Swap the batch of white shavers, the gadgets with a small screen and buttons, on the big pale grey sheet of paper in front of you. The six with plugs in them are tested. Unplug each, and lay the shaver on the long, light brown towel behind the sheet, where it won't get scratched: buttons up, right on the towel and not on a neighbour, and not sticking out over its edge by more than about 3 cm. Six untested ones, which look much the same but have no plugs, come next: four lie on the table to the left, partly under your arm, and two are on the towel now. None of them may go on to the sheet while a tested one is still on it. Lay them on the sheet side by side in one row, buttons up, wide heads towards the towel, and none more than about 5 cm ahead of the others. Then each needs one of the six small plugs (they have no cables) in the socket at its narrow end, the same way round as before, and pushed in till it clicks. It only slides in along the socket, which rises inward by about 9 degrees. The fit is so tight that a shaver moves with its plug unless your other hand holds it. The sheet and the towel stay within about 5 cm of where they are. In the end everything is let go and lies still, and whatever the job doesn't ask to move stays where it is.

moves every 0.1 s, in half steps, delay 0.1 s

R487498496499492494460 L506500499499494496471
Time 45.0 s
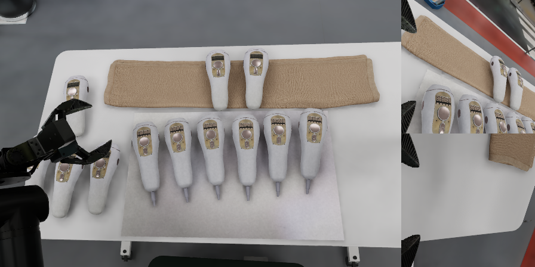C566 R627701327527579554594467501095e574661223 L424689344550560562544544422095e411662220

R471494491498482487460 L511498498497490493472
R447492480494466479460 L519498493496484489476
R432488473493456470460 L525496494496478487488e519508473
R421490467492450466464 L534496492495472483500e524508466
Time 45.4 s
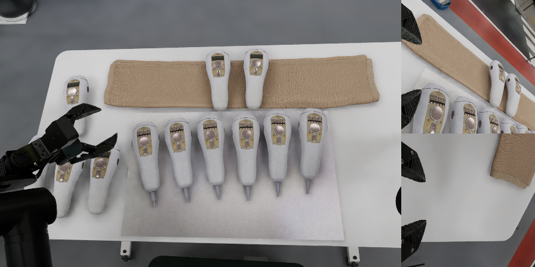C566 R620698325527577558588456517055e576661215 L426688344547559566554539426069e416663218

R417492465492450466474e542480412 L541496487493468481500
R415490466492448466486e549472421 L547496486492466478500
R415490466492448466495 L547494488492466478500e545508478
R415492464492448466500 L542492491494466479500e534504480
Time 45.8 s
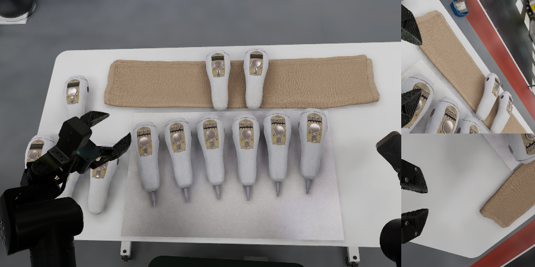C566 R603695319524573564564439547025e584658199 L433688342538557573576526440068e426666212

R415494466490448466500 L545494488494468479500
R417496467490448466500 L549494486494468477500
R414498468492448466500 L547492488492468478500e534502492
R415500466492448466500 L547494488490468478500e508500499
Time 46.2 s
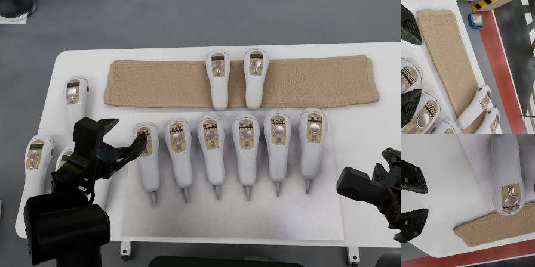C566 R587693314518572567526430567025e594650191 L441688340527556578591510461068e435667210

R415502466492448466500 L549492486491468480500
R417504467492450466500 L553492485487468479500
R417508467492450466500 L558492482482470478500
R414510468492448466500 L558488484479476482500
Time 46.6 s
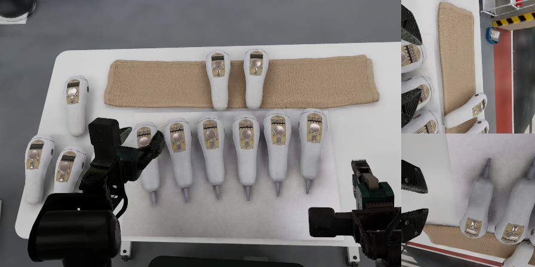C566 R570693308511571569483433572025e602642190 L450688337516560578599494485068e437667212

R416508471492448466500 L556490480477478484500
R417508473494448466500 L561494474464488485500e496492589
R417508475494448466500 L567496467453496488500e500484614
R417510475494450466500 L565492465449508491500e491476628
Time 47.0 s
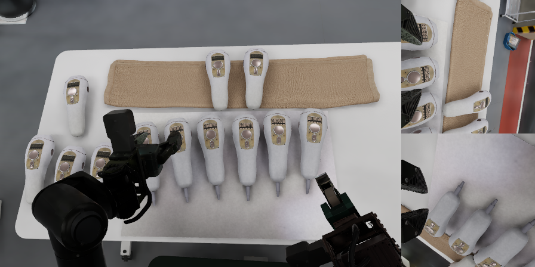C566 R553695302504573568442447561025e607639195 L460688334513569571599484497068e435666221

R415508477494450466500 L566490463446516494500e372450637
R409510477493450468500 L562490462447520501500e316424640
R404508483495450469500 L551508452443516510500e310400643
R393510487495450469500 L543542441446510519500e353398626
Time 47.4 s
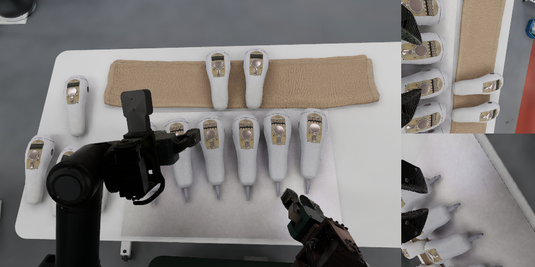C566 R536698296498577564413468537025e605642203 L473683332522579557597478493068e424661237

R384512489495450469500 L538560446459502525500e417410601
R372514499497456473500 L546552468488494522500
R366516509498462477500 L558538480507490518500
R378516513499470484500 L550534481509488516500e504470543
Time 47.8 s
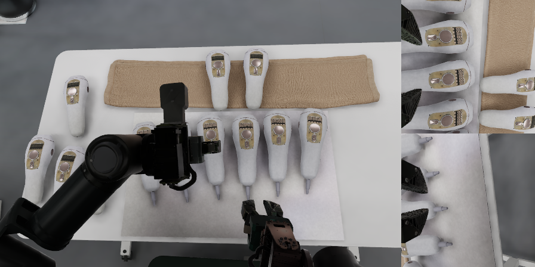C566 R513702293496580559401490506025e592653217 L482692324509591540599490500068e409647255

R394514513499476486500 L539526487511488516500e499446563
R425510509498484489500 L521520494510490514500
R448504507499490496500 L518514493506496509500
R477504502 L509506497
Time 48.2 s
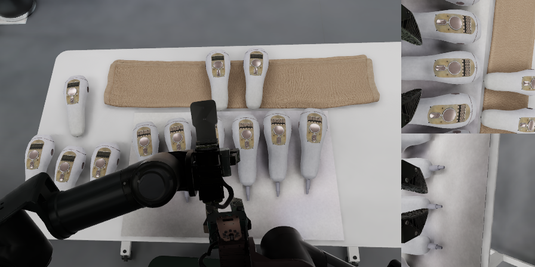C566 R495705295494582557400499491025e577659228 L489697322498589546600498508068e410640264

R492502501 L502502498
hold
hold
hold
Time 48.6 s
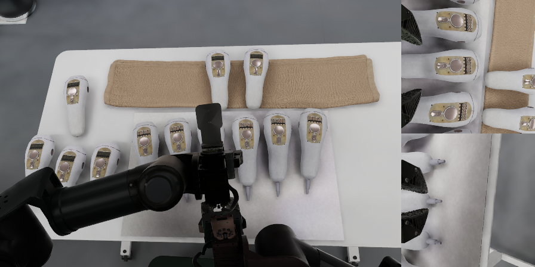C566 R493705295494582557400500490025e575659229 L490698322497588547600500508068e411639266

hold
R499512504 L498520512
R498524510 L496540524500498500500
R499532514 L495554530
R499534516500502498500 L495560530500496500500
R499530514 L494550523
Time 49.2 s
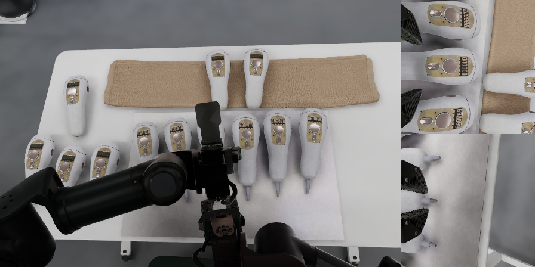C566 R493710298494582557400500490025e574659230 L490705327496588547600499509068e412639266

R496524511 L497540516e508494510
R499512508 L501520508500500500460e504490511
R500504502 L500506502500502502460
L502500498498502500460
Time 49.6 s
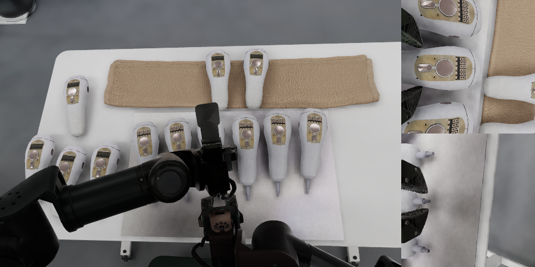C566 R492714300495582557400501491024e573660230 L489712330495588547599500511060e414639267

L502502498498500500460
L502502498500500500460
L502502498500500500460
hold
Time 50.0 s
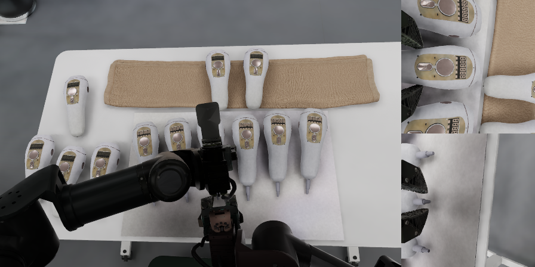C566 R492714300495582557400501491024e573660230 L489712330495588547599500510056e414639267

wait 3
R500502500
R500506500
R500508500
R500508500
R500506500
R500506498
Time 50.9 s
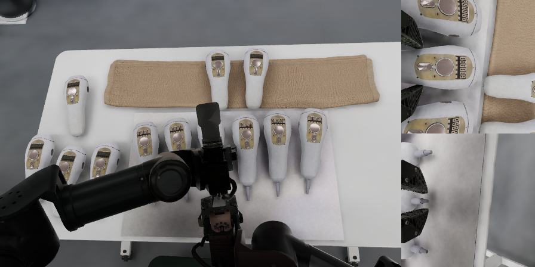C566 R492715300495582557400501491024e573660230 L489712330495588547599500510056e414639267

R500506498
R500508498
R502508498
R500500500
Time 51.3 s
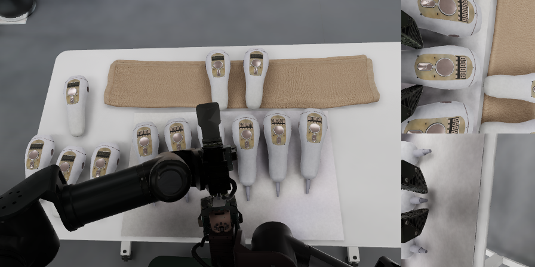C566 R492715300495581558400500491024e573660230 L489712330495588547599500510056e414639267

hold
hold
hold
hold
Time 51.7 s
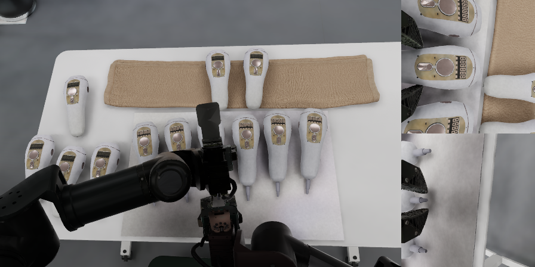C566 R492715300495582557400500491024e573660230 L489712330495588547599500510056e414639267

R501498506
R502496513
R501494516502498500500
R499492516
R501494514
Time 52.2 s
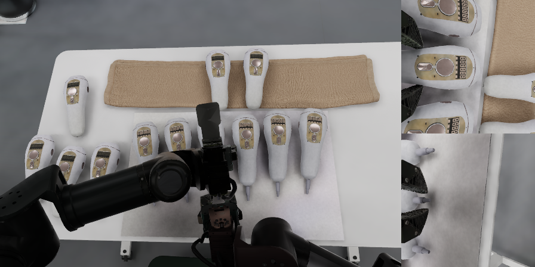C566 R492715302494582557401500490024e572659231 L489712330495588547599500510056e414639267

R501494514
R500494510500498502475
R499496506500498502475
R502498502500500500484
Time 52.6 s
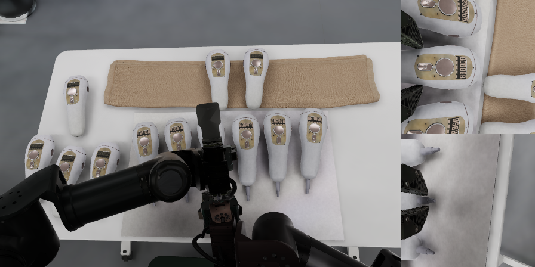C566 R492714304493582557401500489013e573659233 L489712330495588547599500510056e414639267

R502498502500500500491
R502498502500500500491
R502498502502500500491
R501500492
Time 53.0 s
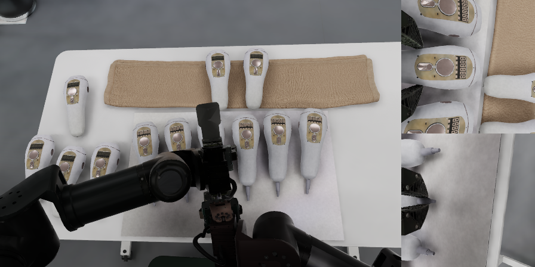C566 R492714304493582557401500489009e573659233 L489712330495588547599500510056e414639267

R504502480
R502502468
R501504460 L496500501
R499504473 L496500501
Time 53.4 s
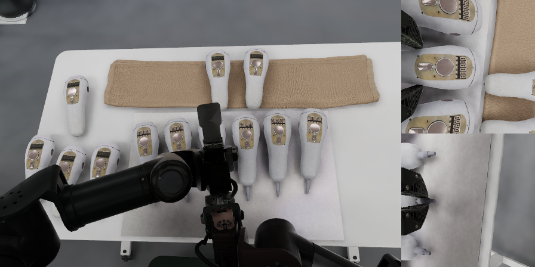C566 R493714300494581558401500489009e574659230 L490712330496588547600500510056e414639267

R500504488 L496500501
L496500501
L496500501
L496500501
hold
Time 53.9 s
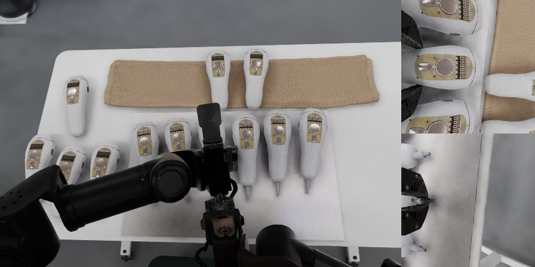C566 R493715298493581558401500489009e575659229 L490712330496588547600500510056e414639267

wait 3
R501486482498502500492 L498474502
R500472464 L498450502
R508476455490510500492 L504416511
R523488451480518500492 L507396518
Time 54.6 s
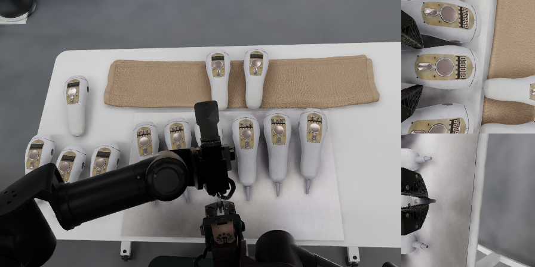C566 R494711293496583556400500491009e575660227 L488707329494589546599501511056e413637268

R523498463482520501492 L499410538505504497490
R519504473484518501492 L492434555505506497490e486446530
R509514483489510502492 L472462588504506499490e488442532
R503518496496504501492 L461476617506508499490
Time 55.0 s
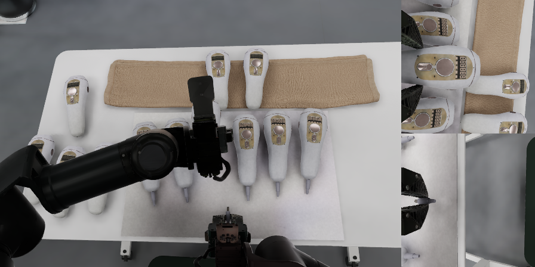C566 R498711286502589546400500504009e574661224 L486693336497588547600500507056e410629273

R502520498 L450484631508508499490
R502518500 L449484635508508501490
R500512500 L451484636508508501490
R500506500 L456482634506508499490
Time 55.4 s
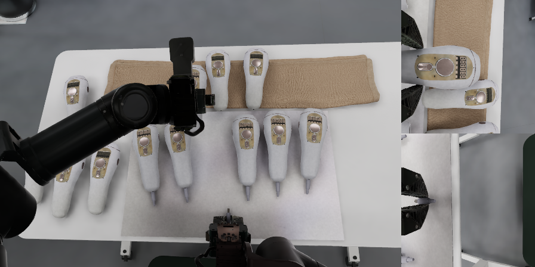C566 R498714286502589545400500505009e574661223 L477692358500587550600500501056e411620278

L457492614506506501490
L465500595506504501490
L481532560
L489550539502502500490
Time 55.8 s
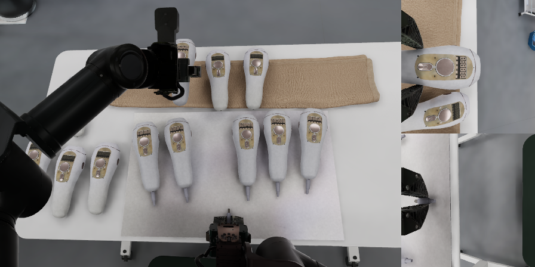C566 R499715286502589545400500505009e574661223 L469693380503585552600499495056e420613284

L497568518
L503572509
L506552503
Re494504491 L506530503
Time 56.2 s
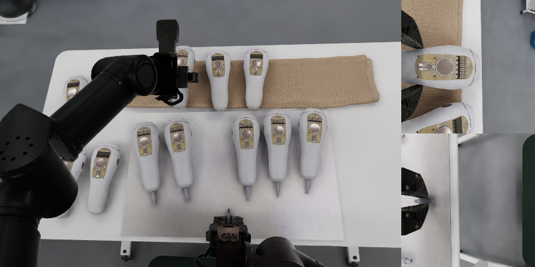C566 R498715286502589545400500505009e574661222 L467708385503585552600500495056e430617284

Re496504491 L505508505
L506500503
L506498501
L508498501
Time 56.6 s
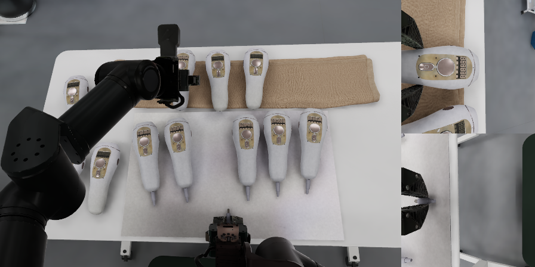C566 R498715286502589545400500505009e573662222 L467710385503585553600500495056e432618284

L506498501
L506498501
L506498501
L504498501
L504498501
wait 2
R500500500500500500516 L502498500500500500514
R500500500500500500516 L502500500500500500510
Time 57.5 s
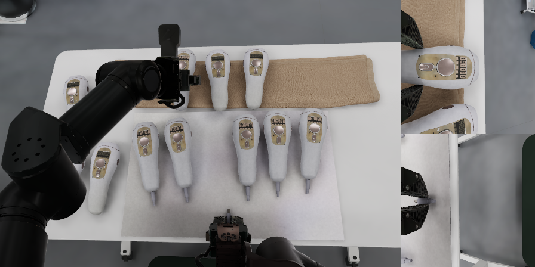C566 R498715286502589545400500505010e573662222 L468710385503585553600500495056e432618284

R500500500500500500513 L502500500500500500508
R500500500500500500506
L496500501
hold
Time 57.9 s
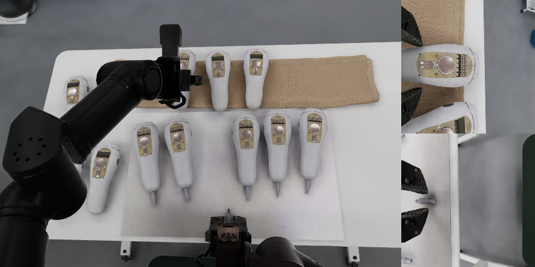C566 R498715286502589545400500505023e573662222 L468710385503585553600499494064e432618284

hold
hold
R499480494 L498480489
R498462487 L498460479
R483458493502496502500 L502434468
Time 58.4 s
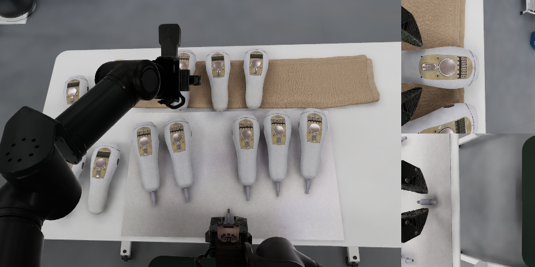C566 R499713285503589545400501505024e573662222 L467708384502585553600500495064e428617284

R473466501504494501500 L507418459
R443476522510488502500 L509430451
R416484538516480503500 L508452443498498498500
R407488542516478501500 L509484416496494499500
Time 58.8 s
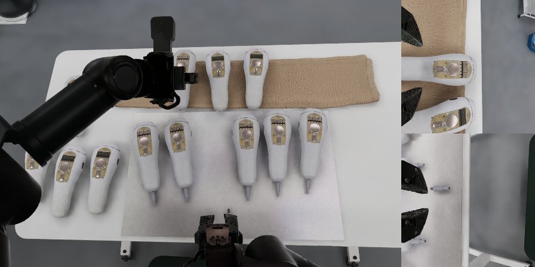C566 R490707287498587549400499498024e568662225 L467694376502585553600500496064e414616281

R409488543514478499500 L510500398494492499500e447544456
R431490532512484500500 L512512376492490497500e446554448
R455492524508488499500 L513510370493488495500
R480498511504494499500e497490528 L510514364492490499500
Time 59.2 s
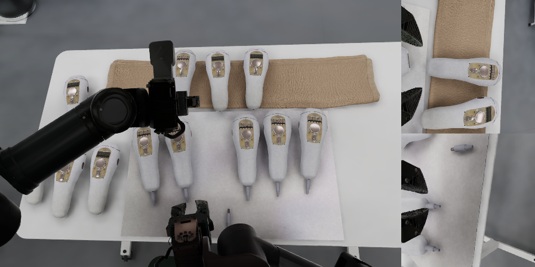C566 R475705294491582556401500485024e559662233 L467694355498587550600500504064e403623273

R493498505e506492521 L510514364492490499500
L509514380492490499500
R504502501 L509514396492492499500
R504500503 L507510426496494497500
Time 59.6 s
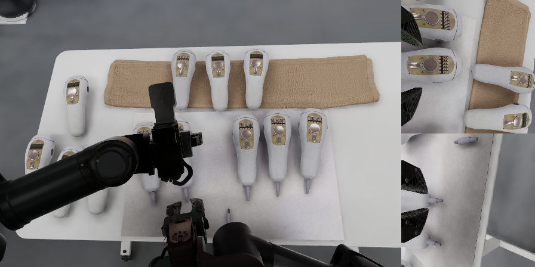C566 R472705295490582557401500483024e559661236 L468696332494589546599500512064e396629264

R504500503 L503508450498496500500
L500504476
Re506496509 L501502492e495492503
Re504496509 Le497490504
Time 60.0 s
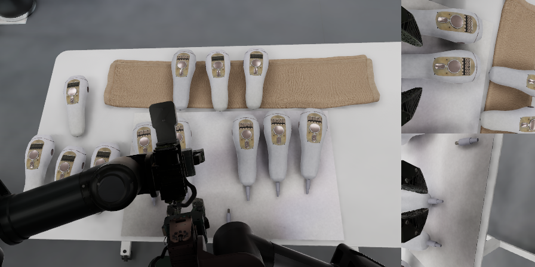C566 R473705295490582557401500483024e559661236 L469698321493590544599500515064e394631260

hold
hold
hold
R498518512 L499520508
R495534526 L497542518
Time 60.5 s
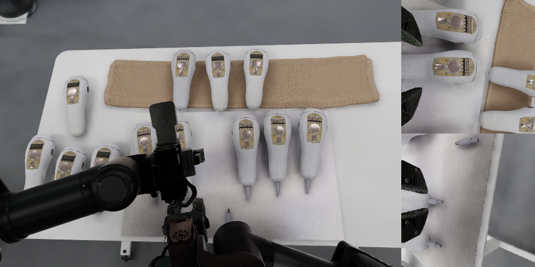C566 R473706295490582557401500483024e559660237 L469698322494590544599500515064e394631261

R494538531 L492558523
R492532531500502500500 L493562525
R494522523 L494550521
R495514517e500490522 L495538515
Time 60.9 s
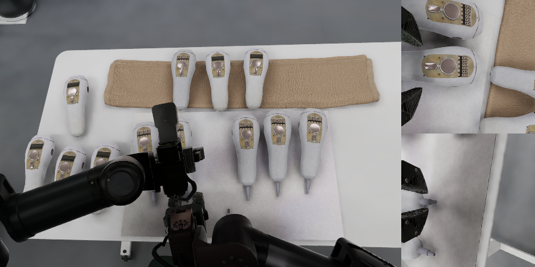C566 R472713301491582557401500484024e558660239 L468708327494590544599500515064e396632261

R496504509500500502476e504490521 L496520509500500500460e503494507
R499500506500500500476 L498508502500500500460e499492506
R500500502500500500484 L498500502500500500460
R498500500500500500492 L500500502500500500460
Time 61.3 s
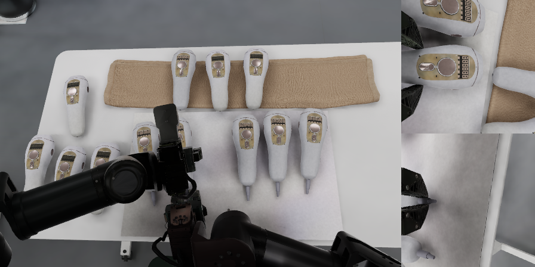C566 R472714302491582557401500484009e558659241 L467712328494590543599500515054e397632262

R498500500500500500492 L500498502500500500460
R498500500500500500492 L500498502500500500460
R500502490
R502502478
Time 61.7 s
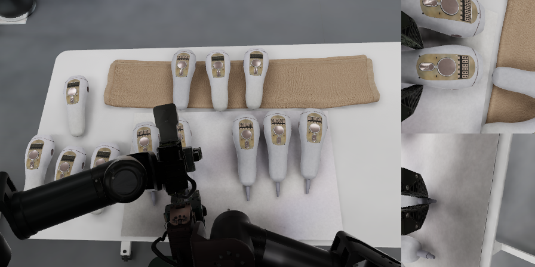C566 R472714302491582557401500485009e558659241 L467712328494590543599500515054e397632262

R504504466
R503506460
R504504476
R502502490e508498501
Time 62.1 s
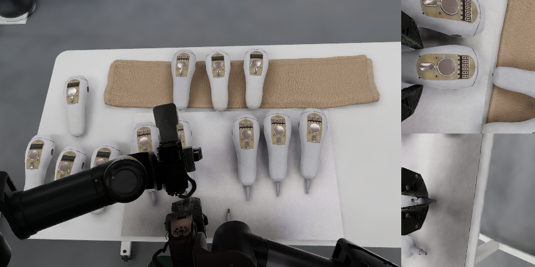C566 R472715297491582557401500484009e559660239 L467712328494590543599500515054e397632262

hold
hold
hold
hold
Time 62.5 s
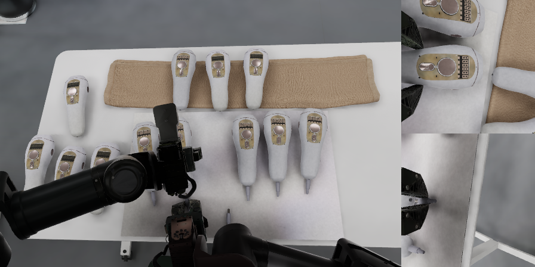C566 R472715296491582557401500484009e560660239 L467712328494590543599500515054e397632262

R502486488 L500478500
R503474474 L500458500
R512476468496504501491 L501428504
R528484466490508500491 L501412504
R554492469484516499491 L496420524502502498490
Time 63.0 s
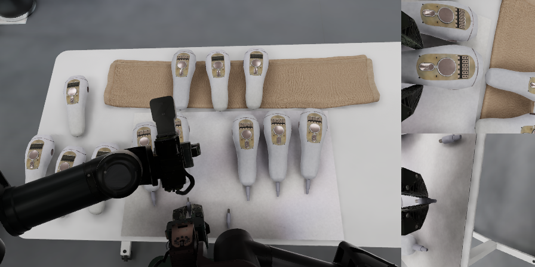C566 R475711292493583555401500487009e562660237 L467702328493590543599500515054e396629264

R570498470480520500491 L489440537502504498490
R556508480484516499491 L477466563502506500490
R539512489490510500491 L468482586504508501490e501458527
R516516491496506501491e516496499 L457490606504508501490e509458530
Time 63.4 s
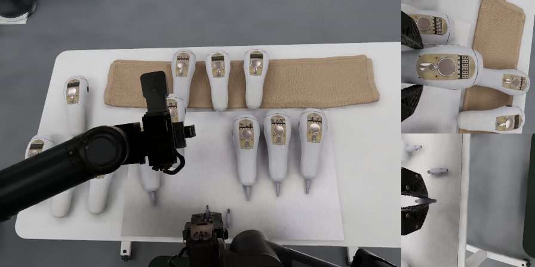C566 R486711287499589546400500498009e567660234 L464692338496589545599499511054e394622267

R507518495 L451494615504508503490
R500516498 L450496621504508501490
R502516500 L452496621504508501490
R500510500 L449496617504508503490
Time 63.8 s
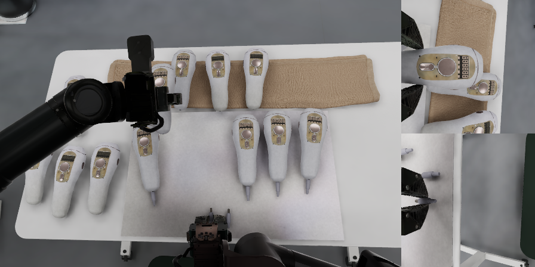C566 R488714286500589545400500500009e569660233 L456691361500588547600499503054e399615274

R500506498 L454496610504508503490
L462510587
L468522565502502500490
L480550535e547516512
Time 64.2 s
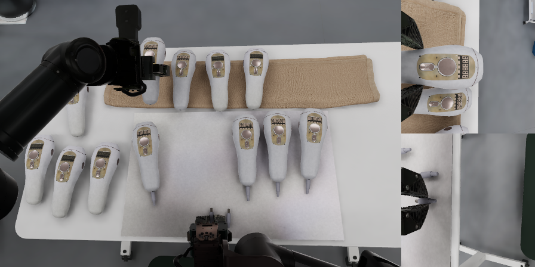C566 R488715286500589545400500500009e569660233 L449692381502587550600499497054e410610281

L484568520
L497578504
L500572500
L496552499
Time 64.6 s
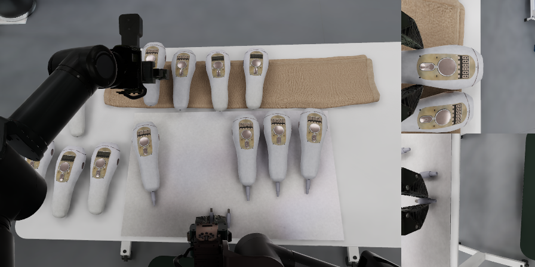C566 R488715286500589545400500500009e569660233 L447704385503587550600499496054e418614283

L499536496
L498516500
L500508500
L500504498
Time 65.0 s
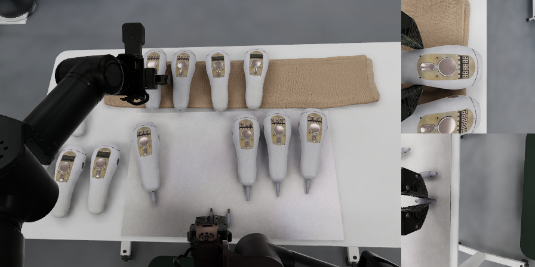C566 R488715286500589545400500500009e569660233 L446710385502587550600499497054e421616283

hold
hold
hold
R500500500500500500515 L500502498500500500514
R500500500500500500515 L500502498500500500512
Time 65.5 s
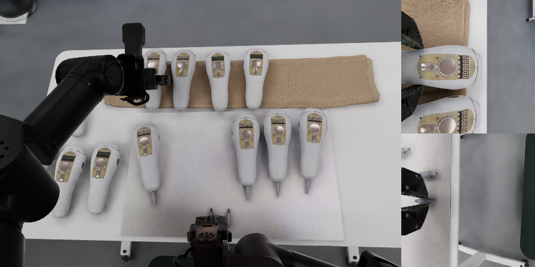C566 R488715286500589545400500500009e569660233 L446710385502587550600499497054e422617283

R500500500500500500513 L500502500500500500509
R500500500500500500506
hold
hold
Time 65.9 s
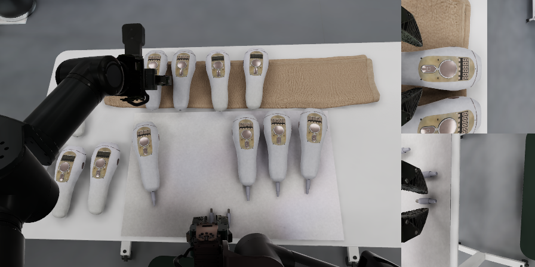C566 R488715286500589545400500500023e569660233 L446710385502587550600500497064e421617283

hold
hold
R499482494 L500478490
R500462488 L498458479
R485456491502496500500 L497432469
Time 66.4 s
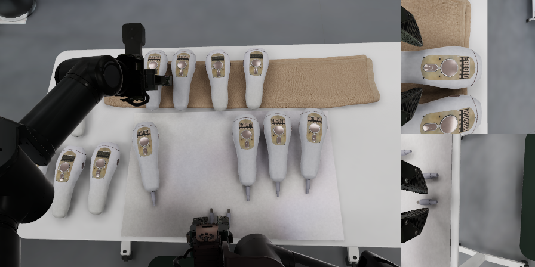C566 R488713285500589545400500500023e569660233 L446708384502587550600500497064e418616282

R476460500504494501500 L505416460
R449468515510488502500 L507430452
R426472527514484502500 L506454444500498500500
R415476531516482503500 L503486413498494500500
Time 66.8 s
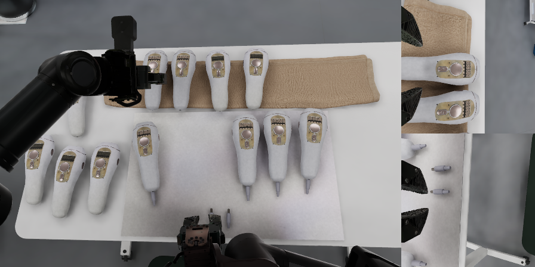C566 R481707286497587548400500494023e565660236 L445694375501587550600500498064e403614276

R415476533516482503500 L507500394498492498500
R437482523512486500500e466486541 L505510373496490499500e434544427
R456486517508490499500e478484535 L510510366496490499500e442542425
R480492511504494501500 L510512364496490497500
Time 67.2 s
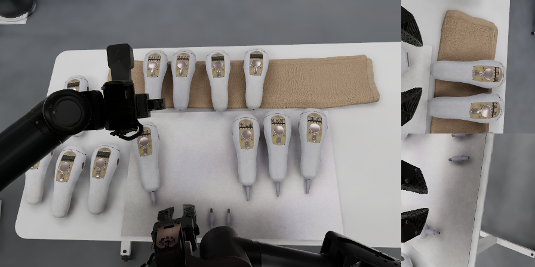C566 R467703291491583555401500484023e557658242 L445694353497587548600501506064e390619265

R493496505 L506512363496490497500
L506514377496490499500
L505514391496492499500
R498496502 L504510423498494500500
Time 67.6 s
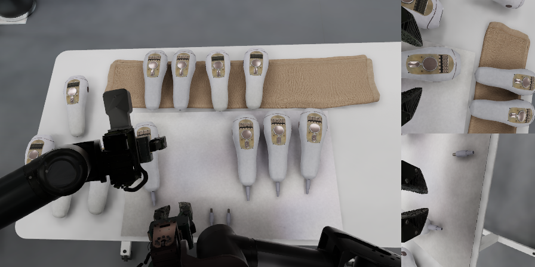C566 R466703292490582556402500482023e556657244 L446697328494589546599500514064e381622252

R498496502 L499506447
Re502494513 L500502478
Re502494511 L497502491
hold
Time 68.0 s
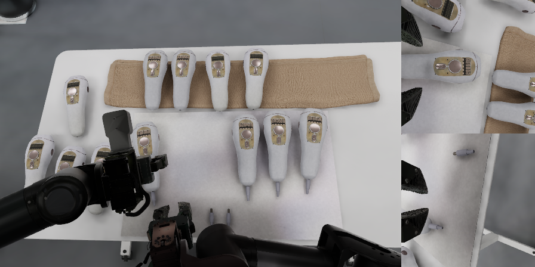C566 R465702292489582556402499482023e556657245 L447698319493589545599499516064e378623248

hold
hold
hold
hold
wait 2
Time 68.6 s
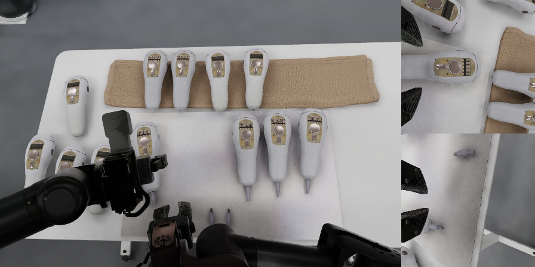C566 R465702292490582556402500482023e556657246 L446698319493589545599500516064e379623248

L498520512
L496540522
L495556526
L495560528498498500500
L496550522
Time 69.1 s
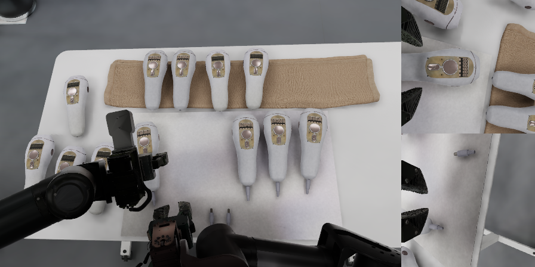C566 R465702292490582556402500482023e556657246 L446706323493589546599499516064e381626249

L497536516
L499518508500500500460
L500508502500502500460
L502502500500502500460
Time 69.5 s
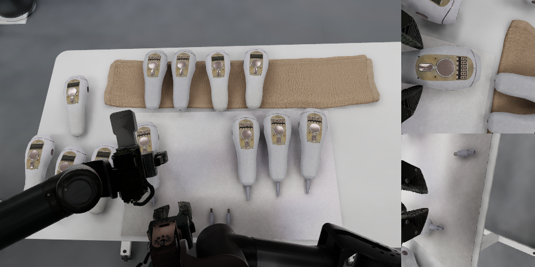C566 R465702292490582556402500482023e556657246 L445712326493589545599500517056e383628250

L502502500498500500460
L502502500498500500460
L502502498500500500460
L506492499
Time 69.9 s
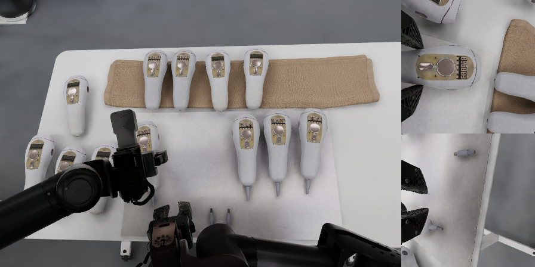C566 R465702292490582556402500482023e556657246 L445712326493589545599500517055e383628250

L511480498
L543482498
L573488503
L575494503
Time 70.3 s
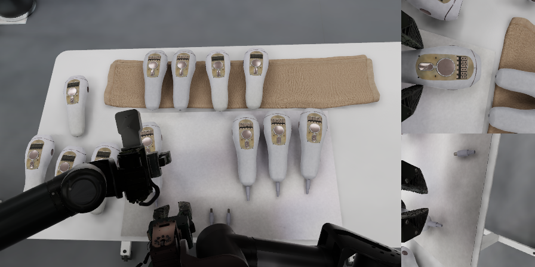C566 R465702292490582556402500482023e556657246 L447710325492589544599501517055e384629251

L552496503
L523494506
L509494506
L497494508
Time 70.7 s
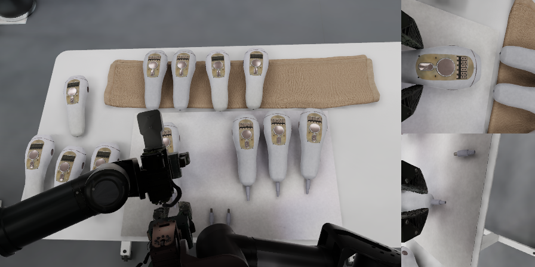C566 R465702292490582556402500482023e556657246 L459710324493589544599500516055e391634255

L497494508
L499494506
L499494504
L499496504
hold
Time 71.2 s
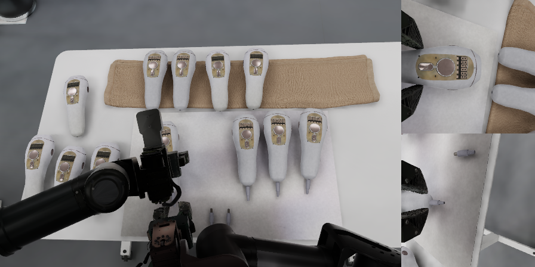C566 R465702292490582556402500482023e556657246 L459710325493589545599500517055e391633255

hold
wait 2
R496518511
R491534525
R492538531
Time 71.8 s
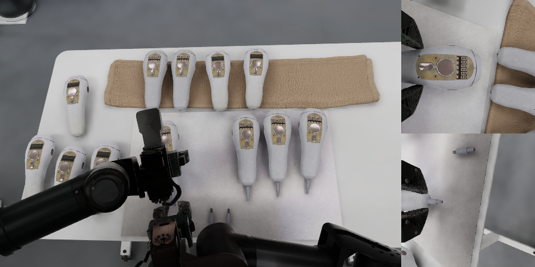C566 R465705294489582556402499482023e556656246 L459710325493589545599500517055e391633255

R493534529
R494526523
R497518516
R497506508502502500476
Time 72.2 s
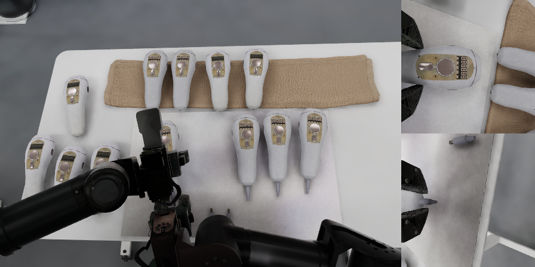C566 R464711299490582556402500482023e554656247 L459710325493589545599500517055e391633255

R497502504502502500476e498494510
R496500499500500500484e498494510
R498502498498498498492
R500502498500500500492
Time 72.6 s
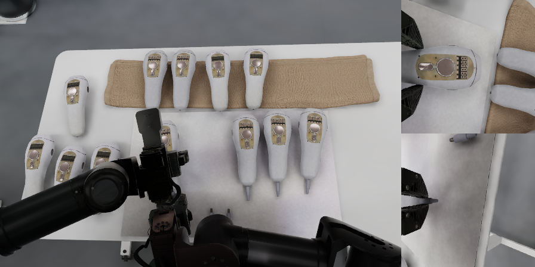C566 R463711300490582557401500483009e554655248 L459710325492589545599500517055e391633255

R500502498500500500492
R500504488
R504504478
R504506466
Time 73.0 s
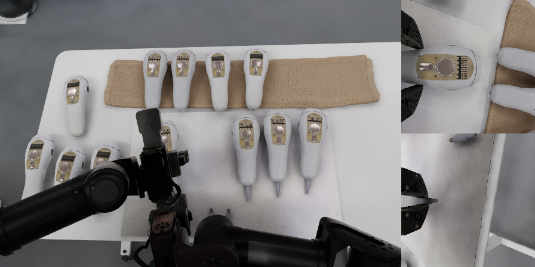C566 R464711299490581557401500483009e554655248 L459710325493589545599500517055e391633255

R503506458
R504502476
R501502492
hold
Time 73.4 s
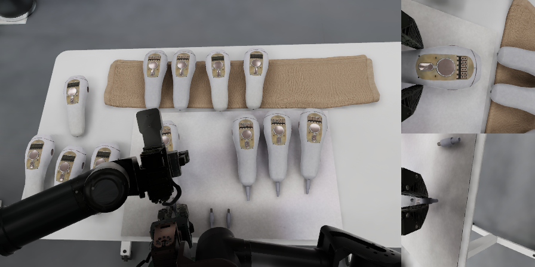C566 R464712293490582556402500483009e555657245 L459710325493589545599500517055e391633255

hold
R504492491 L500478500
R506486479498502500492 L500454500
R532490471488510500492 L501428506
R558496472478516498492 L499420508
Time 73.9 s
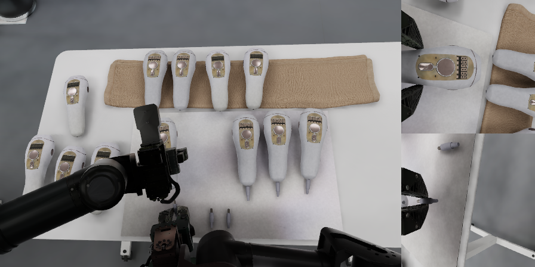C566 R465711291491582556401500483009e556657245 L459705325492589545598500517055e390632256

R560504484480516498492 L486434530500504500490
R544508492486512499492 L478454545502506500490
R525514494492506499492 L454476577504504501490
R508516499e509494508 L442490597502506500490e496458524
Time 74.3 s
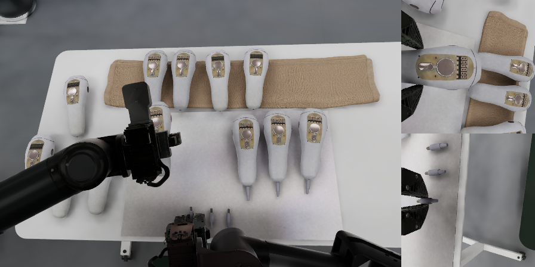C566 R475711287497589545400500493009e561658242 L456693331493589545599500515055e388626258

R500516500e504494509 L429494611502506500490e503460529
R504516503 L429494615504506501490
R502510502 L428496617504506503490
R502504502 L430496617504506503490
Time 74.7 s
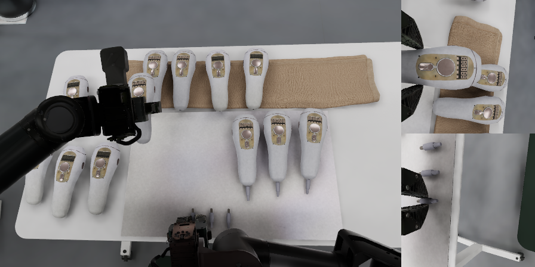C566 R476715286497590544400500494009e562657243 L442691355497588548600499508055e389618265

L431496614504506501490
L432498608504506501490
L442508587
L453518569500502502490
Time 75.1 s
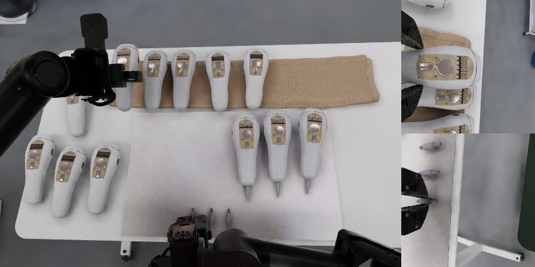C566 R476715287497590544400500494009e562657243 L430691378499586551600499503055e398613274

Re504492513 L472548542
Re506492513 L482566523
R504502501 L491580504e537536507
R504502499 L494580499e534538502
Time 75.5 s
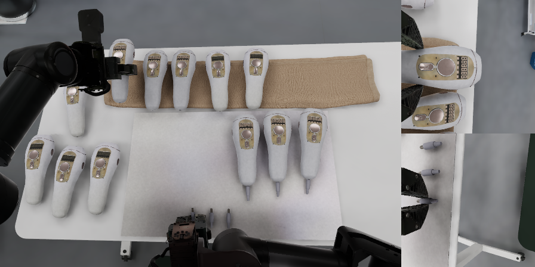C566 R476715287497589545400500494009e562656245 L425700387499586551600500501055e408613280

R504502499 L501558496
L501538496
L500518498
L501510496
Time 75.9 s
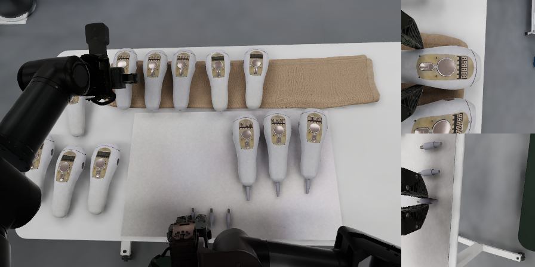C566 R476715287497589545400500494009e562656245 L424709387499586551600500502055e414617280

L501506496
L501506496
L501506496
L501506496
L501504496
L500504498
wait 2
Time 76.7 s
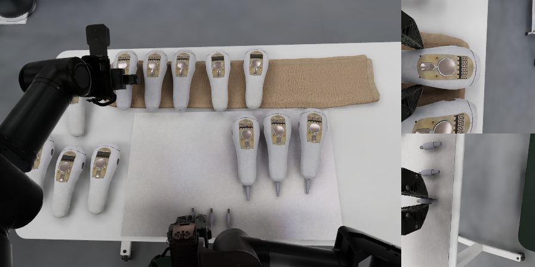C566 R476715287497589545400500494009e562656245 L424710387499586551600500502055e414617281

hold
hold
R502502500500502500516 L500500498502502500514
R502502500500502500516 L500500498502502500511
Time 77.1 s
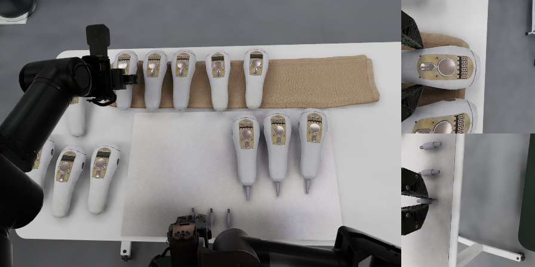C566 R476715287497589545400500494009e562656245 L424710387499586551600500502055e414617281

R502502498500500500513 L500502498500500500509
R498498500500500500506 L502496502
R496496499 L502496502
R496496501
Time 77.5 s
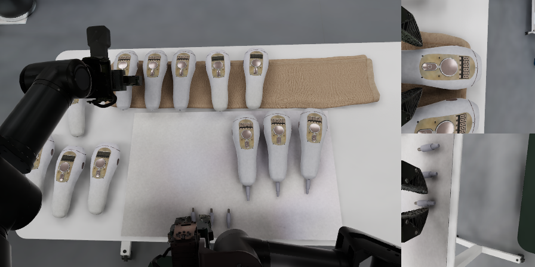C566 R477716287498590544400501494023e563656244 L424711386499586551600500501064e414618280

hold
hold
R499480494 L500478490
R500464488 L500456480
R508460491 L502432468
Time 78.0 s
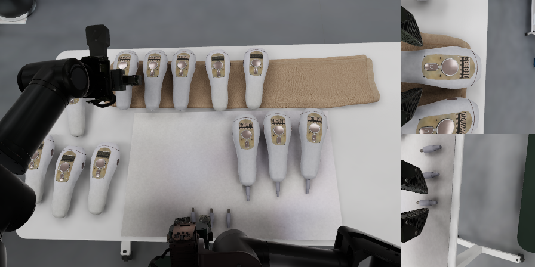C566 R477713286498590544400501495024e563656245 L424708385499586551600501502064e410617279

R519466497504500501500 L511420459
R550478513508502501500 L525434460
R573488523510504500500 L542458461
R604494533511508498500e593470490 L575488446496504499500
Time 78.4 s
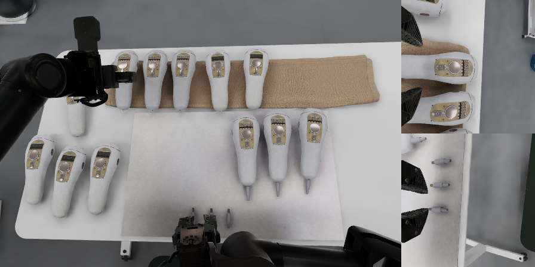C566 R480707285497588547400499494024e567655244 L425694378498586552600501503064e398615273

R614492535512506500500e604462484 L594500440
R612492534514506499500 L616506429496504497500e511550484
R599494528513506498500 L623508425496504497500e521554485
R566496518506504499500 L628508423494504497500
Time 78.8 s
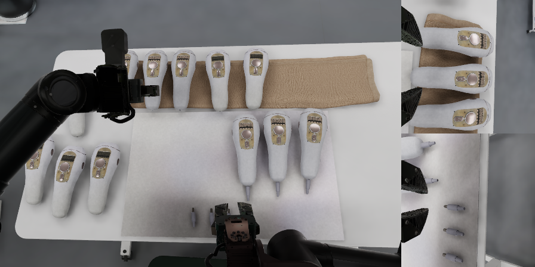C566 R503705293499583555400500499024e587648241 L444693365498587549600501501064e397622269

R547498512504504499500 L626506423496504497500
R521498506 L626506423496504497500
R510500500 L624510421494504499500
L624510423
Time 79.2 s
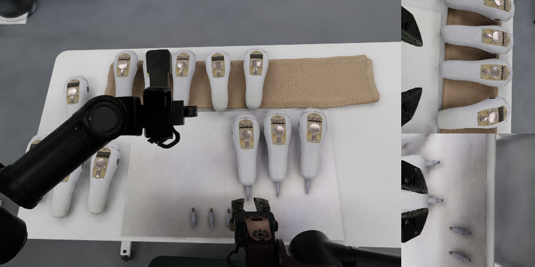C566 R511705295501582558400500501024e594645238 L465694351499588548600501500064e403629269

L624510423496502499500
L622512420496504499500
L620512422496504499500
L608512430496502499500
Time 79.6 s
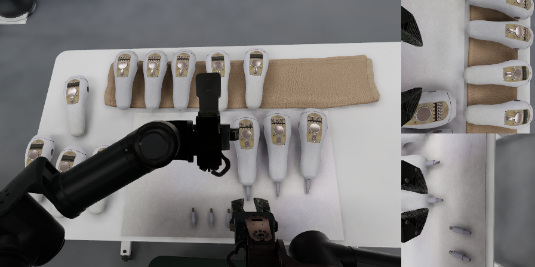C566 R511705295500582558400500501024e594645238 L493696334500590544600501499064e417638269

L596510438
L567508457498502500500e537488519
L544506471
L518502491
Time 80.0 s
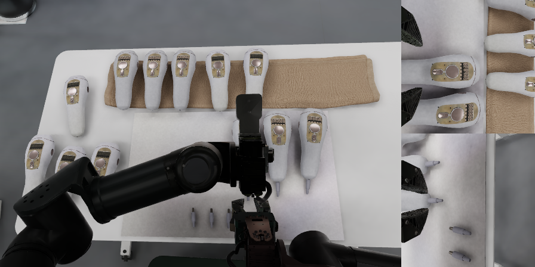C566 R511705295501582558400500501024e594645238 L510698323501590543600500498064e428640271

L507502497e503492507
Le499492506
hold
hold
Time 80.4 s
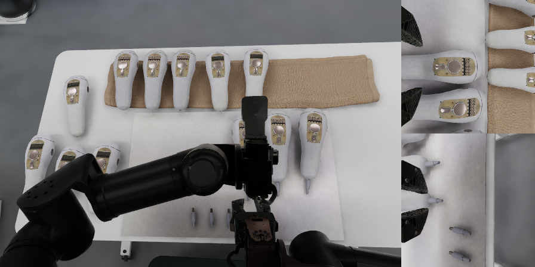C566 R511705295501582558400500501024e594645238 L511698322501590543600500497064e429639272

hold
R501516514 L500522510498498500500
R501532529500498500500 L501542518
R502538535 L498554524
R502534535 L499560526500498502500e513492508
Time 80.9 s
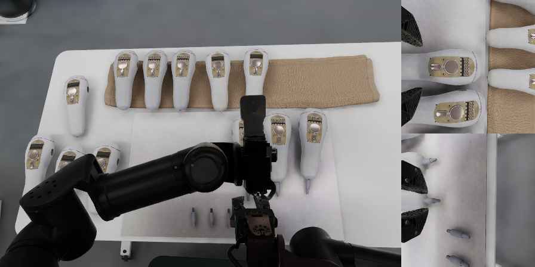C566 R511709298500582557400500500024e594645238 L512703325501591542600499498064e430639272

R499526526 L498550522e512488510
R500518520 L499534518
R498508510500498500476 L501516508500500500460
R499502506500498500476 L500504502502500500460
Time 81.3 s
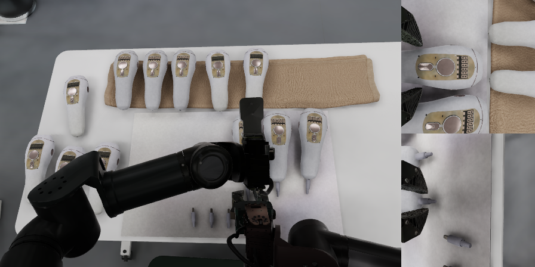C566 R512714302500582557400500500020e592646240 L511712329500591542600500499061e432638273

R497498504500500500484 L500500502502500500460
R500498502500500500492 L500500502500500500460
R500498502500500500492 L500500500500500500460
R500498502500500500492 L500500500500500500460
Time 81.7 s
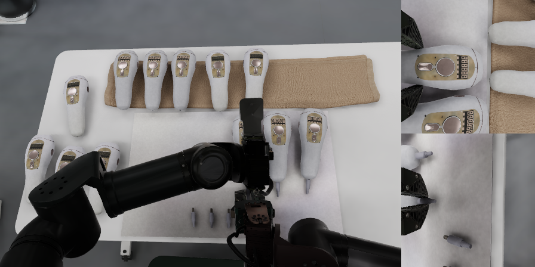C566 R511714303500582557400500500009e592646240 L511712329500591542600500499055e432638273

R499500492
R500502480
R500504467
R497506459 Le498484512
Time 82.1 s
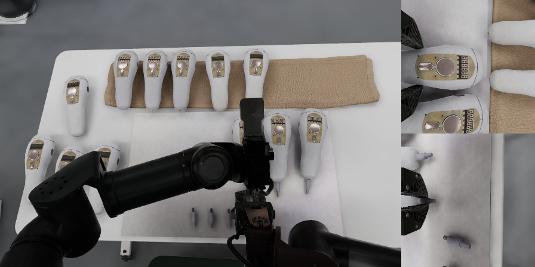C566 R512714301500582558400500500009e592646239 L512712329501591542600500499055e432638273

R499506473 Le498484512
R500504488
R501502496
R499502496
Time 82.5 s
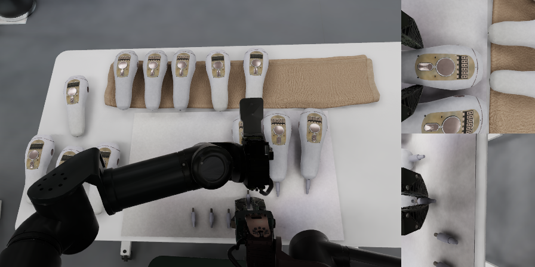C566 R511714297500582558400500500009e593646237 L511712329500591542600500499055e432636274

R499502496
hold
hold
hold
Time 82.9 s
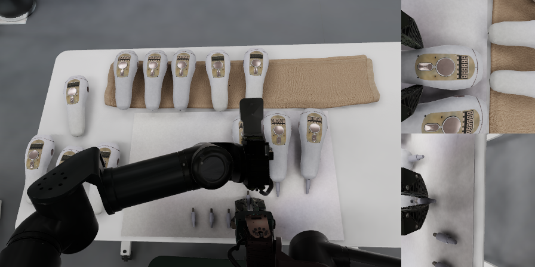C566 R511714297500582557400500500009e593646237 L511712329500591542600500499055e432636274

hold
R499488484 L502500500500500500514
R500474465 L502500500500500500511
R514478454490502500492 L502500500500500500509
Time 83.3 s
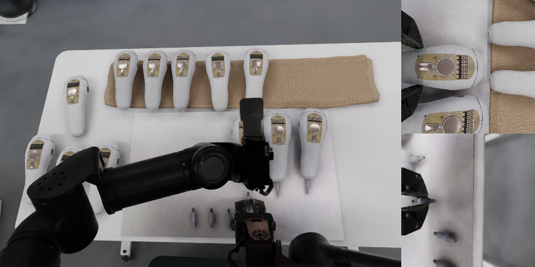C566 R511713295500582557400500500009e594646236 L511712329500591542600500499058e432636275

R531486451482506501492
R539496464482506501492 Le498486510
R536508472482506501492 Le498484512
R523514488490504500492 L497474493
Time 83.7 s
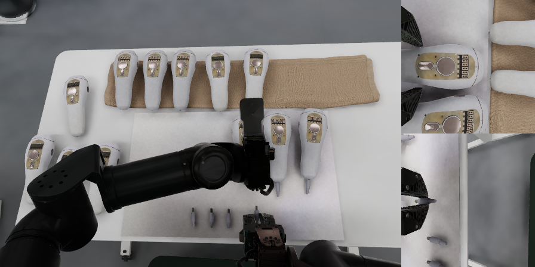C566 R517711286501588547400500503009e598644234 L512712329500591542600500499064e432635275

R509516497 L499454482
R504518499 L501430474
R504520499 L499416469
R504512501 L482432476501502494500e455464514
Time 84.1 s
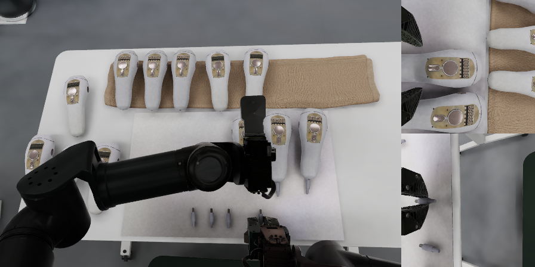C566 R518714285502589545400500504009e599643233 L511702325499591542600501499064e428632276

R502506500 L464456483499502492500e435460509
L417480489500502490500
L397488488499504484500
R500502500500500500516 L368496488497504483500
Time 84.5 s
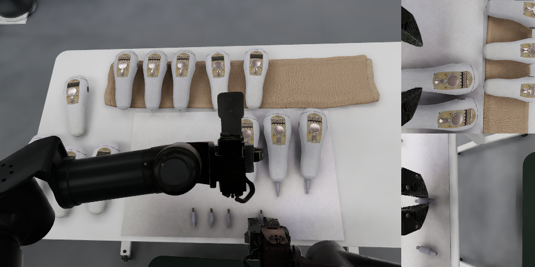C566 R519715285502589545400500504009e599643233 L500693322507590543600493497064e412626275

R500500500500500500516 L369492485497506481500
R500500500500500500513 L377494486499504482500
R500500500500500500505 L391494486499502484500
R500476500 L423496488498502489500
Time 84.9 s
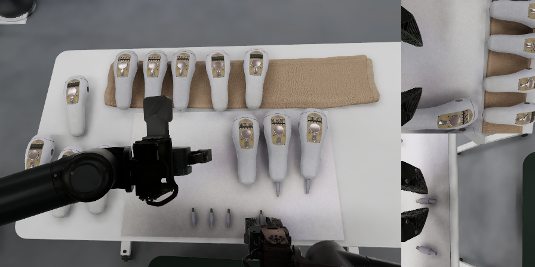C566 R519715285502589545400500504022e599643233 L477692321519589542598481494064e387619262

R500450500 L448498495497500493500
R497432516 L481500494
R497432526 L492500497
R491448559506498499540 L503500494
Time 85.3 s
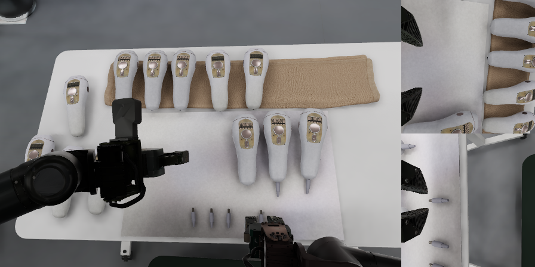C566 R519706285502590544400500505023e599641236 L465692320524588541597477493064e377613253

R485464585508498499540 L503500496
R483474617510498500535 L503500496
R480478637510498500517 L503500496
R482480635510498500507
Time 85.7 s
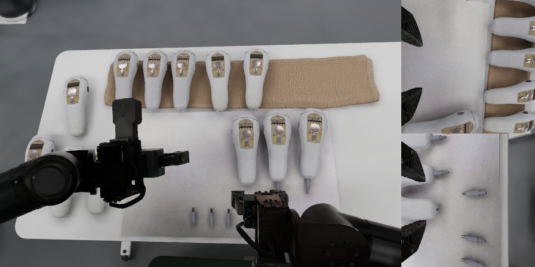C566 R515700302501588548400500502063e596639244 L465691320525588541597476493064e377613253

R482480621510498500500
R489486585508498499500
R492488557
R497494528
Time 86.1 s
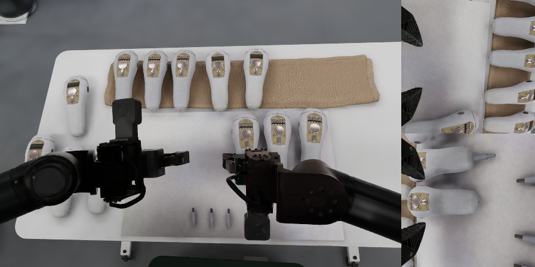C566 R512698323500585552400500501067e589637254 L465692319525588541597476493064e377613253

R500494512
hold
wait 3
R501520508
R500542512
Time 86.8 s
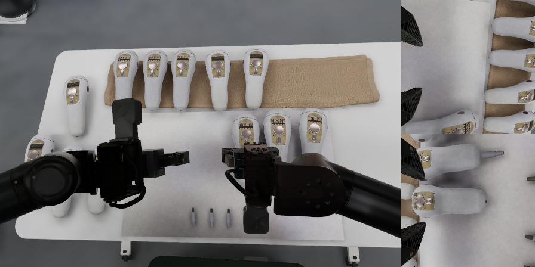C566 R512697325500585553400500501067e588636256 L465691319525588541597476493064e377613253

R502562511500502500500
R500568510
R501558508
R501544506
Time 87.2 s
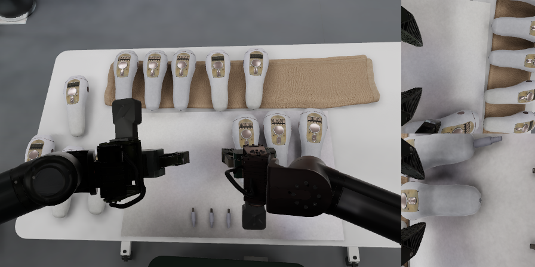C566 R512708329500584554400499501067e586639255 L465691319525588541597476493064e377613253

R500522502498502498460
R500510498498502498460
R498502498500500500460
R500502498500500500460
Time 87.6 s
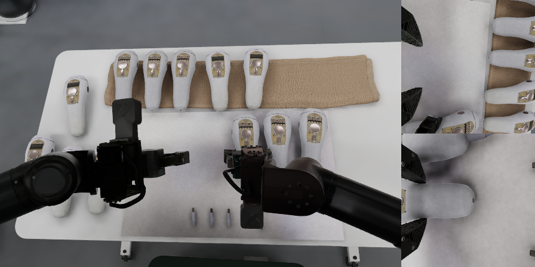C566 R512712329501585553400500502055e584640255 L465691319525588541597476493064e377613253

R500502498500500500460
R500502498500500500460
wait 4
R500480498
R500458498
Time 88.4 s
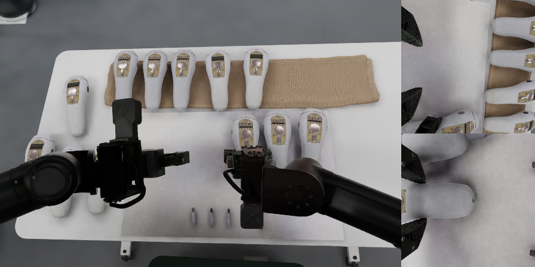C566 R512712329501585553400500502055e584640255 L465691319525588541597476493064e377613253

R501422508
R501396516
R508408532
R519428544
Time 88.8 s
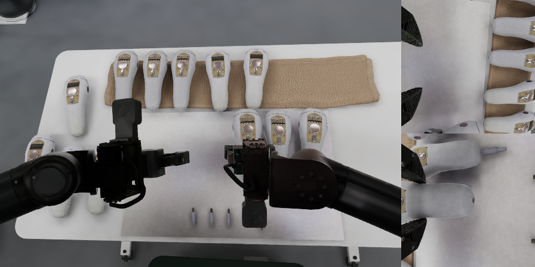C566 R512699328501586552400500502055e587636257 L465691319525588541597476493064e377613253

R540456570
R553472591
R568484608502506500490
R573486617502506500490
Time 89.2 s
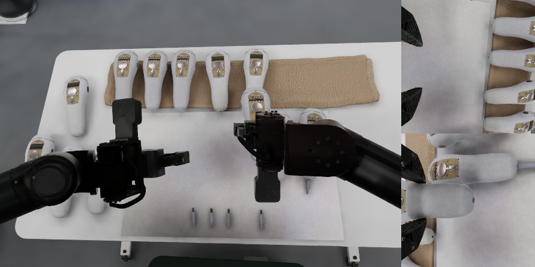C566 R520693341500585552400500501055e588629261 L465691319525588541597476493064e377613253

R576486621504506499490
R573482623
R571486616
R569484614
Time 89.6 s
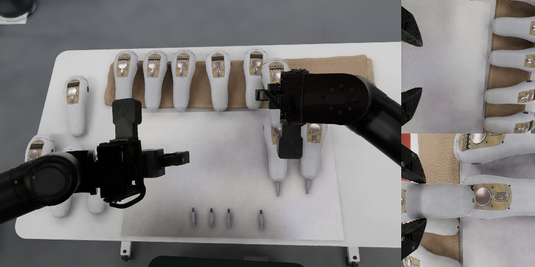C566 R534693364501585552400500503055e585622268 L465691319525588541597476493064e377613253

R556496593
R545506575
R526534545
R517550529
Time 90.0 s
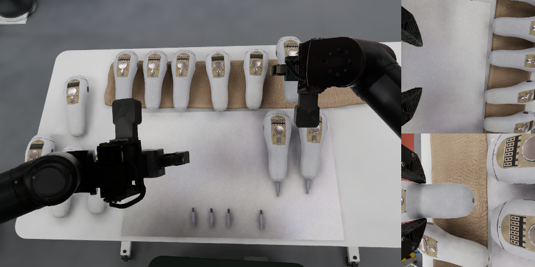C566 R544696380501585553400500504055e576616275 L465691319525588541597476493064e377613253

R504562513
R501566504
R498548502
R498530502
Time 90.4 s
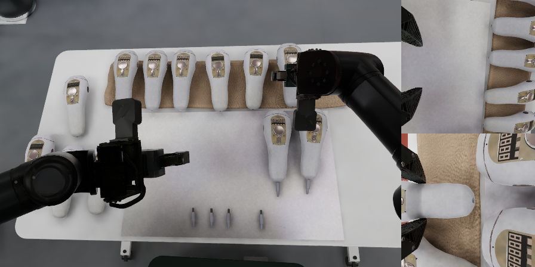C566 R546708382502585553400500504055e568618277 L465691319525588541597476493064e377613253

R497508506
R499500504
hold
hold
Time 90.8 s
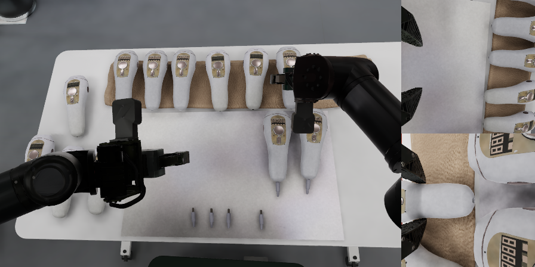C566 R546710383502585553400500504055e566619277 L465691319525588541597476493064e377613253

R498498502500502500514
R498498502500502500511
R500498502500502500509
hold
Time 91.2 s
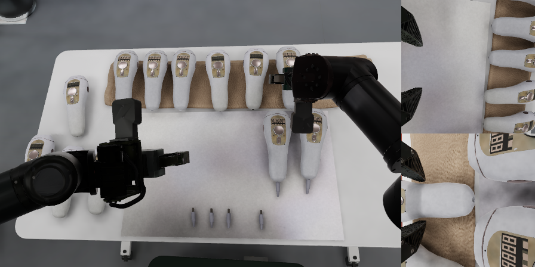C566 R546711383503585553400500505063e566619277 L465691319525588541597476493064e377613253

hold
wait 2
R499476496
R499452492
R501426486
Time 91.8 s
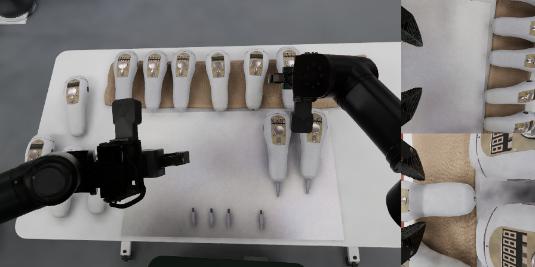C566 R545708382503585553400501505064e568619276 L465691319525588541597476493064e377613253

R501412482
R495428471502498502460
R491452458502498502460
R484486420502498500467
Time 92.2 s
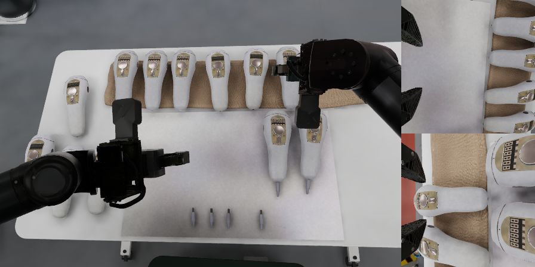C566 R545693377503584553400500505048e580617273 L465691319525588541597476493064e377613253

R476502394502498500485
R470514371500498500495
R471510365
R468510360502498502500 L526502503
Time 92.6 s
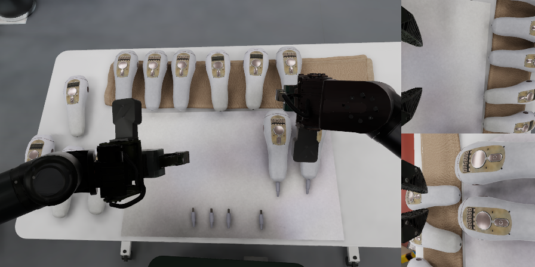C566 R541692356504583555400501506024e594623261 L465691319525588541597476493064e378613254

R470510361 L550504505
R471512359502498500500 L595510505
R470510361 L621514507
R473524359 L641514505
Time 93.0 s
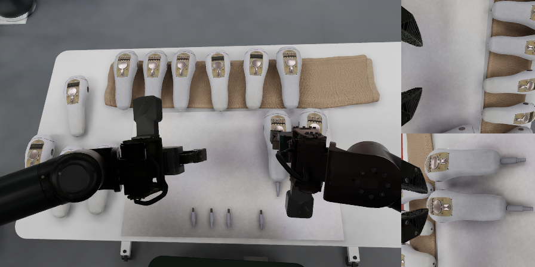C566 R535692330503582557400500506024e603629247 L479692321525588541597476494064e386619260

R476534362500498500500e517534428 L636514510
R483550377e510534431 L638516511e620556544
R486560396 L636516512e626550535
R497550428 L624516510
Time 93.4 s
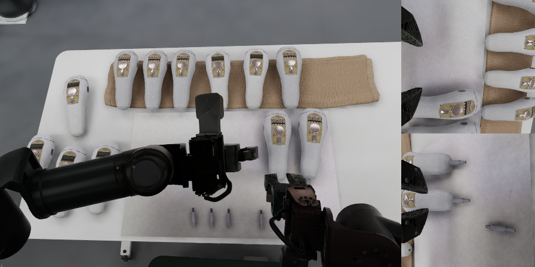C566 R531699306503581558400500505024e606634235 L508695322525588541597476493064e409629272

R497538449 L610514512
R500518476 L576512509
R498506487 L550508507
L519504507
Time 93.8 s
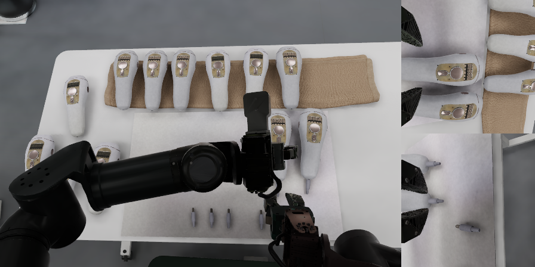C566 R530705298503582557400500505024e607636230 L528697324526588540597475493064e428633276

L506502503
hold
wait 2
R502518513 L504520513
R503534527 L508540522
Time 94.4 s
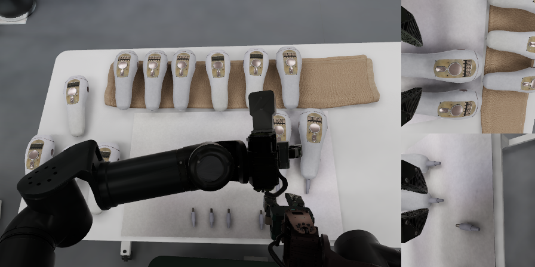C566 R530705298503582557400500505024e607636230 L529698325525588540597475493064e431633276

R504540533500502498500 L512556524
R502536533 L513562527500498502500
R500526524 L511552520
R501516518 L508538514
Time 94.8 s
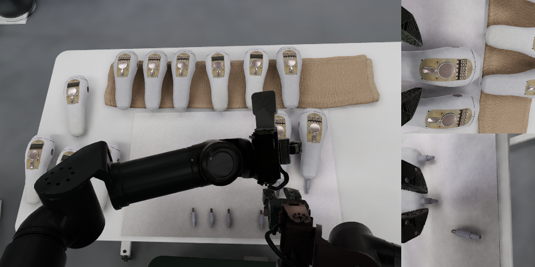C566 R531712303504582557400500506024e604638231 L532708330525588541597476494064e436634276

R500506512500500500476 L503520507500500500460
R499502506500500500476 L502508500500500500460
R500500502500500502484 L502502498500502500460
R500500502500500500492 L500502498500500500460
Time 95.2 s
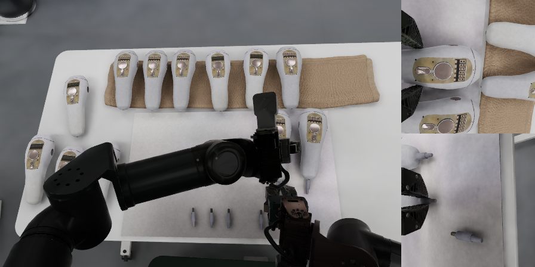C566 R531714305504582557400500506009e604639232 L533712332524588541597476494056e438635276

R500500502500500500492 L500502498500500500460
R500500502500500500492 L501502496500500500460
R499502492
R500502480
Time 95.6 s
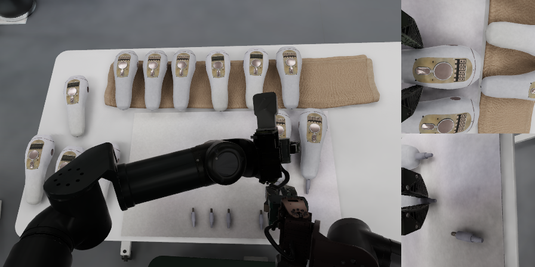C566 R531714305504582557400500506009e604639232 L533712332525588541597476494056e438635276

R498504467
R495504460
R495504473 L496502501
R500502490 L496502501
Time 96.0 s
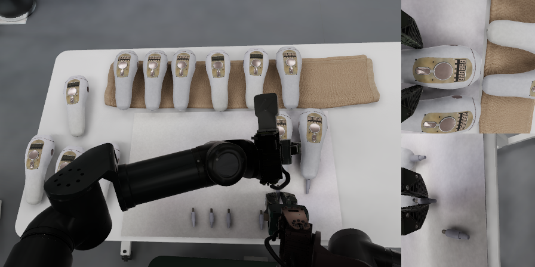C566 R530714300503582557400500506009e604639230 L533712331525588541597475494056e439635276

L498502502
hold
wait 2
R499500482496502501492 L498502502500500500514
R498498463490502500492 L498502502500500500510
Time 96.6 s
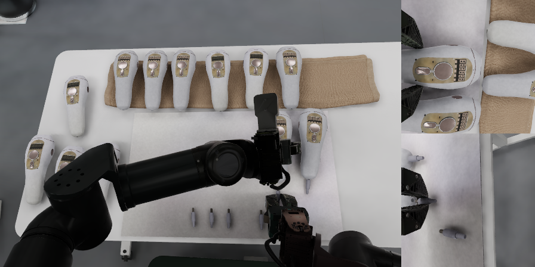C566 R530714299503582557400500506009e605639229 L533712331525588541597475494056e438635276

R495496448486502501492 L498500502500500500508
R495494446486502501492 L502496500
R497496451486502501492 L504496499
R496498457487502502492 L504496499
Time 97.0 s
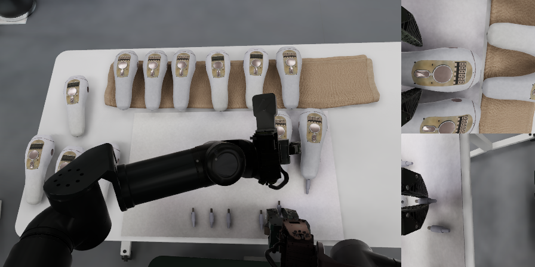C566 R530714290504587550400500508009e606638228 L532712331524588541597476494064e438635275

R496504475494500501492 L499476492
R498512487 L493456484
R501510496 L488430477
R500506498 L483414471
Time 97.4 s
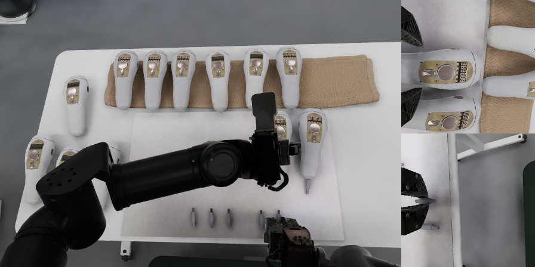C566 R529714284504589545400500508009e606638226 L531707329524588541597476494064e434634276

L474428475499502492500
L462450483500504488500
R500500500500500500516 L425474489498506479500
R500500500500500500516 L407484485497508469500
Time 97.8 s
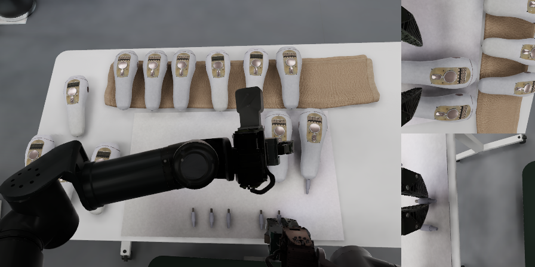C566 R530715284504589545400500508010e606638226 L524694325531586540595470492064e420632274

R500500500500500500513 L375492492496506467500
R500500500500500500506 L377490484497510463500
R500480500 L382490491498508467500
R500460500 L396496489497506473500
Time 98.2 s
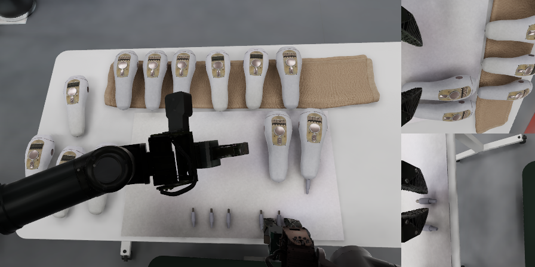C566 R530714284504589545400500508023e606638227 L500692323554576536583446487064e392627262

R498440510 L430496492497504481500e448480448
R501434516 L450500497498502489500e470490464
R501446539504500501540 L480498498499502494500
R504460558506500501540 L489500504
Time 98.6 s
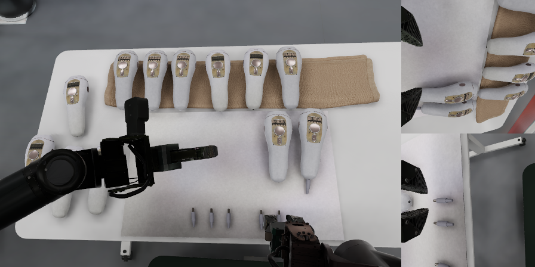C566 R529704285504590544400500508028e607636229 L487691321564569533576436486064e380622252

R506474589506500499534
R506480613508498499516
R508480627510500500506
R510480628511500498500
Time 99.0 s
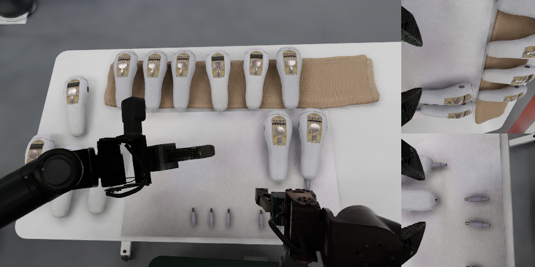C566 R530700303503588548400500507065e605634237 L486691321564569533576436486064e380622251

R506482613508500499500
R507484599506500499500
R506488570
R501490549504500501500
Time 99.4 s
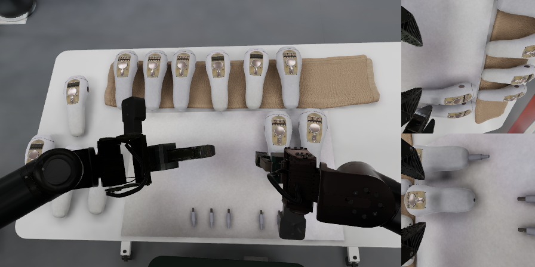C566 R532698323504586552400500507066e601633245 L487691322565569533576436486064e380622251

R500494522
R501496508
hold
hold
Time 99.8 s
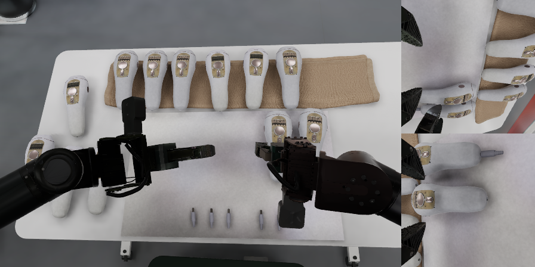C566 R532697327503585553400500507066e600632247 L487691322565569533576436486064e380622251

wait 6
R503522505
R506544509500502500500
R506564509
R503570509
R503558507
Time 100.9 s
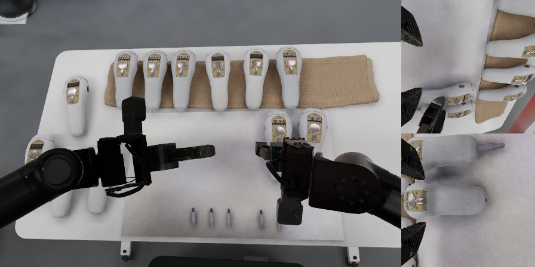C566 R533703330503584554400500507066e599634247 L487691322565569533576436486064e380622251

R502544502
R500524500500500500460
R499512496500500500460
R501504496498500500460
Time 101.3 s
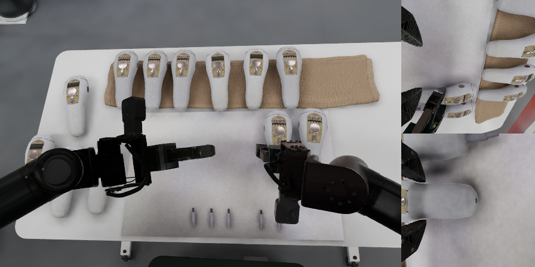C566 R533712332504584554400500507058e596636247 L487691322565569533576436486064e380622251

R501504496498500500460
R501504496498500500460
R501504496500500500460
R501504496
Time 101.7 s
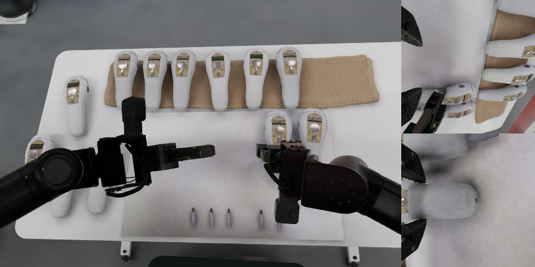C566 R533712332504584553400500507057e596636248 L487691322565569533576436486064e380622251

R501504496
R501504496
R500504498
R500504498
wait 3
R500482498
R500460498
R501424506
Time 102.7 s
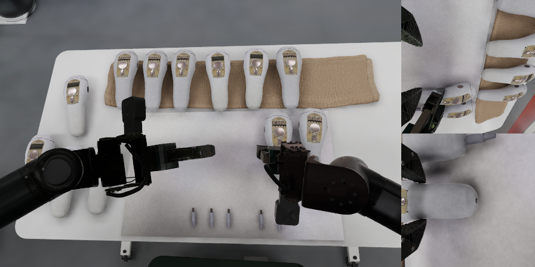C566 R533711330504585552400500507057e597636248 L487691322565569533576436486064e380622251

R501394518
R510404534
R519426544
R541454566
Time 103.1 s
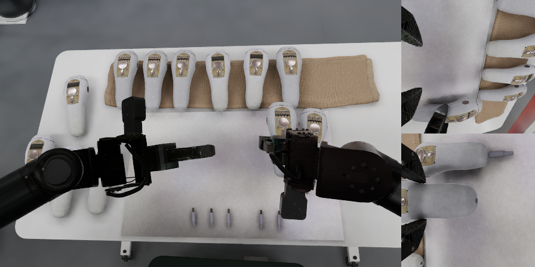C566 R533697331503585552400500506057e599631249 L487691322565569533576436486064e380622251

R554468585
R573478604
R575480615
R580482622
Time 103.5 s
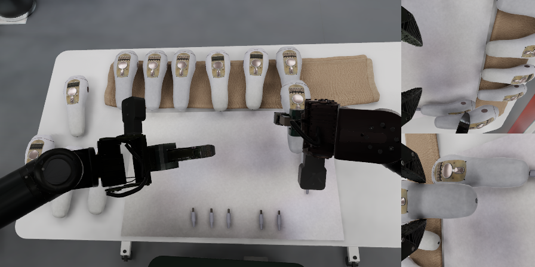C566 R545693347503586552400500506057e599625255 L487691322565569533576436486064e380622251

R576482619
R575482615
R572482610
R557492591
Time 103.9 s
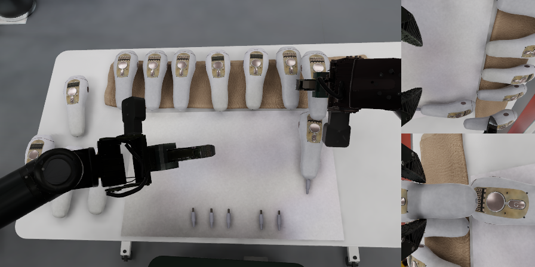C566 R560693369503585552400499506057e593618264 L487691322565569533576436486064e380622251

R544504573
R524532547
R515550529
R506560513
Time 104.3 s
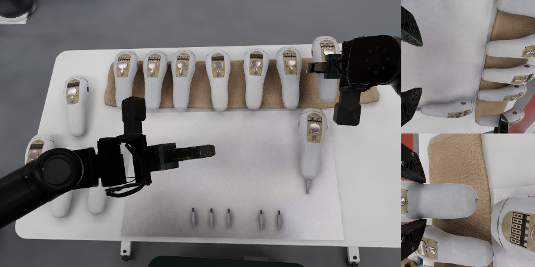C566 R568697380503585553400499507057e584615272 L487691322565569533576436486064e380622251

R501562506
R499546504
R497528506
R499506508
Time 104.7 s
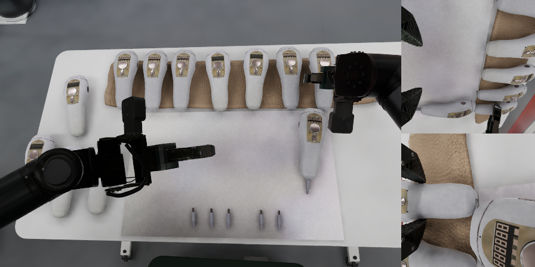C566 R569710382504585553400500507057e577618274 L487691322565569533576436486064e380622251

hold
hold
hold
R498498502500498500514
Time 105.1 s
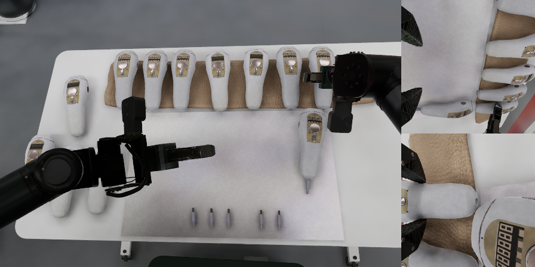C566 R569710382504584553400500507057e576619274 L487691322565569533576436486064e380622251

R498498502500498500509
R498498502500500500507
R499496504
R500496502
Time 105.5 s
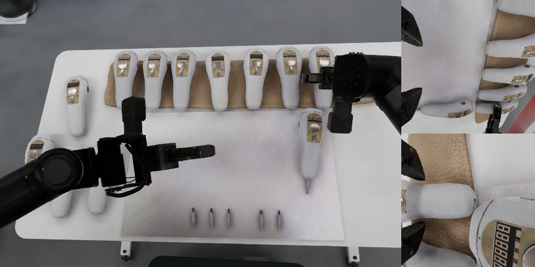C566 R568711382504585553400500507064e575619274 L487691322565569533576436486064e380622251

hold
hold
R501476496
R499454492
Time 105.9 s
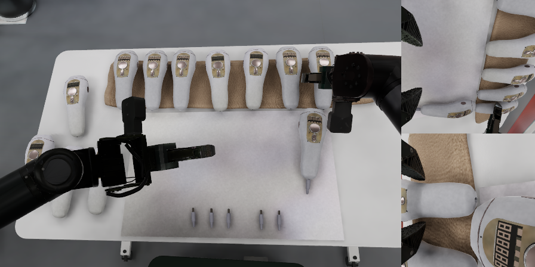C566 R568710382504585553400500507064e577618274 L487691322565569533576436486064e380622251

R500426488
R499412484
R493426470502500500460
R487452457502500500460
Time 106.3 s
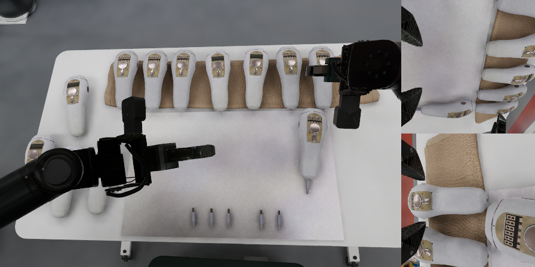C566 R568696378504585553400500508061e587616270 L487691322565569533576436486064e380622251

R477486423500500500468
R474502398502502500485
R465512376502504500495 L522502502
R463514365 L546504502
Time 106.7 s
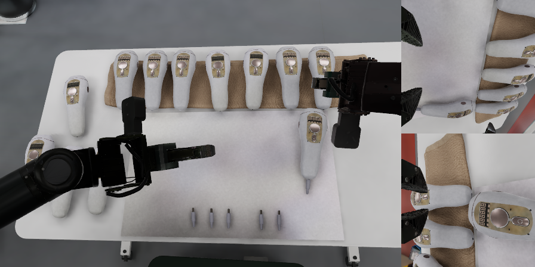C566 R564691363506583555401500510025e599619258 L487691322565569533576436486064e381622252

R458512360500502500500 L586508505
R462510361502504500500 L610512508
R458512360502504500500 L629514505
R460512359500504500500 L626516508
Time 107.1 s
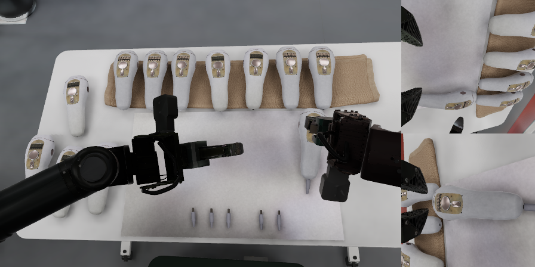C566 R556692337508582556401500514024e609623242 L506693323565569533575436485064e392630259

R464524361 L628518509e606554533
R470536363500502500500e517518428 L628520511e613550526
R481550381e512520435 L612522508
R484560396 L596522509
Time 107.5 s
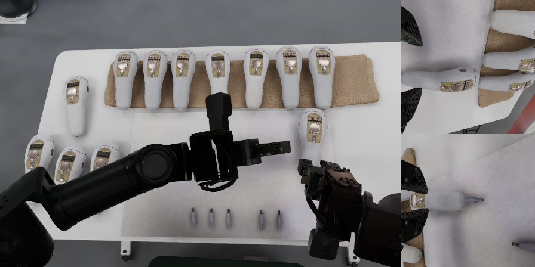C566 R550696312510581558401500517024e614625229 L533696324565569532575436485064e413639266

R495548428 L564520507
R495538446 L544514504
R498518475 L515510507
R498508487 L504504503
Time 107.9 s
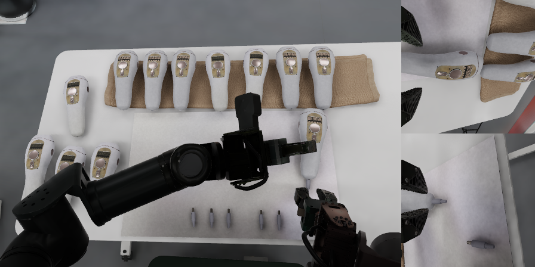C566 R549704299510581557401500517024e615627222 L546699325565569532575436485064e426641269

L497502504
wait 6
R504516513 L512518510498500500500
R505532527 L529538521
R506538536 L541548522
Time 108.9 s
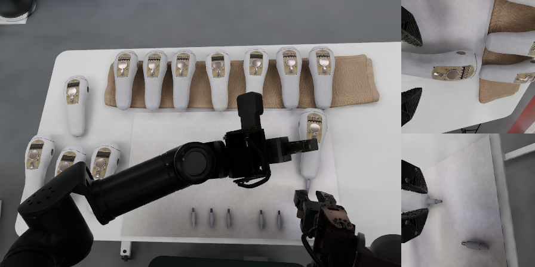C566 R549707300510582557401500517024e614628222 L547701327565569532575436486064e429641269

R504534535 L545552520
R503524527 L536542517
R503516519 L524532512
R500508510500500500476 L511516506498500502460
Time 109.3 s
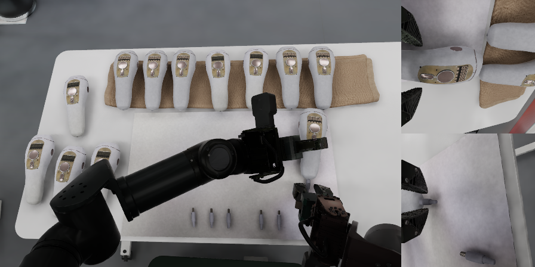C566 R550713305510582557401500517024e612631224 L555710331565569532575435486064e440641271

R499502506500500500476 L506506499498500500460
R497500504500500500484 L502500498498500500460
R500498502500500500492 L500502498500500500460
R500498502500500502492 L500502498500500500460
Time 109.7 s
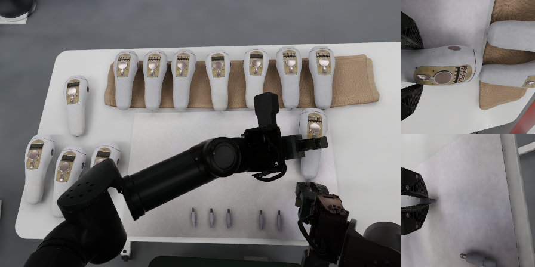C566 R550714306510582557401500517009e612632225 L556711332565569532575435486053e443641271

R500498502500500502492 L500502498500500500460
R497500491
R495502481
R493504468
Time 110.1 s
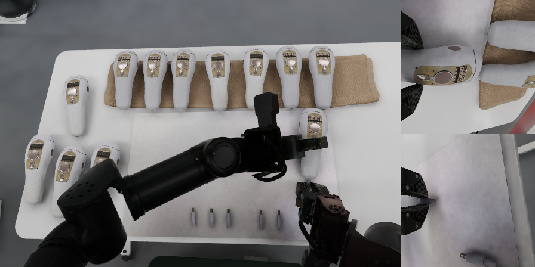C566 R550714306510582557402500517009e612632224 L557711332565569532575435486053e443641271

R491506460
R494504475
R500504490 Le497492506
Le497492506
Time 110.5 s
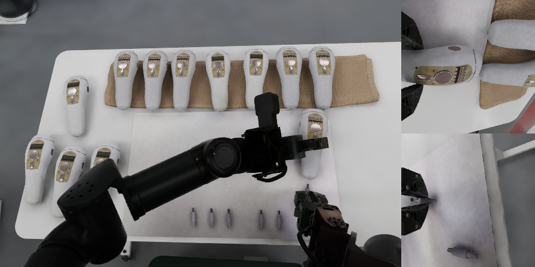C566 R549714301509582557401500517009e612632222 L557711332565569532575435486053e443641271

hold
hold
hold
R498500479496498499492 L498500500500500500514
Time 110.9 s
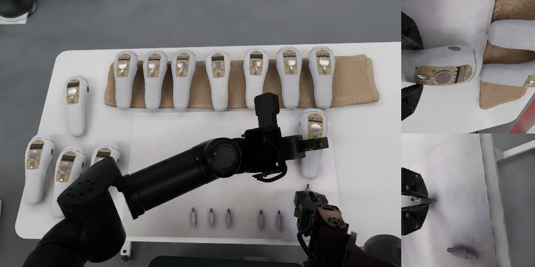C566 R549714300509582557401500517009e612631222 L557711332565569532575435486053e443640271

R493498460490496500492 L498500500500500500513
R490496443486494501492 L500500500500500500511
R491494439486494501492 L502498498498500500505
R491496439486496501492
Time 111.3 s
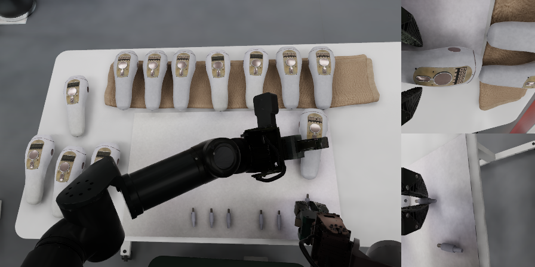C566 R548714294508585552401500515009e614630221 L556711332565569532575436486063e442640272

R490498443487496504492
R494506464491496503492 L487480492
R499514484 L474460485
R499510496 L457432480
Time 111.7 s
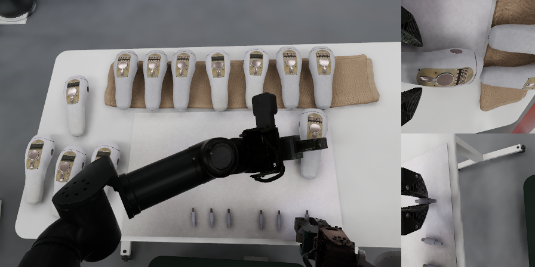C566 R546714284505589545401500512009e616627219 L555710331564570531576436487064e441640272

R498504498 L448414472
L433428478
L426450485
R498500498500500500516 L398474490
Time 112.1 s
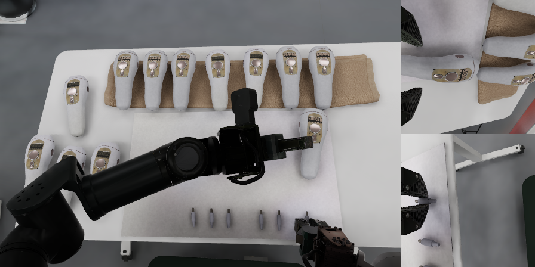C566 R546715283505589545401500512009e616627219 L543697327564570532576436487064e424639271

R498500498500500500516 L379482493
R498500500500500500513 L367486496
R498500500500500500505 L367482494
R498480500 L367484494
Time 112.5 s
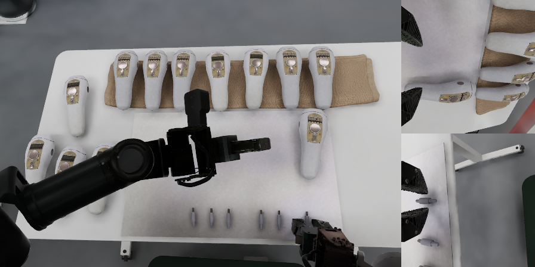C566 R546715283505589544401500512023e616627219 L515694326564570531576436487064e401633263

R500458500 L367484496
R502440511 L381486495e428466446
R503434519 L395486497e442470449
R507446542506500499540 L427490497
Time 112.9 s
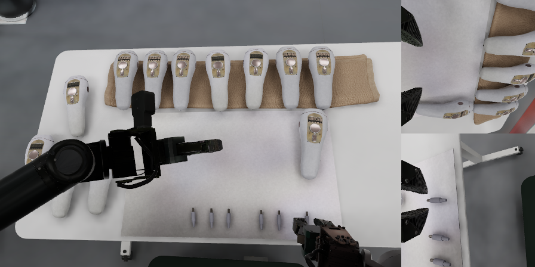C566 R546707283505590544401500512023e617624220 L489692324565570531576436487064e384625254

R509462563508502499540 L447492503
R518476593511504498535 L478494498
R520482615513504498517 L494496501
R520484628513506498507 L504496501
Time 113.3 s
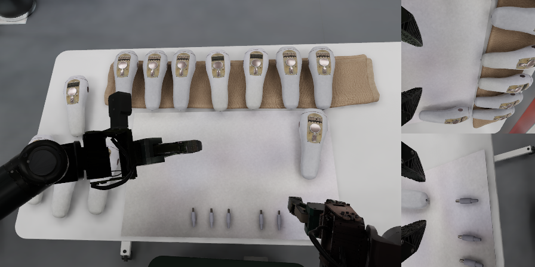C566 R548700296507587548401500513062e616623225 L479692324564570531576436487064e379622249

R519484631513506498500 L504494501
R516484617512504500500 L504494501
R516484602510504500500 L504494501
R514488572506502499500 L504496501
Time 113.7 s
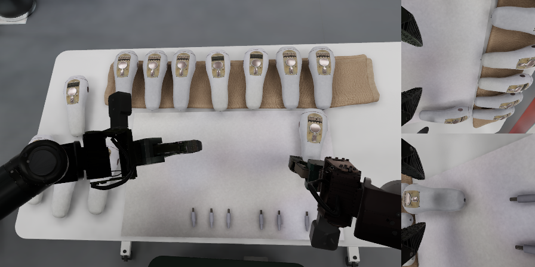C566 R552698320509584554401500516066e612627233 L479692324565570531576436487064e379622249

R509490550506502499500e485514516
R504496523e491512504
R499500506
hold
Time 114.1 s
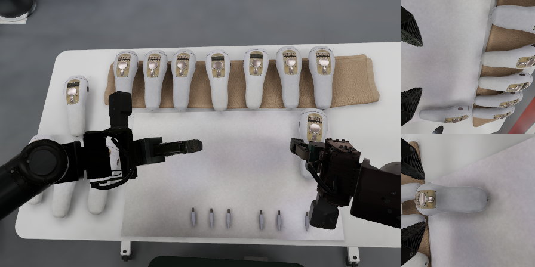C566 R553697328510582557401500517066e609629236 L479691324565569531575435487064e379622249

hold
R505522507500504500500
R508546512
R506564511498504500500
R506568513
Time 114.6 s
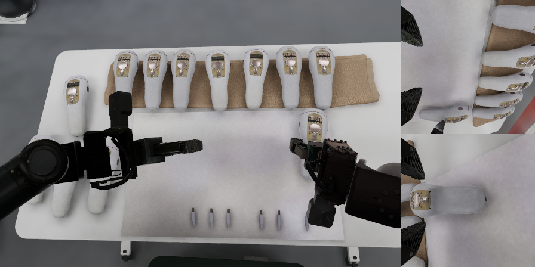C566 R554702330511581557402500519066e608631237 L479691324565569531575435487064e379622249

R502554511
R503540507
R501520504500500500460
R500508500500500500460
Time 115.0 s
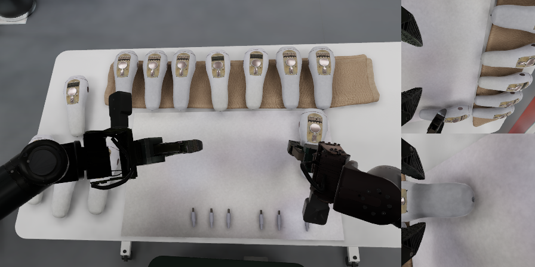C566 R555712332511582556402500520063e605634237 L480691324565569531575435487064e379622249

R500502500500500500460
R500502500500500500460
R500502500500500500460
R500502500500500500460
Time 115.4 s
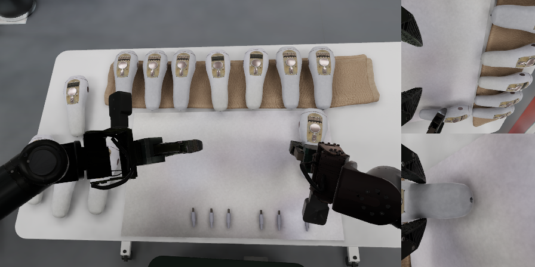C566 R555712332511582557402500520055e605634237 L480691324565569531575435487064e379622249

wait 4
R500480498
R500458498
R501422506
R503396515
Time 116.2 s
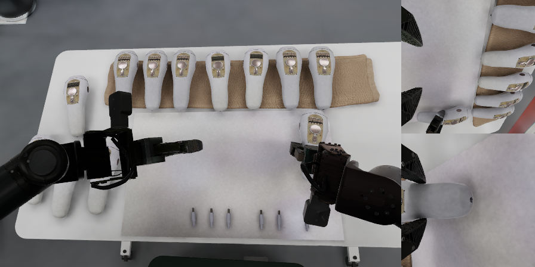C566 R555708331511583555402501519055e606633238 L480691324565569531575435487064e379622249

R513406529
R523428541
R542456560502498498490
R557470579
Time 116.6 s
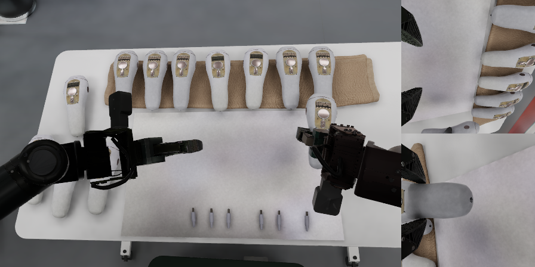C566 R557694335510583555402500518055e608627240 L480691324565569531575435487064e379622249

R572480598502498500490
R576484609504496501490
R583484613504496499490
R580486610
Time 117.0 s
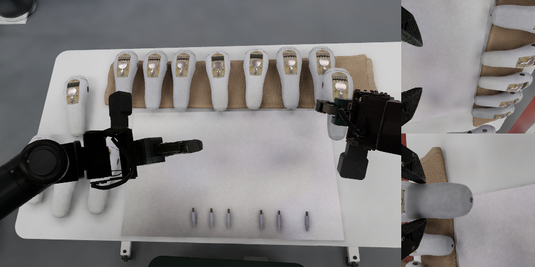C566 R571693354508583556401500514055e606623248 L480691324565569531575435487064e379622249

R578484609502498498490
R575484605502496498490
R558494584
R545506567502500500490
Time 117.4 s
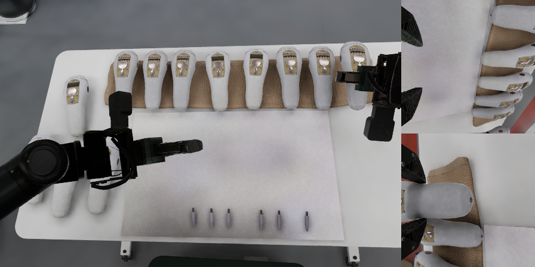C566 R585693373506582556401500511055e598618261 L480691324565569531575435487064e379622249

R525536541
R518552526
R506562511
R501564504
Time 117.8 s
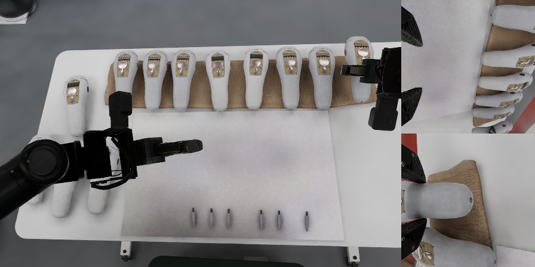C566 R591702381506582557401499511055e589617268 L480691324565569531575435487064e379622249

R500546502
R500530500
R499508504
R500504500
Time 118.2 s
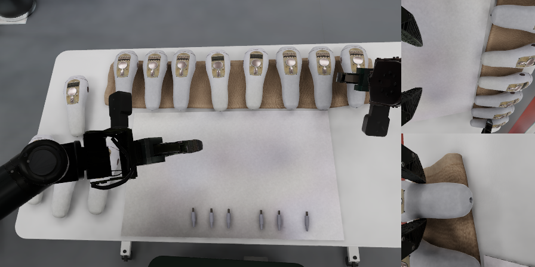C566 R591710381506582557401500511055e584620270 L480691324565569531575435487064e379622249

hold
hold
R498502498500498498514
R498502498500498498511
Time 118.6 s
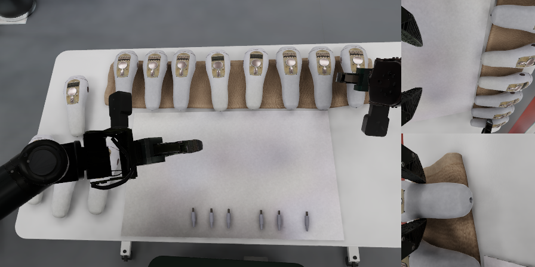C566 R591710382506582557401500511055e583620270 L480691324565569531575435487064e379622249

R500502498500500500509
R502496502
R502496502
R500496502
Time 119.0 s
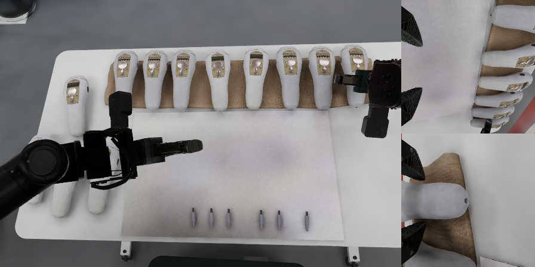C566 R591711381506582557401500510064e584620270 L480691324565569531575435487064e379622249

R500496502
R498476498
R499454492
R498430487
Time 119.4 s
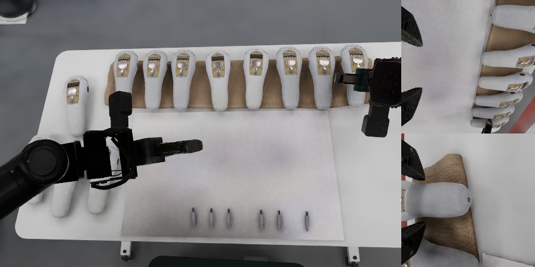C566 R590708380506582557401500511064e586619269 L480691324565569531575435487064e379622249

R497416483
R479430490
R466450496
R429480497
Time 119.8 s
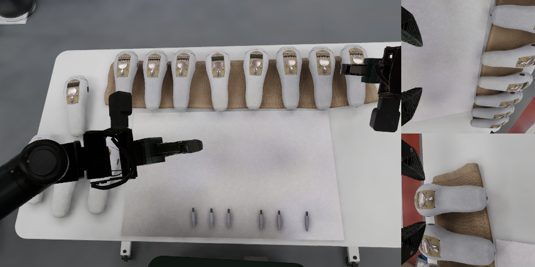C566 R588694378507582557401500511064e594616265 L480691324565569531575435487064e379622249

R404498501
R372510501
R360510501498498502500
R356508500
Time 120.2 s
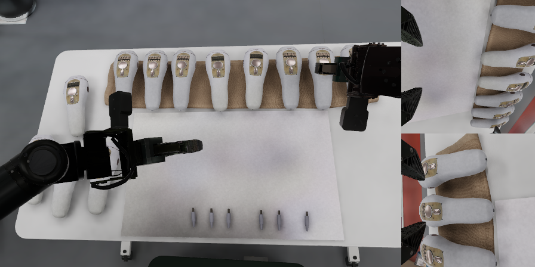C566 R570693378507582557401501512064e589619267 L480691324565569531575435487064e379622249

R355506502
R357508503
R360510501498498502500
R376510498
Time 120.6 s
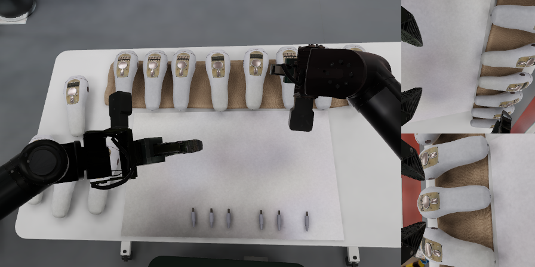C566 R542694379507582557401501511064e576623272 L480691324565569531575435487064e379622249

R394506501
R424502503
R445502500
R473502501
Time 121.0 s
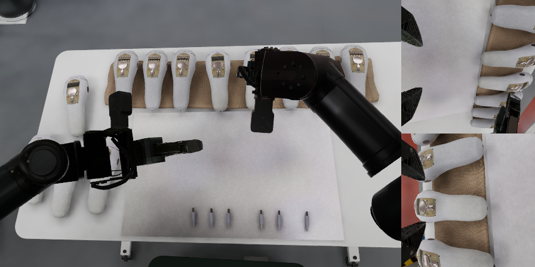C566 R523695379506583556401500510064e564624275 L480691324565569531575435487064e379622249

R490500500
hold
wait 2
R501522506500502500500
R502544511
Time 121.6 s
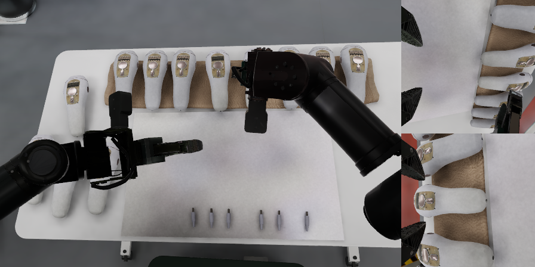C566 R521696379506583556401500511064e560624276 L480691324565569531575435487064e379622249

R502562511
R502568513
R502556511
R501538508
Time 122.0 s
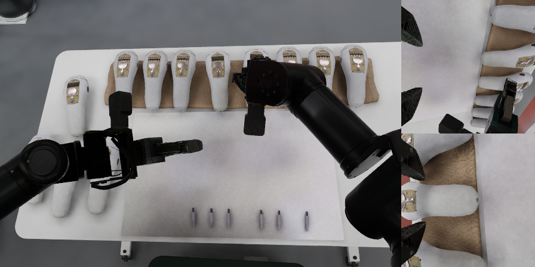C566 R521707382506583556401500511064e553624277 L480691324565569531575435487064e379622249

R501518504498502500460
R500506500498502500460
R498500500500500500460
R498500500500500500460
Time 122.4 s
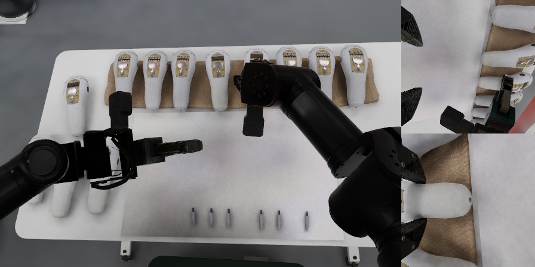C566 R521711383507583555401500512054e548623277 L480691324565569531575435487064e379622249

R498500500500500500460
R500500500500500500460
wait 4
R500476500
R500454500
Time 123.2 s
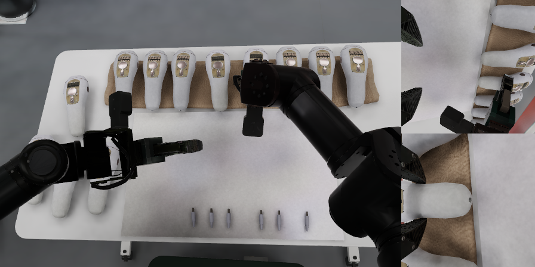C566 R521710383507583555401501512054e549623277 L480691324565569531575435487064e379622249

R502426500
R504410499
R513424482
R520444465
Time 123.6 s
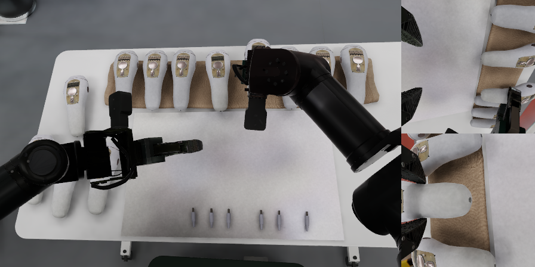C566 R522696381507583555401501512054e559623276 L480691324565569531575435487064e379622249

R539478428
R550494403
R563504387
R564504381e613528415
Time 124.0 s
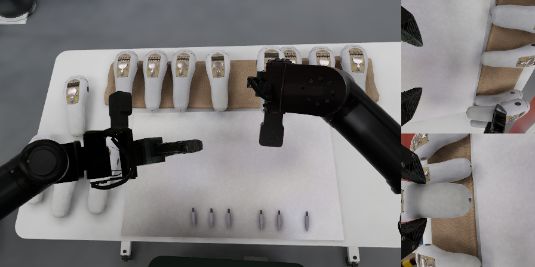C566 R530691366507583555401501512054e578629267 L480691324565569531575435487064e379622249

R564502379500502502490
R567504378
R564504383
R563502387
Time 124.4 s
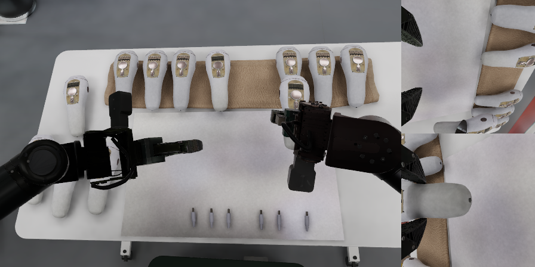C566 R542691342507583555401499513054e598632250 L480691324565569531575435487064e379622249

R549514407
R539526428500502498490
R524552456
R515572472
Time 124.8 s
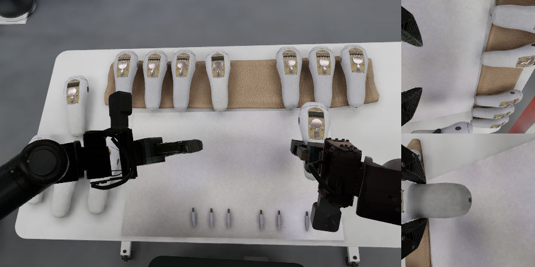C566 R551695325508583556401500514054e609630235 L480691324565569531575435487064e379622249

R507582483
R505580493
R500558498
R500538498
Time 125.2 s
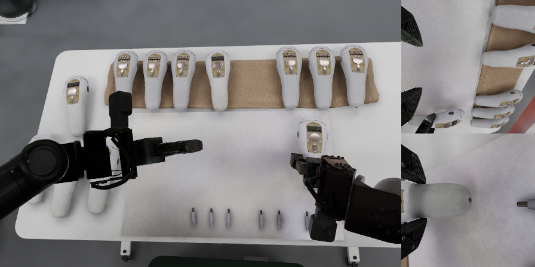C566 R553710323508583555401500514054e608633231 L480691324565569531575435487064e379622249

R500516500
R500506500
R500504498
R500504498
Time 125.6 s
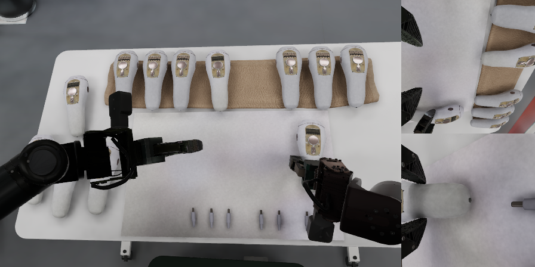C566 R553712323508583556401500514054e607635231 L480691324565569531575435487064e379622249

R500504498
R500504498
R500504498
R500504498
R500504498500500500514
R500504498500500500512
R500504498498500500510
R498500502500500500505
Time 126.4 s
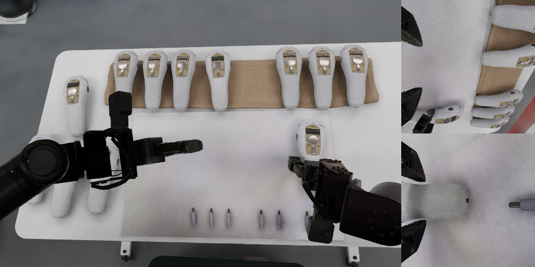C566 R553713323508583555401500514062e607635231 L480691324565569531575435487064e379622249

hold
hold
hold
hold
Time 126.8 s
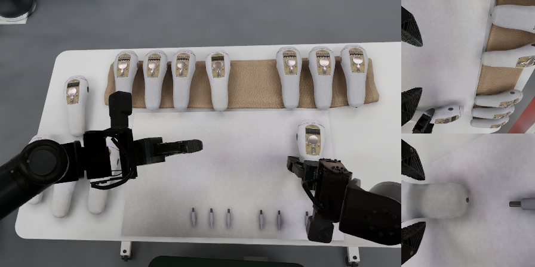C566 R553713323508583555401500514065e608635231 L480691324565569531575435487064e379622249

R499478494
R498458489
R499438482
R498430475
R493448458498498502500 L519502495
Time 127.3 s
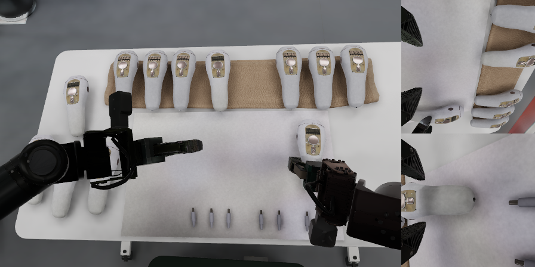C566 R552704319508583555401500514065e610632230 L480691324565569531575435487064e379622250

R490470445496498501500 L540504493500500502500
R485496414492498501500 L576508485499500504500
R477508390487498502500 L601510482497500506500
R476520372486498501460 L620510477497502506500
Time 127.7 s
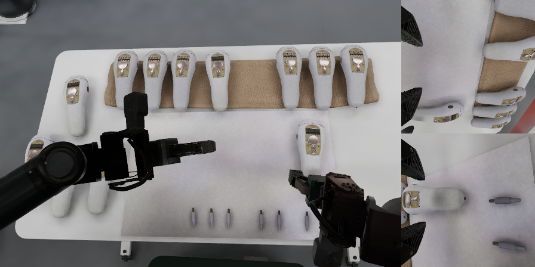C566 R549699306507585552401500513065e614628225 L490692323563571532577438488064e384626253

R477524370487498502460 L622508479497502504500
R484534383492498501467 L622510479497502504500
R489538401494498499485 L617514482497502506500e598552530
R495534428496498499495 L619514483497502506500e605550527
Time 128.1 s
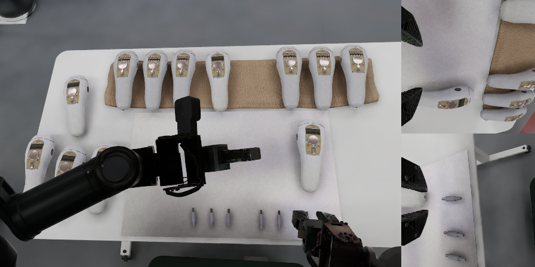C566 R546703284506588547401500512027e617626217 L515694319561574529579440488064e400636261

R497526451 L619516483495500505500
R502514476 L600516485497500506500
R500506490 L586516487499500506500
L556514494
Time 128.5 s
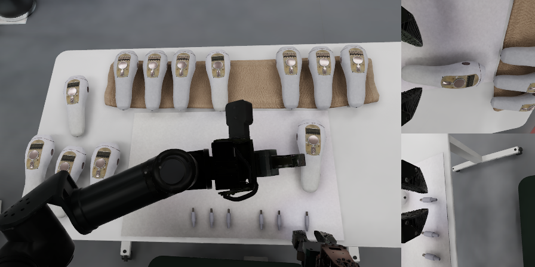C566 R545708276505589546401500511025e617625213 L538696315558577527581443488064e420643266

L540508495
L512506502
L502504500
L495504503
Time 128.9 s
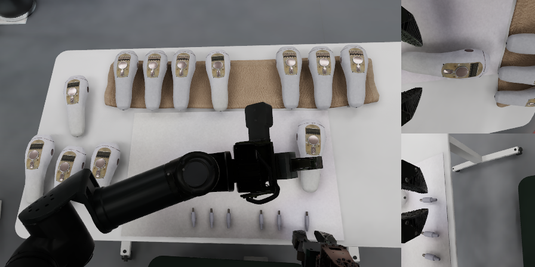C566 R545708276505589546401500511025e617625213 L545697314558577527581443488064e427644267

L496504501
L498504502
L498504502
L498504502
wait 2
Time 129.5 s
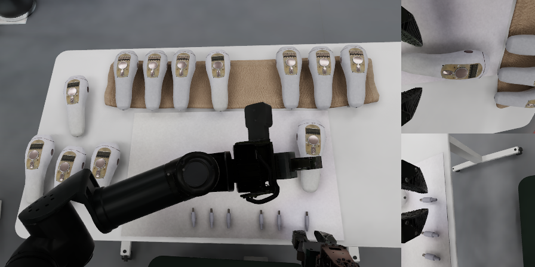C566 R545708276505589546401500511025e617625213 L545698314557577527582444488064e427644267

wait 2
R503508515 L512520510498498502500
R507518530 L527540521
R507520540500502500500 L539552523
R507520538 L539558521
R503516527 L530546516
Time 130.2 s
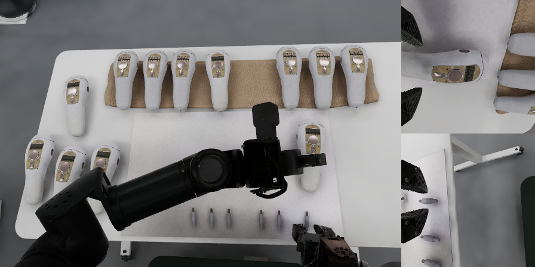C566 R546711280506589545401500512025e616627215 L550706319557578527582444490064e435644268

R503514515 L523534510
R501512508 L511516506
R501512506 L506504499
R499506504
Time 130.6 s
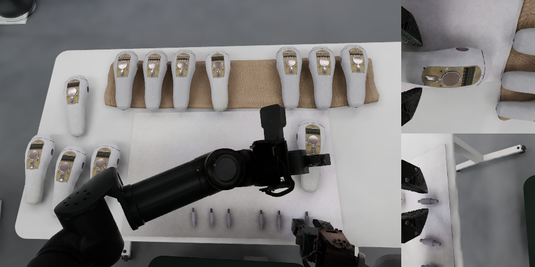C566 R547714283506589546401500512025e615629216 L554712320556578527582444490064e441644268

hold
hold
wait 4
R500504502
R500506502
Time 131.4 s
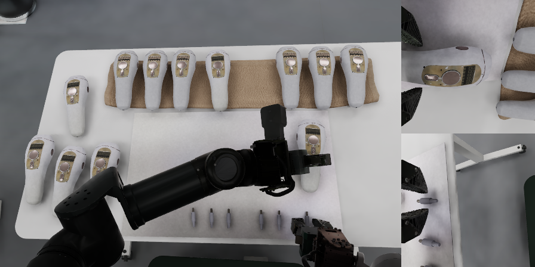C566 R546715284506589546401500512025e615630216 L554712320556578527582444490064e441644268

R500506500
R500506500
R500506498
R500500500
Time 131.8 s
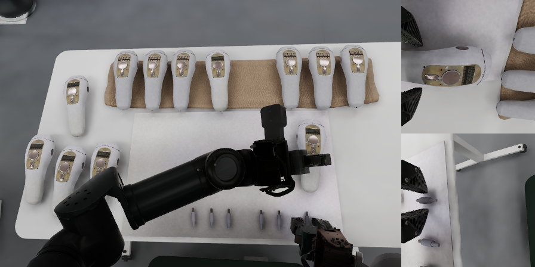C566 R546715284506589546401500512025e614630216 L554712320556578527582444490064e441644268

hold
hold
hold
hold
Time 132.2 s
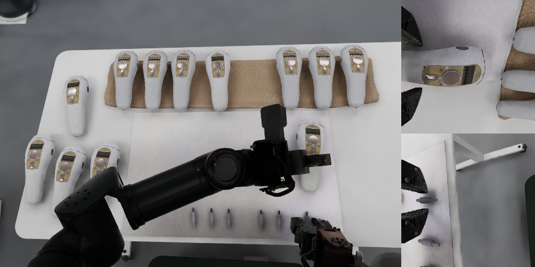C566 R546715284506589546401500512025e614630216 L554712320556578527582444490064e441644268

R501500496
R501498494500502500500
R501498494500502500475 L500500500500500500460
R501498496500500500475 L500500500500500500460
R500500498500500500483 L500500500500500500460
R500500498500500500492 L498502502500498500460
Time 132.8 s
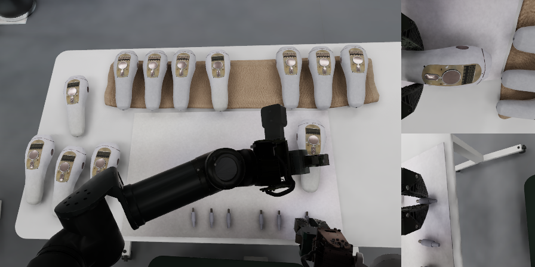C566 R547715284506589546401500513009e614630216 L554712320556578527582444490050e441644268

R500500498500500500492 L498502502500498500460
R500500498500500500492 L498502502500500500460
hold
hold
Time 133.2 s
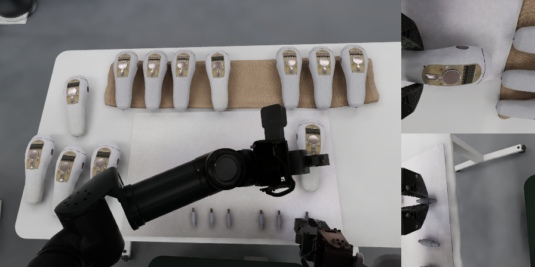C566 R547715283506589546401500513009e615630215 L554712320557578527582444490050e441644268

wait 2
R501494504504500501492
R503488507506498499492
R505492515514498499492
R508498524521496498492
R509504516517496497492
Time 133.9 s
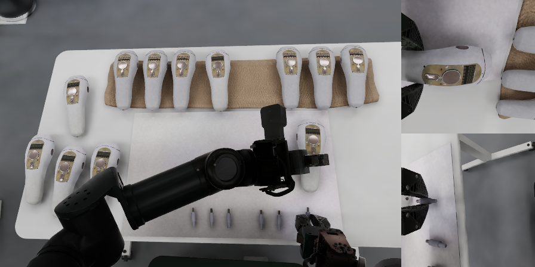C566 R547713286506584553401500512009e615629214 L554712320557578527582444490050e441644268

R510504514513498498492
R505502507506500499492
R504502501 Le497492508
Le497492508
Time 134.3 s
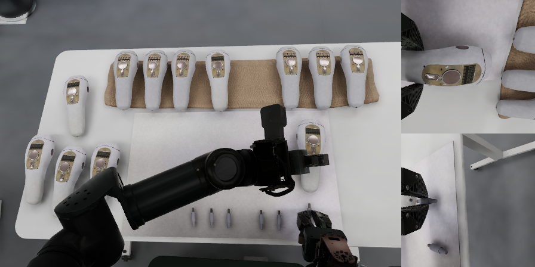C566 R548714288506580559401500510009e615629213 L554712320557578527582444490050e441644268

hold
hold
hold
R503500509
R501500514
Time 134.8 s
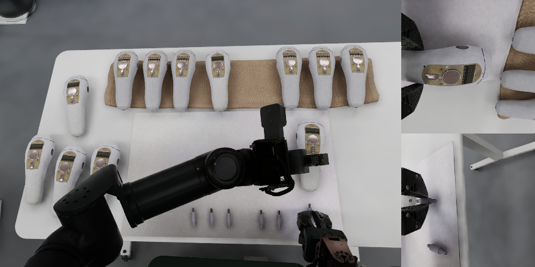C566 R549714288506580559401500510009e615629213 L554712321557578527582444490050e441643269

R499498514
R499496514
R501498514
R501498514
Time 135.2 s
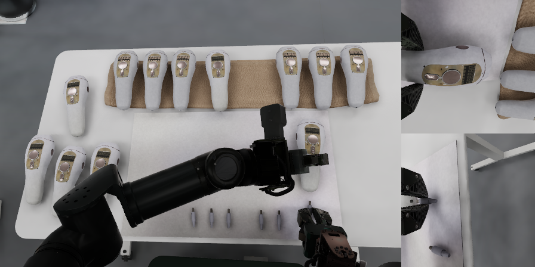C566 R549714290506580559401500510009e615629213 L554712321557578527582444490050e441643269

R499498514
R499498516
R499496514
R501496514
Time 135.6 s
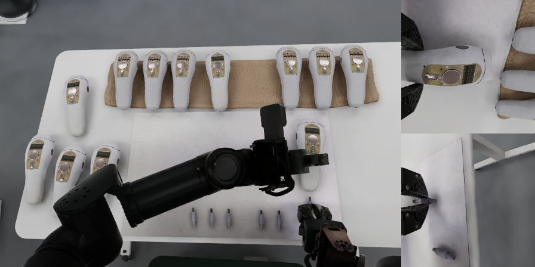C566 R549714293507580559401500510009e615630215 L554712321557578527582444490050e441643269

R501498516
R499498514
R499498508
R499498504
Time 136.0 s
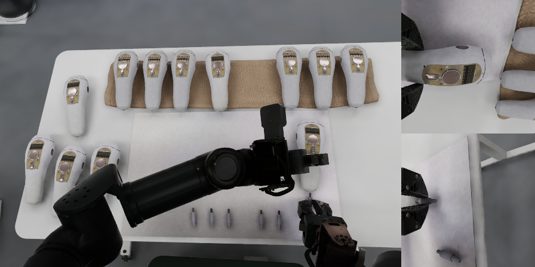C566 R550714295507580559401500511009e614630215 L554712321557578527582444490050e441643269

R499498506
R499498506
R499498506
R499500504
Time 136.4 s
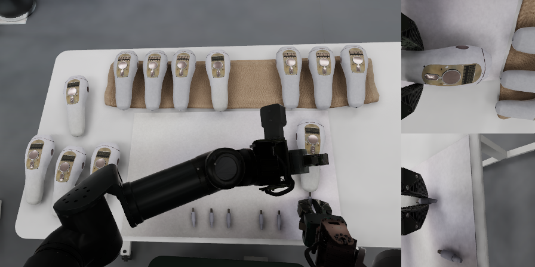C566 R550714295507580559401500511009e614630216 L554712321557578527582444490050e441643269

R499500506
R501498506
R501498508
R501498508
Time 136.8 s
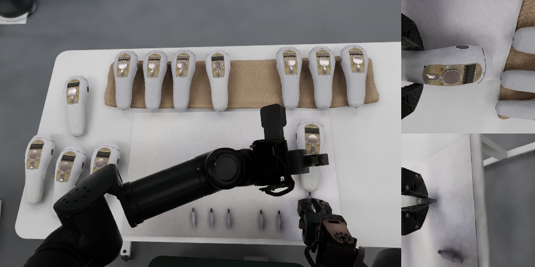C566 R550714296506580559401500510009e614630216 L554712320557578527582444490049e441643269

R501498508
R499498506
R499498504
R499498504
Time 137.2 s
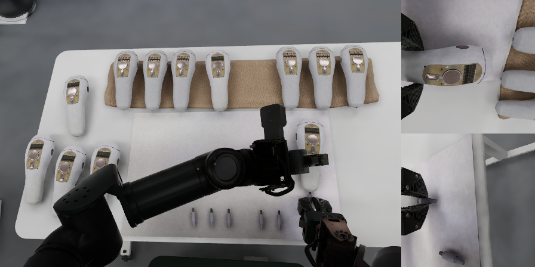C566 R550714297506580559401500510009e614630216 L554712320557578527582444490049e441643269

R499498504
R499498504
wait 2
R501498506 L501500496
R503496509 L502502490
R502496511 L502502486
R504494513 L505502483
R505494515 L506504479
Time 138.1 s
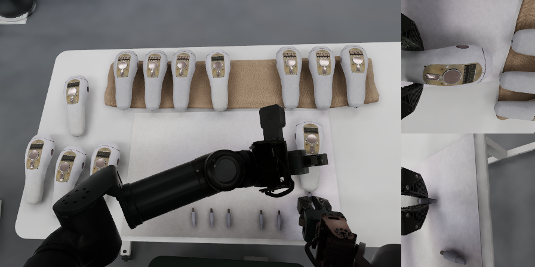C566 R550714298506581559401500510009e614630217 L554712321556578528582444490049e440643269

R503494515 L506504477
R505494517 L509504475
R507494519 L509506471
R506492521 L512506466e498498502
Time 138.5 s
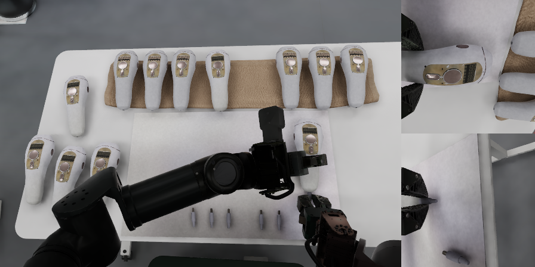C566 R550714298506581558400500510010e614630218 L553712321556578530583444491049e440644268

R500500500500500500491 L500500500500500500490
R500500500
L503500496
L503500494
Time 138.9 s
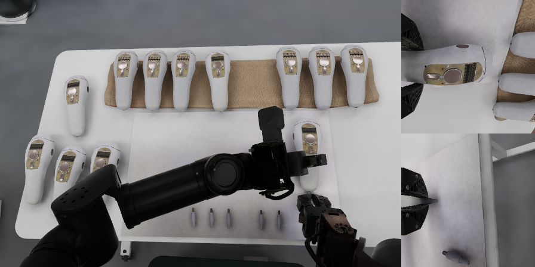C566 R550714299505582558400500509009e614630218 L553712321555577530583444491049e439643269

L503500494
R502498502500500500516 L503500494498502500490
R502498502500500500516 L503500494496506499490
R502500502500500500512 L503500496496504499517
R501504496498500500505 L500500500498502500517
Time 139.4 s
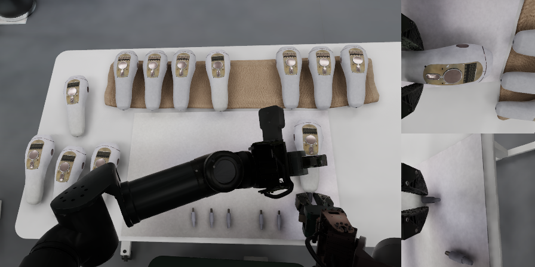C566 R550713299505581558400500510020e614630218 L553712320556578528582444490049e439642270

R501502496 L500500502500500500515
R499502496 L499498506502498500507
L499498506
hold
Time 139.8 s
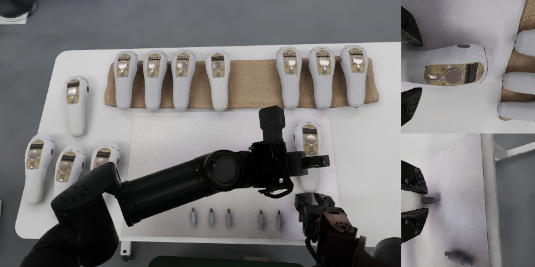C566 R550713299506581558400500510023e614630218 L553712320556578527582444490064e439642270

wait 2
R499486486 L490480498
R497470473 L479462492
R486470465 L466438486
R478474462 L461422479
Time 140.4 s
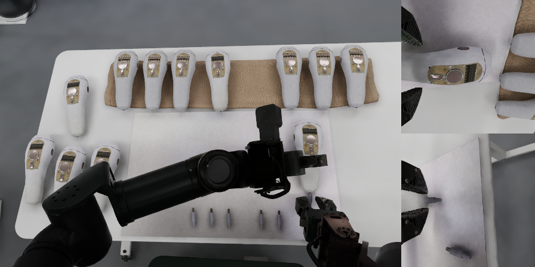C566 R549711296506582558400500510023e615629217 L551709319556578528583445490064e436642270

R452486453 L461430491
R433496445 L463446502500500500500
R417502440500496502500 L452468530503496505500
R421502443 L448480552505496507500
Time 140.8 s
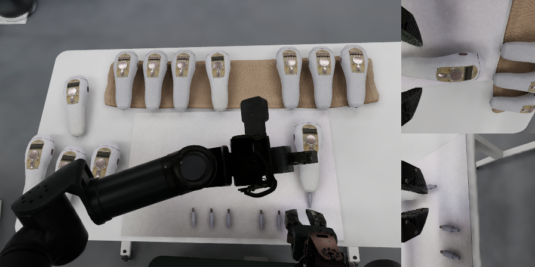C566 R542707288507581558401501510023e613632216 L542697317555579528583445491064e426640270

R441502457 L431490577504492511500
R457502470 L420492593504490513500
R480502486 L413492602505490515500
R491502494 L413494600505490515500
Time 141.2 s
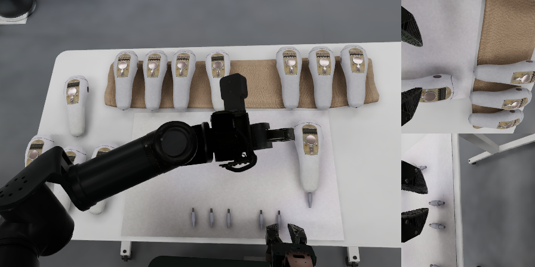C566 R530707279506581558400501509023e607641214 L527694333547582533588453493064e421634274

L413496600505490515500
L413500598506490513500
L413502598506490513500e505478515
L412508596505490515500e516478515
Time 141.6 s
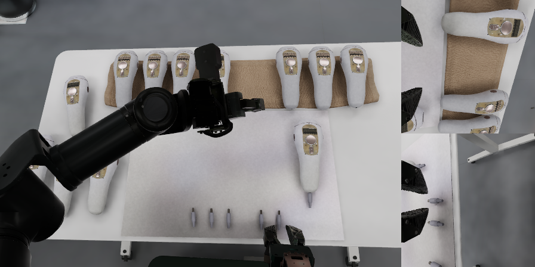C566 R529707279505581558400500508023e606641214 L509694353535585539593463498064e419627278

L428506585504490513500
L438504574504492511500
L458504551503494507500
L469504535503496505500
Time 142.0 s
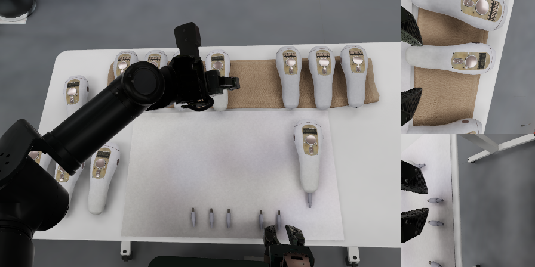C566 R529707279505581558400500508023e606641214 L496696367526586543595470502064e422623281

L489502514
L497500504
hold
hold
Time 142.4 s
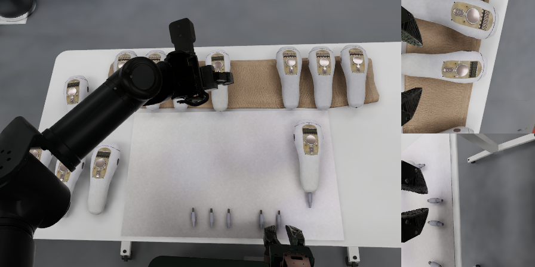C566 R529707279505581558400500508023e606642214 L492696372524586545596472503064e424621282

R502510511 L506520511
R504522523 L510540522
R505524527 L510556526
R504520525500498500500 L507558532
R501516516 L504548525
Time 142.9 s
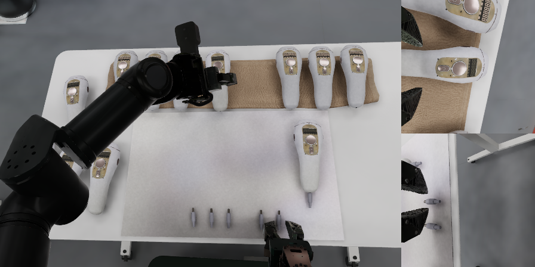C566 R530711283505581558400501508023e605642215 L495705376525586545596471502064e433621283

R502512513 L501536518
R499512508 L496518511
R499510508 L495506503
R499506504502500502477 L495500503500500502460
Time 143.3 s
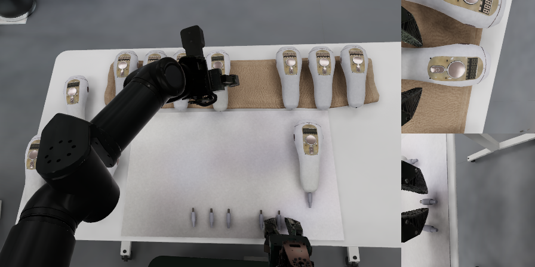C566 R530714285505582558400501508023e605643216 L496711379524586545596472503064e445620283

R500502502502500502477 L498500502500500502460
R502502498500500500484 L500498500500500500460
R502502498498500500492 L500498500500500500460
R500502498498500500492 L500498502500500498460
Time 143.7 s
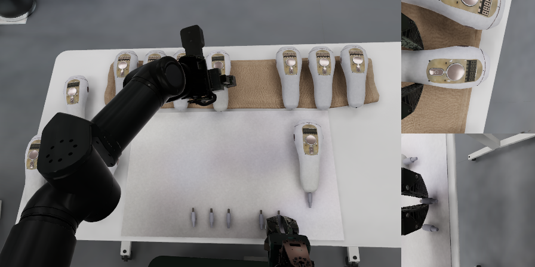C566 R530714285504581558400499508009e605643216 L495711379523587544596473503050e445619284

R500502498500500500492 L500498502500500500460
hold
hold
hold
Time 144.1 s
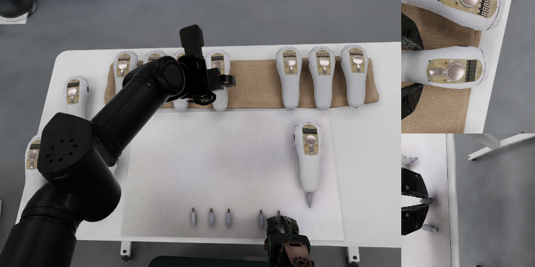C566 R530714285504581558400499508009e605643216 L495711379523587544596473503050e445619284

hold
R500494502502500498492 L502482500
R497488504506500499492 L502464500
R492490511514500499492 L510458490
R487492518522500500491 L519464475
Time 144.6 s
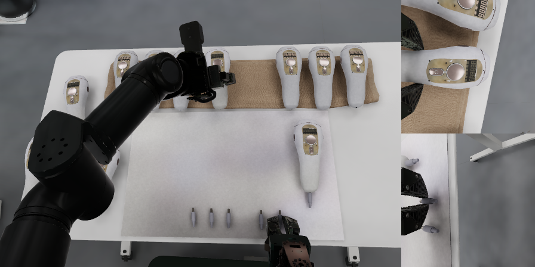C566 R530714286505579561400501508009e604643215 L495706379522587544596474503050e441619284

R487498514518500501492 L544480439501506496490
R490500508514500501491 L560490413501508496490
R493496507508500501492 L572498391500508498490
R494498501 L575498388500508498490
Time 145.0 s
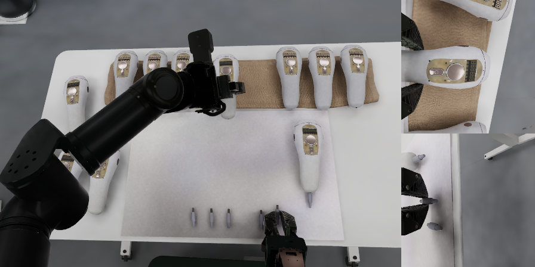C566 R529714288506571570400500508009e603645213 L502703366523587544596474501050e430625281

R495494503 L576498384501510496490
R495494505 L571498387503508496490
R495494505 L569498386502508498490
R495494503 L571500385500508498490e515550464
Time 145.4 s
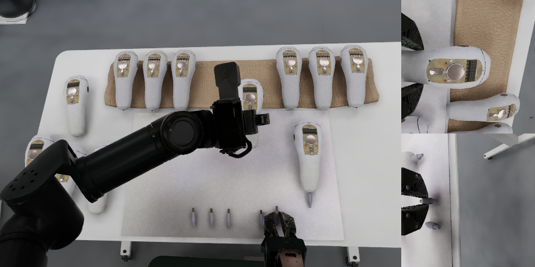C566 R528714288505572570400500508009e603645213 L517702344526586544596473495050e426634275

R497496504 L568500394500508498490e522548465
R499498504 L564502402500506498490
L545512431
L533526451500504498490
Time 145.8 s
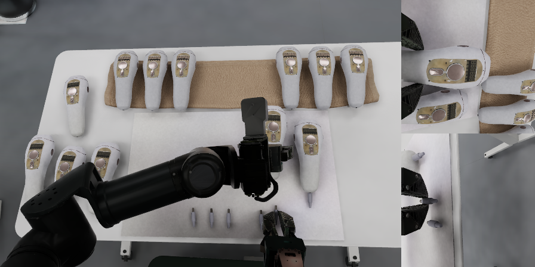C566 R528713288505571570400499508009e603645213 L529703324529585543596473491050e429642269

L512540478
L506548491
L498542500
L500530500
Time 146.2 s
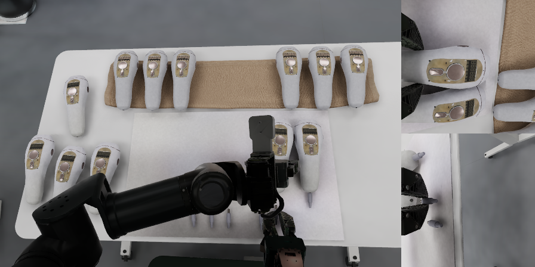C566 R528713289505571570400499508009e603645213 L532710319530585543595472490050e431645266

L502514500
L500508498
L499508496
L499508496
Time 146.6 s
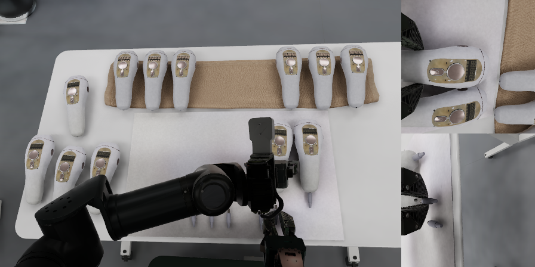C566 R528713289505571570400499508009e603645213 L532712320530585544595472490050e432646266

L499508496
L499508496
L499508496
L499508496
L501508496
L501508494
L501508494
L501508494
L499508494
L499508494
L499508494
L499508494
L499506494
L499506494
R501500504 L499508494
R502498511 L499508494
R502498511 L499506494
R502500513 L499506494
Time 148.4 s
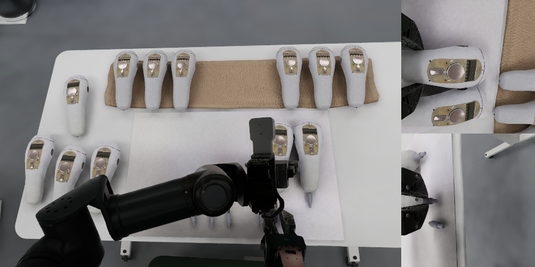C566 R528713290505571570400499508009e603645213 L532712320530585544595472490050e432646265

R502500513 L499508494
R504500513 L499508494
R504500513 L499506494
R504500513 L499506494
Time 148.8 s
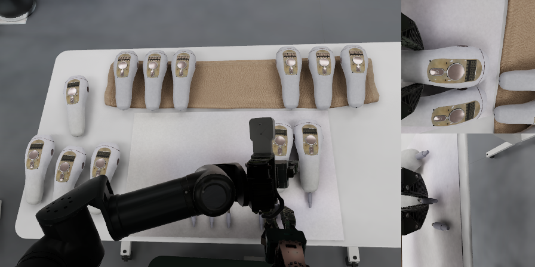C566 R529713293505571570400499508009e603645215 L532712320530585544595472490050e432646265

R502498511 L499508494
R502498511 L499508494
R502500513 L499506494
R502500511 L499506494
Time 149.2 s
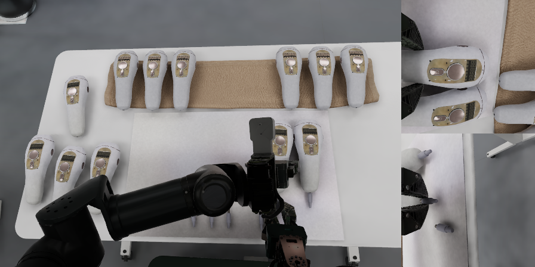C566 R529712295505571570400499508009e603645216 L532712320530585544595472490050e432646265

R501500504 L499508494
R502500502 L499508494
L499506494
R502500502 L499506494
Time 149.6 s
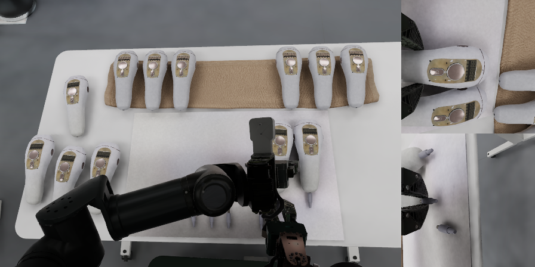C566 R529713296505571570400499508009e602645216 L532712320530585544595472490050e432646265

R501500504 L499508494
R501500504 L499508494
R501500504 L499506494
R501500506 L499506494
R503500507 L499506494
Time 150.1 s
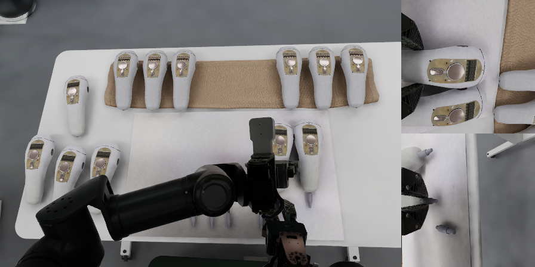C566 R529713296505572570400499508009e602645217 L532712320530585544595472490050e432646265

R503498509 L499506494
R503498509 L499506496
R501498508 L499506496
R501498504 L499506494
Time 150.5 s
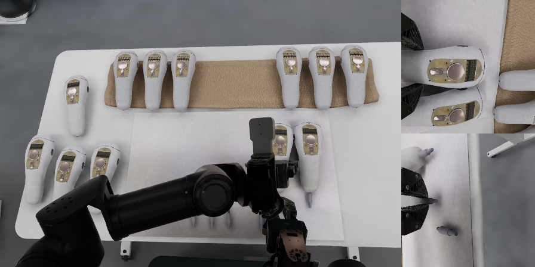C566 R530713297505571570400499508009e602645217 L532712320530585544595472490050e432646265

R501498504 L499506494
R501498504 L499506496
R502498502 L499506496
R502496502 L499506494
R502498502 L499506494
L499506496
L499506496
L499506494
R501496506 L499506492
R503496509 L500508488
R502496511 L501508484
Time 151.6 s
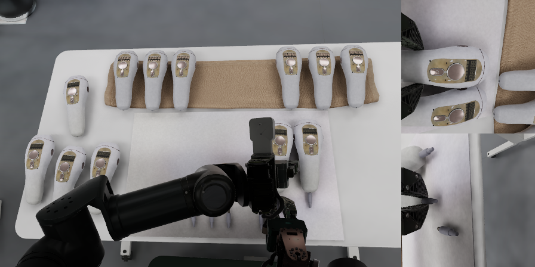C566 R530713298505572570400499508009e602645217 L532712320530585544595472490050e432646265

R502496513 L502510480
R502494513 L500510480
R501494514 L500510476
R503494517 L503512472
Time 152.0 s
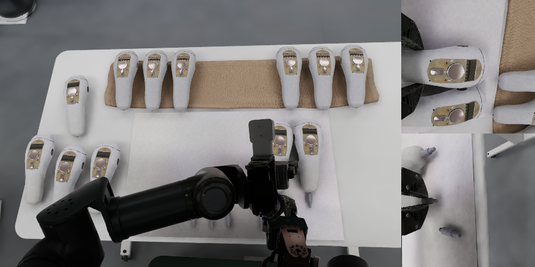C566 R530713299505572569400499507009e602645218 L532712320529584546595471491050e432647265

R500500500500500500491 L500500500500500500490
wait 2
L501502496
L501502496
R500500502500500500516 L501504496498504502490
R500500502500500500516 L501506496495506503490
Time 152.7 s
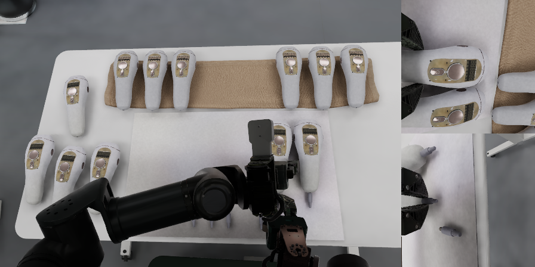C566 R530713299504572569400499507009e602645218 L532712320529584546595471491050e432647265

R500500500500500500513 L501506496496504501516
R498502498498500500505 L499506496498502502516
R499504496 L498504498500500500514
R497504495 L499496508502498500506
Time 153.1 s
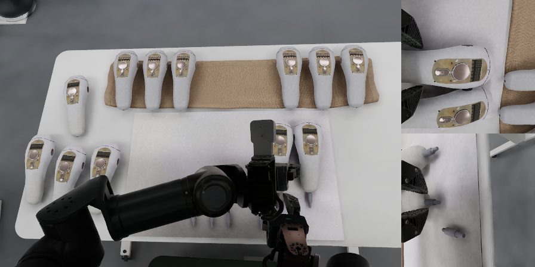C566 R530712300505572569400499507023e602644218 L532714318530586542596473489061e432646265

R499504496 L499494508
R499502496 L499494508
R499502496 L499494508
L499494506
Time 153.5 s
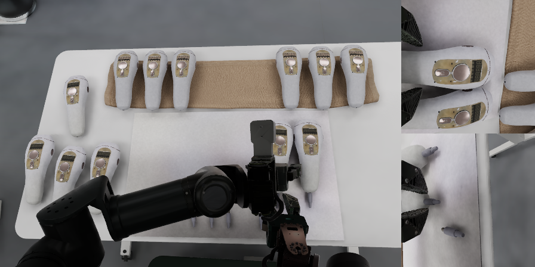C566 R530712299505572569400499507023e602645219 L532714318529586543596473489064e432646265

R499486486 L495476495
R498472475 L488456486
R488472467 L482432474
R480476466496498501500 L477418467
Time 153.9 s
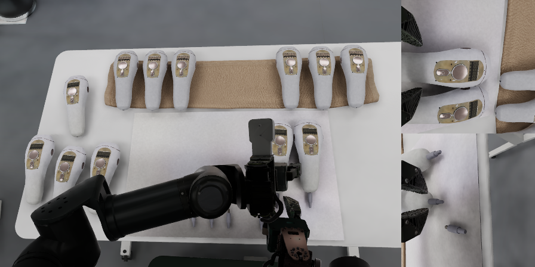C566 R530709296505572569400500508023e603644218 L530707317528586543596474489064e429645265

R452486461487498502500 L466432472
R429494463484498501500 L457452478500502500500
R402496460479498504500 L421480486497500506500
R392500454475498504500 L399492486497502508500
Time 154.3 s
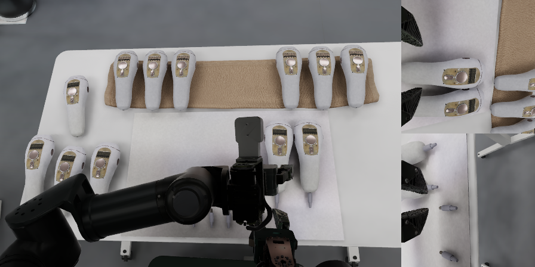C566 R522707289505577563400501507023e599648219 L523696312528585544596474489064e422644265

R398498459477496504500 L376500490496500509500
R413498466481498503500 L371498485496502509500
R441498479487500502500 L366498486496502509500
R456500484491498503500 L368498487496502509500
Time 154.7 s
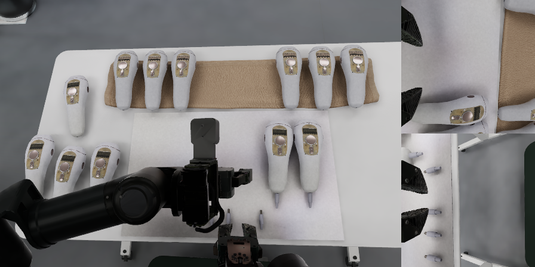C566 R502708280503587548400500506023e582657225 L496695310522588541597480489064e400637260

R483500493 L368500487496502509500
R494500499 L366500486496502509500
Re494504491 L364502486496500509500
Re494504491 L366504488496500509500
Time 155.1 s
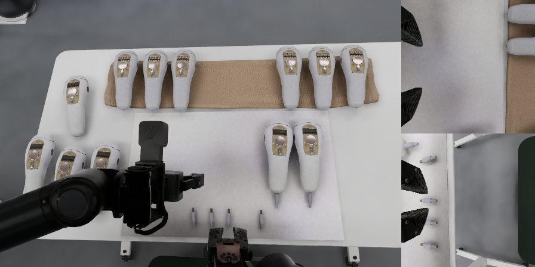C566 R498708278502589546400500505023e578659225 L469695308517591539598487489064e381625250

L366506486496502509500
L366508486496500511500
L364510488496500511500
L366512488496502509500
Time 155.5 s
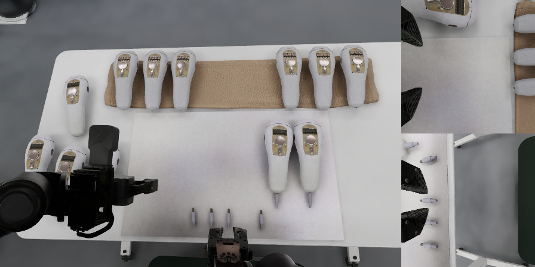C566 R498708278502589546400500505023e578659225 L445696306511592537599492488064e370611239

L374512492496500509500
L390510490496500509500
L422508492499500508500
L446506494
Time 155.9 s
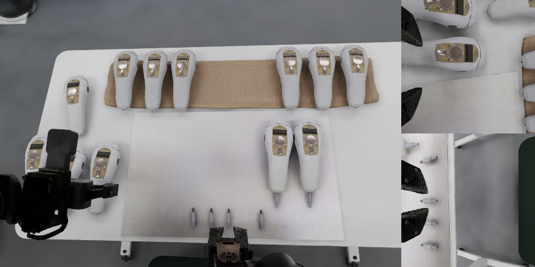C566 R498708278502589546400500505023e578659224 L418698304506594535599499487064e364599229

L479506492
L489504494
L499504496
hold
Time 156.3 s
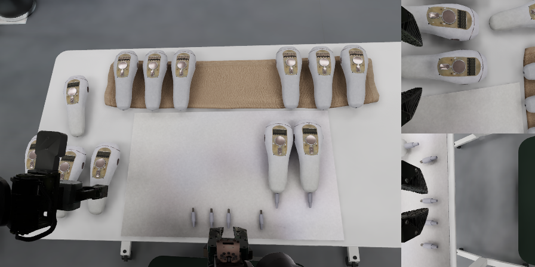C566 R498708278502589546400500505023e578659225 L414699303504594535599500488064e364597227

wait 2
R501510514 L501522506
R503520531 L501540514498498502500
R505522540 L505556517
R503520537 L502560523
R502518525 L501550516
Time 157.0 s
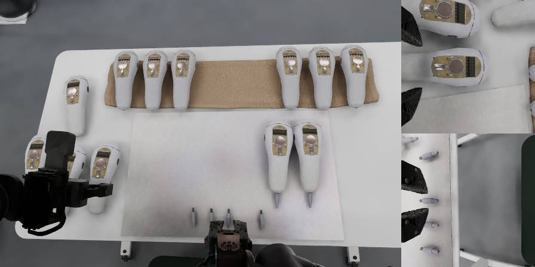C566 R498712283502589546400500505023e577659226 L414707306504594534599501488064e365602231

R501514514 L502536513
R501512508 L501518508
R501510508 L502506502
R501506504500498498476 L500500502500500498460
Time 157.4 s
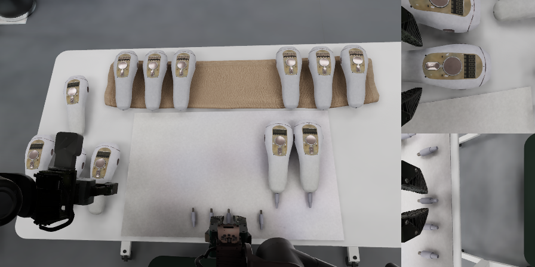C566 R498715286502589546400500505023e577659227 L414713308503594534599501488064e367607233

R502500502500498498476 L500500500500500498460
R500498502500500500484 L498500502500498500460
R500500500500500500492 L498500502500498500460
R500500500500500500492 L500500500500500500460
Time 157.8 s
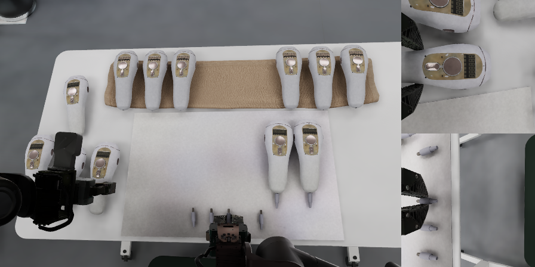C566 R499715286502589546400500504009e577659228 L414713308504594534599500488051e367607233

R500500500500500500492 L500500500500500500460
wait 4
R506494503504500501492 L500480500
R511488504506500501492 L500460500
R527492507513500498492 L519454507
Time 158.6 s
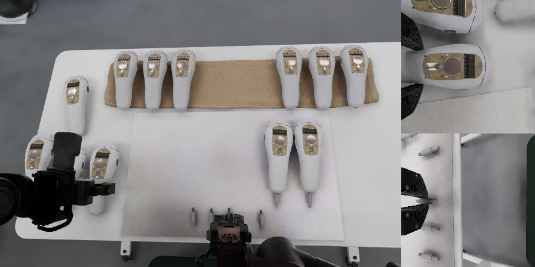C566 R499714287502588547400500504009e578659227 L414711308504594533599500489051e367607233

R541498511521502498492 L541460511
R541504507518502499492 L585476513
R534504502513500498492 L616486519
R518502501506500499492 L641492519503500496490
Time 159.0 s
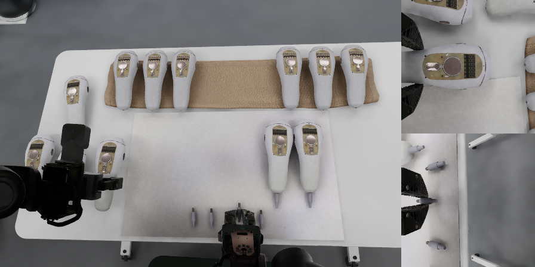C566 R506713290503581558400500505009e584657224 L424706310502594533599501489051e369609237

R505502497 L641494519
L643496518
L643496520e584580564
L639496521e593574559
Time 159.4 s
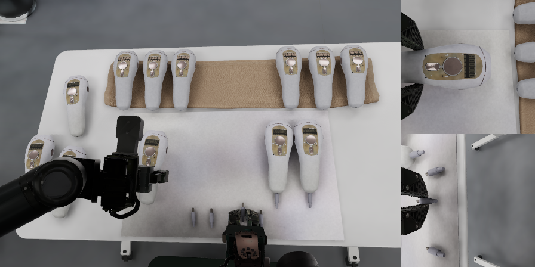C566 R508714290503580559400500505009e586656223 L452705313503594534599501490051e381624251

L639498519500498498490
L637498520
L639496521
L634496522
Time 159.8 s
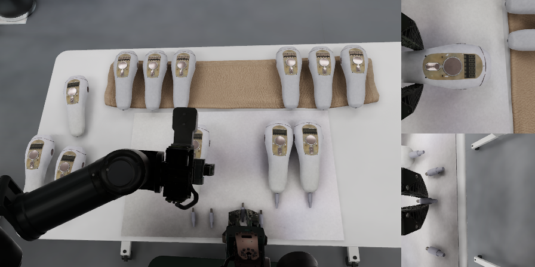C566 R508714290503580559400500505009e586656222 L481706317503594534600500491051e402636262

L630496521
L605502517502498500490e590494541
L585508515e573486533
L545524510
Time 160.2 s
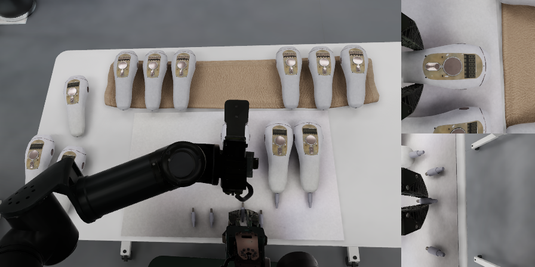C566 R508714290503580559400500505009e586656222 L503706320503594534600500491051e422639270

Re496504489 L524534504
Re496504489 L503534505
L504526501e503492507
L504512501e499490508
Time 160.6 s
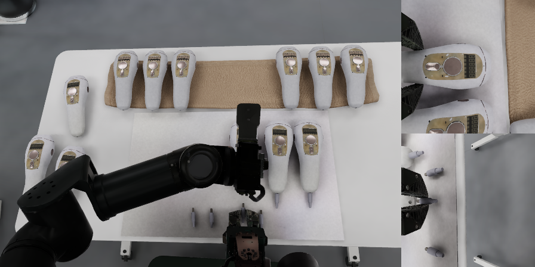C566 R508714290503580559400500505009e585657221 L509712321503594535600500492051e428639272

L500506498
L496506497
L496506497
L498506498
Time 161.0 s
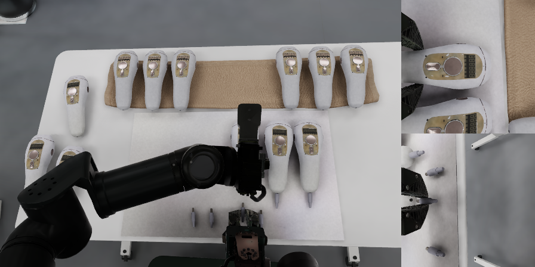C566 R508714290503580559400500505009e585657221 L510712322503594535600500492051e428638273

L498506498
L496506497
L497506495
R501500506 L497506495
R502500513 L497506495
R504500513 L497506495
R504498513 L497506495
R503500515 L497506495
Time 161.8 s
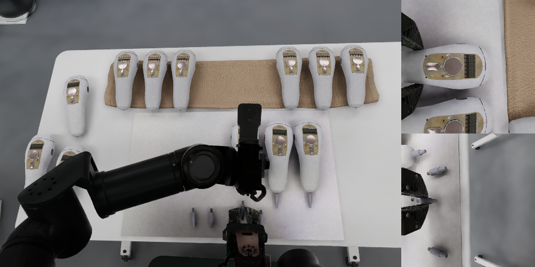C566 R508714291503580559400500505009e585657222 L510712322503594535600500492051e428637273

R503500515 L497506495
R503500515 L497506495
R503500515 L497506495
R504498513 L497506495
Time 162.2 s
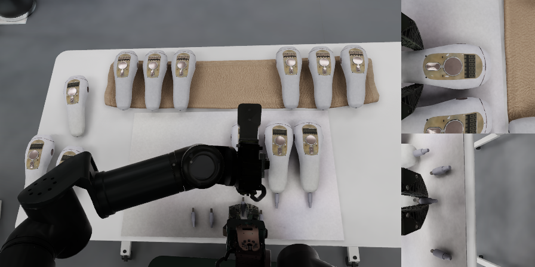C566 R508714294503580559400500505009e585656223 L510712322503594535600500492051e428637273

R504498513 L497506495
R503500515 L497506495
R504500513 L497506495
R503500509 L497506495
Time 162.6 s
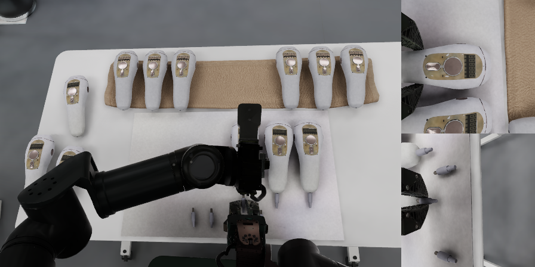C566 R508713296503580559400500505009e585656224 L510712322503594535600500492051e428637273

R501500506 L497506495
R501500504 L497506495
R501500504 L497506495
R501502504 L497506495
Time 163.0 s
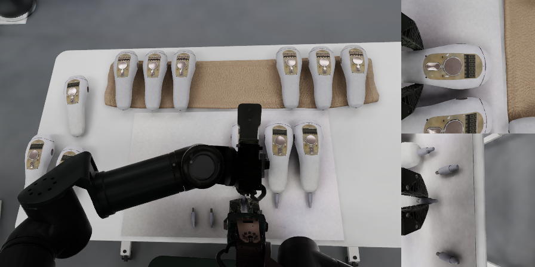C566 R508713297503580559400500505009e585656225 L510712322503594535600500492051e428637273

R501502506 L497506495
R501500504 L497506495
R503500507 L497506495
R503500509 L497506495
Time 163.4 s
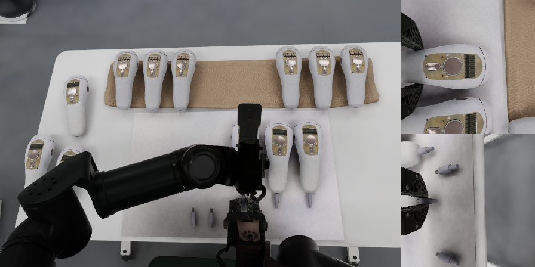C566 R508714297503581559400500505009e585656225 L510712322503594535600500492051e428637273

R504498511 L497506495
R504498511 L497506495
R504496511 L497506495
R500500500500500500492 L497506495
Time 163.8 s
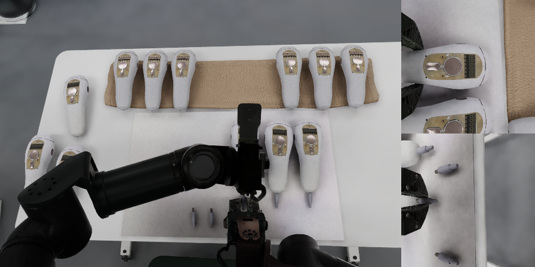C566 R508714297503581559400500505009e585656226 L510712322503594535600500492051e428637273

L497506495
L497506495
L497506495
L497506495
R502498502502500498492 L497506495
L497506495
R504498503 L497506495
R506498503 L497506495
R506498503 L497506495
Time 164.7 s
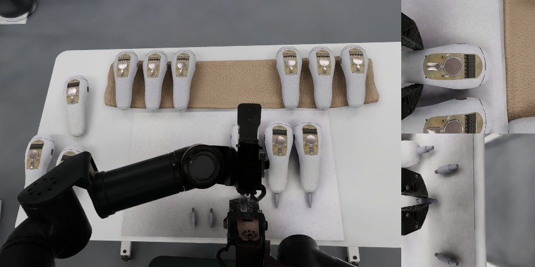C566 R508714297503581559400501504009e585656226 L510712322503594535600500492051e428637273

R506500503 L497506495
R504500501 L497506495
R504500503 L497506495
R503498505 L497506495
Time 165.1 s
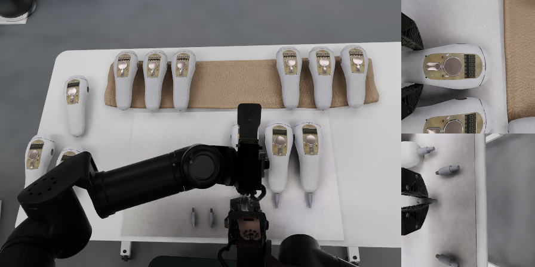C566 R509714298503580559400500504009e585656226 L510712322503593535600500492051e428637273

R503498507 L497506495
R501498508 L497506495
R501498506 L497506495
R501498504 L497506495
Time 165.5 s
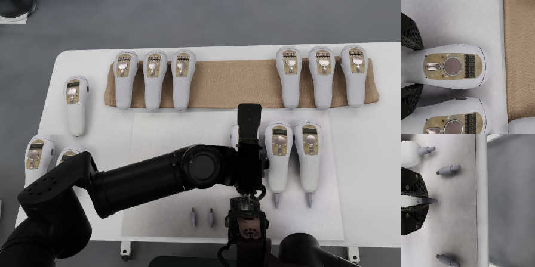C566 R509714298503581559400500504009e585656226 L510712322503593535600500492051e428637273

L497506495
L497506495
L497506495
L497506495
L497506495
L497506495
R501498506 L497506491
R503498509 L498506489
R502496511 L499508486
R502496513 L499508484
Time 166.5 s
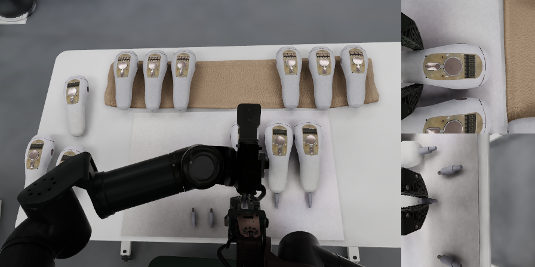C566 R509714299503581559400501504009e585656227 L510712322503593536600500492051e428637273

R503494517 L502510480e495490507
R501494514 L499510482e494486509
R503494517 L500510478
R503492519 L503510474
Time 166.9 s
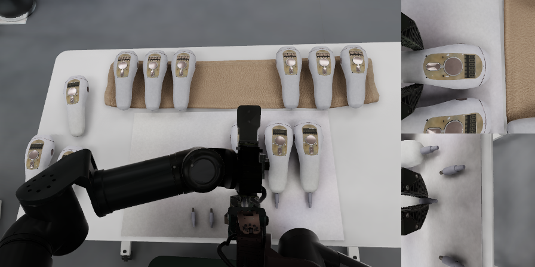C566 R509714299503581558400501504009e585655227 L510712322503593537600500493051e428636274

R504492523 L503512470
R506492525 L506512469
R500500500500500500492 L500500500500500500490
R500500500
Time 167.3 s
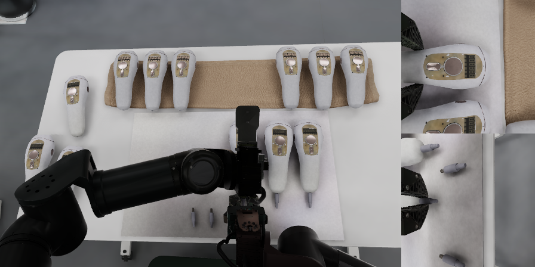C566 R508714300502582558400501503009e584655228 L509712322502593538600500494051e427636274

L501502496
L501500494
L501500494
R502498502500500500516 L501502494496504499490
R502500502500500500516 L501502494494506501490
R502500502500500500513 L501502496496504501515
R498502498500500500505 L503502496498502500515
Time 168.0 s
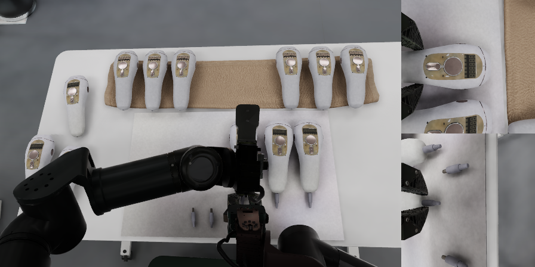C566 R509713301503581558400501504021e584655228 L509712322503593536600500492051e427635274

R499502496 L503502496498502500513
R497504493 L502498500500500500506
R497504495 L502496502
R499504496 L504496503
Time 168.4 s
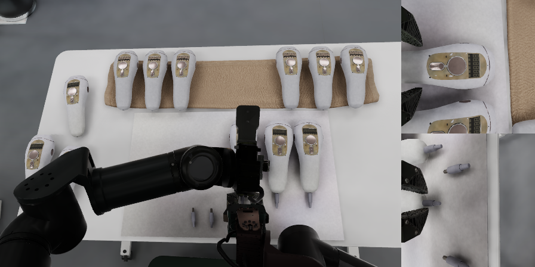C566 R509713301503581559400501504023e584655228 L509713321503594534600500491064e427635274

R499502496 L502498502
hold
R498486487 L499478496
R498472475 L498458489
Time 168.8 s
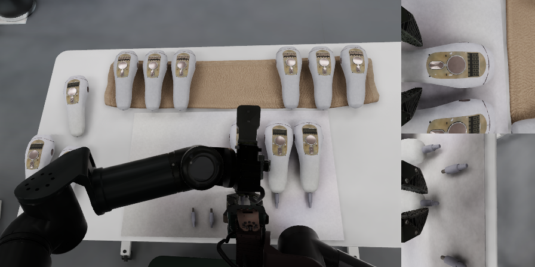C566 R509713300503581558400501504023e584655228 L509712321502594535600501491064e427635275

R488470467498498502500 L499432482e479468517
R480474466 L498420477e476460522
R453484465494496501500 L483432481
R430494461492494501500 L471456483
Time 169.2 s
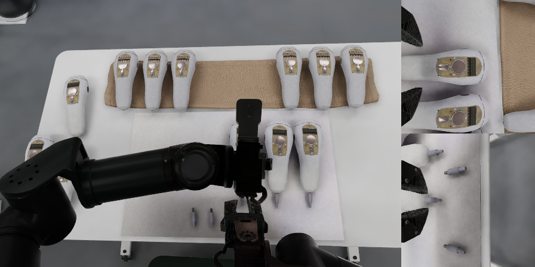C566 R506708294503582557400501503023e583656227 L508699317503594535600500491064e422630277

R407498455489492502500 L436480484
R395500451487490502500 L415490485e413462488
R402498456489492502500 L389500484498502500500e392454477
R417498463492494501500 L377498482
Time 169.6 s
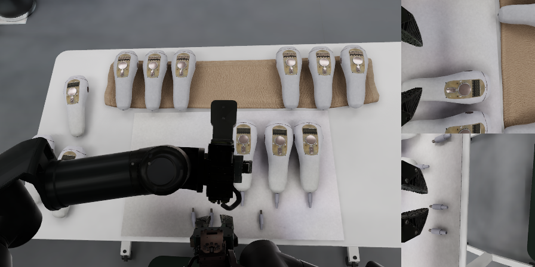C566 R488708284499587550400500498023e570661229 L494695314503594535600500491064e409625274

R442500473494494501500 L369502481
R459500480496496501500 L374500479
R483500493 L373500481
R494498499 L373500481500502500500
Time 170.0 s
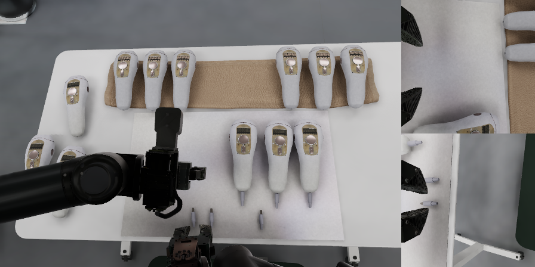C566 R477708279497588546400500495023e560663229 L468695311503594535600500490064e387616263

L373500481
L371500483
Re505494515 L371502485500502502500
Re505494517 L369504483
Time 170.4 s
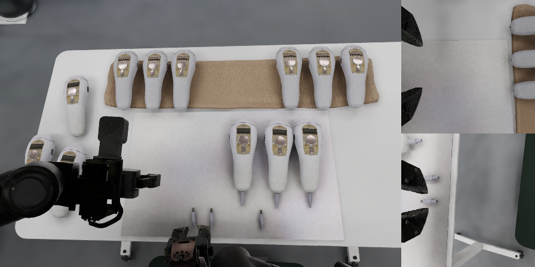C566 R477707279497589546400499495023e560663230 L442695307504594534599500489064e371606245

R502500502 L369506485
L369508485
L369508485
L367510484498500502500
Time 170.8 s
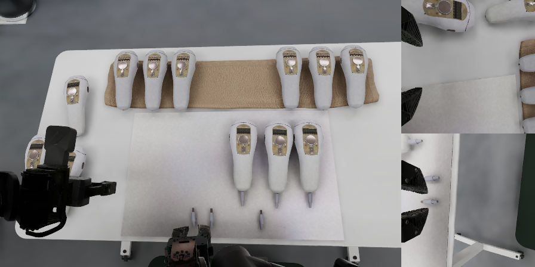C566 R477707279497588547400500495023e560662231 L416696304505594535599500488064e364597229

L383510485
L397508488
Re505494515 L429506489
Re505494515 L447508488
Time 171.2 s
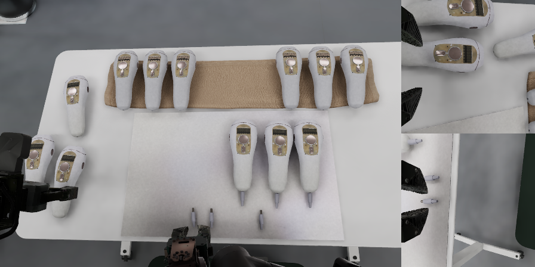C566 R477707279497589546400500495023e560662231 L394698302504594534599500487064e363591219

L477506492
L489504494
L499502496
L499502496
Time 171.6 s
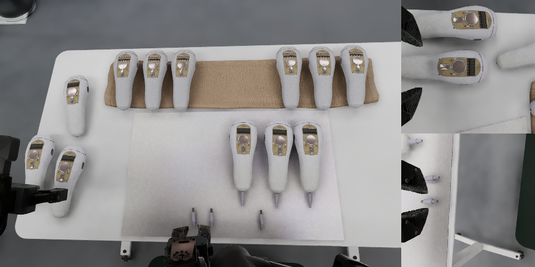C566 R477707279497588547400500495023e561662233 L390698302504594534599500488064e363590217

hold
hold
hold
hold
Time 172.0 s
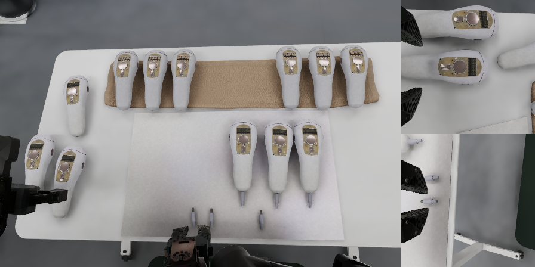C566 R477707279497588547400500495023e561662233 L390699301504594534599500488064e363591218

hold
R499510516 L501520508
R498520532 L503540515
R499522540 L506556521
R496520536 L504560523
R496516524 L503550517
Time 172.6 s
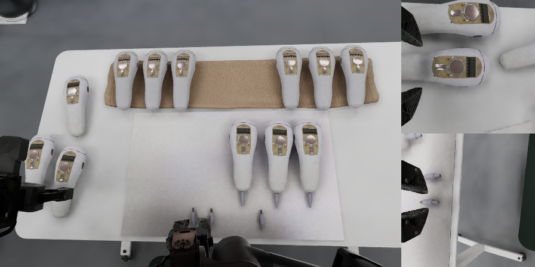C566 R477712285498589546400500495023e561661236 L390707304504594534599500488064e363594222

R498514514e499492518 L502536513
R497512508e501492516 L501518508
R499512508 L503504505
R499506504500500500476 L502500502502500500460
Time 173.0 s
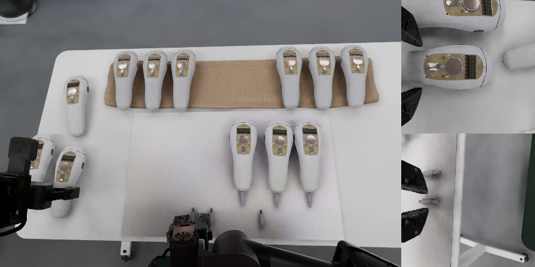C566 R476715287497589546400500495023e561660238 L390713306504594533599500488064e364597226

R500500502500500500476 L501500504502500500460
R498498502500500500484 L502500502500500500460
R498498500500500500492 L502500500500500500460
R498498500500500500492 L502500500500500500460
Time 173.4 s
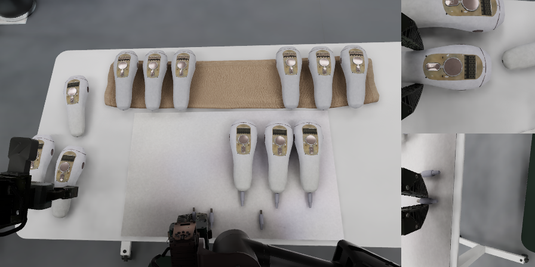C566 R477715288498589546400500495009e561660238 L390713306504594534599500488051e364597226

R496498499500500502492 L502500502500500500460
hold
hold
hold
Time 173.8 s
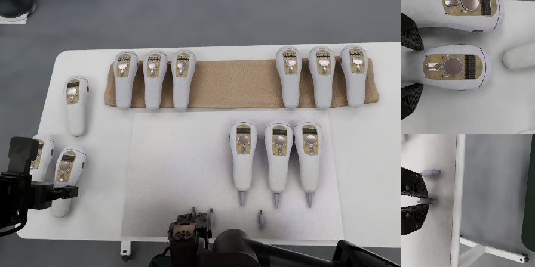C566 R476715288498589546400500495009e561660238 L390713306504594534599500488051e364597226

hold
R496494501502500500491 L502480500
R491490504506500499491 L502462500
R477492512514500501491 L517454509
R467498516520500502491 L534458516
R469504513518500501491 L577474522502498498490
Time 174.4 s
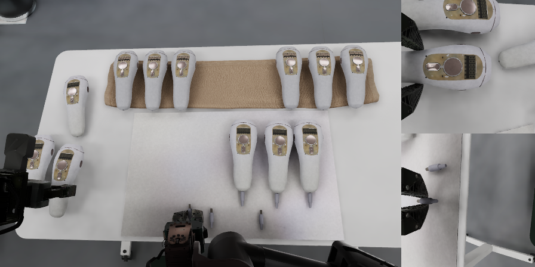C566 R474713290497586551400500495009e559660238 L391708306503594533599501488051e363596225

R474504508514500501491 L606486529502494498490
R487504504506500499491 L635492530503496496490
R496504497 L634494532502496498490
L639496531502494498490
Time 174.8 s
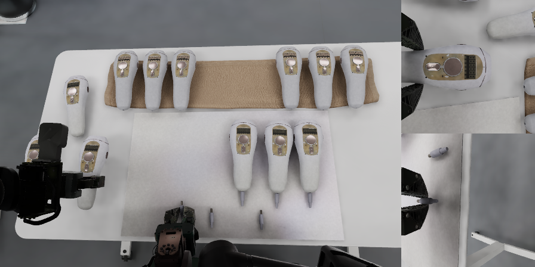C566 R469713292497580559400499496009e555661237 L413705311501594533600501492051e367601235

L637496531503494496490
L635496528501494496490
L635496528500494498490e563570570
L633496530502494498490e572572566
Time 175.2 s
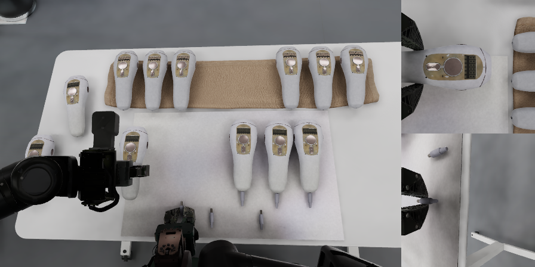C566 R469713292497580559400499496009e555661237 L440705316500594534600501497051e376611251

L631498530503494496490
L603502525500494498490
L584508521
Re502496511 L544522516
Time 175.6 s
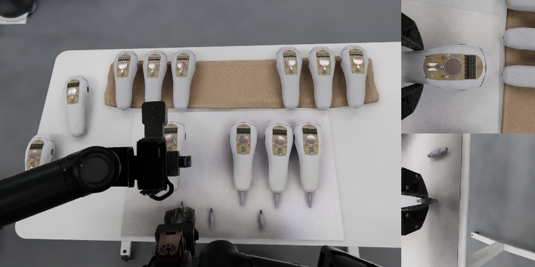C566 R469714292497580559400499496009e555661237 L464706321500594534600500501051e390623262

Re502496511 L521532510
R501498504 L501534504
L504528503
L501514504
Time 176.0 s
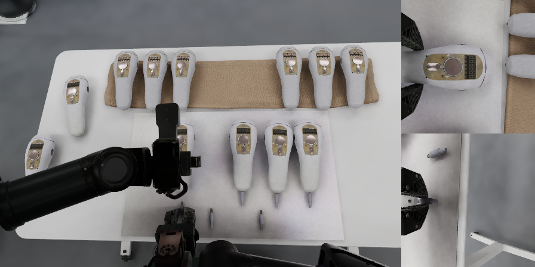C566 R469714292497581559400500495009e555660238 L468712322500594534600500501051e395626265

L501504504
hold
hold
hold
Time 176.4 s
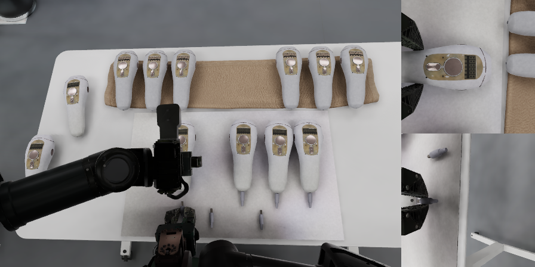C566 R469714292497581559400500496009e555660238 L469712323500594535600500501051e395627265

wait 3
L500504498
L503504496
L501504496
L501504496
L501504496
L501504496
L501504496
L501504496
L501504496
L501504496
R499498506 L501504496
R500498512 L501504496
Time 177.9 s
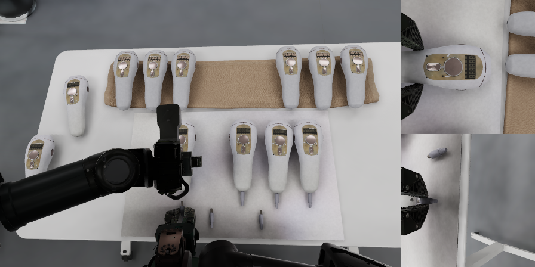C566 R469714292497581559400500496009e556660239 L469712323500594535600500502051e395627265

R501498514 L501504496
R499498514 L501504496
R499498516 L501504496
R499498516 L501504496
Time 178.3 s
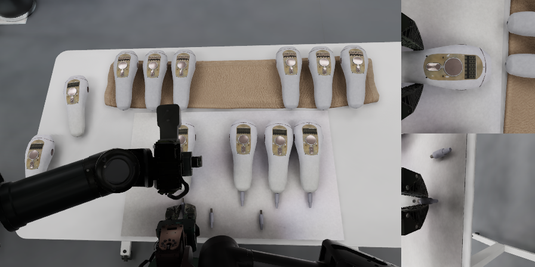C566 R470714294497581559400500496009e556660240 L469712323500594535600500502051e395627265

R497498516 L501504496
R497498516 L501504496
R498498514 L501504496
R499498508 L501504496
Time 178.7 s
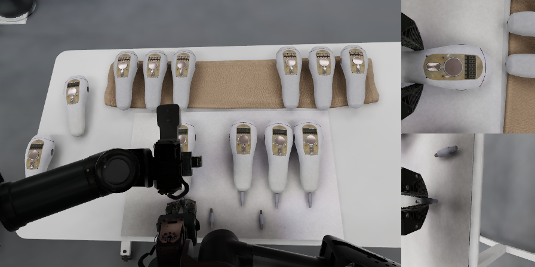C566 R470713297497581559400500496009e555659241 L469712323500594535600500502051e395627265

R497498504 L501504496
R497498504 L501504496
R497498504 L501504496
R497500504 L501504496
R497500504 L501504496
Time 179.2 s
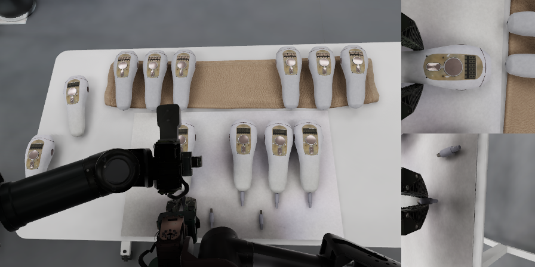C566 R470713298497581559400500496009e555659242 L469712323500594535600500502051e395627265

Re500494512 L501504496
R499500504e499494514 L501504496
R501500506 L501504496
R503500507 L501504496
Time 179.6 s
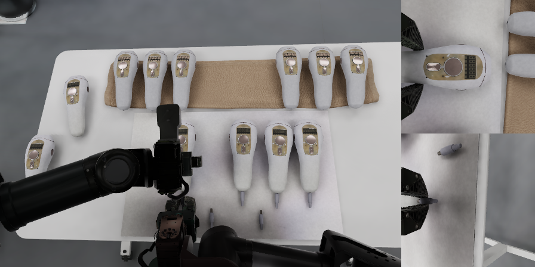C566 R469713298497581559400500495009e555658243 L469712323500594535600500502051e395627265

R503500509 L501504496
R502500511 L501504496
R503498509 L501504496
R503496509 L501502494
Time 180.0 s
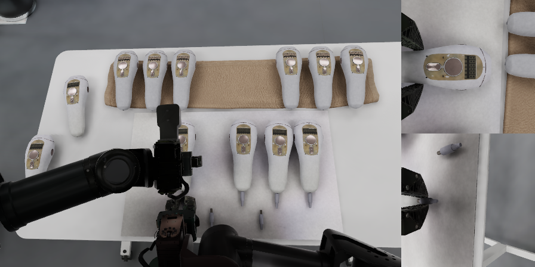C566 R469714299497581559400500495009e555658244 L469712323500594535600500502051e395627265

R501496504 L501502494
R501496504 L501504496
R499496504 L501502496
R499496504 L501502496
R499498504 L501502496
R500500500 L498502498
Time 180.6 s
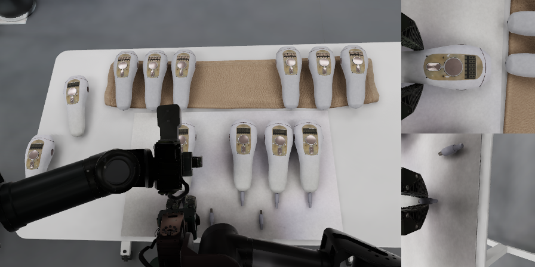C566 R470714299497581559400500495009e555658244 L469712323500594535600500502051e395627265

L498502498
L498502498
L498502498
R499498504 L501504494
R501498508 L501504492
R500498510 L500504490
R500496512 L500506488
R501494514 L502506486
R500494512 L501506486
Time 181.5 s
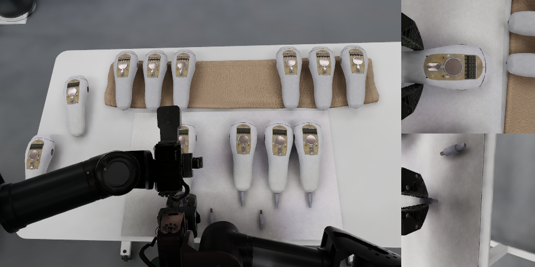C566 R470714300497581559400500495009e555657245 L469712322500593536600499502051e395627264

R501494516 L501506484
R501494518 L504508480
R502492523e500488520 L506508479
R504492525e500488522 L506508477
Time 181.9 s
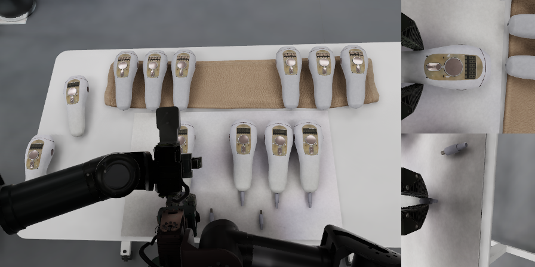C566 R470714301497582558400500494009e555657245 L468712322499593537600500503051e395628264

R505490527 L509510473
R506490525 L511510472e501496504
R500500500500500500492 L500500500500500500490
hold
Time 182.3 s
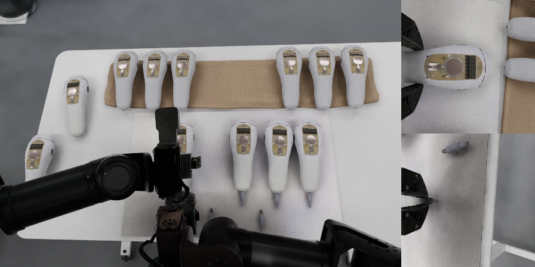C566 R469714301496582557400500494009e555656247 L468712323498593538600500504051e394627264

hold
L501500496
L501500496
R501498504500500500516 L503500496
R501498504500500500516 L503502496494502499490
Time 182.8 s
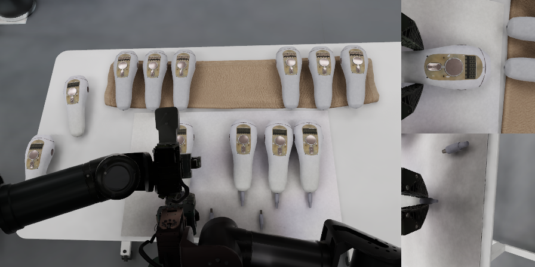C566 R469713301496582557400500494010e555656247 L468712323499593538600500504051e394627264

R502500502500500500513 L501502496494502499490
R500504498500500500505
R501490484 L498490498
R501474470 L494480497
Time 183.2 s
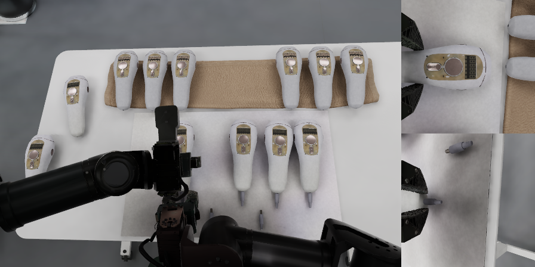C566 R469712302496581558400499494023e556656247 L468712322499594535600500503051e394626264

R507472459496500499500 L463480503
R515478452 L434480519
R541492442490502500500 L408482524
R559502431486504499500 L402484523504502499490
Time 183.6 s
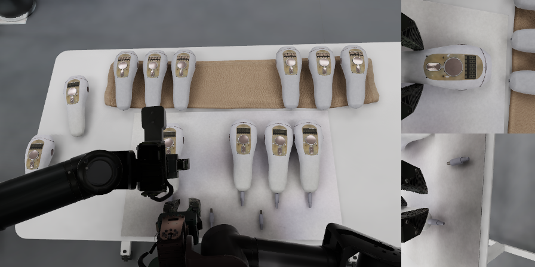C566 R472707294497582556400500495023e559656245 L458711321499594533600500502051e388622261

R567508431484506499500 L419488522
R561506432486506499500 L441490522
R548504450490504500500e544496483 L476500518
R531504463492502501500e530494491 L489510516
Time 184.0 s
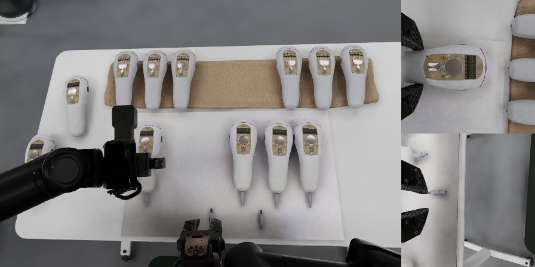C566 R485707282499587549400500499023e569657240 L445712322500594534600499501051e381617256

R515502482 L500506512
R503504492 L503500509
R499504494 L501498506
R499504494 L501498506
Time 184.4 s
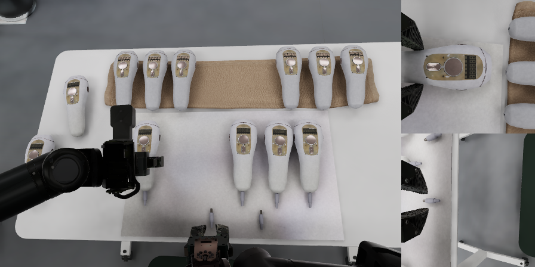C566 R488707280500588547400500500023e572657239 L444712323500594535600499501051e381617256

R499504494 L501498506
R499504494 L501498506
R501502496 L501498506
L501498506
L499498506
L501498506
L501498506502498500515
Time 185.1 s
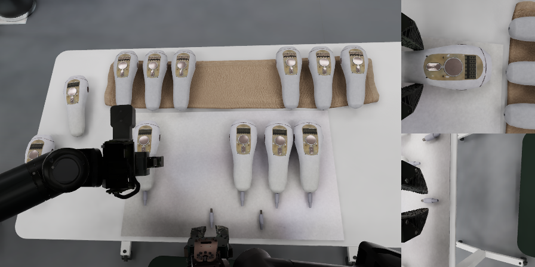C566 R487707279500588547400500500023e572657239 L444712323500594535600499501051e381617256

L501498506502498500515
L499498506500500500513
L498494510502500500506
L501494508
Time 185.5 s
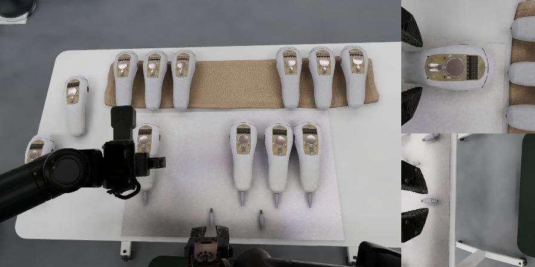C566 R488708279500588547400500500023e573657239 L444713323500594534600500501063e381618256

L501496506
L501498504
hold
L499474494
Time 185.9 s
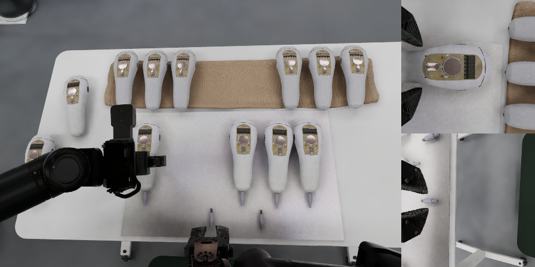C566 R488707279500588547400500500023e573657239 L444713324500594535600499501064e381617256

L498452487
L500428480
L498418475
L479436480
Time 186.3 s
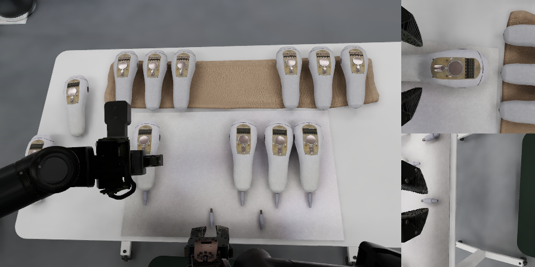C566 R488707279500588547400500500023e573657239 L443702321499594535600500502064e378613253

L462460485
L422484484
L395494485
L364500486
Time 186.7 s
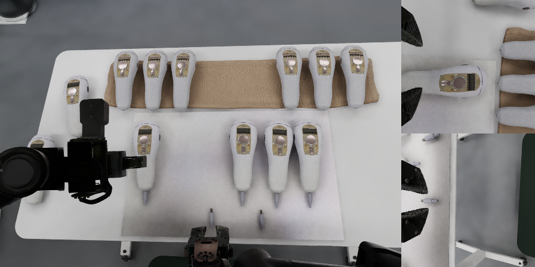C566 R488707279500588547400500500023e573657239 L433695317501594535600499501064e371606245

L360500485500500502500
L355502484
L358504485500500502500
L357508484
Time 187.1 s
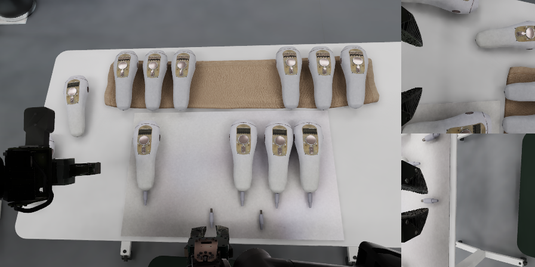C566 R488707279500588547400500500023e573657239 L405695314501594535600499500064e365597231

L355512484
L369514485498500502500
L383518483
L417512487
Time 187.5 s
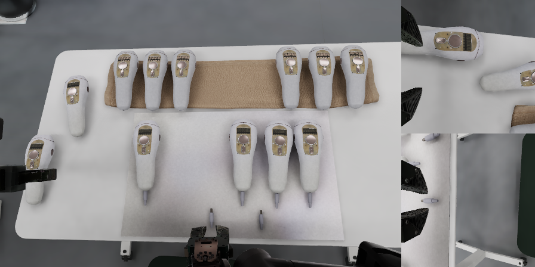C566 R488707279500588547400500500023e573657239 L379697312501594535600499499064e363593223

L441510487
L475506491
L489504494
L499504496
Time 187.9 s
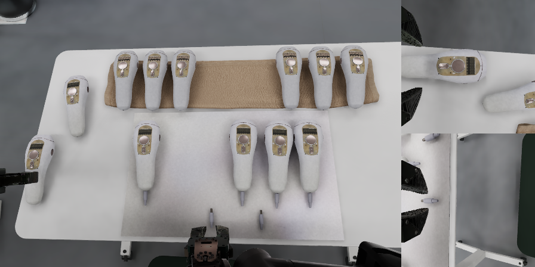C566 R488707279500588547400500500023e573657239 L369698311500594535600500499064e363592222

L499504496
L499504496
L501502496
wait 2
R499510514 L499522506
R501520531 L499542514
R503524539500498498500 L503556519500498500500
R503522539 L500558520
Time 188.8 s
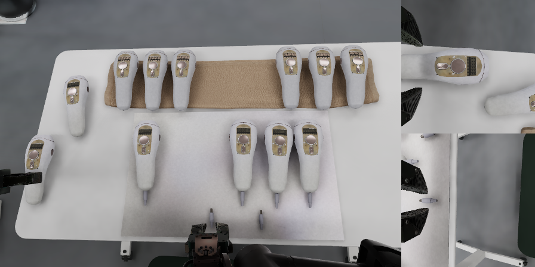C566 R488710282499589546400500499023e573656239 L369704312500594534600500499064e363594224

R501518527 L497548516
R499514516 L498536512
R496512509 L497516508
R498510510 L500506502
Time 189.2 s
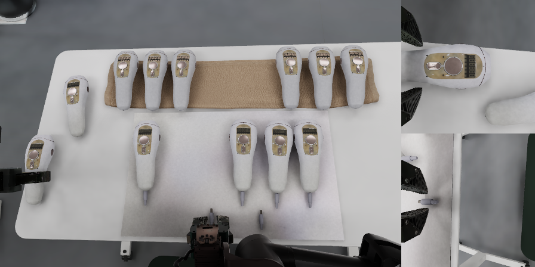C566 R488714286500589546400500499023e572655241 L369712315500594534600500500064e364599229

R499506506500500500477 L498500502500498500460
R499502504502500500477 L500500502500498500460
R497498504502500500484 L500498502500500500460
R498500502500500500492 L502498502500500500460
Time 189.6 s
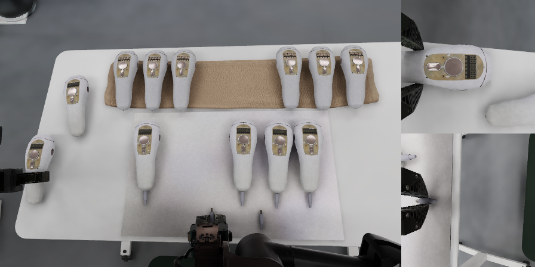C566 R488715287500589547400500499009e572655241 L369713315500594534600500501051e365599230

R498500502500500500492 L502500502500500500460
R500500502500500500492 L502500502500500500460
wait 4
R491494503502500500492 L500476500
R481488505504500501492 L500452500
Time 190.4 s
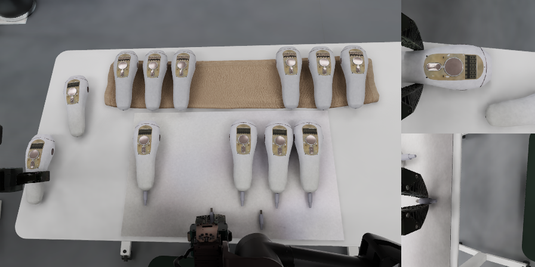C566 R488715287500589546400500499009e572655241 L369713315500594534600500501051e365599230

R460490509510498502492 L501422506
R445496512514498501492 L507410507
R437502511514498501492 L531426510
R435502511514496501492 L549446511
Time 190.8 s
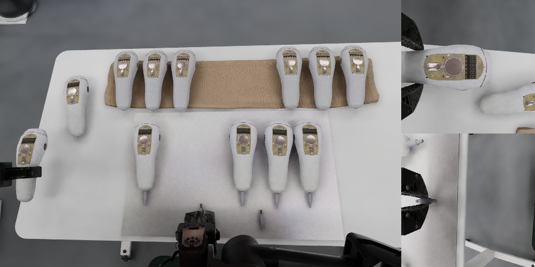C566 R480714290499585553400500498009e565657242 L371699315499594533600500501051e364595227

R446502509510496500492 L586472509
R454500506508498499492 L607486513
R475500506506500501492 L632496513
R490500500 L636498510
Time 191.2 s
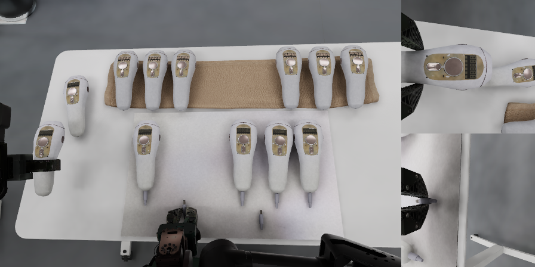C566 R470714292498580559400500497009e556658243 L388694317499594534600501501051e364595229

L639500509
L639500507502500498490
L637500508
L637500506
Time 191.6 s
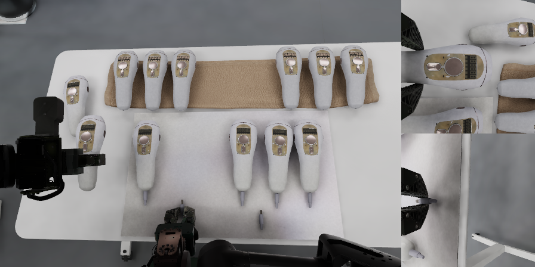C566 R469714292498580560400500497009e556658243 L416694319499594535600501502051e368602239

L639500507e544566563
L637500506e554572562
L637500508
L632498512
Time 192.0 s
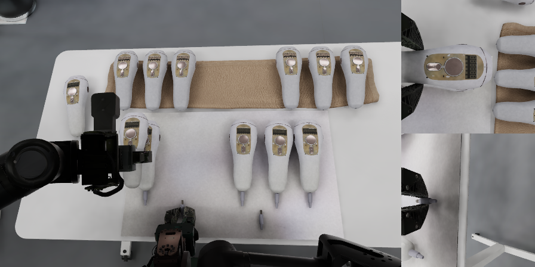C566 R469714292498580560400500497009e556658243 L440695320499594535600501502051e376613251

L612506510
L594514509
L555536508
L534554504
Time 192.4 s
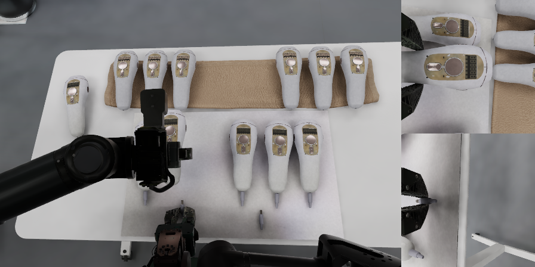C566 R469714292498580560400500497009e556658243 L466697322500594535600500501051e390623263

L510572500
L502576500
L494558501
L496538501
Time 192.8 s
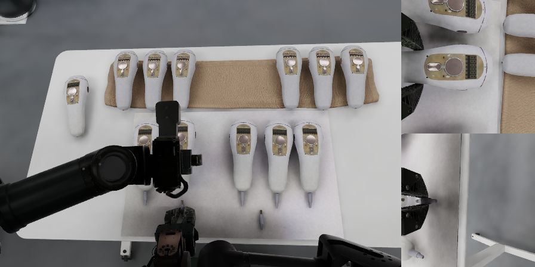C566 R469714292498580560400500497009e556658243 L469709322500594535600500501051e395628264

L499514504
L498504502
L498504500
L498504500
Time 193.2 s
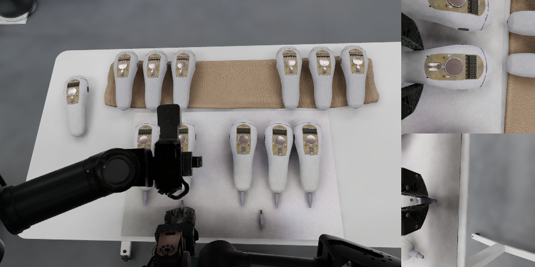C566 R469714292498580560400500497009e556658243 L469713323500594535600500501051e396629263

L498504500
L498504500
L498504500
L498504500
L498504498
L500504498
L500504498
L500504498
L501504496
L501504496
L499504496
L499504496
L499504496
L498504498
R501500504 L498504498
R500500510 L499504496
R501498514 L499504496
R503498519 L499504496
R501498518 L499504496
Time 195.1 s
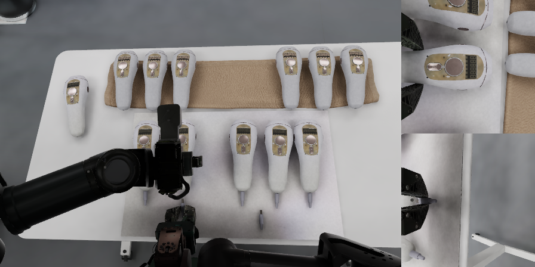C566 R469714293498580560400500497009e556658243 L469713323500594535600500502051e396630263

R503498519 L499504496
R501498518 L499504496
R501498518 L499504496
R501498516 L498504498
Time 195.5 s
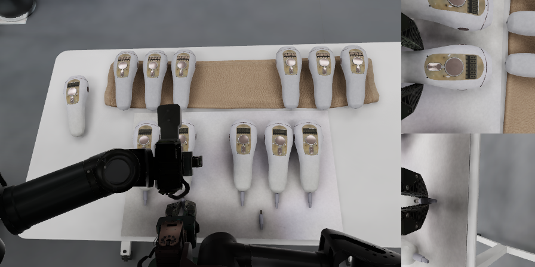C566 R470714296498580560400500497009e556657244 L469713323500594535600500502051e396630263

R500498512 L498504498
R499498508 L499504496
R499498506 L499504496
R497498506 L499504496
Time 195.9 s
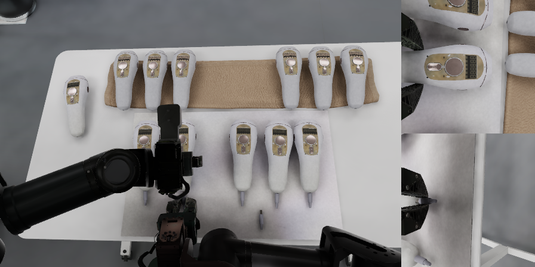C566 R470714298498580560400500497009e556657245 L469713323500594535600500502051e396630263

R497498506 L499504496
R497500506 L499504496
R499500506 L499504496
R499500504 L499504496
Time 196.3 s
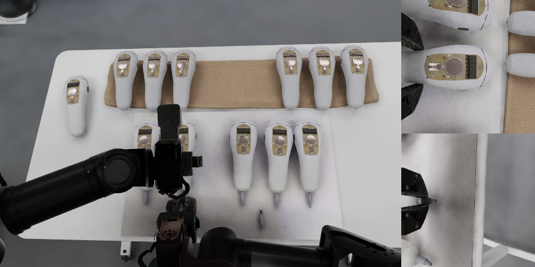C566 R470714298498580560400500497009e556657246 L469713323500594535600500502051e396630263

R499498506 L499504496
R501498508 L499504496
R500498510 L499504496
R500498510 L499504496
R501498508 L499504496
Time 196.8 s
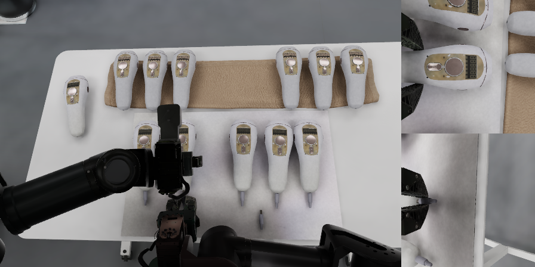C566 R470714299498580559400500496009e556656246 L469713323500594535600500502051e396630263

R501498506 L499504496
R501498506 L499504496
L499504496
L499504496
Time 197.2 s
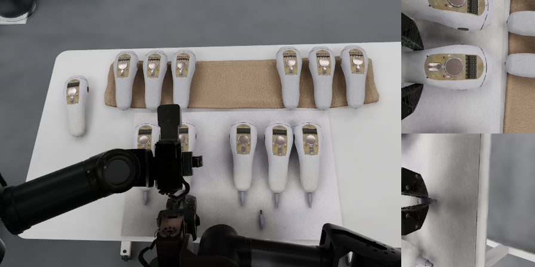C566 R470714300498580560400500496009e556656246 L469713323500594535600500502051e396630263

L499504496
L501504496
L499504496
R499498504 L499504494
R501496508 L501504492
R500496510 L500506488
R500496512 L501506486
R500494512 L501506484
R500494512 L501508484
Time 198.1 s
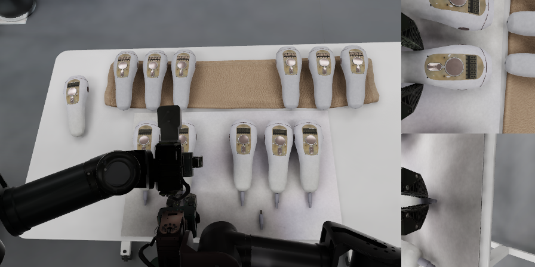C566 R470714301498581559400500496009e556656247 L469713323500593536600500502051e396630263

R501494516 L504508480
R501492518 L504508478
R502492521 L507510475
R504490523 L509510473
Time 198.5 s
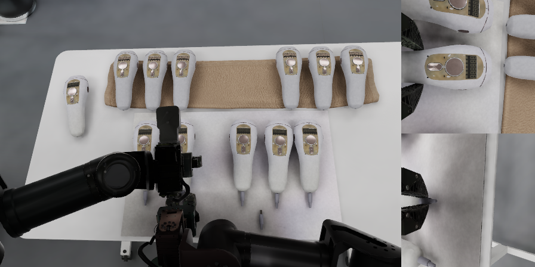C566 R470714301498581558400500495009e555656247 L468712323499593537600500503051e395630263

R505490527 L510512469e497494504
R500500500500500500492 L500500500500500500490
R500500500
L501502496
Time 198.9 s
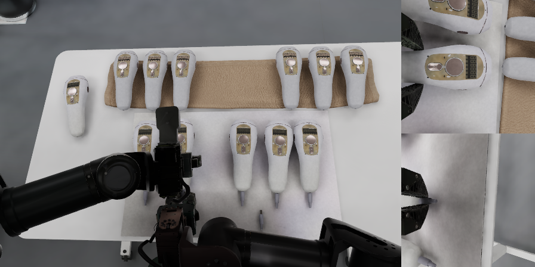C566 R469714301497582558400500495009e555655248 L468712323498592538600500504051e395629263

L501502494
L501502494
R500498502500500500516 L501502494496502499490
R500498502500500500516 L501502494492504501490
R500500502500500500513 L501502496494504501515
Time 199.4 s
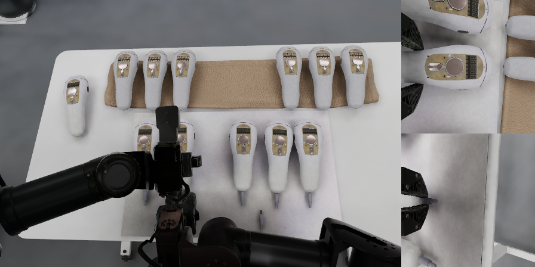C566 R470713302497581558400500495015e555655248 L468713323499593537600500503051e395629263

R499502496500500500505 L500500498498502500515
R499502496 L500500498500500500512
R499502494 L502498502500500500506
R499502494 L499498504
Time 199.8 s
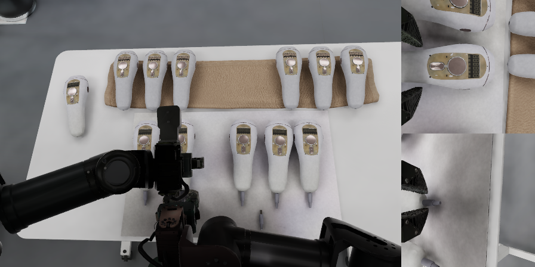C566 R470713303498581559400500496023e555655248 L468713322499594535600500502063e395628264

R499502496 L499498504
L499498504
hold
R501486486 L501474494
R501472472 L501450486
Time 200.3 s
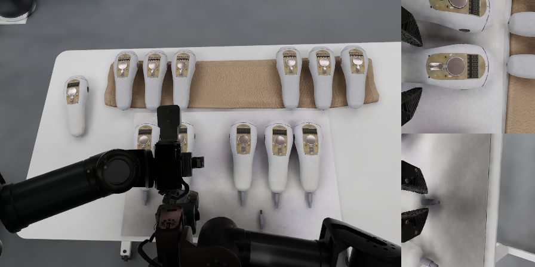C566 R470713302498581559400500496023e556655248 L468712322499594535600501502064e395628264

R510470467 L501428484
R524476468498500502500 L499418482
R557488468494502501500 L483434495
R579496465492504501500 L468456508
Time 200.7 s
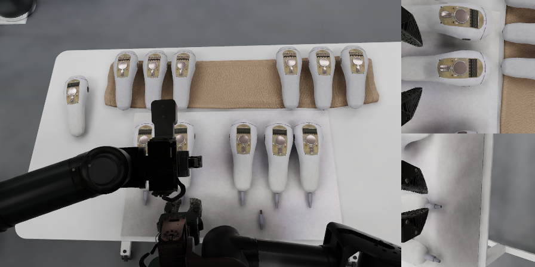C566 R473708295497582557400500496023e560656246 L467699319499594534600501502064e391623263

R606502462492508499500 L432480530502498500500
R618500454492508501500 L408492548e457452480
R625502451490508500500 L379498564500494500500e458452476
R622502453490506500500 L375498565
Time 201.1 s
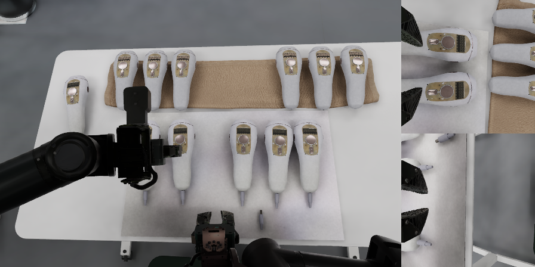C566 R494707286500585552400500500023e578654239 L453695325500594535600499502064e384616260

R607500460492506499500 L370500566500494502500
R593500466494506499500 L370500568502494502500
R565498475496504501500 L370502570
R550500483496504499500 L368504570500494502500
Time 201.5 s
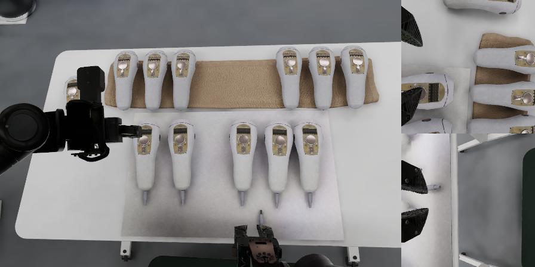C566 R514708279501588547400499504023e596647231 L428696338499594534600499504064e379610257

R523500494 L368506568500494502500
R508500499 L370508568
L382512558500494502500
L393512552500494502500e529504534
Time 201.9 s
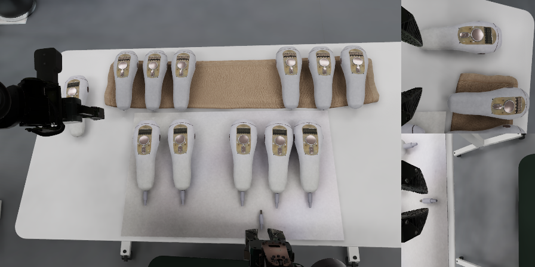C566 R518708277502589546400500505023e600644229 L403697352499594534600499506064e380607260

L424510537e525506529
L449504523
L478502510
L491500504
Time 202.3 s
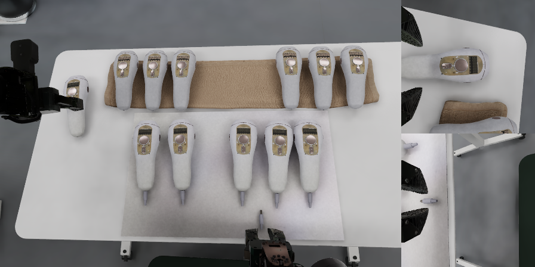C566 R518708277502589546400500505023e600644229 L389699358498594534600499508064e384607265

hold
hold
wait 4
R501510514 L503522507500494500500
R503520531500498500500 L505542515500490500500
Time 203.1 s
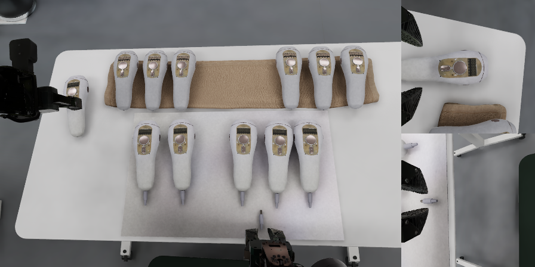C566 R518708277502589546400499505023e600644229 L389699359497594534600500509064e386607266

R505522540 L507558518498492500500
R503520537 L498560520
R502518525 L493550515
R501516514 L492538509
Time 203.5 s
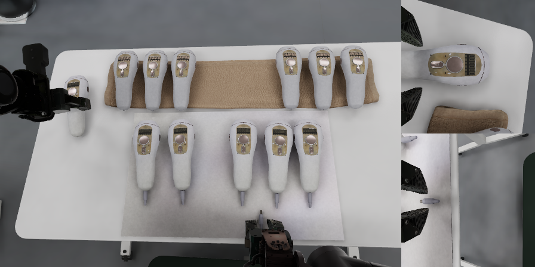C566 R519712283502589546400499504023e600643231 L390708363496594534599499512064e392611270

R498514510 L495518505
R499512508 L498506502
R499506504500498500476 L498500502502500500460
R500502502500498498476 L498500502502500500460
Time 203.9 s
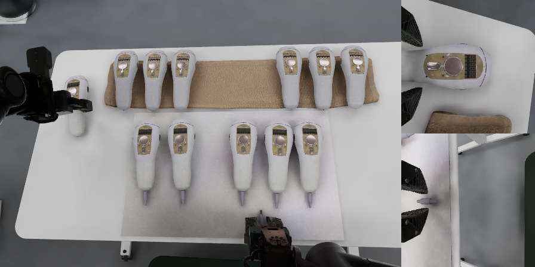C566 R519715285501589546400499504020e599644231 L390713364496594534599500513060e396613273

R502500502500500498484 L498502500500500500460
R500502502500500500492 L498502500500498500460
R500502502500500500492 L498502500500500500460
R500500502500500500492 L500502498500500500460
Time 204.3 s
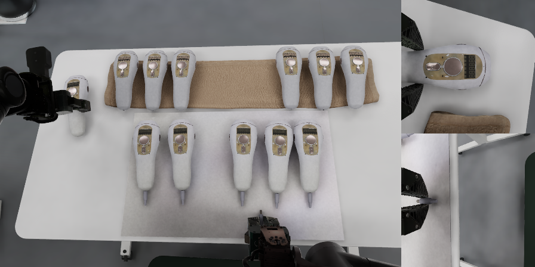C566 R519715285502589546400500504009e599644231 L389713364496594534599500513051e396613273

hold
hold
hold
hold
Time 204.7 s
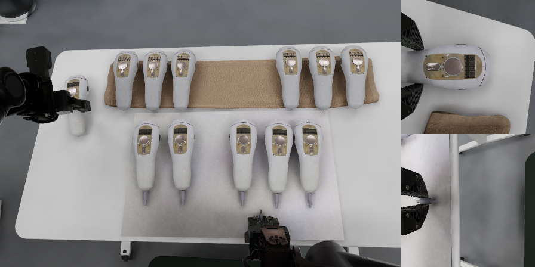C566 R519715285502589546400500504009e599644232 L389713364496594534599500513051e395613272

R500486500 L500478498
R498472500 L500454498
R479472506504498501492 L503420507
R464482510506498501492 L508398512
R442492508508498501492 L528410503
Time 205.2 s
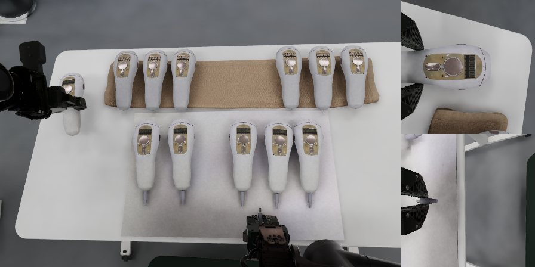C566 R518711286502588547400500504009e599644233 L389706362495595532599501513051e392610271

R433498510510498500492 L541432495504502499490
R425500509510498502492 L575464477502506498490
R428502507510498502492 L593482468502506500490
R428502507508498501492 L617492458500508498490
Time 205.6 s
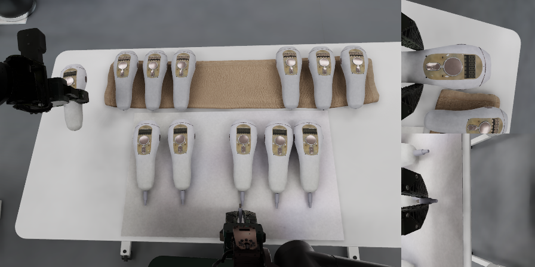C566 R506710288502585553400500503009e588650236 L396693360495594534599501513051e386607266

R428502507508496501492 L626494456502508498490e494538479
R437502509508498501492 L626494454502508498490e499542484
R448504507508498499492 L630494452503508496490
R469512503 L632492453503508496490
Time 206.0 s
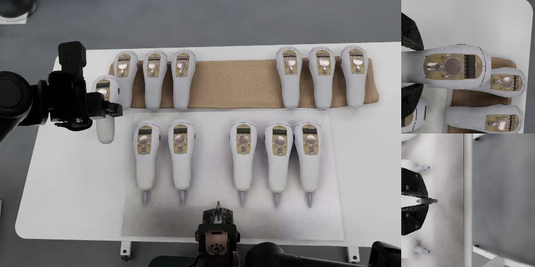C566 R491711291501581558400500501009e576655238 L423693349496594534600501508051e385614262

R486520499 L631494450502508498490
R496516497 L631494450500508498490
R496506497e496506487 L631496450500510498490
Re498506487 L629494450502508498490
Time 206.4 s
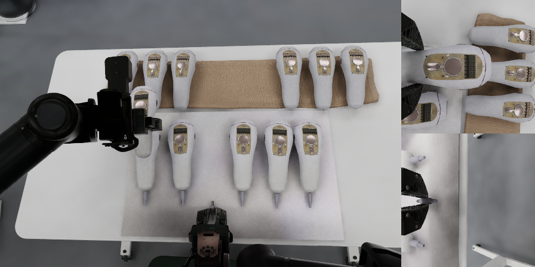C566 R488714291501580560400500501009e573657238 L449693338498594534600501503051e389621263

L629494448502508498490
L625496451502508498490
L620496454502508500490
L598506463
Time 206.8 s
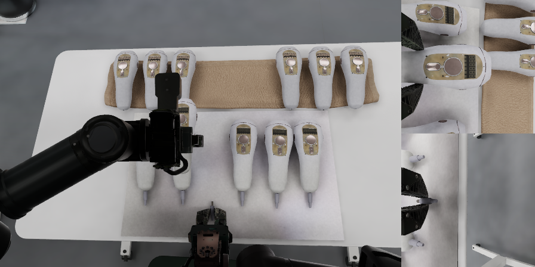C566 R488714291501580560400500501009e572657237 L471693329500594534600500499051e398627267

L580514472502504498490e542502524
L548540484e525496517
L530558493
L510572500
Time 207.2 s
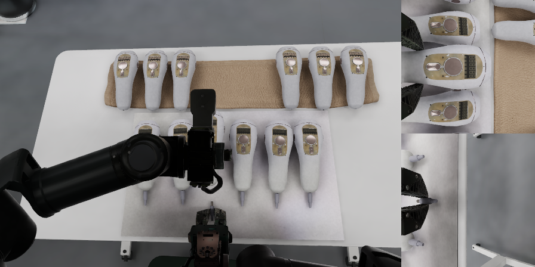C566 R488714291500580560400500501009e572657237 L488697322502594535600500496051e407630271

L504574501
Re498506487 L497554504
Re498506487 L499534504
L503510509e503492509
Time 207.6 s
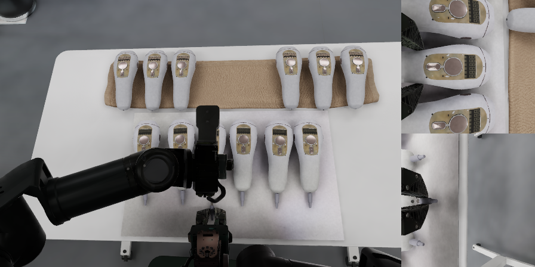C566 R488714291500580560400500501009e572658236 L489712321501594535600500496051e410634269

L499506504e501490508
L498504500
L496504499
L496504499
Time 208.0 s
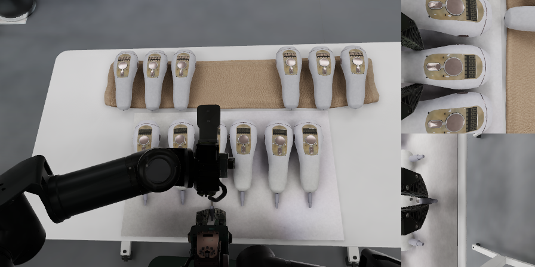C566 R488714291500580560400500501009e572658235 L489712322502593536600500496051e410633270

L496504499
L496504499
L496504499
R502500500 L498504498
R504500499 L501504496
R504500499 L501504496
L499504496
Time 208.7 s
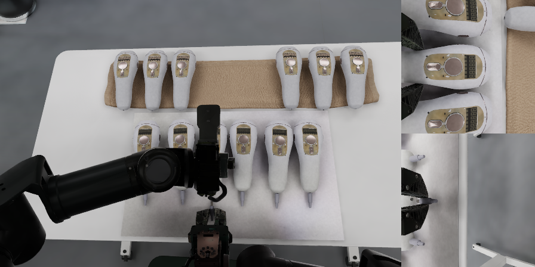C566 R488714291500580560400499501009e572658235 L489712322502593536600500496051e410633270

L499504496
L499506496
L499506496
L499504496
L499504496
L499504496
R501500506 L499506496
R502500513 L499506496
R501498516 L499504496
R503498517 L499504496
R501498516 L499504496
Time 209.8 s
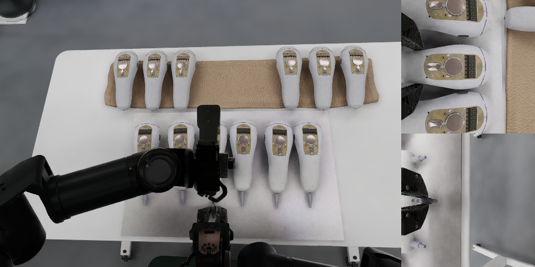C566 R489714292500580559400500501009e572658236 L489712322502593536600500496051e410633270

R501498516 L499506496
R501498518 L499506496
R501498518 L499504496
R499498514 L499504496
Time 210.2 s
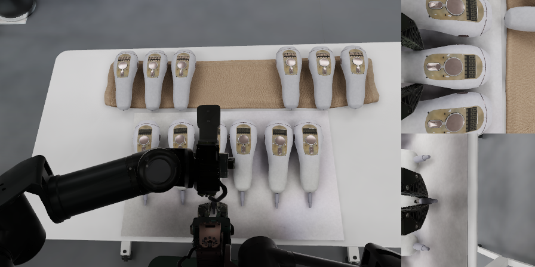C566 R489714295500580559400500501009e573657237 L489712322502593536600500496051e410633270

R498498510 L499504496
R497500506 L498506498
R499500506 L499506496
R499500504 L499504496
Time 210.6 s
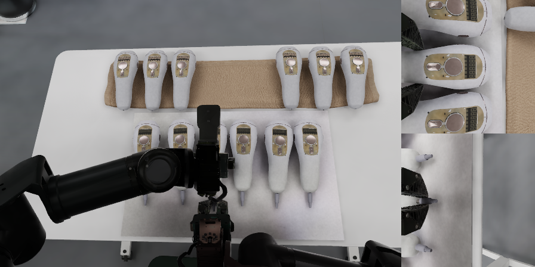C566 R489713297500580559400500501009e572657238 L489712322502593536600500496051e410633270

R499498506 L499504496
R499500506 L499504496
R499500506e497504491 L499504496
R499500506e497504491 L498506498
R499498506 L499506496
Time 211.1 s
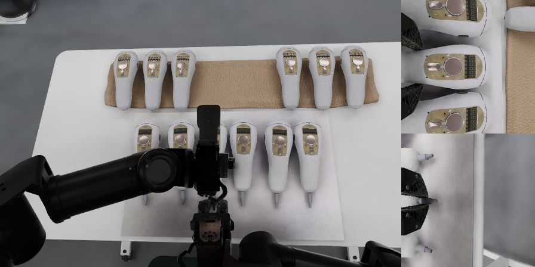C566 R489714297500580559400500500009e572657238 L489712322502593536600500496051e410633270

R501498508 L499504496
R500498510 L499504496
R500498510 L499504496
R501498508 L499504496
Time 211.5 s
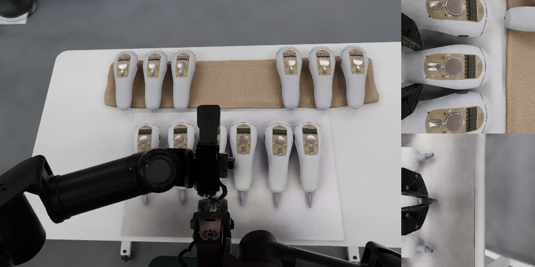C566 R489714298500581559400500501009e572657237 L489712322502593536600500496051e410633270

R501498506 L499506496
R501498506 L498504498
R501498504 L498504498
L499504496
L499504496
L499504496
L499504496
R501498506 L499506494
R502498511 L499506492
R502496513 L500506488
R502496513 L501508486
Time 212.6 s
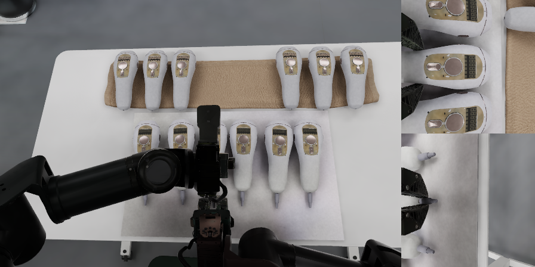C566 R489714299500581559400500501009e572657238 L489712322502593536600500496051e410633270

R500496510 L501508486e497490506
R501494514 L501508482e497488508
R501494516 L502508480
R503494519 L502510476496504501490
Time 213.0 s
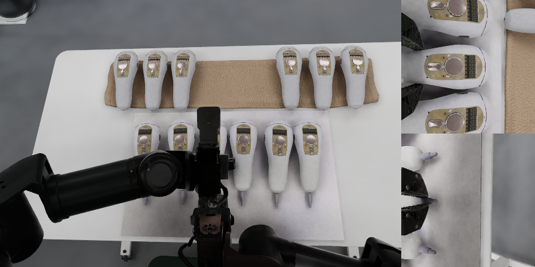C566 R489713300500581559400500500009e572657239 L489712322501593538600500497051e410632271

R504492523 L505510474494504501490
R506492525 L507510471494504501490
R500500500500500500491 L500500500500500500490
R500500500
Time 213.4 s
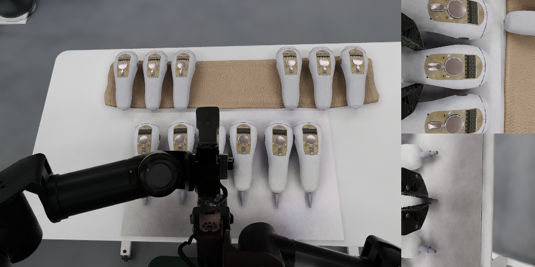C566 R489714300499582558400500499009e571657239 L489712322500593538600500498051e410632271

L501502496
L501502496
L501500496
R502498502500500500515 L501500496496504501490
R502498502500500500515 L501502496494506501490
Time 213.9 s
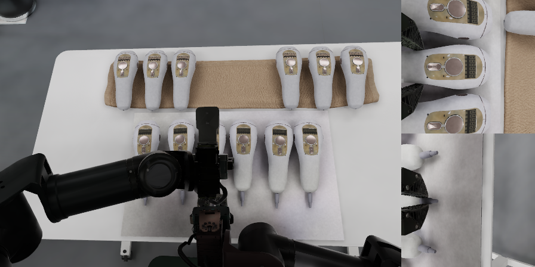C566 R489714300500582558400500499009e571657239 L489712322501593538600500498051e410632271

R502498502500500500513 L503502496496506501515
R499504496500500500506 L502500498498502500515
R499504496 L500500498498502500513
R499504496 L501496504500500498506
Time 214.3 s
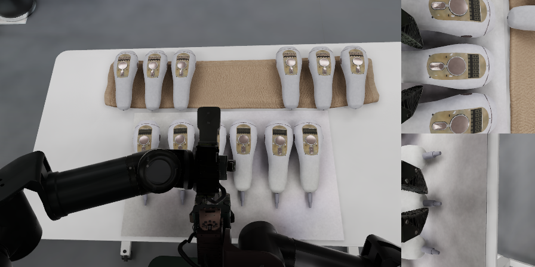C566 R489713301500581558400500500023e571656240 L489713320501594535600501495061e410631271

R499502496 L501494508
L501494506
L501496504
hold
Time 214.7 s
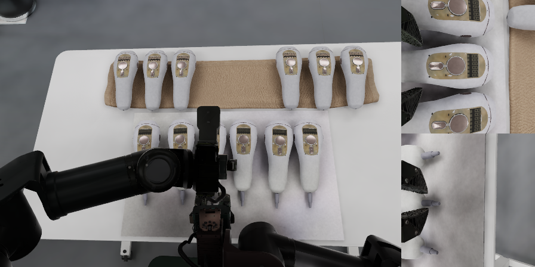C566 R489713301500581558400500500023e571657239 L489713321502594535600500495064e409631271

R499484486 L499476496
R499468471 L500452488
R512462468 L500426480
R528464470 L498414475e476462512
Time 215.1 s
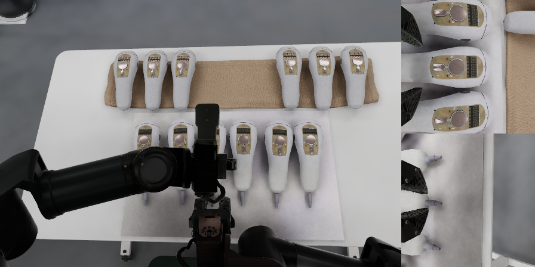C566 R489710298500581558400500500023e572657239 L488708320501594535600500495064e408630271

R565464475498502500500 L477430484502500500500e464456506
R592462476496502501500 L457448490504498501500
R618458478496504499500 L416466493504494501500
R624452476 L393468497506494499500
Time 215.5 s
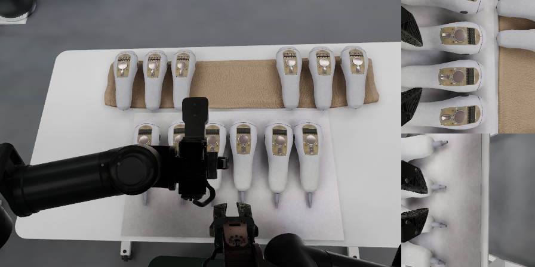C566 R504702291500583556400500501023e586651234 L482693316501593536600500497064e399622270

R627450474498504500500 L372470499508492501500
R629452472496506499500 L370468499508492501500e405442428
R614458478 L368466499508492501500e411436417
R601462482498504498500 L366466498508492501500
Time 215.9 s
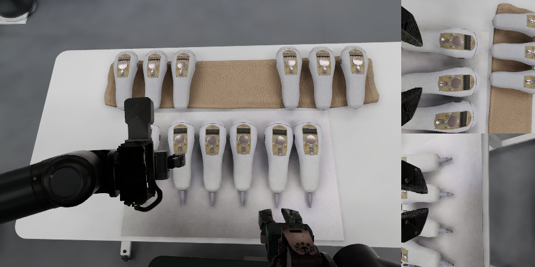C566 R525694286501584554400499503023e607638227 L459688317499591541600500502064e382614259

R574472485 L383470497508494499500
R554478491 L396472502508494501500
R527490495 L425480501504496501500
R510496500 L449486501504496501500
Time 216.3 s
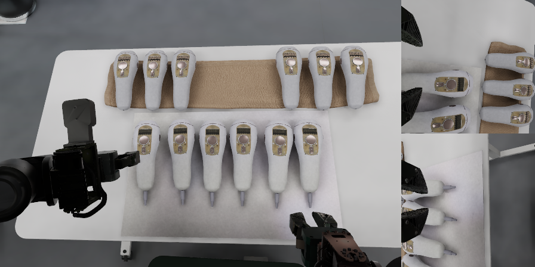C566 R540688283502585553400500504023e619620220 L434682317497589545600500507064e369602241

L476494500
L494498499
hold
hold
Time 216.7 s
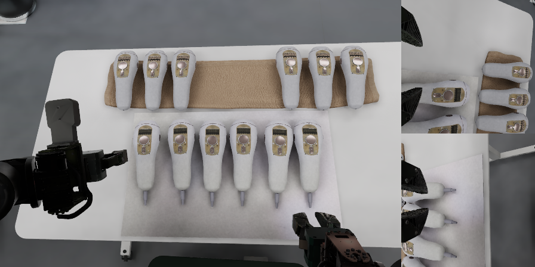C566 R542688283503585553400500505023e620619219 L428680317495588547600500509064e366599237

hold
hold
hold
hold
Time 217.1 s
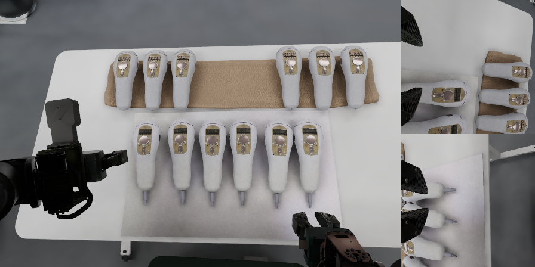C566 R542688283503585553400500505023e620619219 L428680317495588547600500509064e366599237

hold
hold
hold
hold
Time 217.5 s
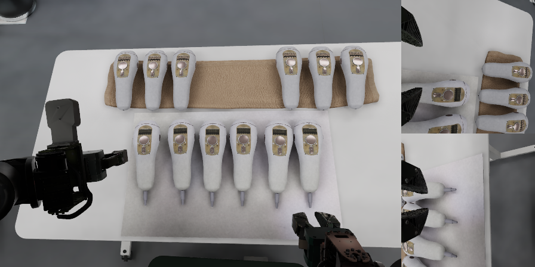C566 R542688283503585553400500505023e620619219 L428680317495588547600500509064e366599237

hold
hold
hold
hold
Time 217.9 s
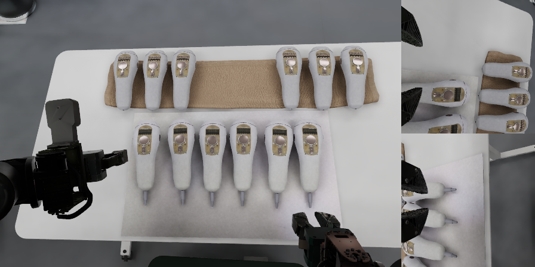C566 R542688283503585553400500505023e620619219 L428680317495588547600500509064e366599237

done
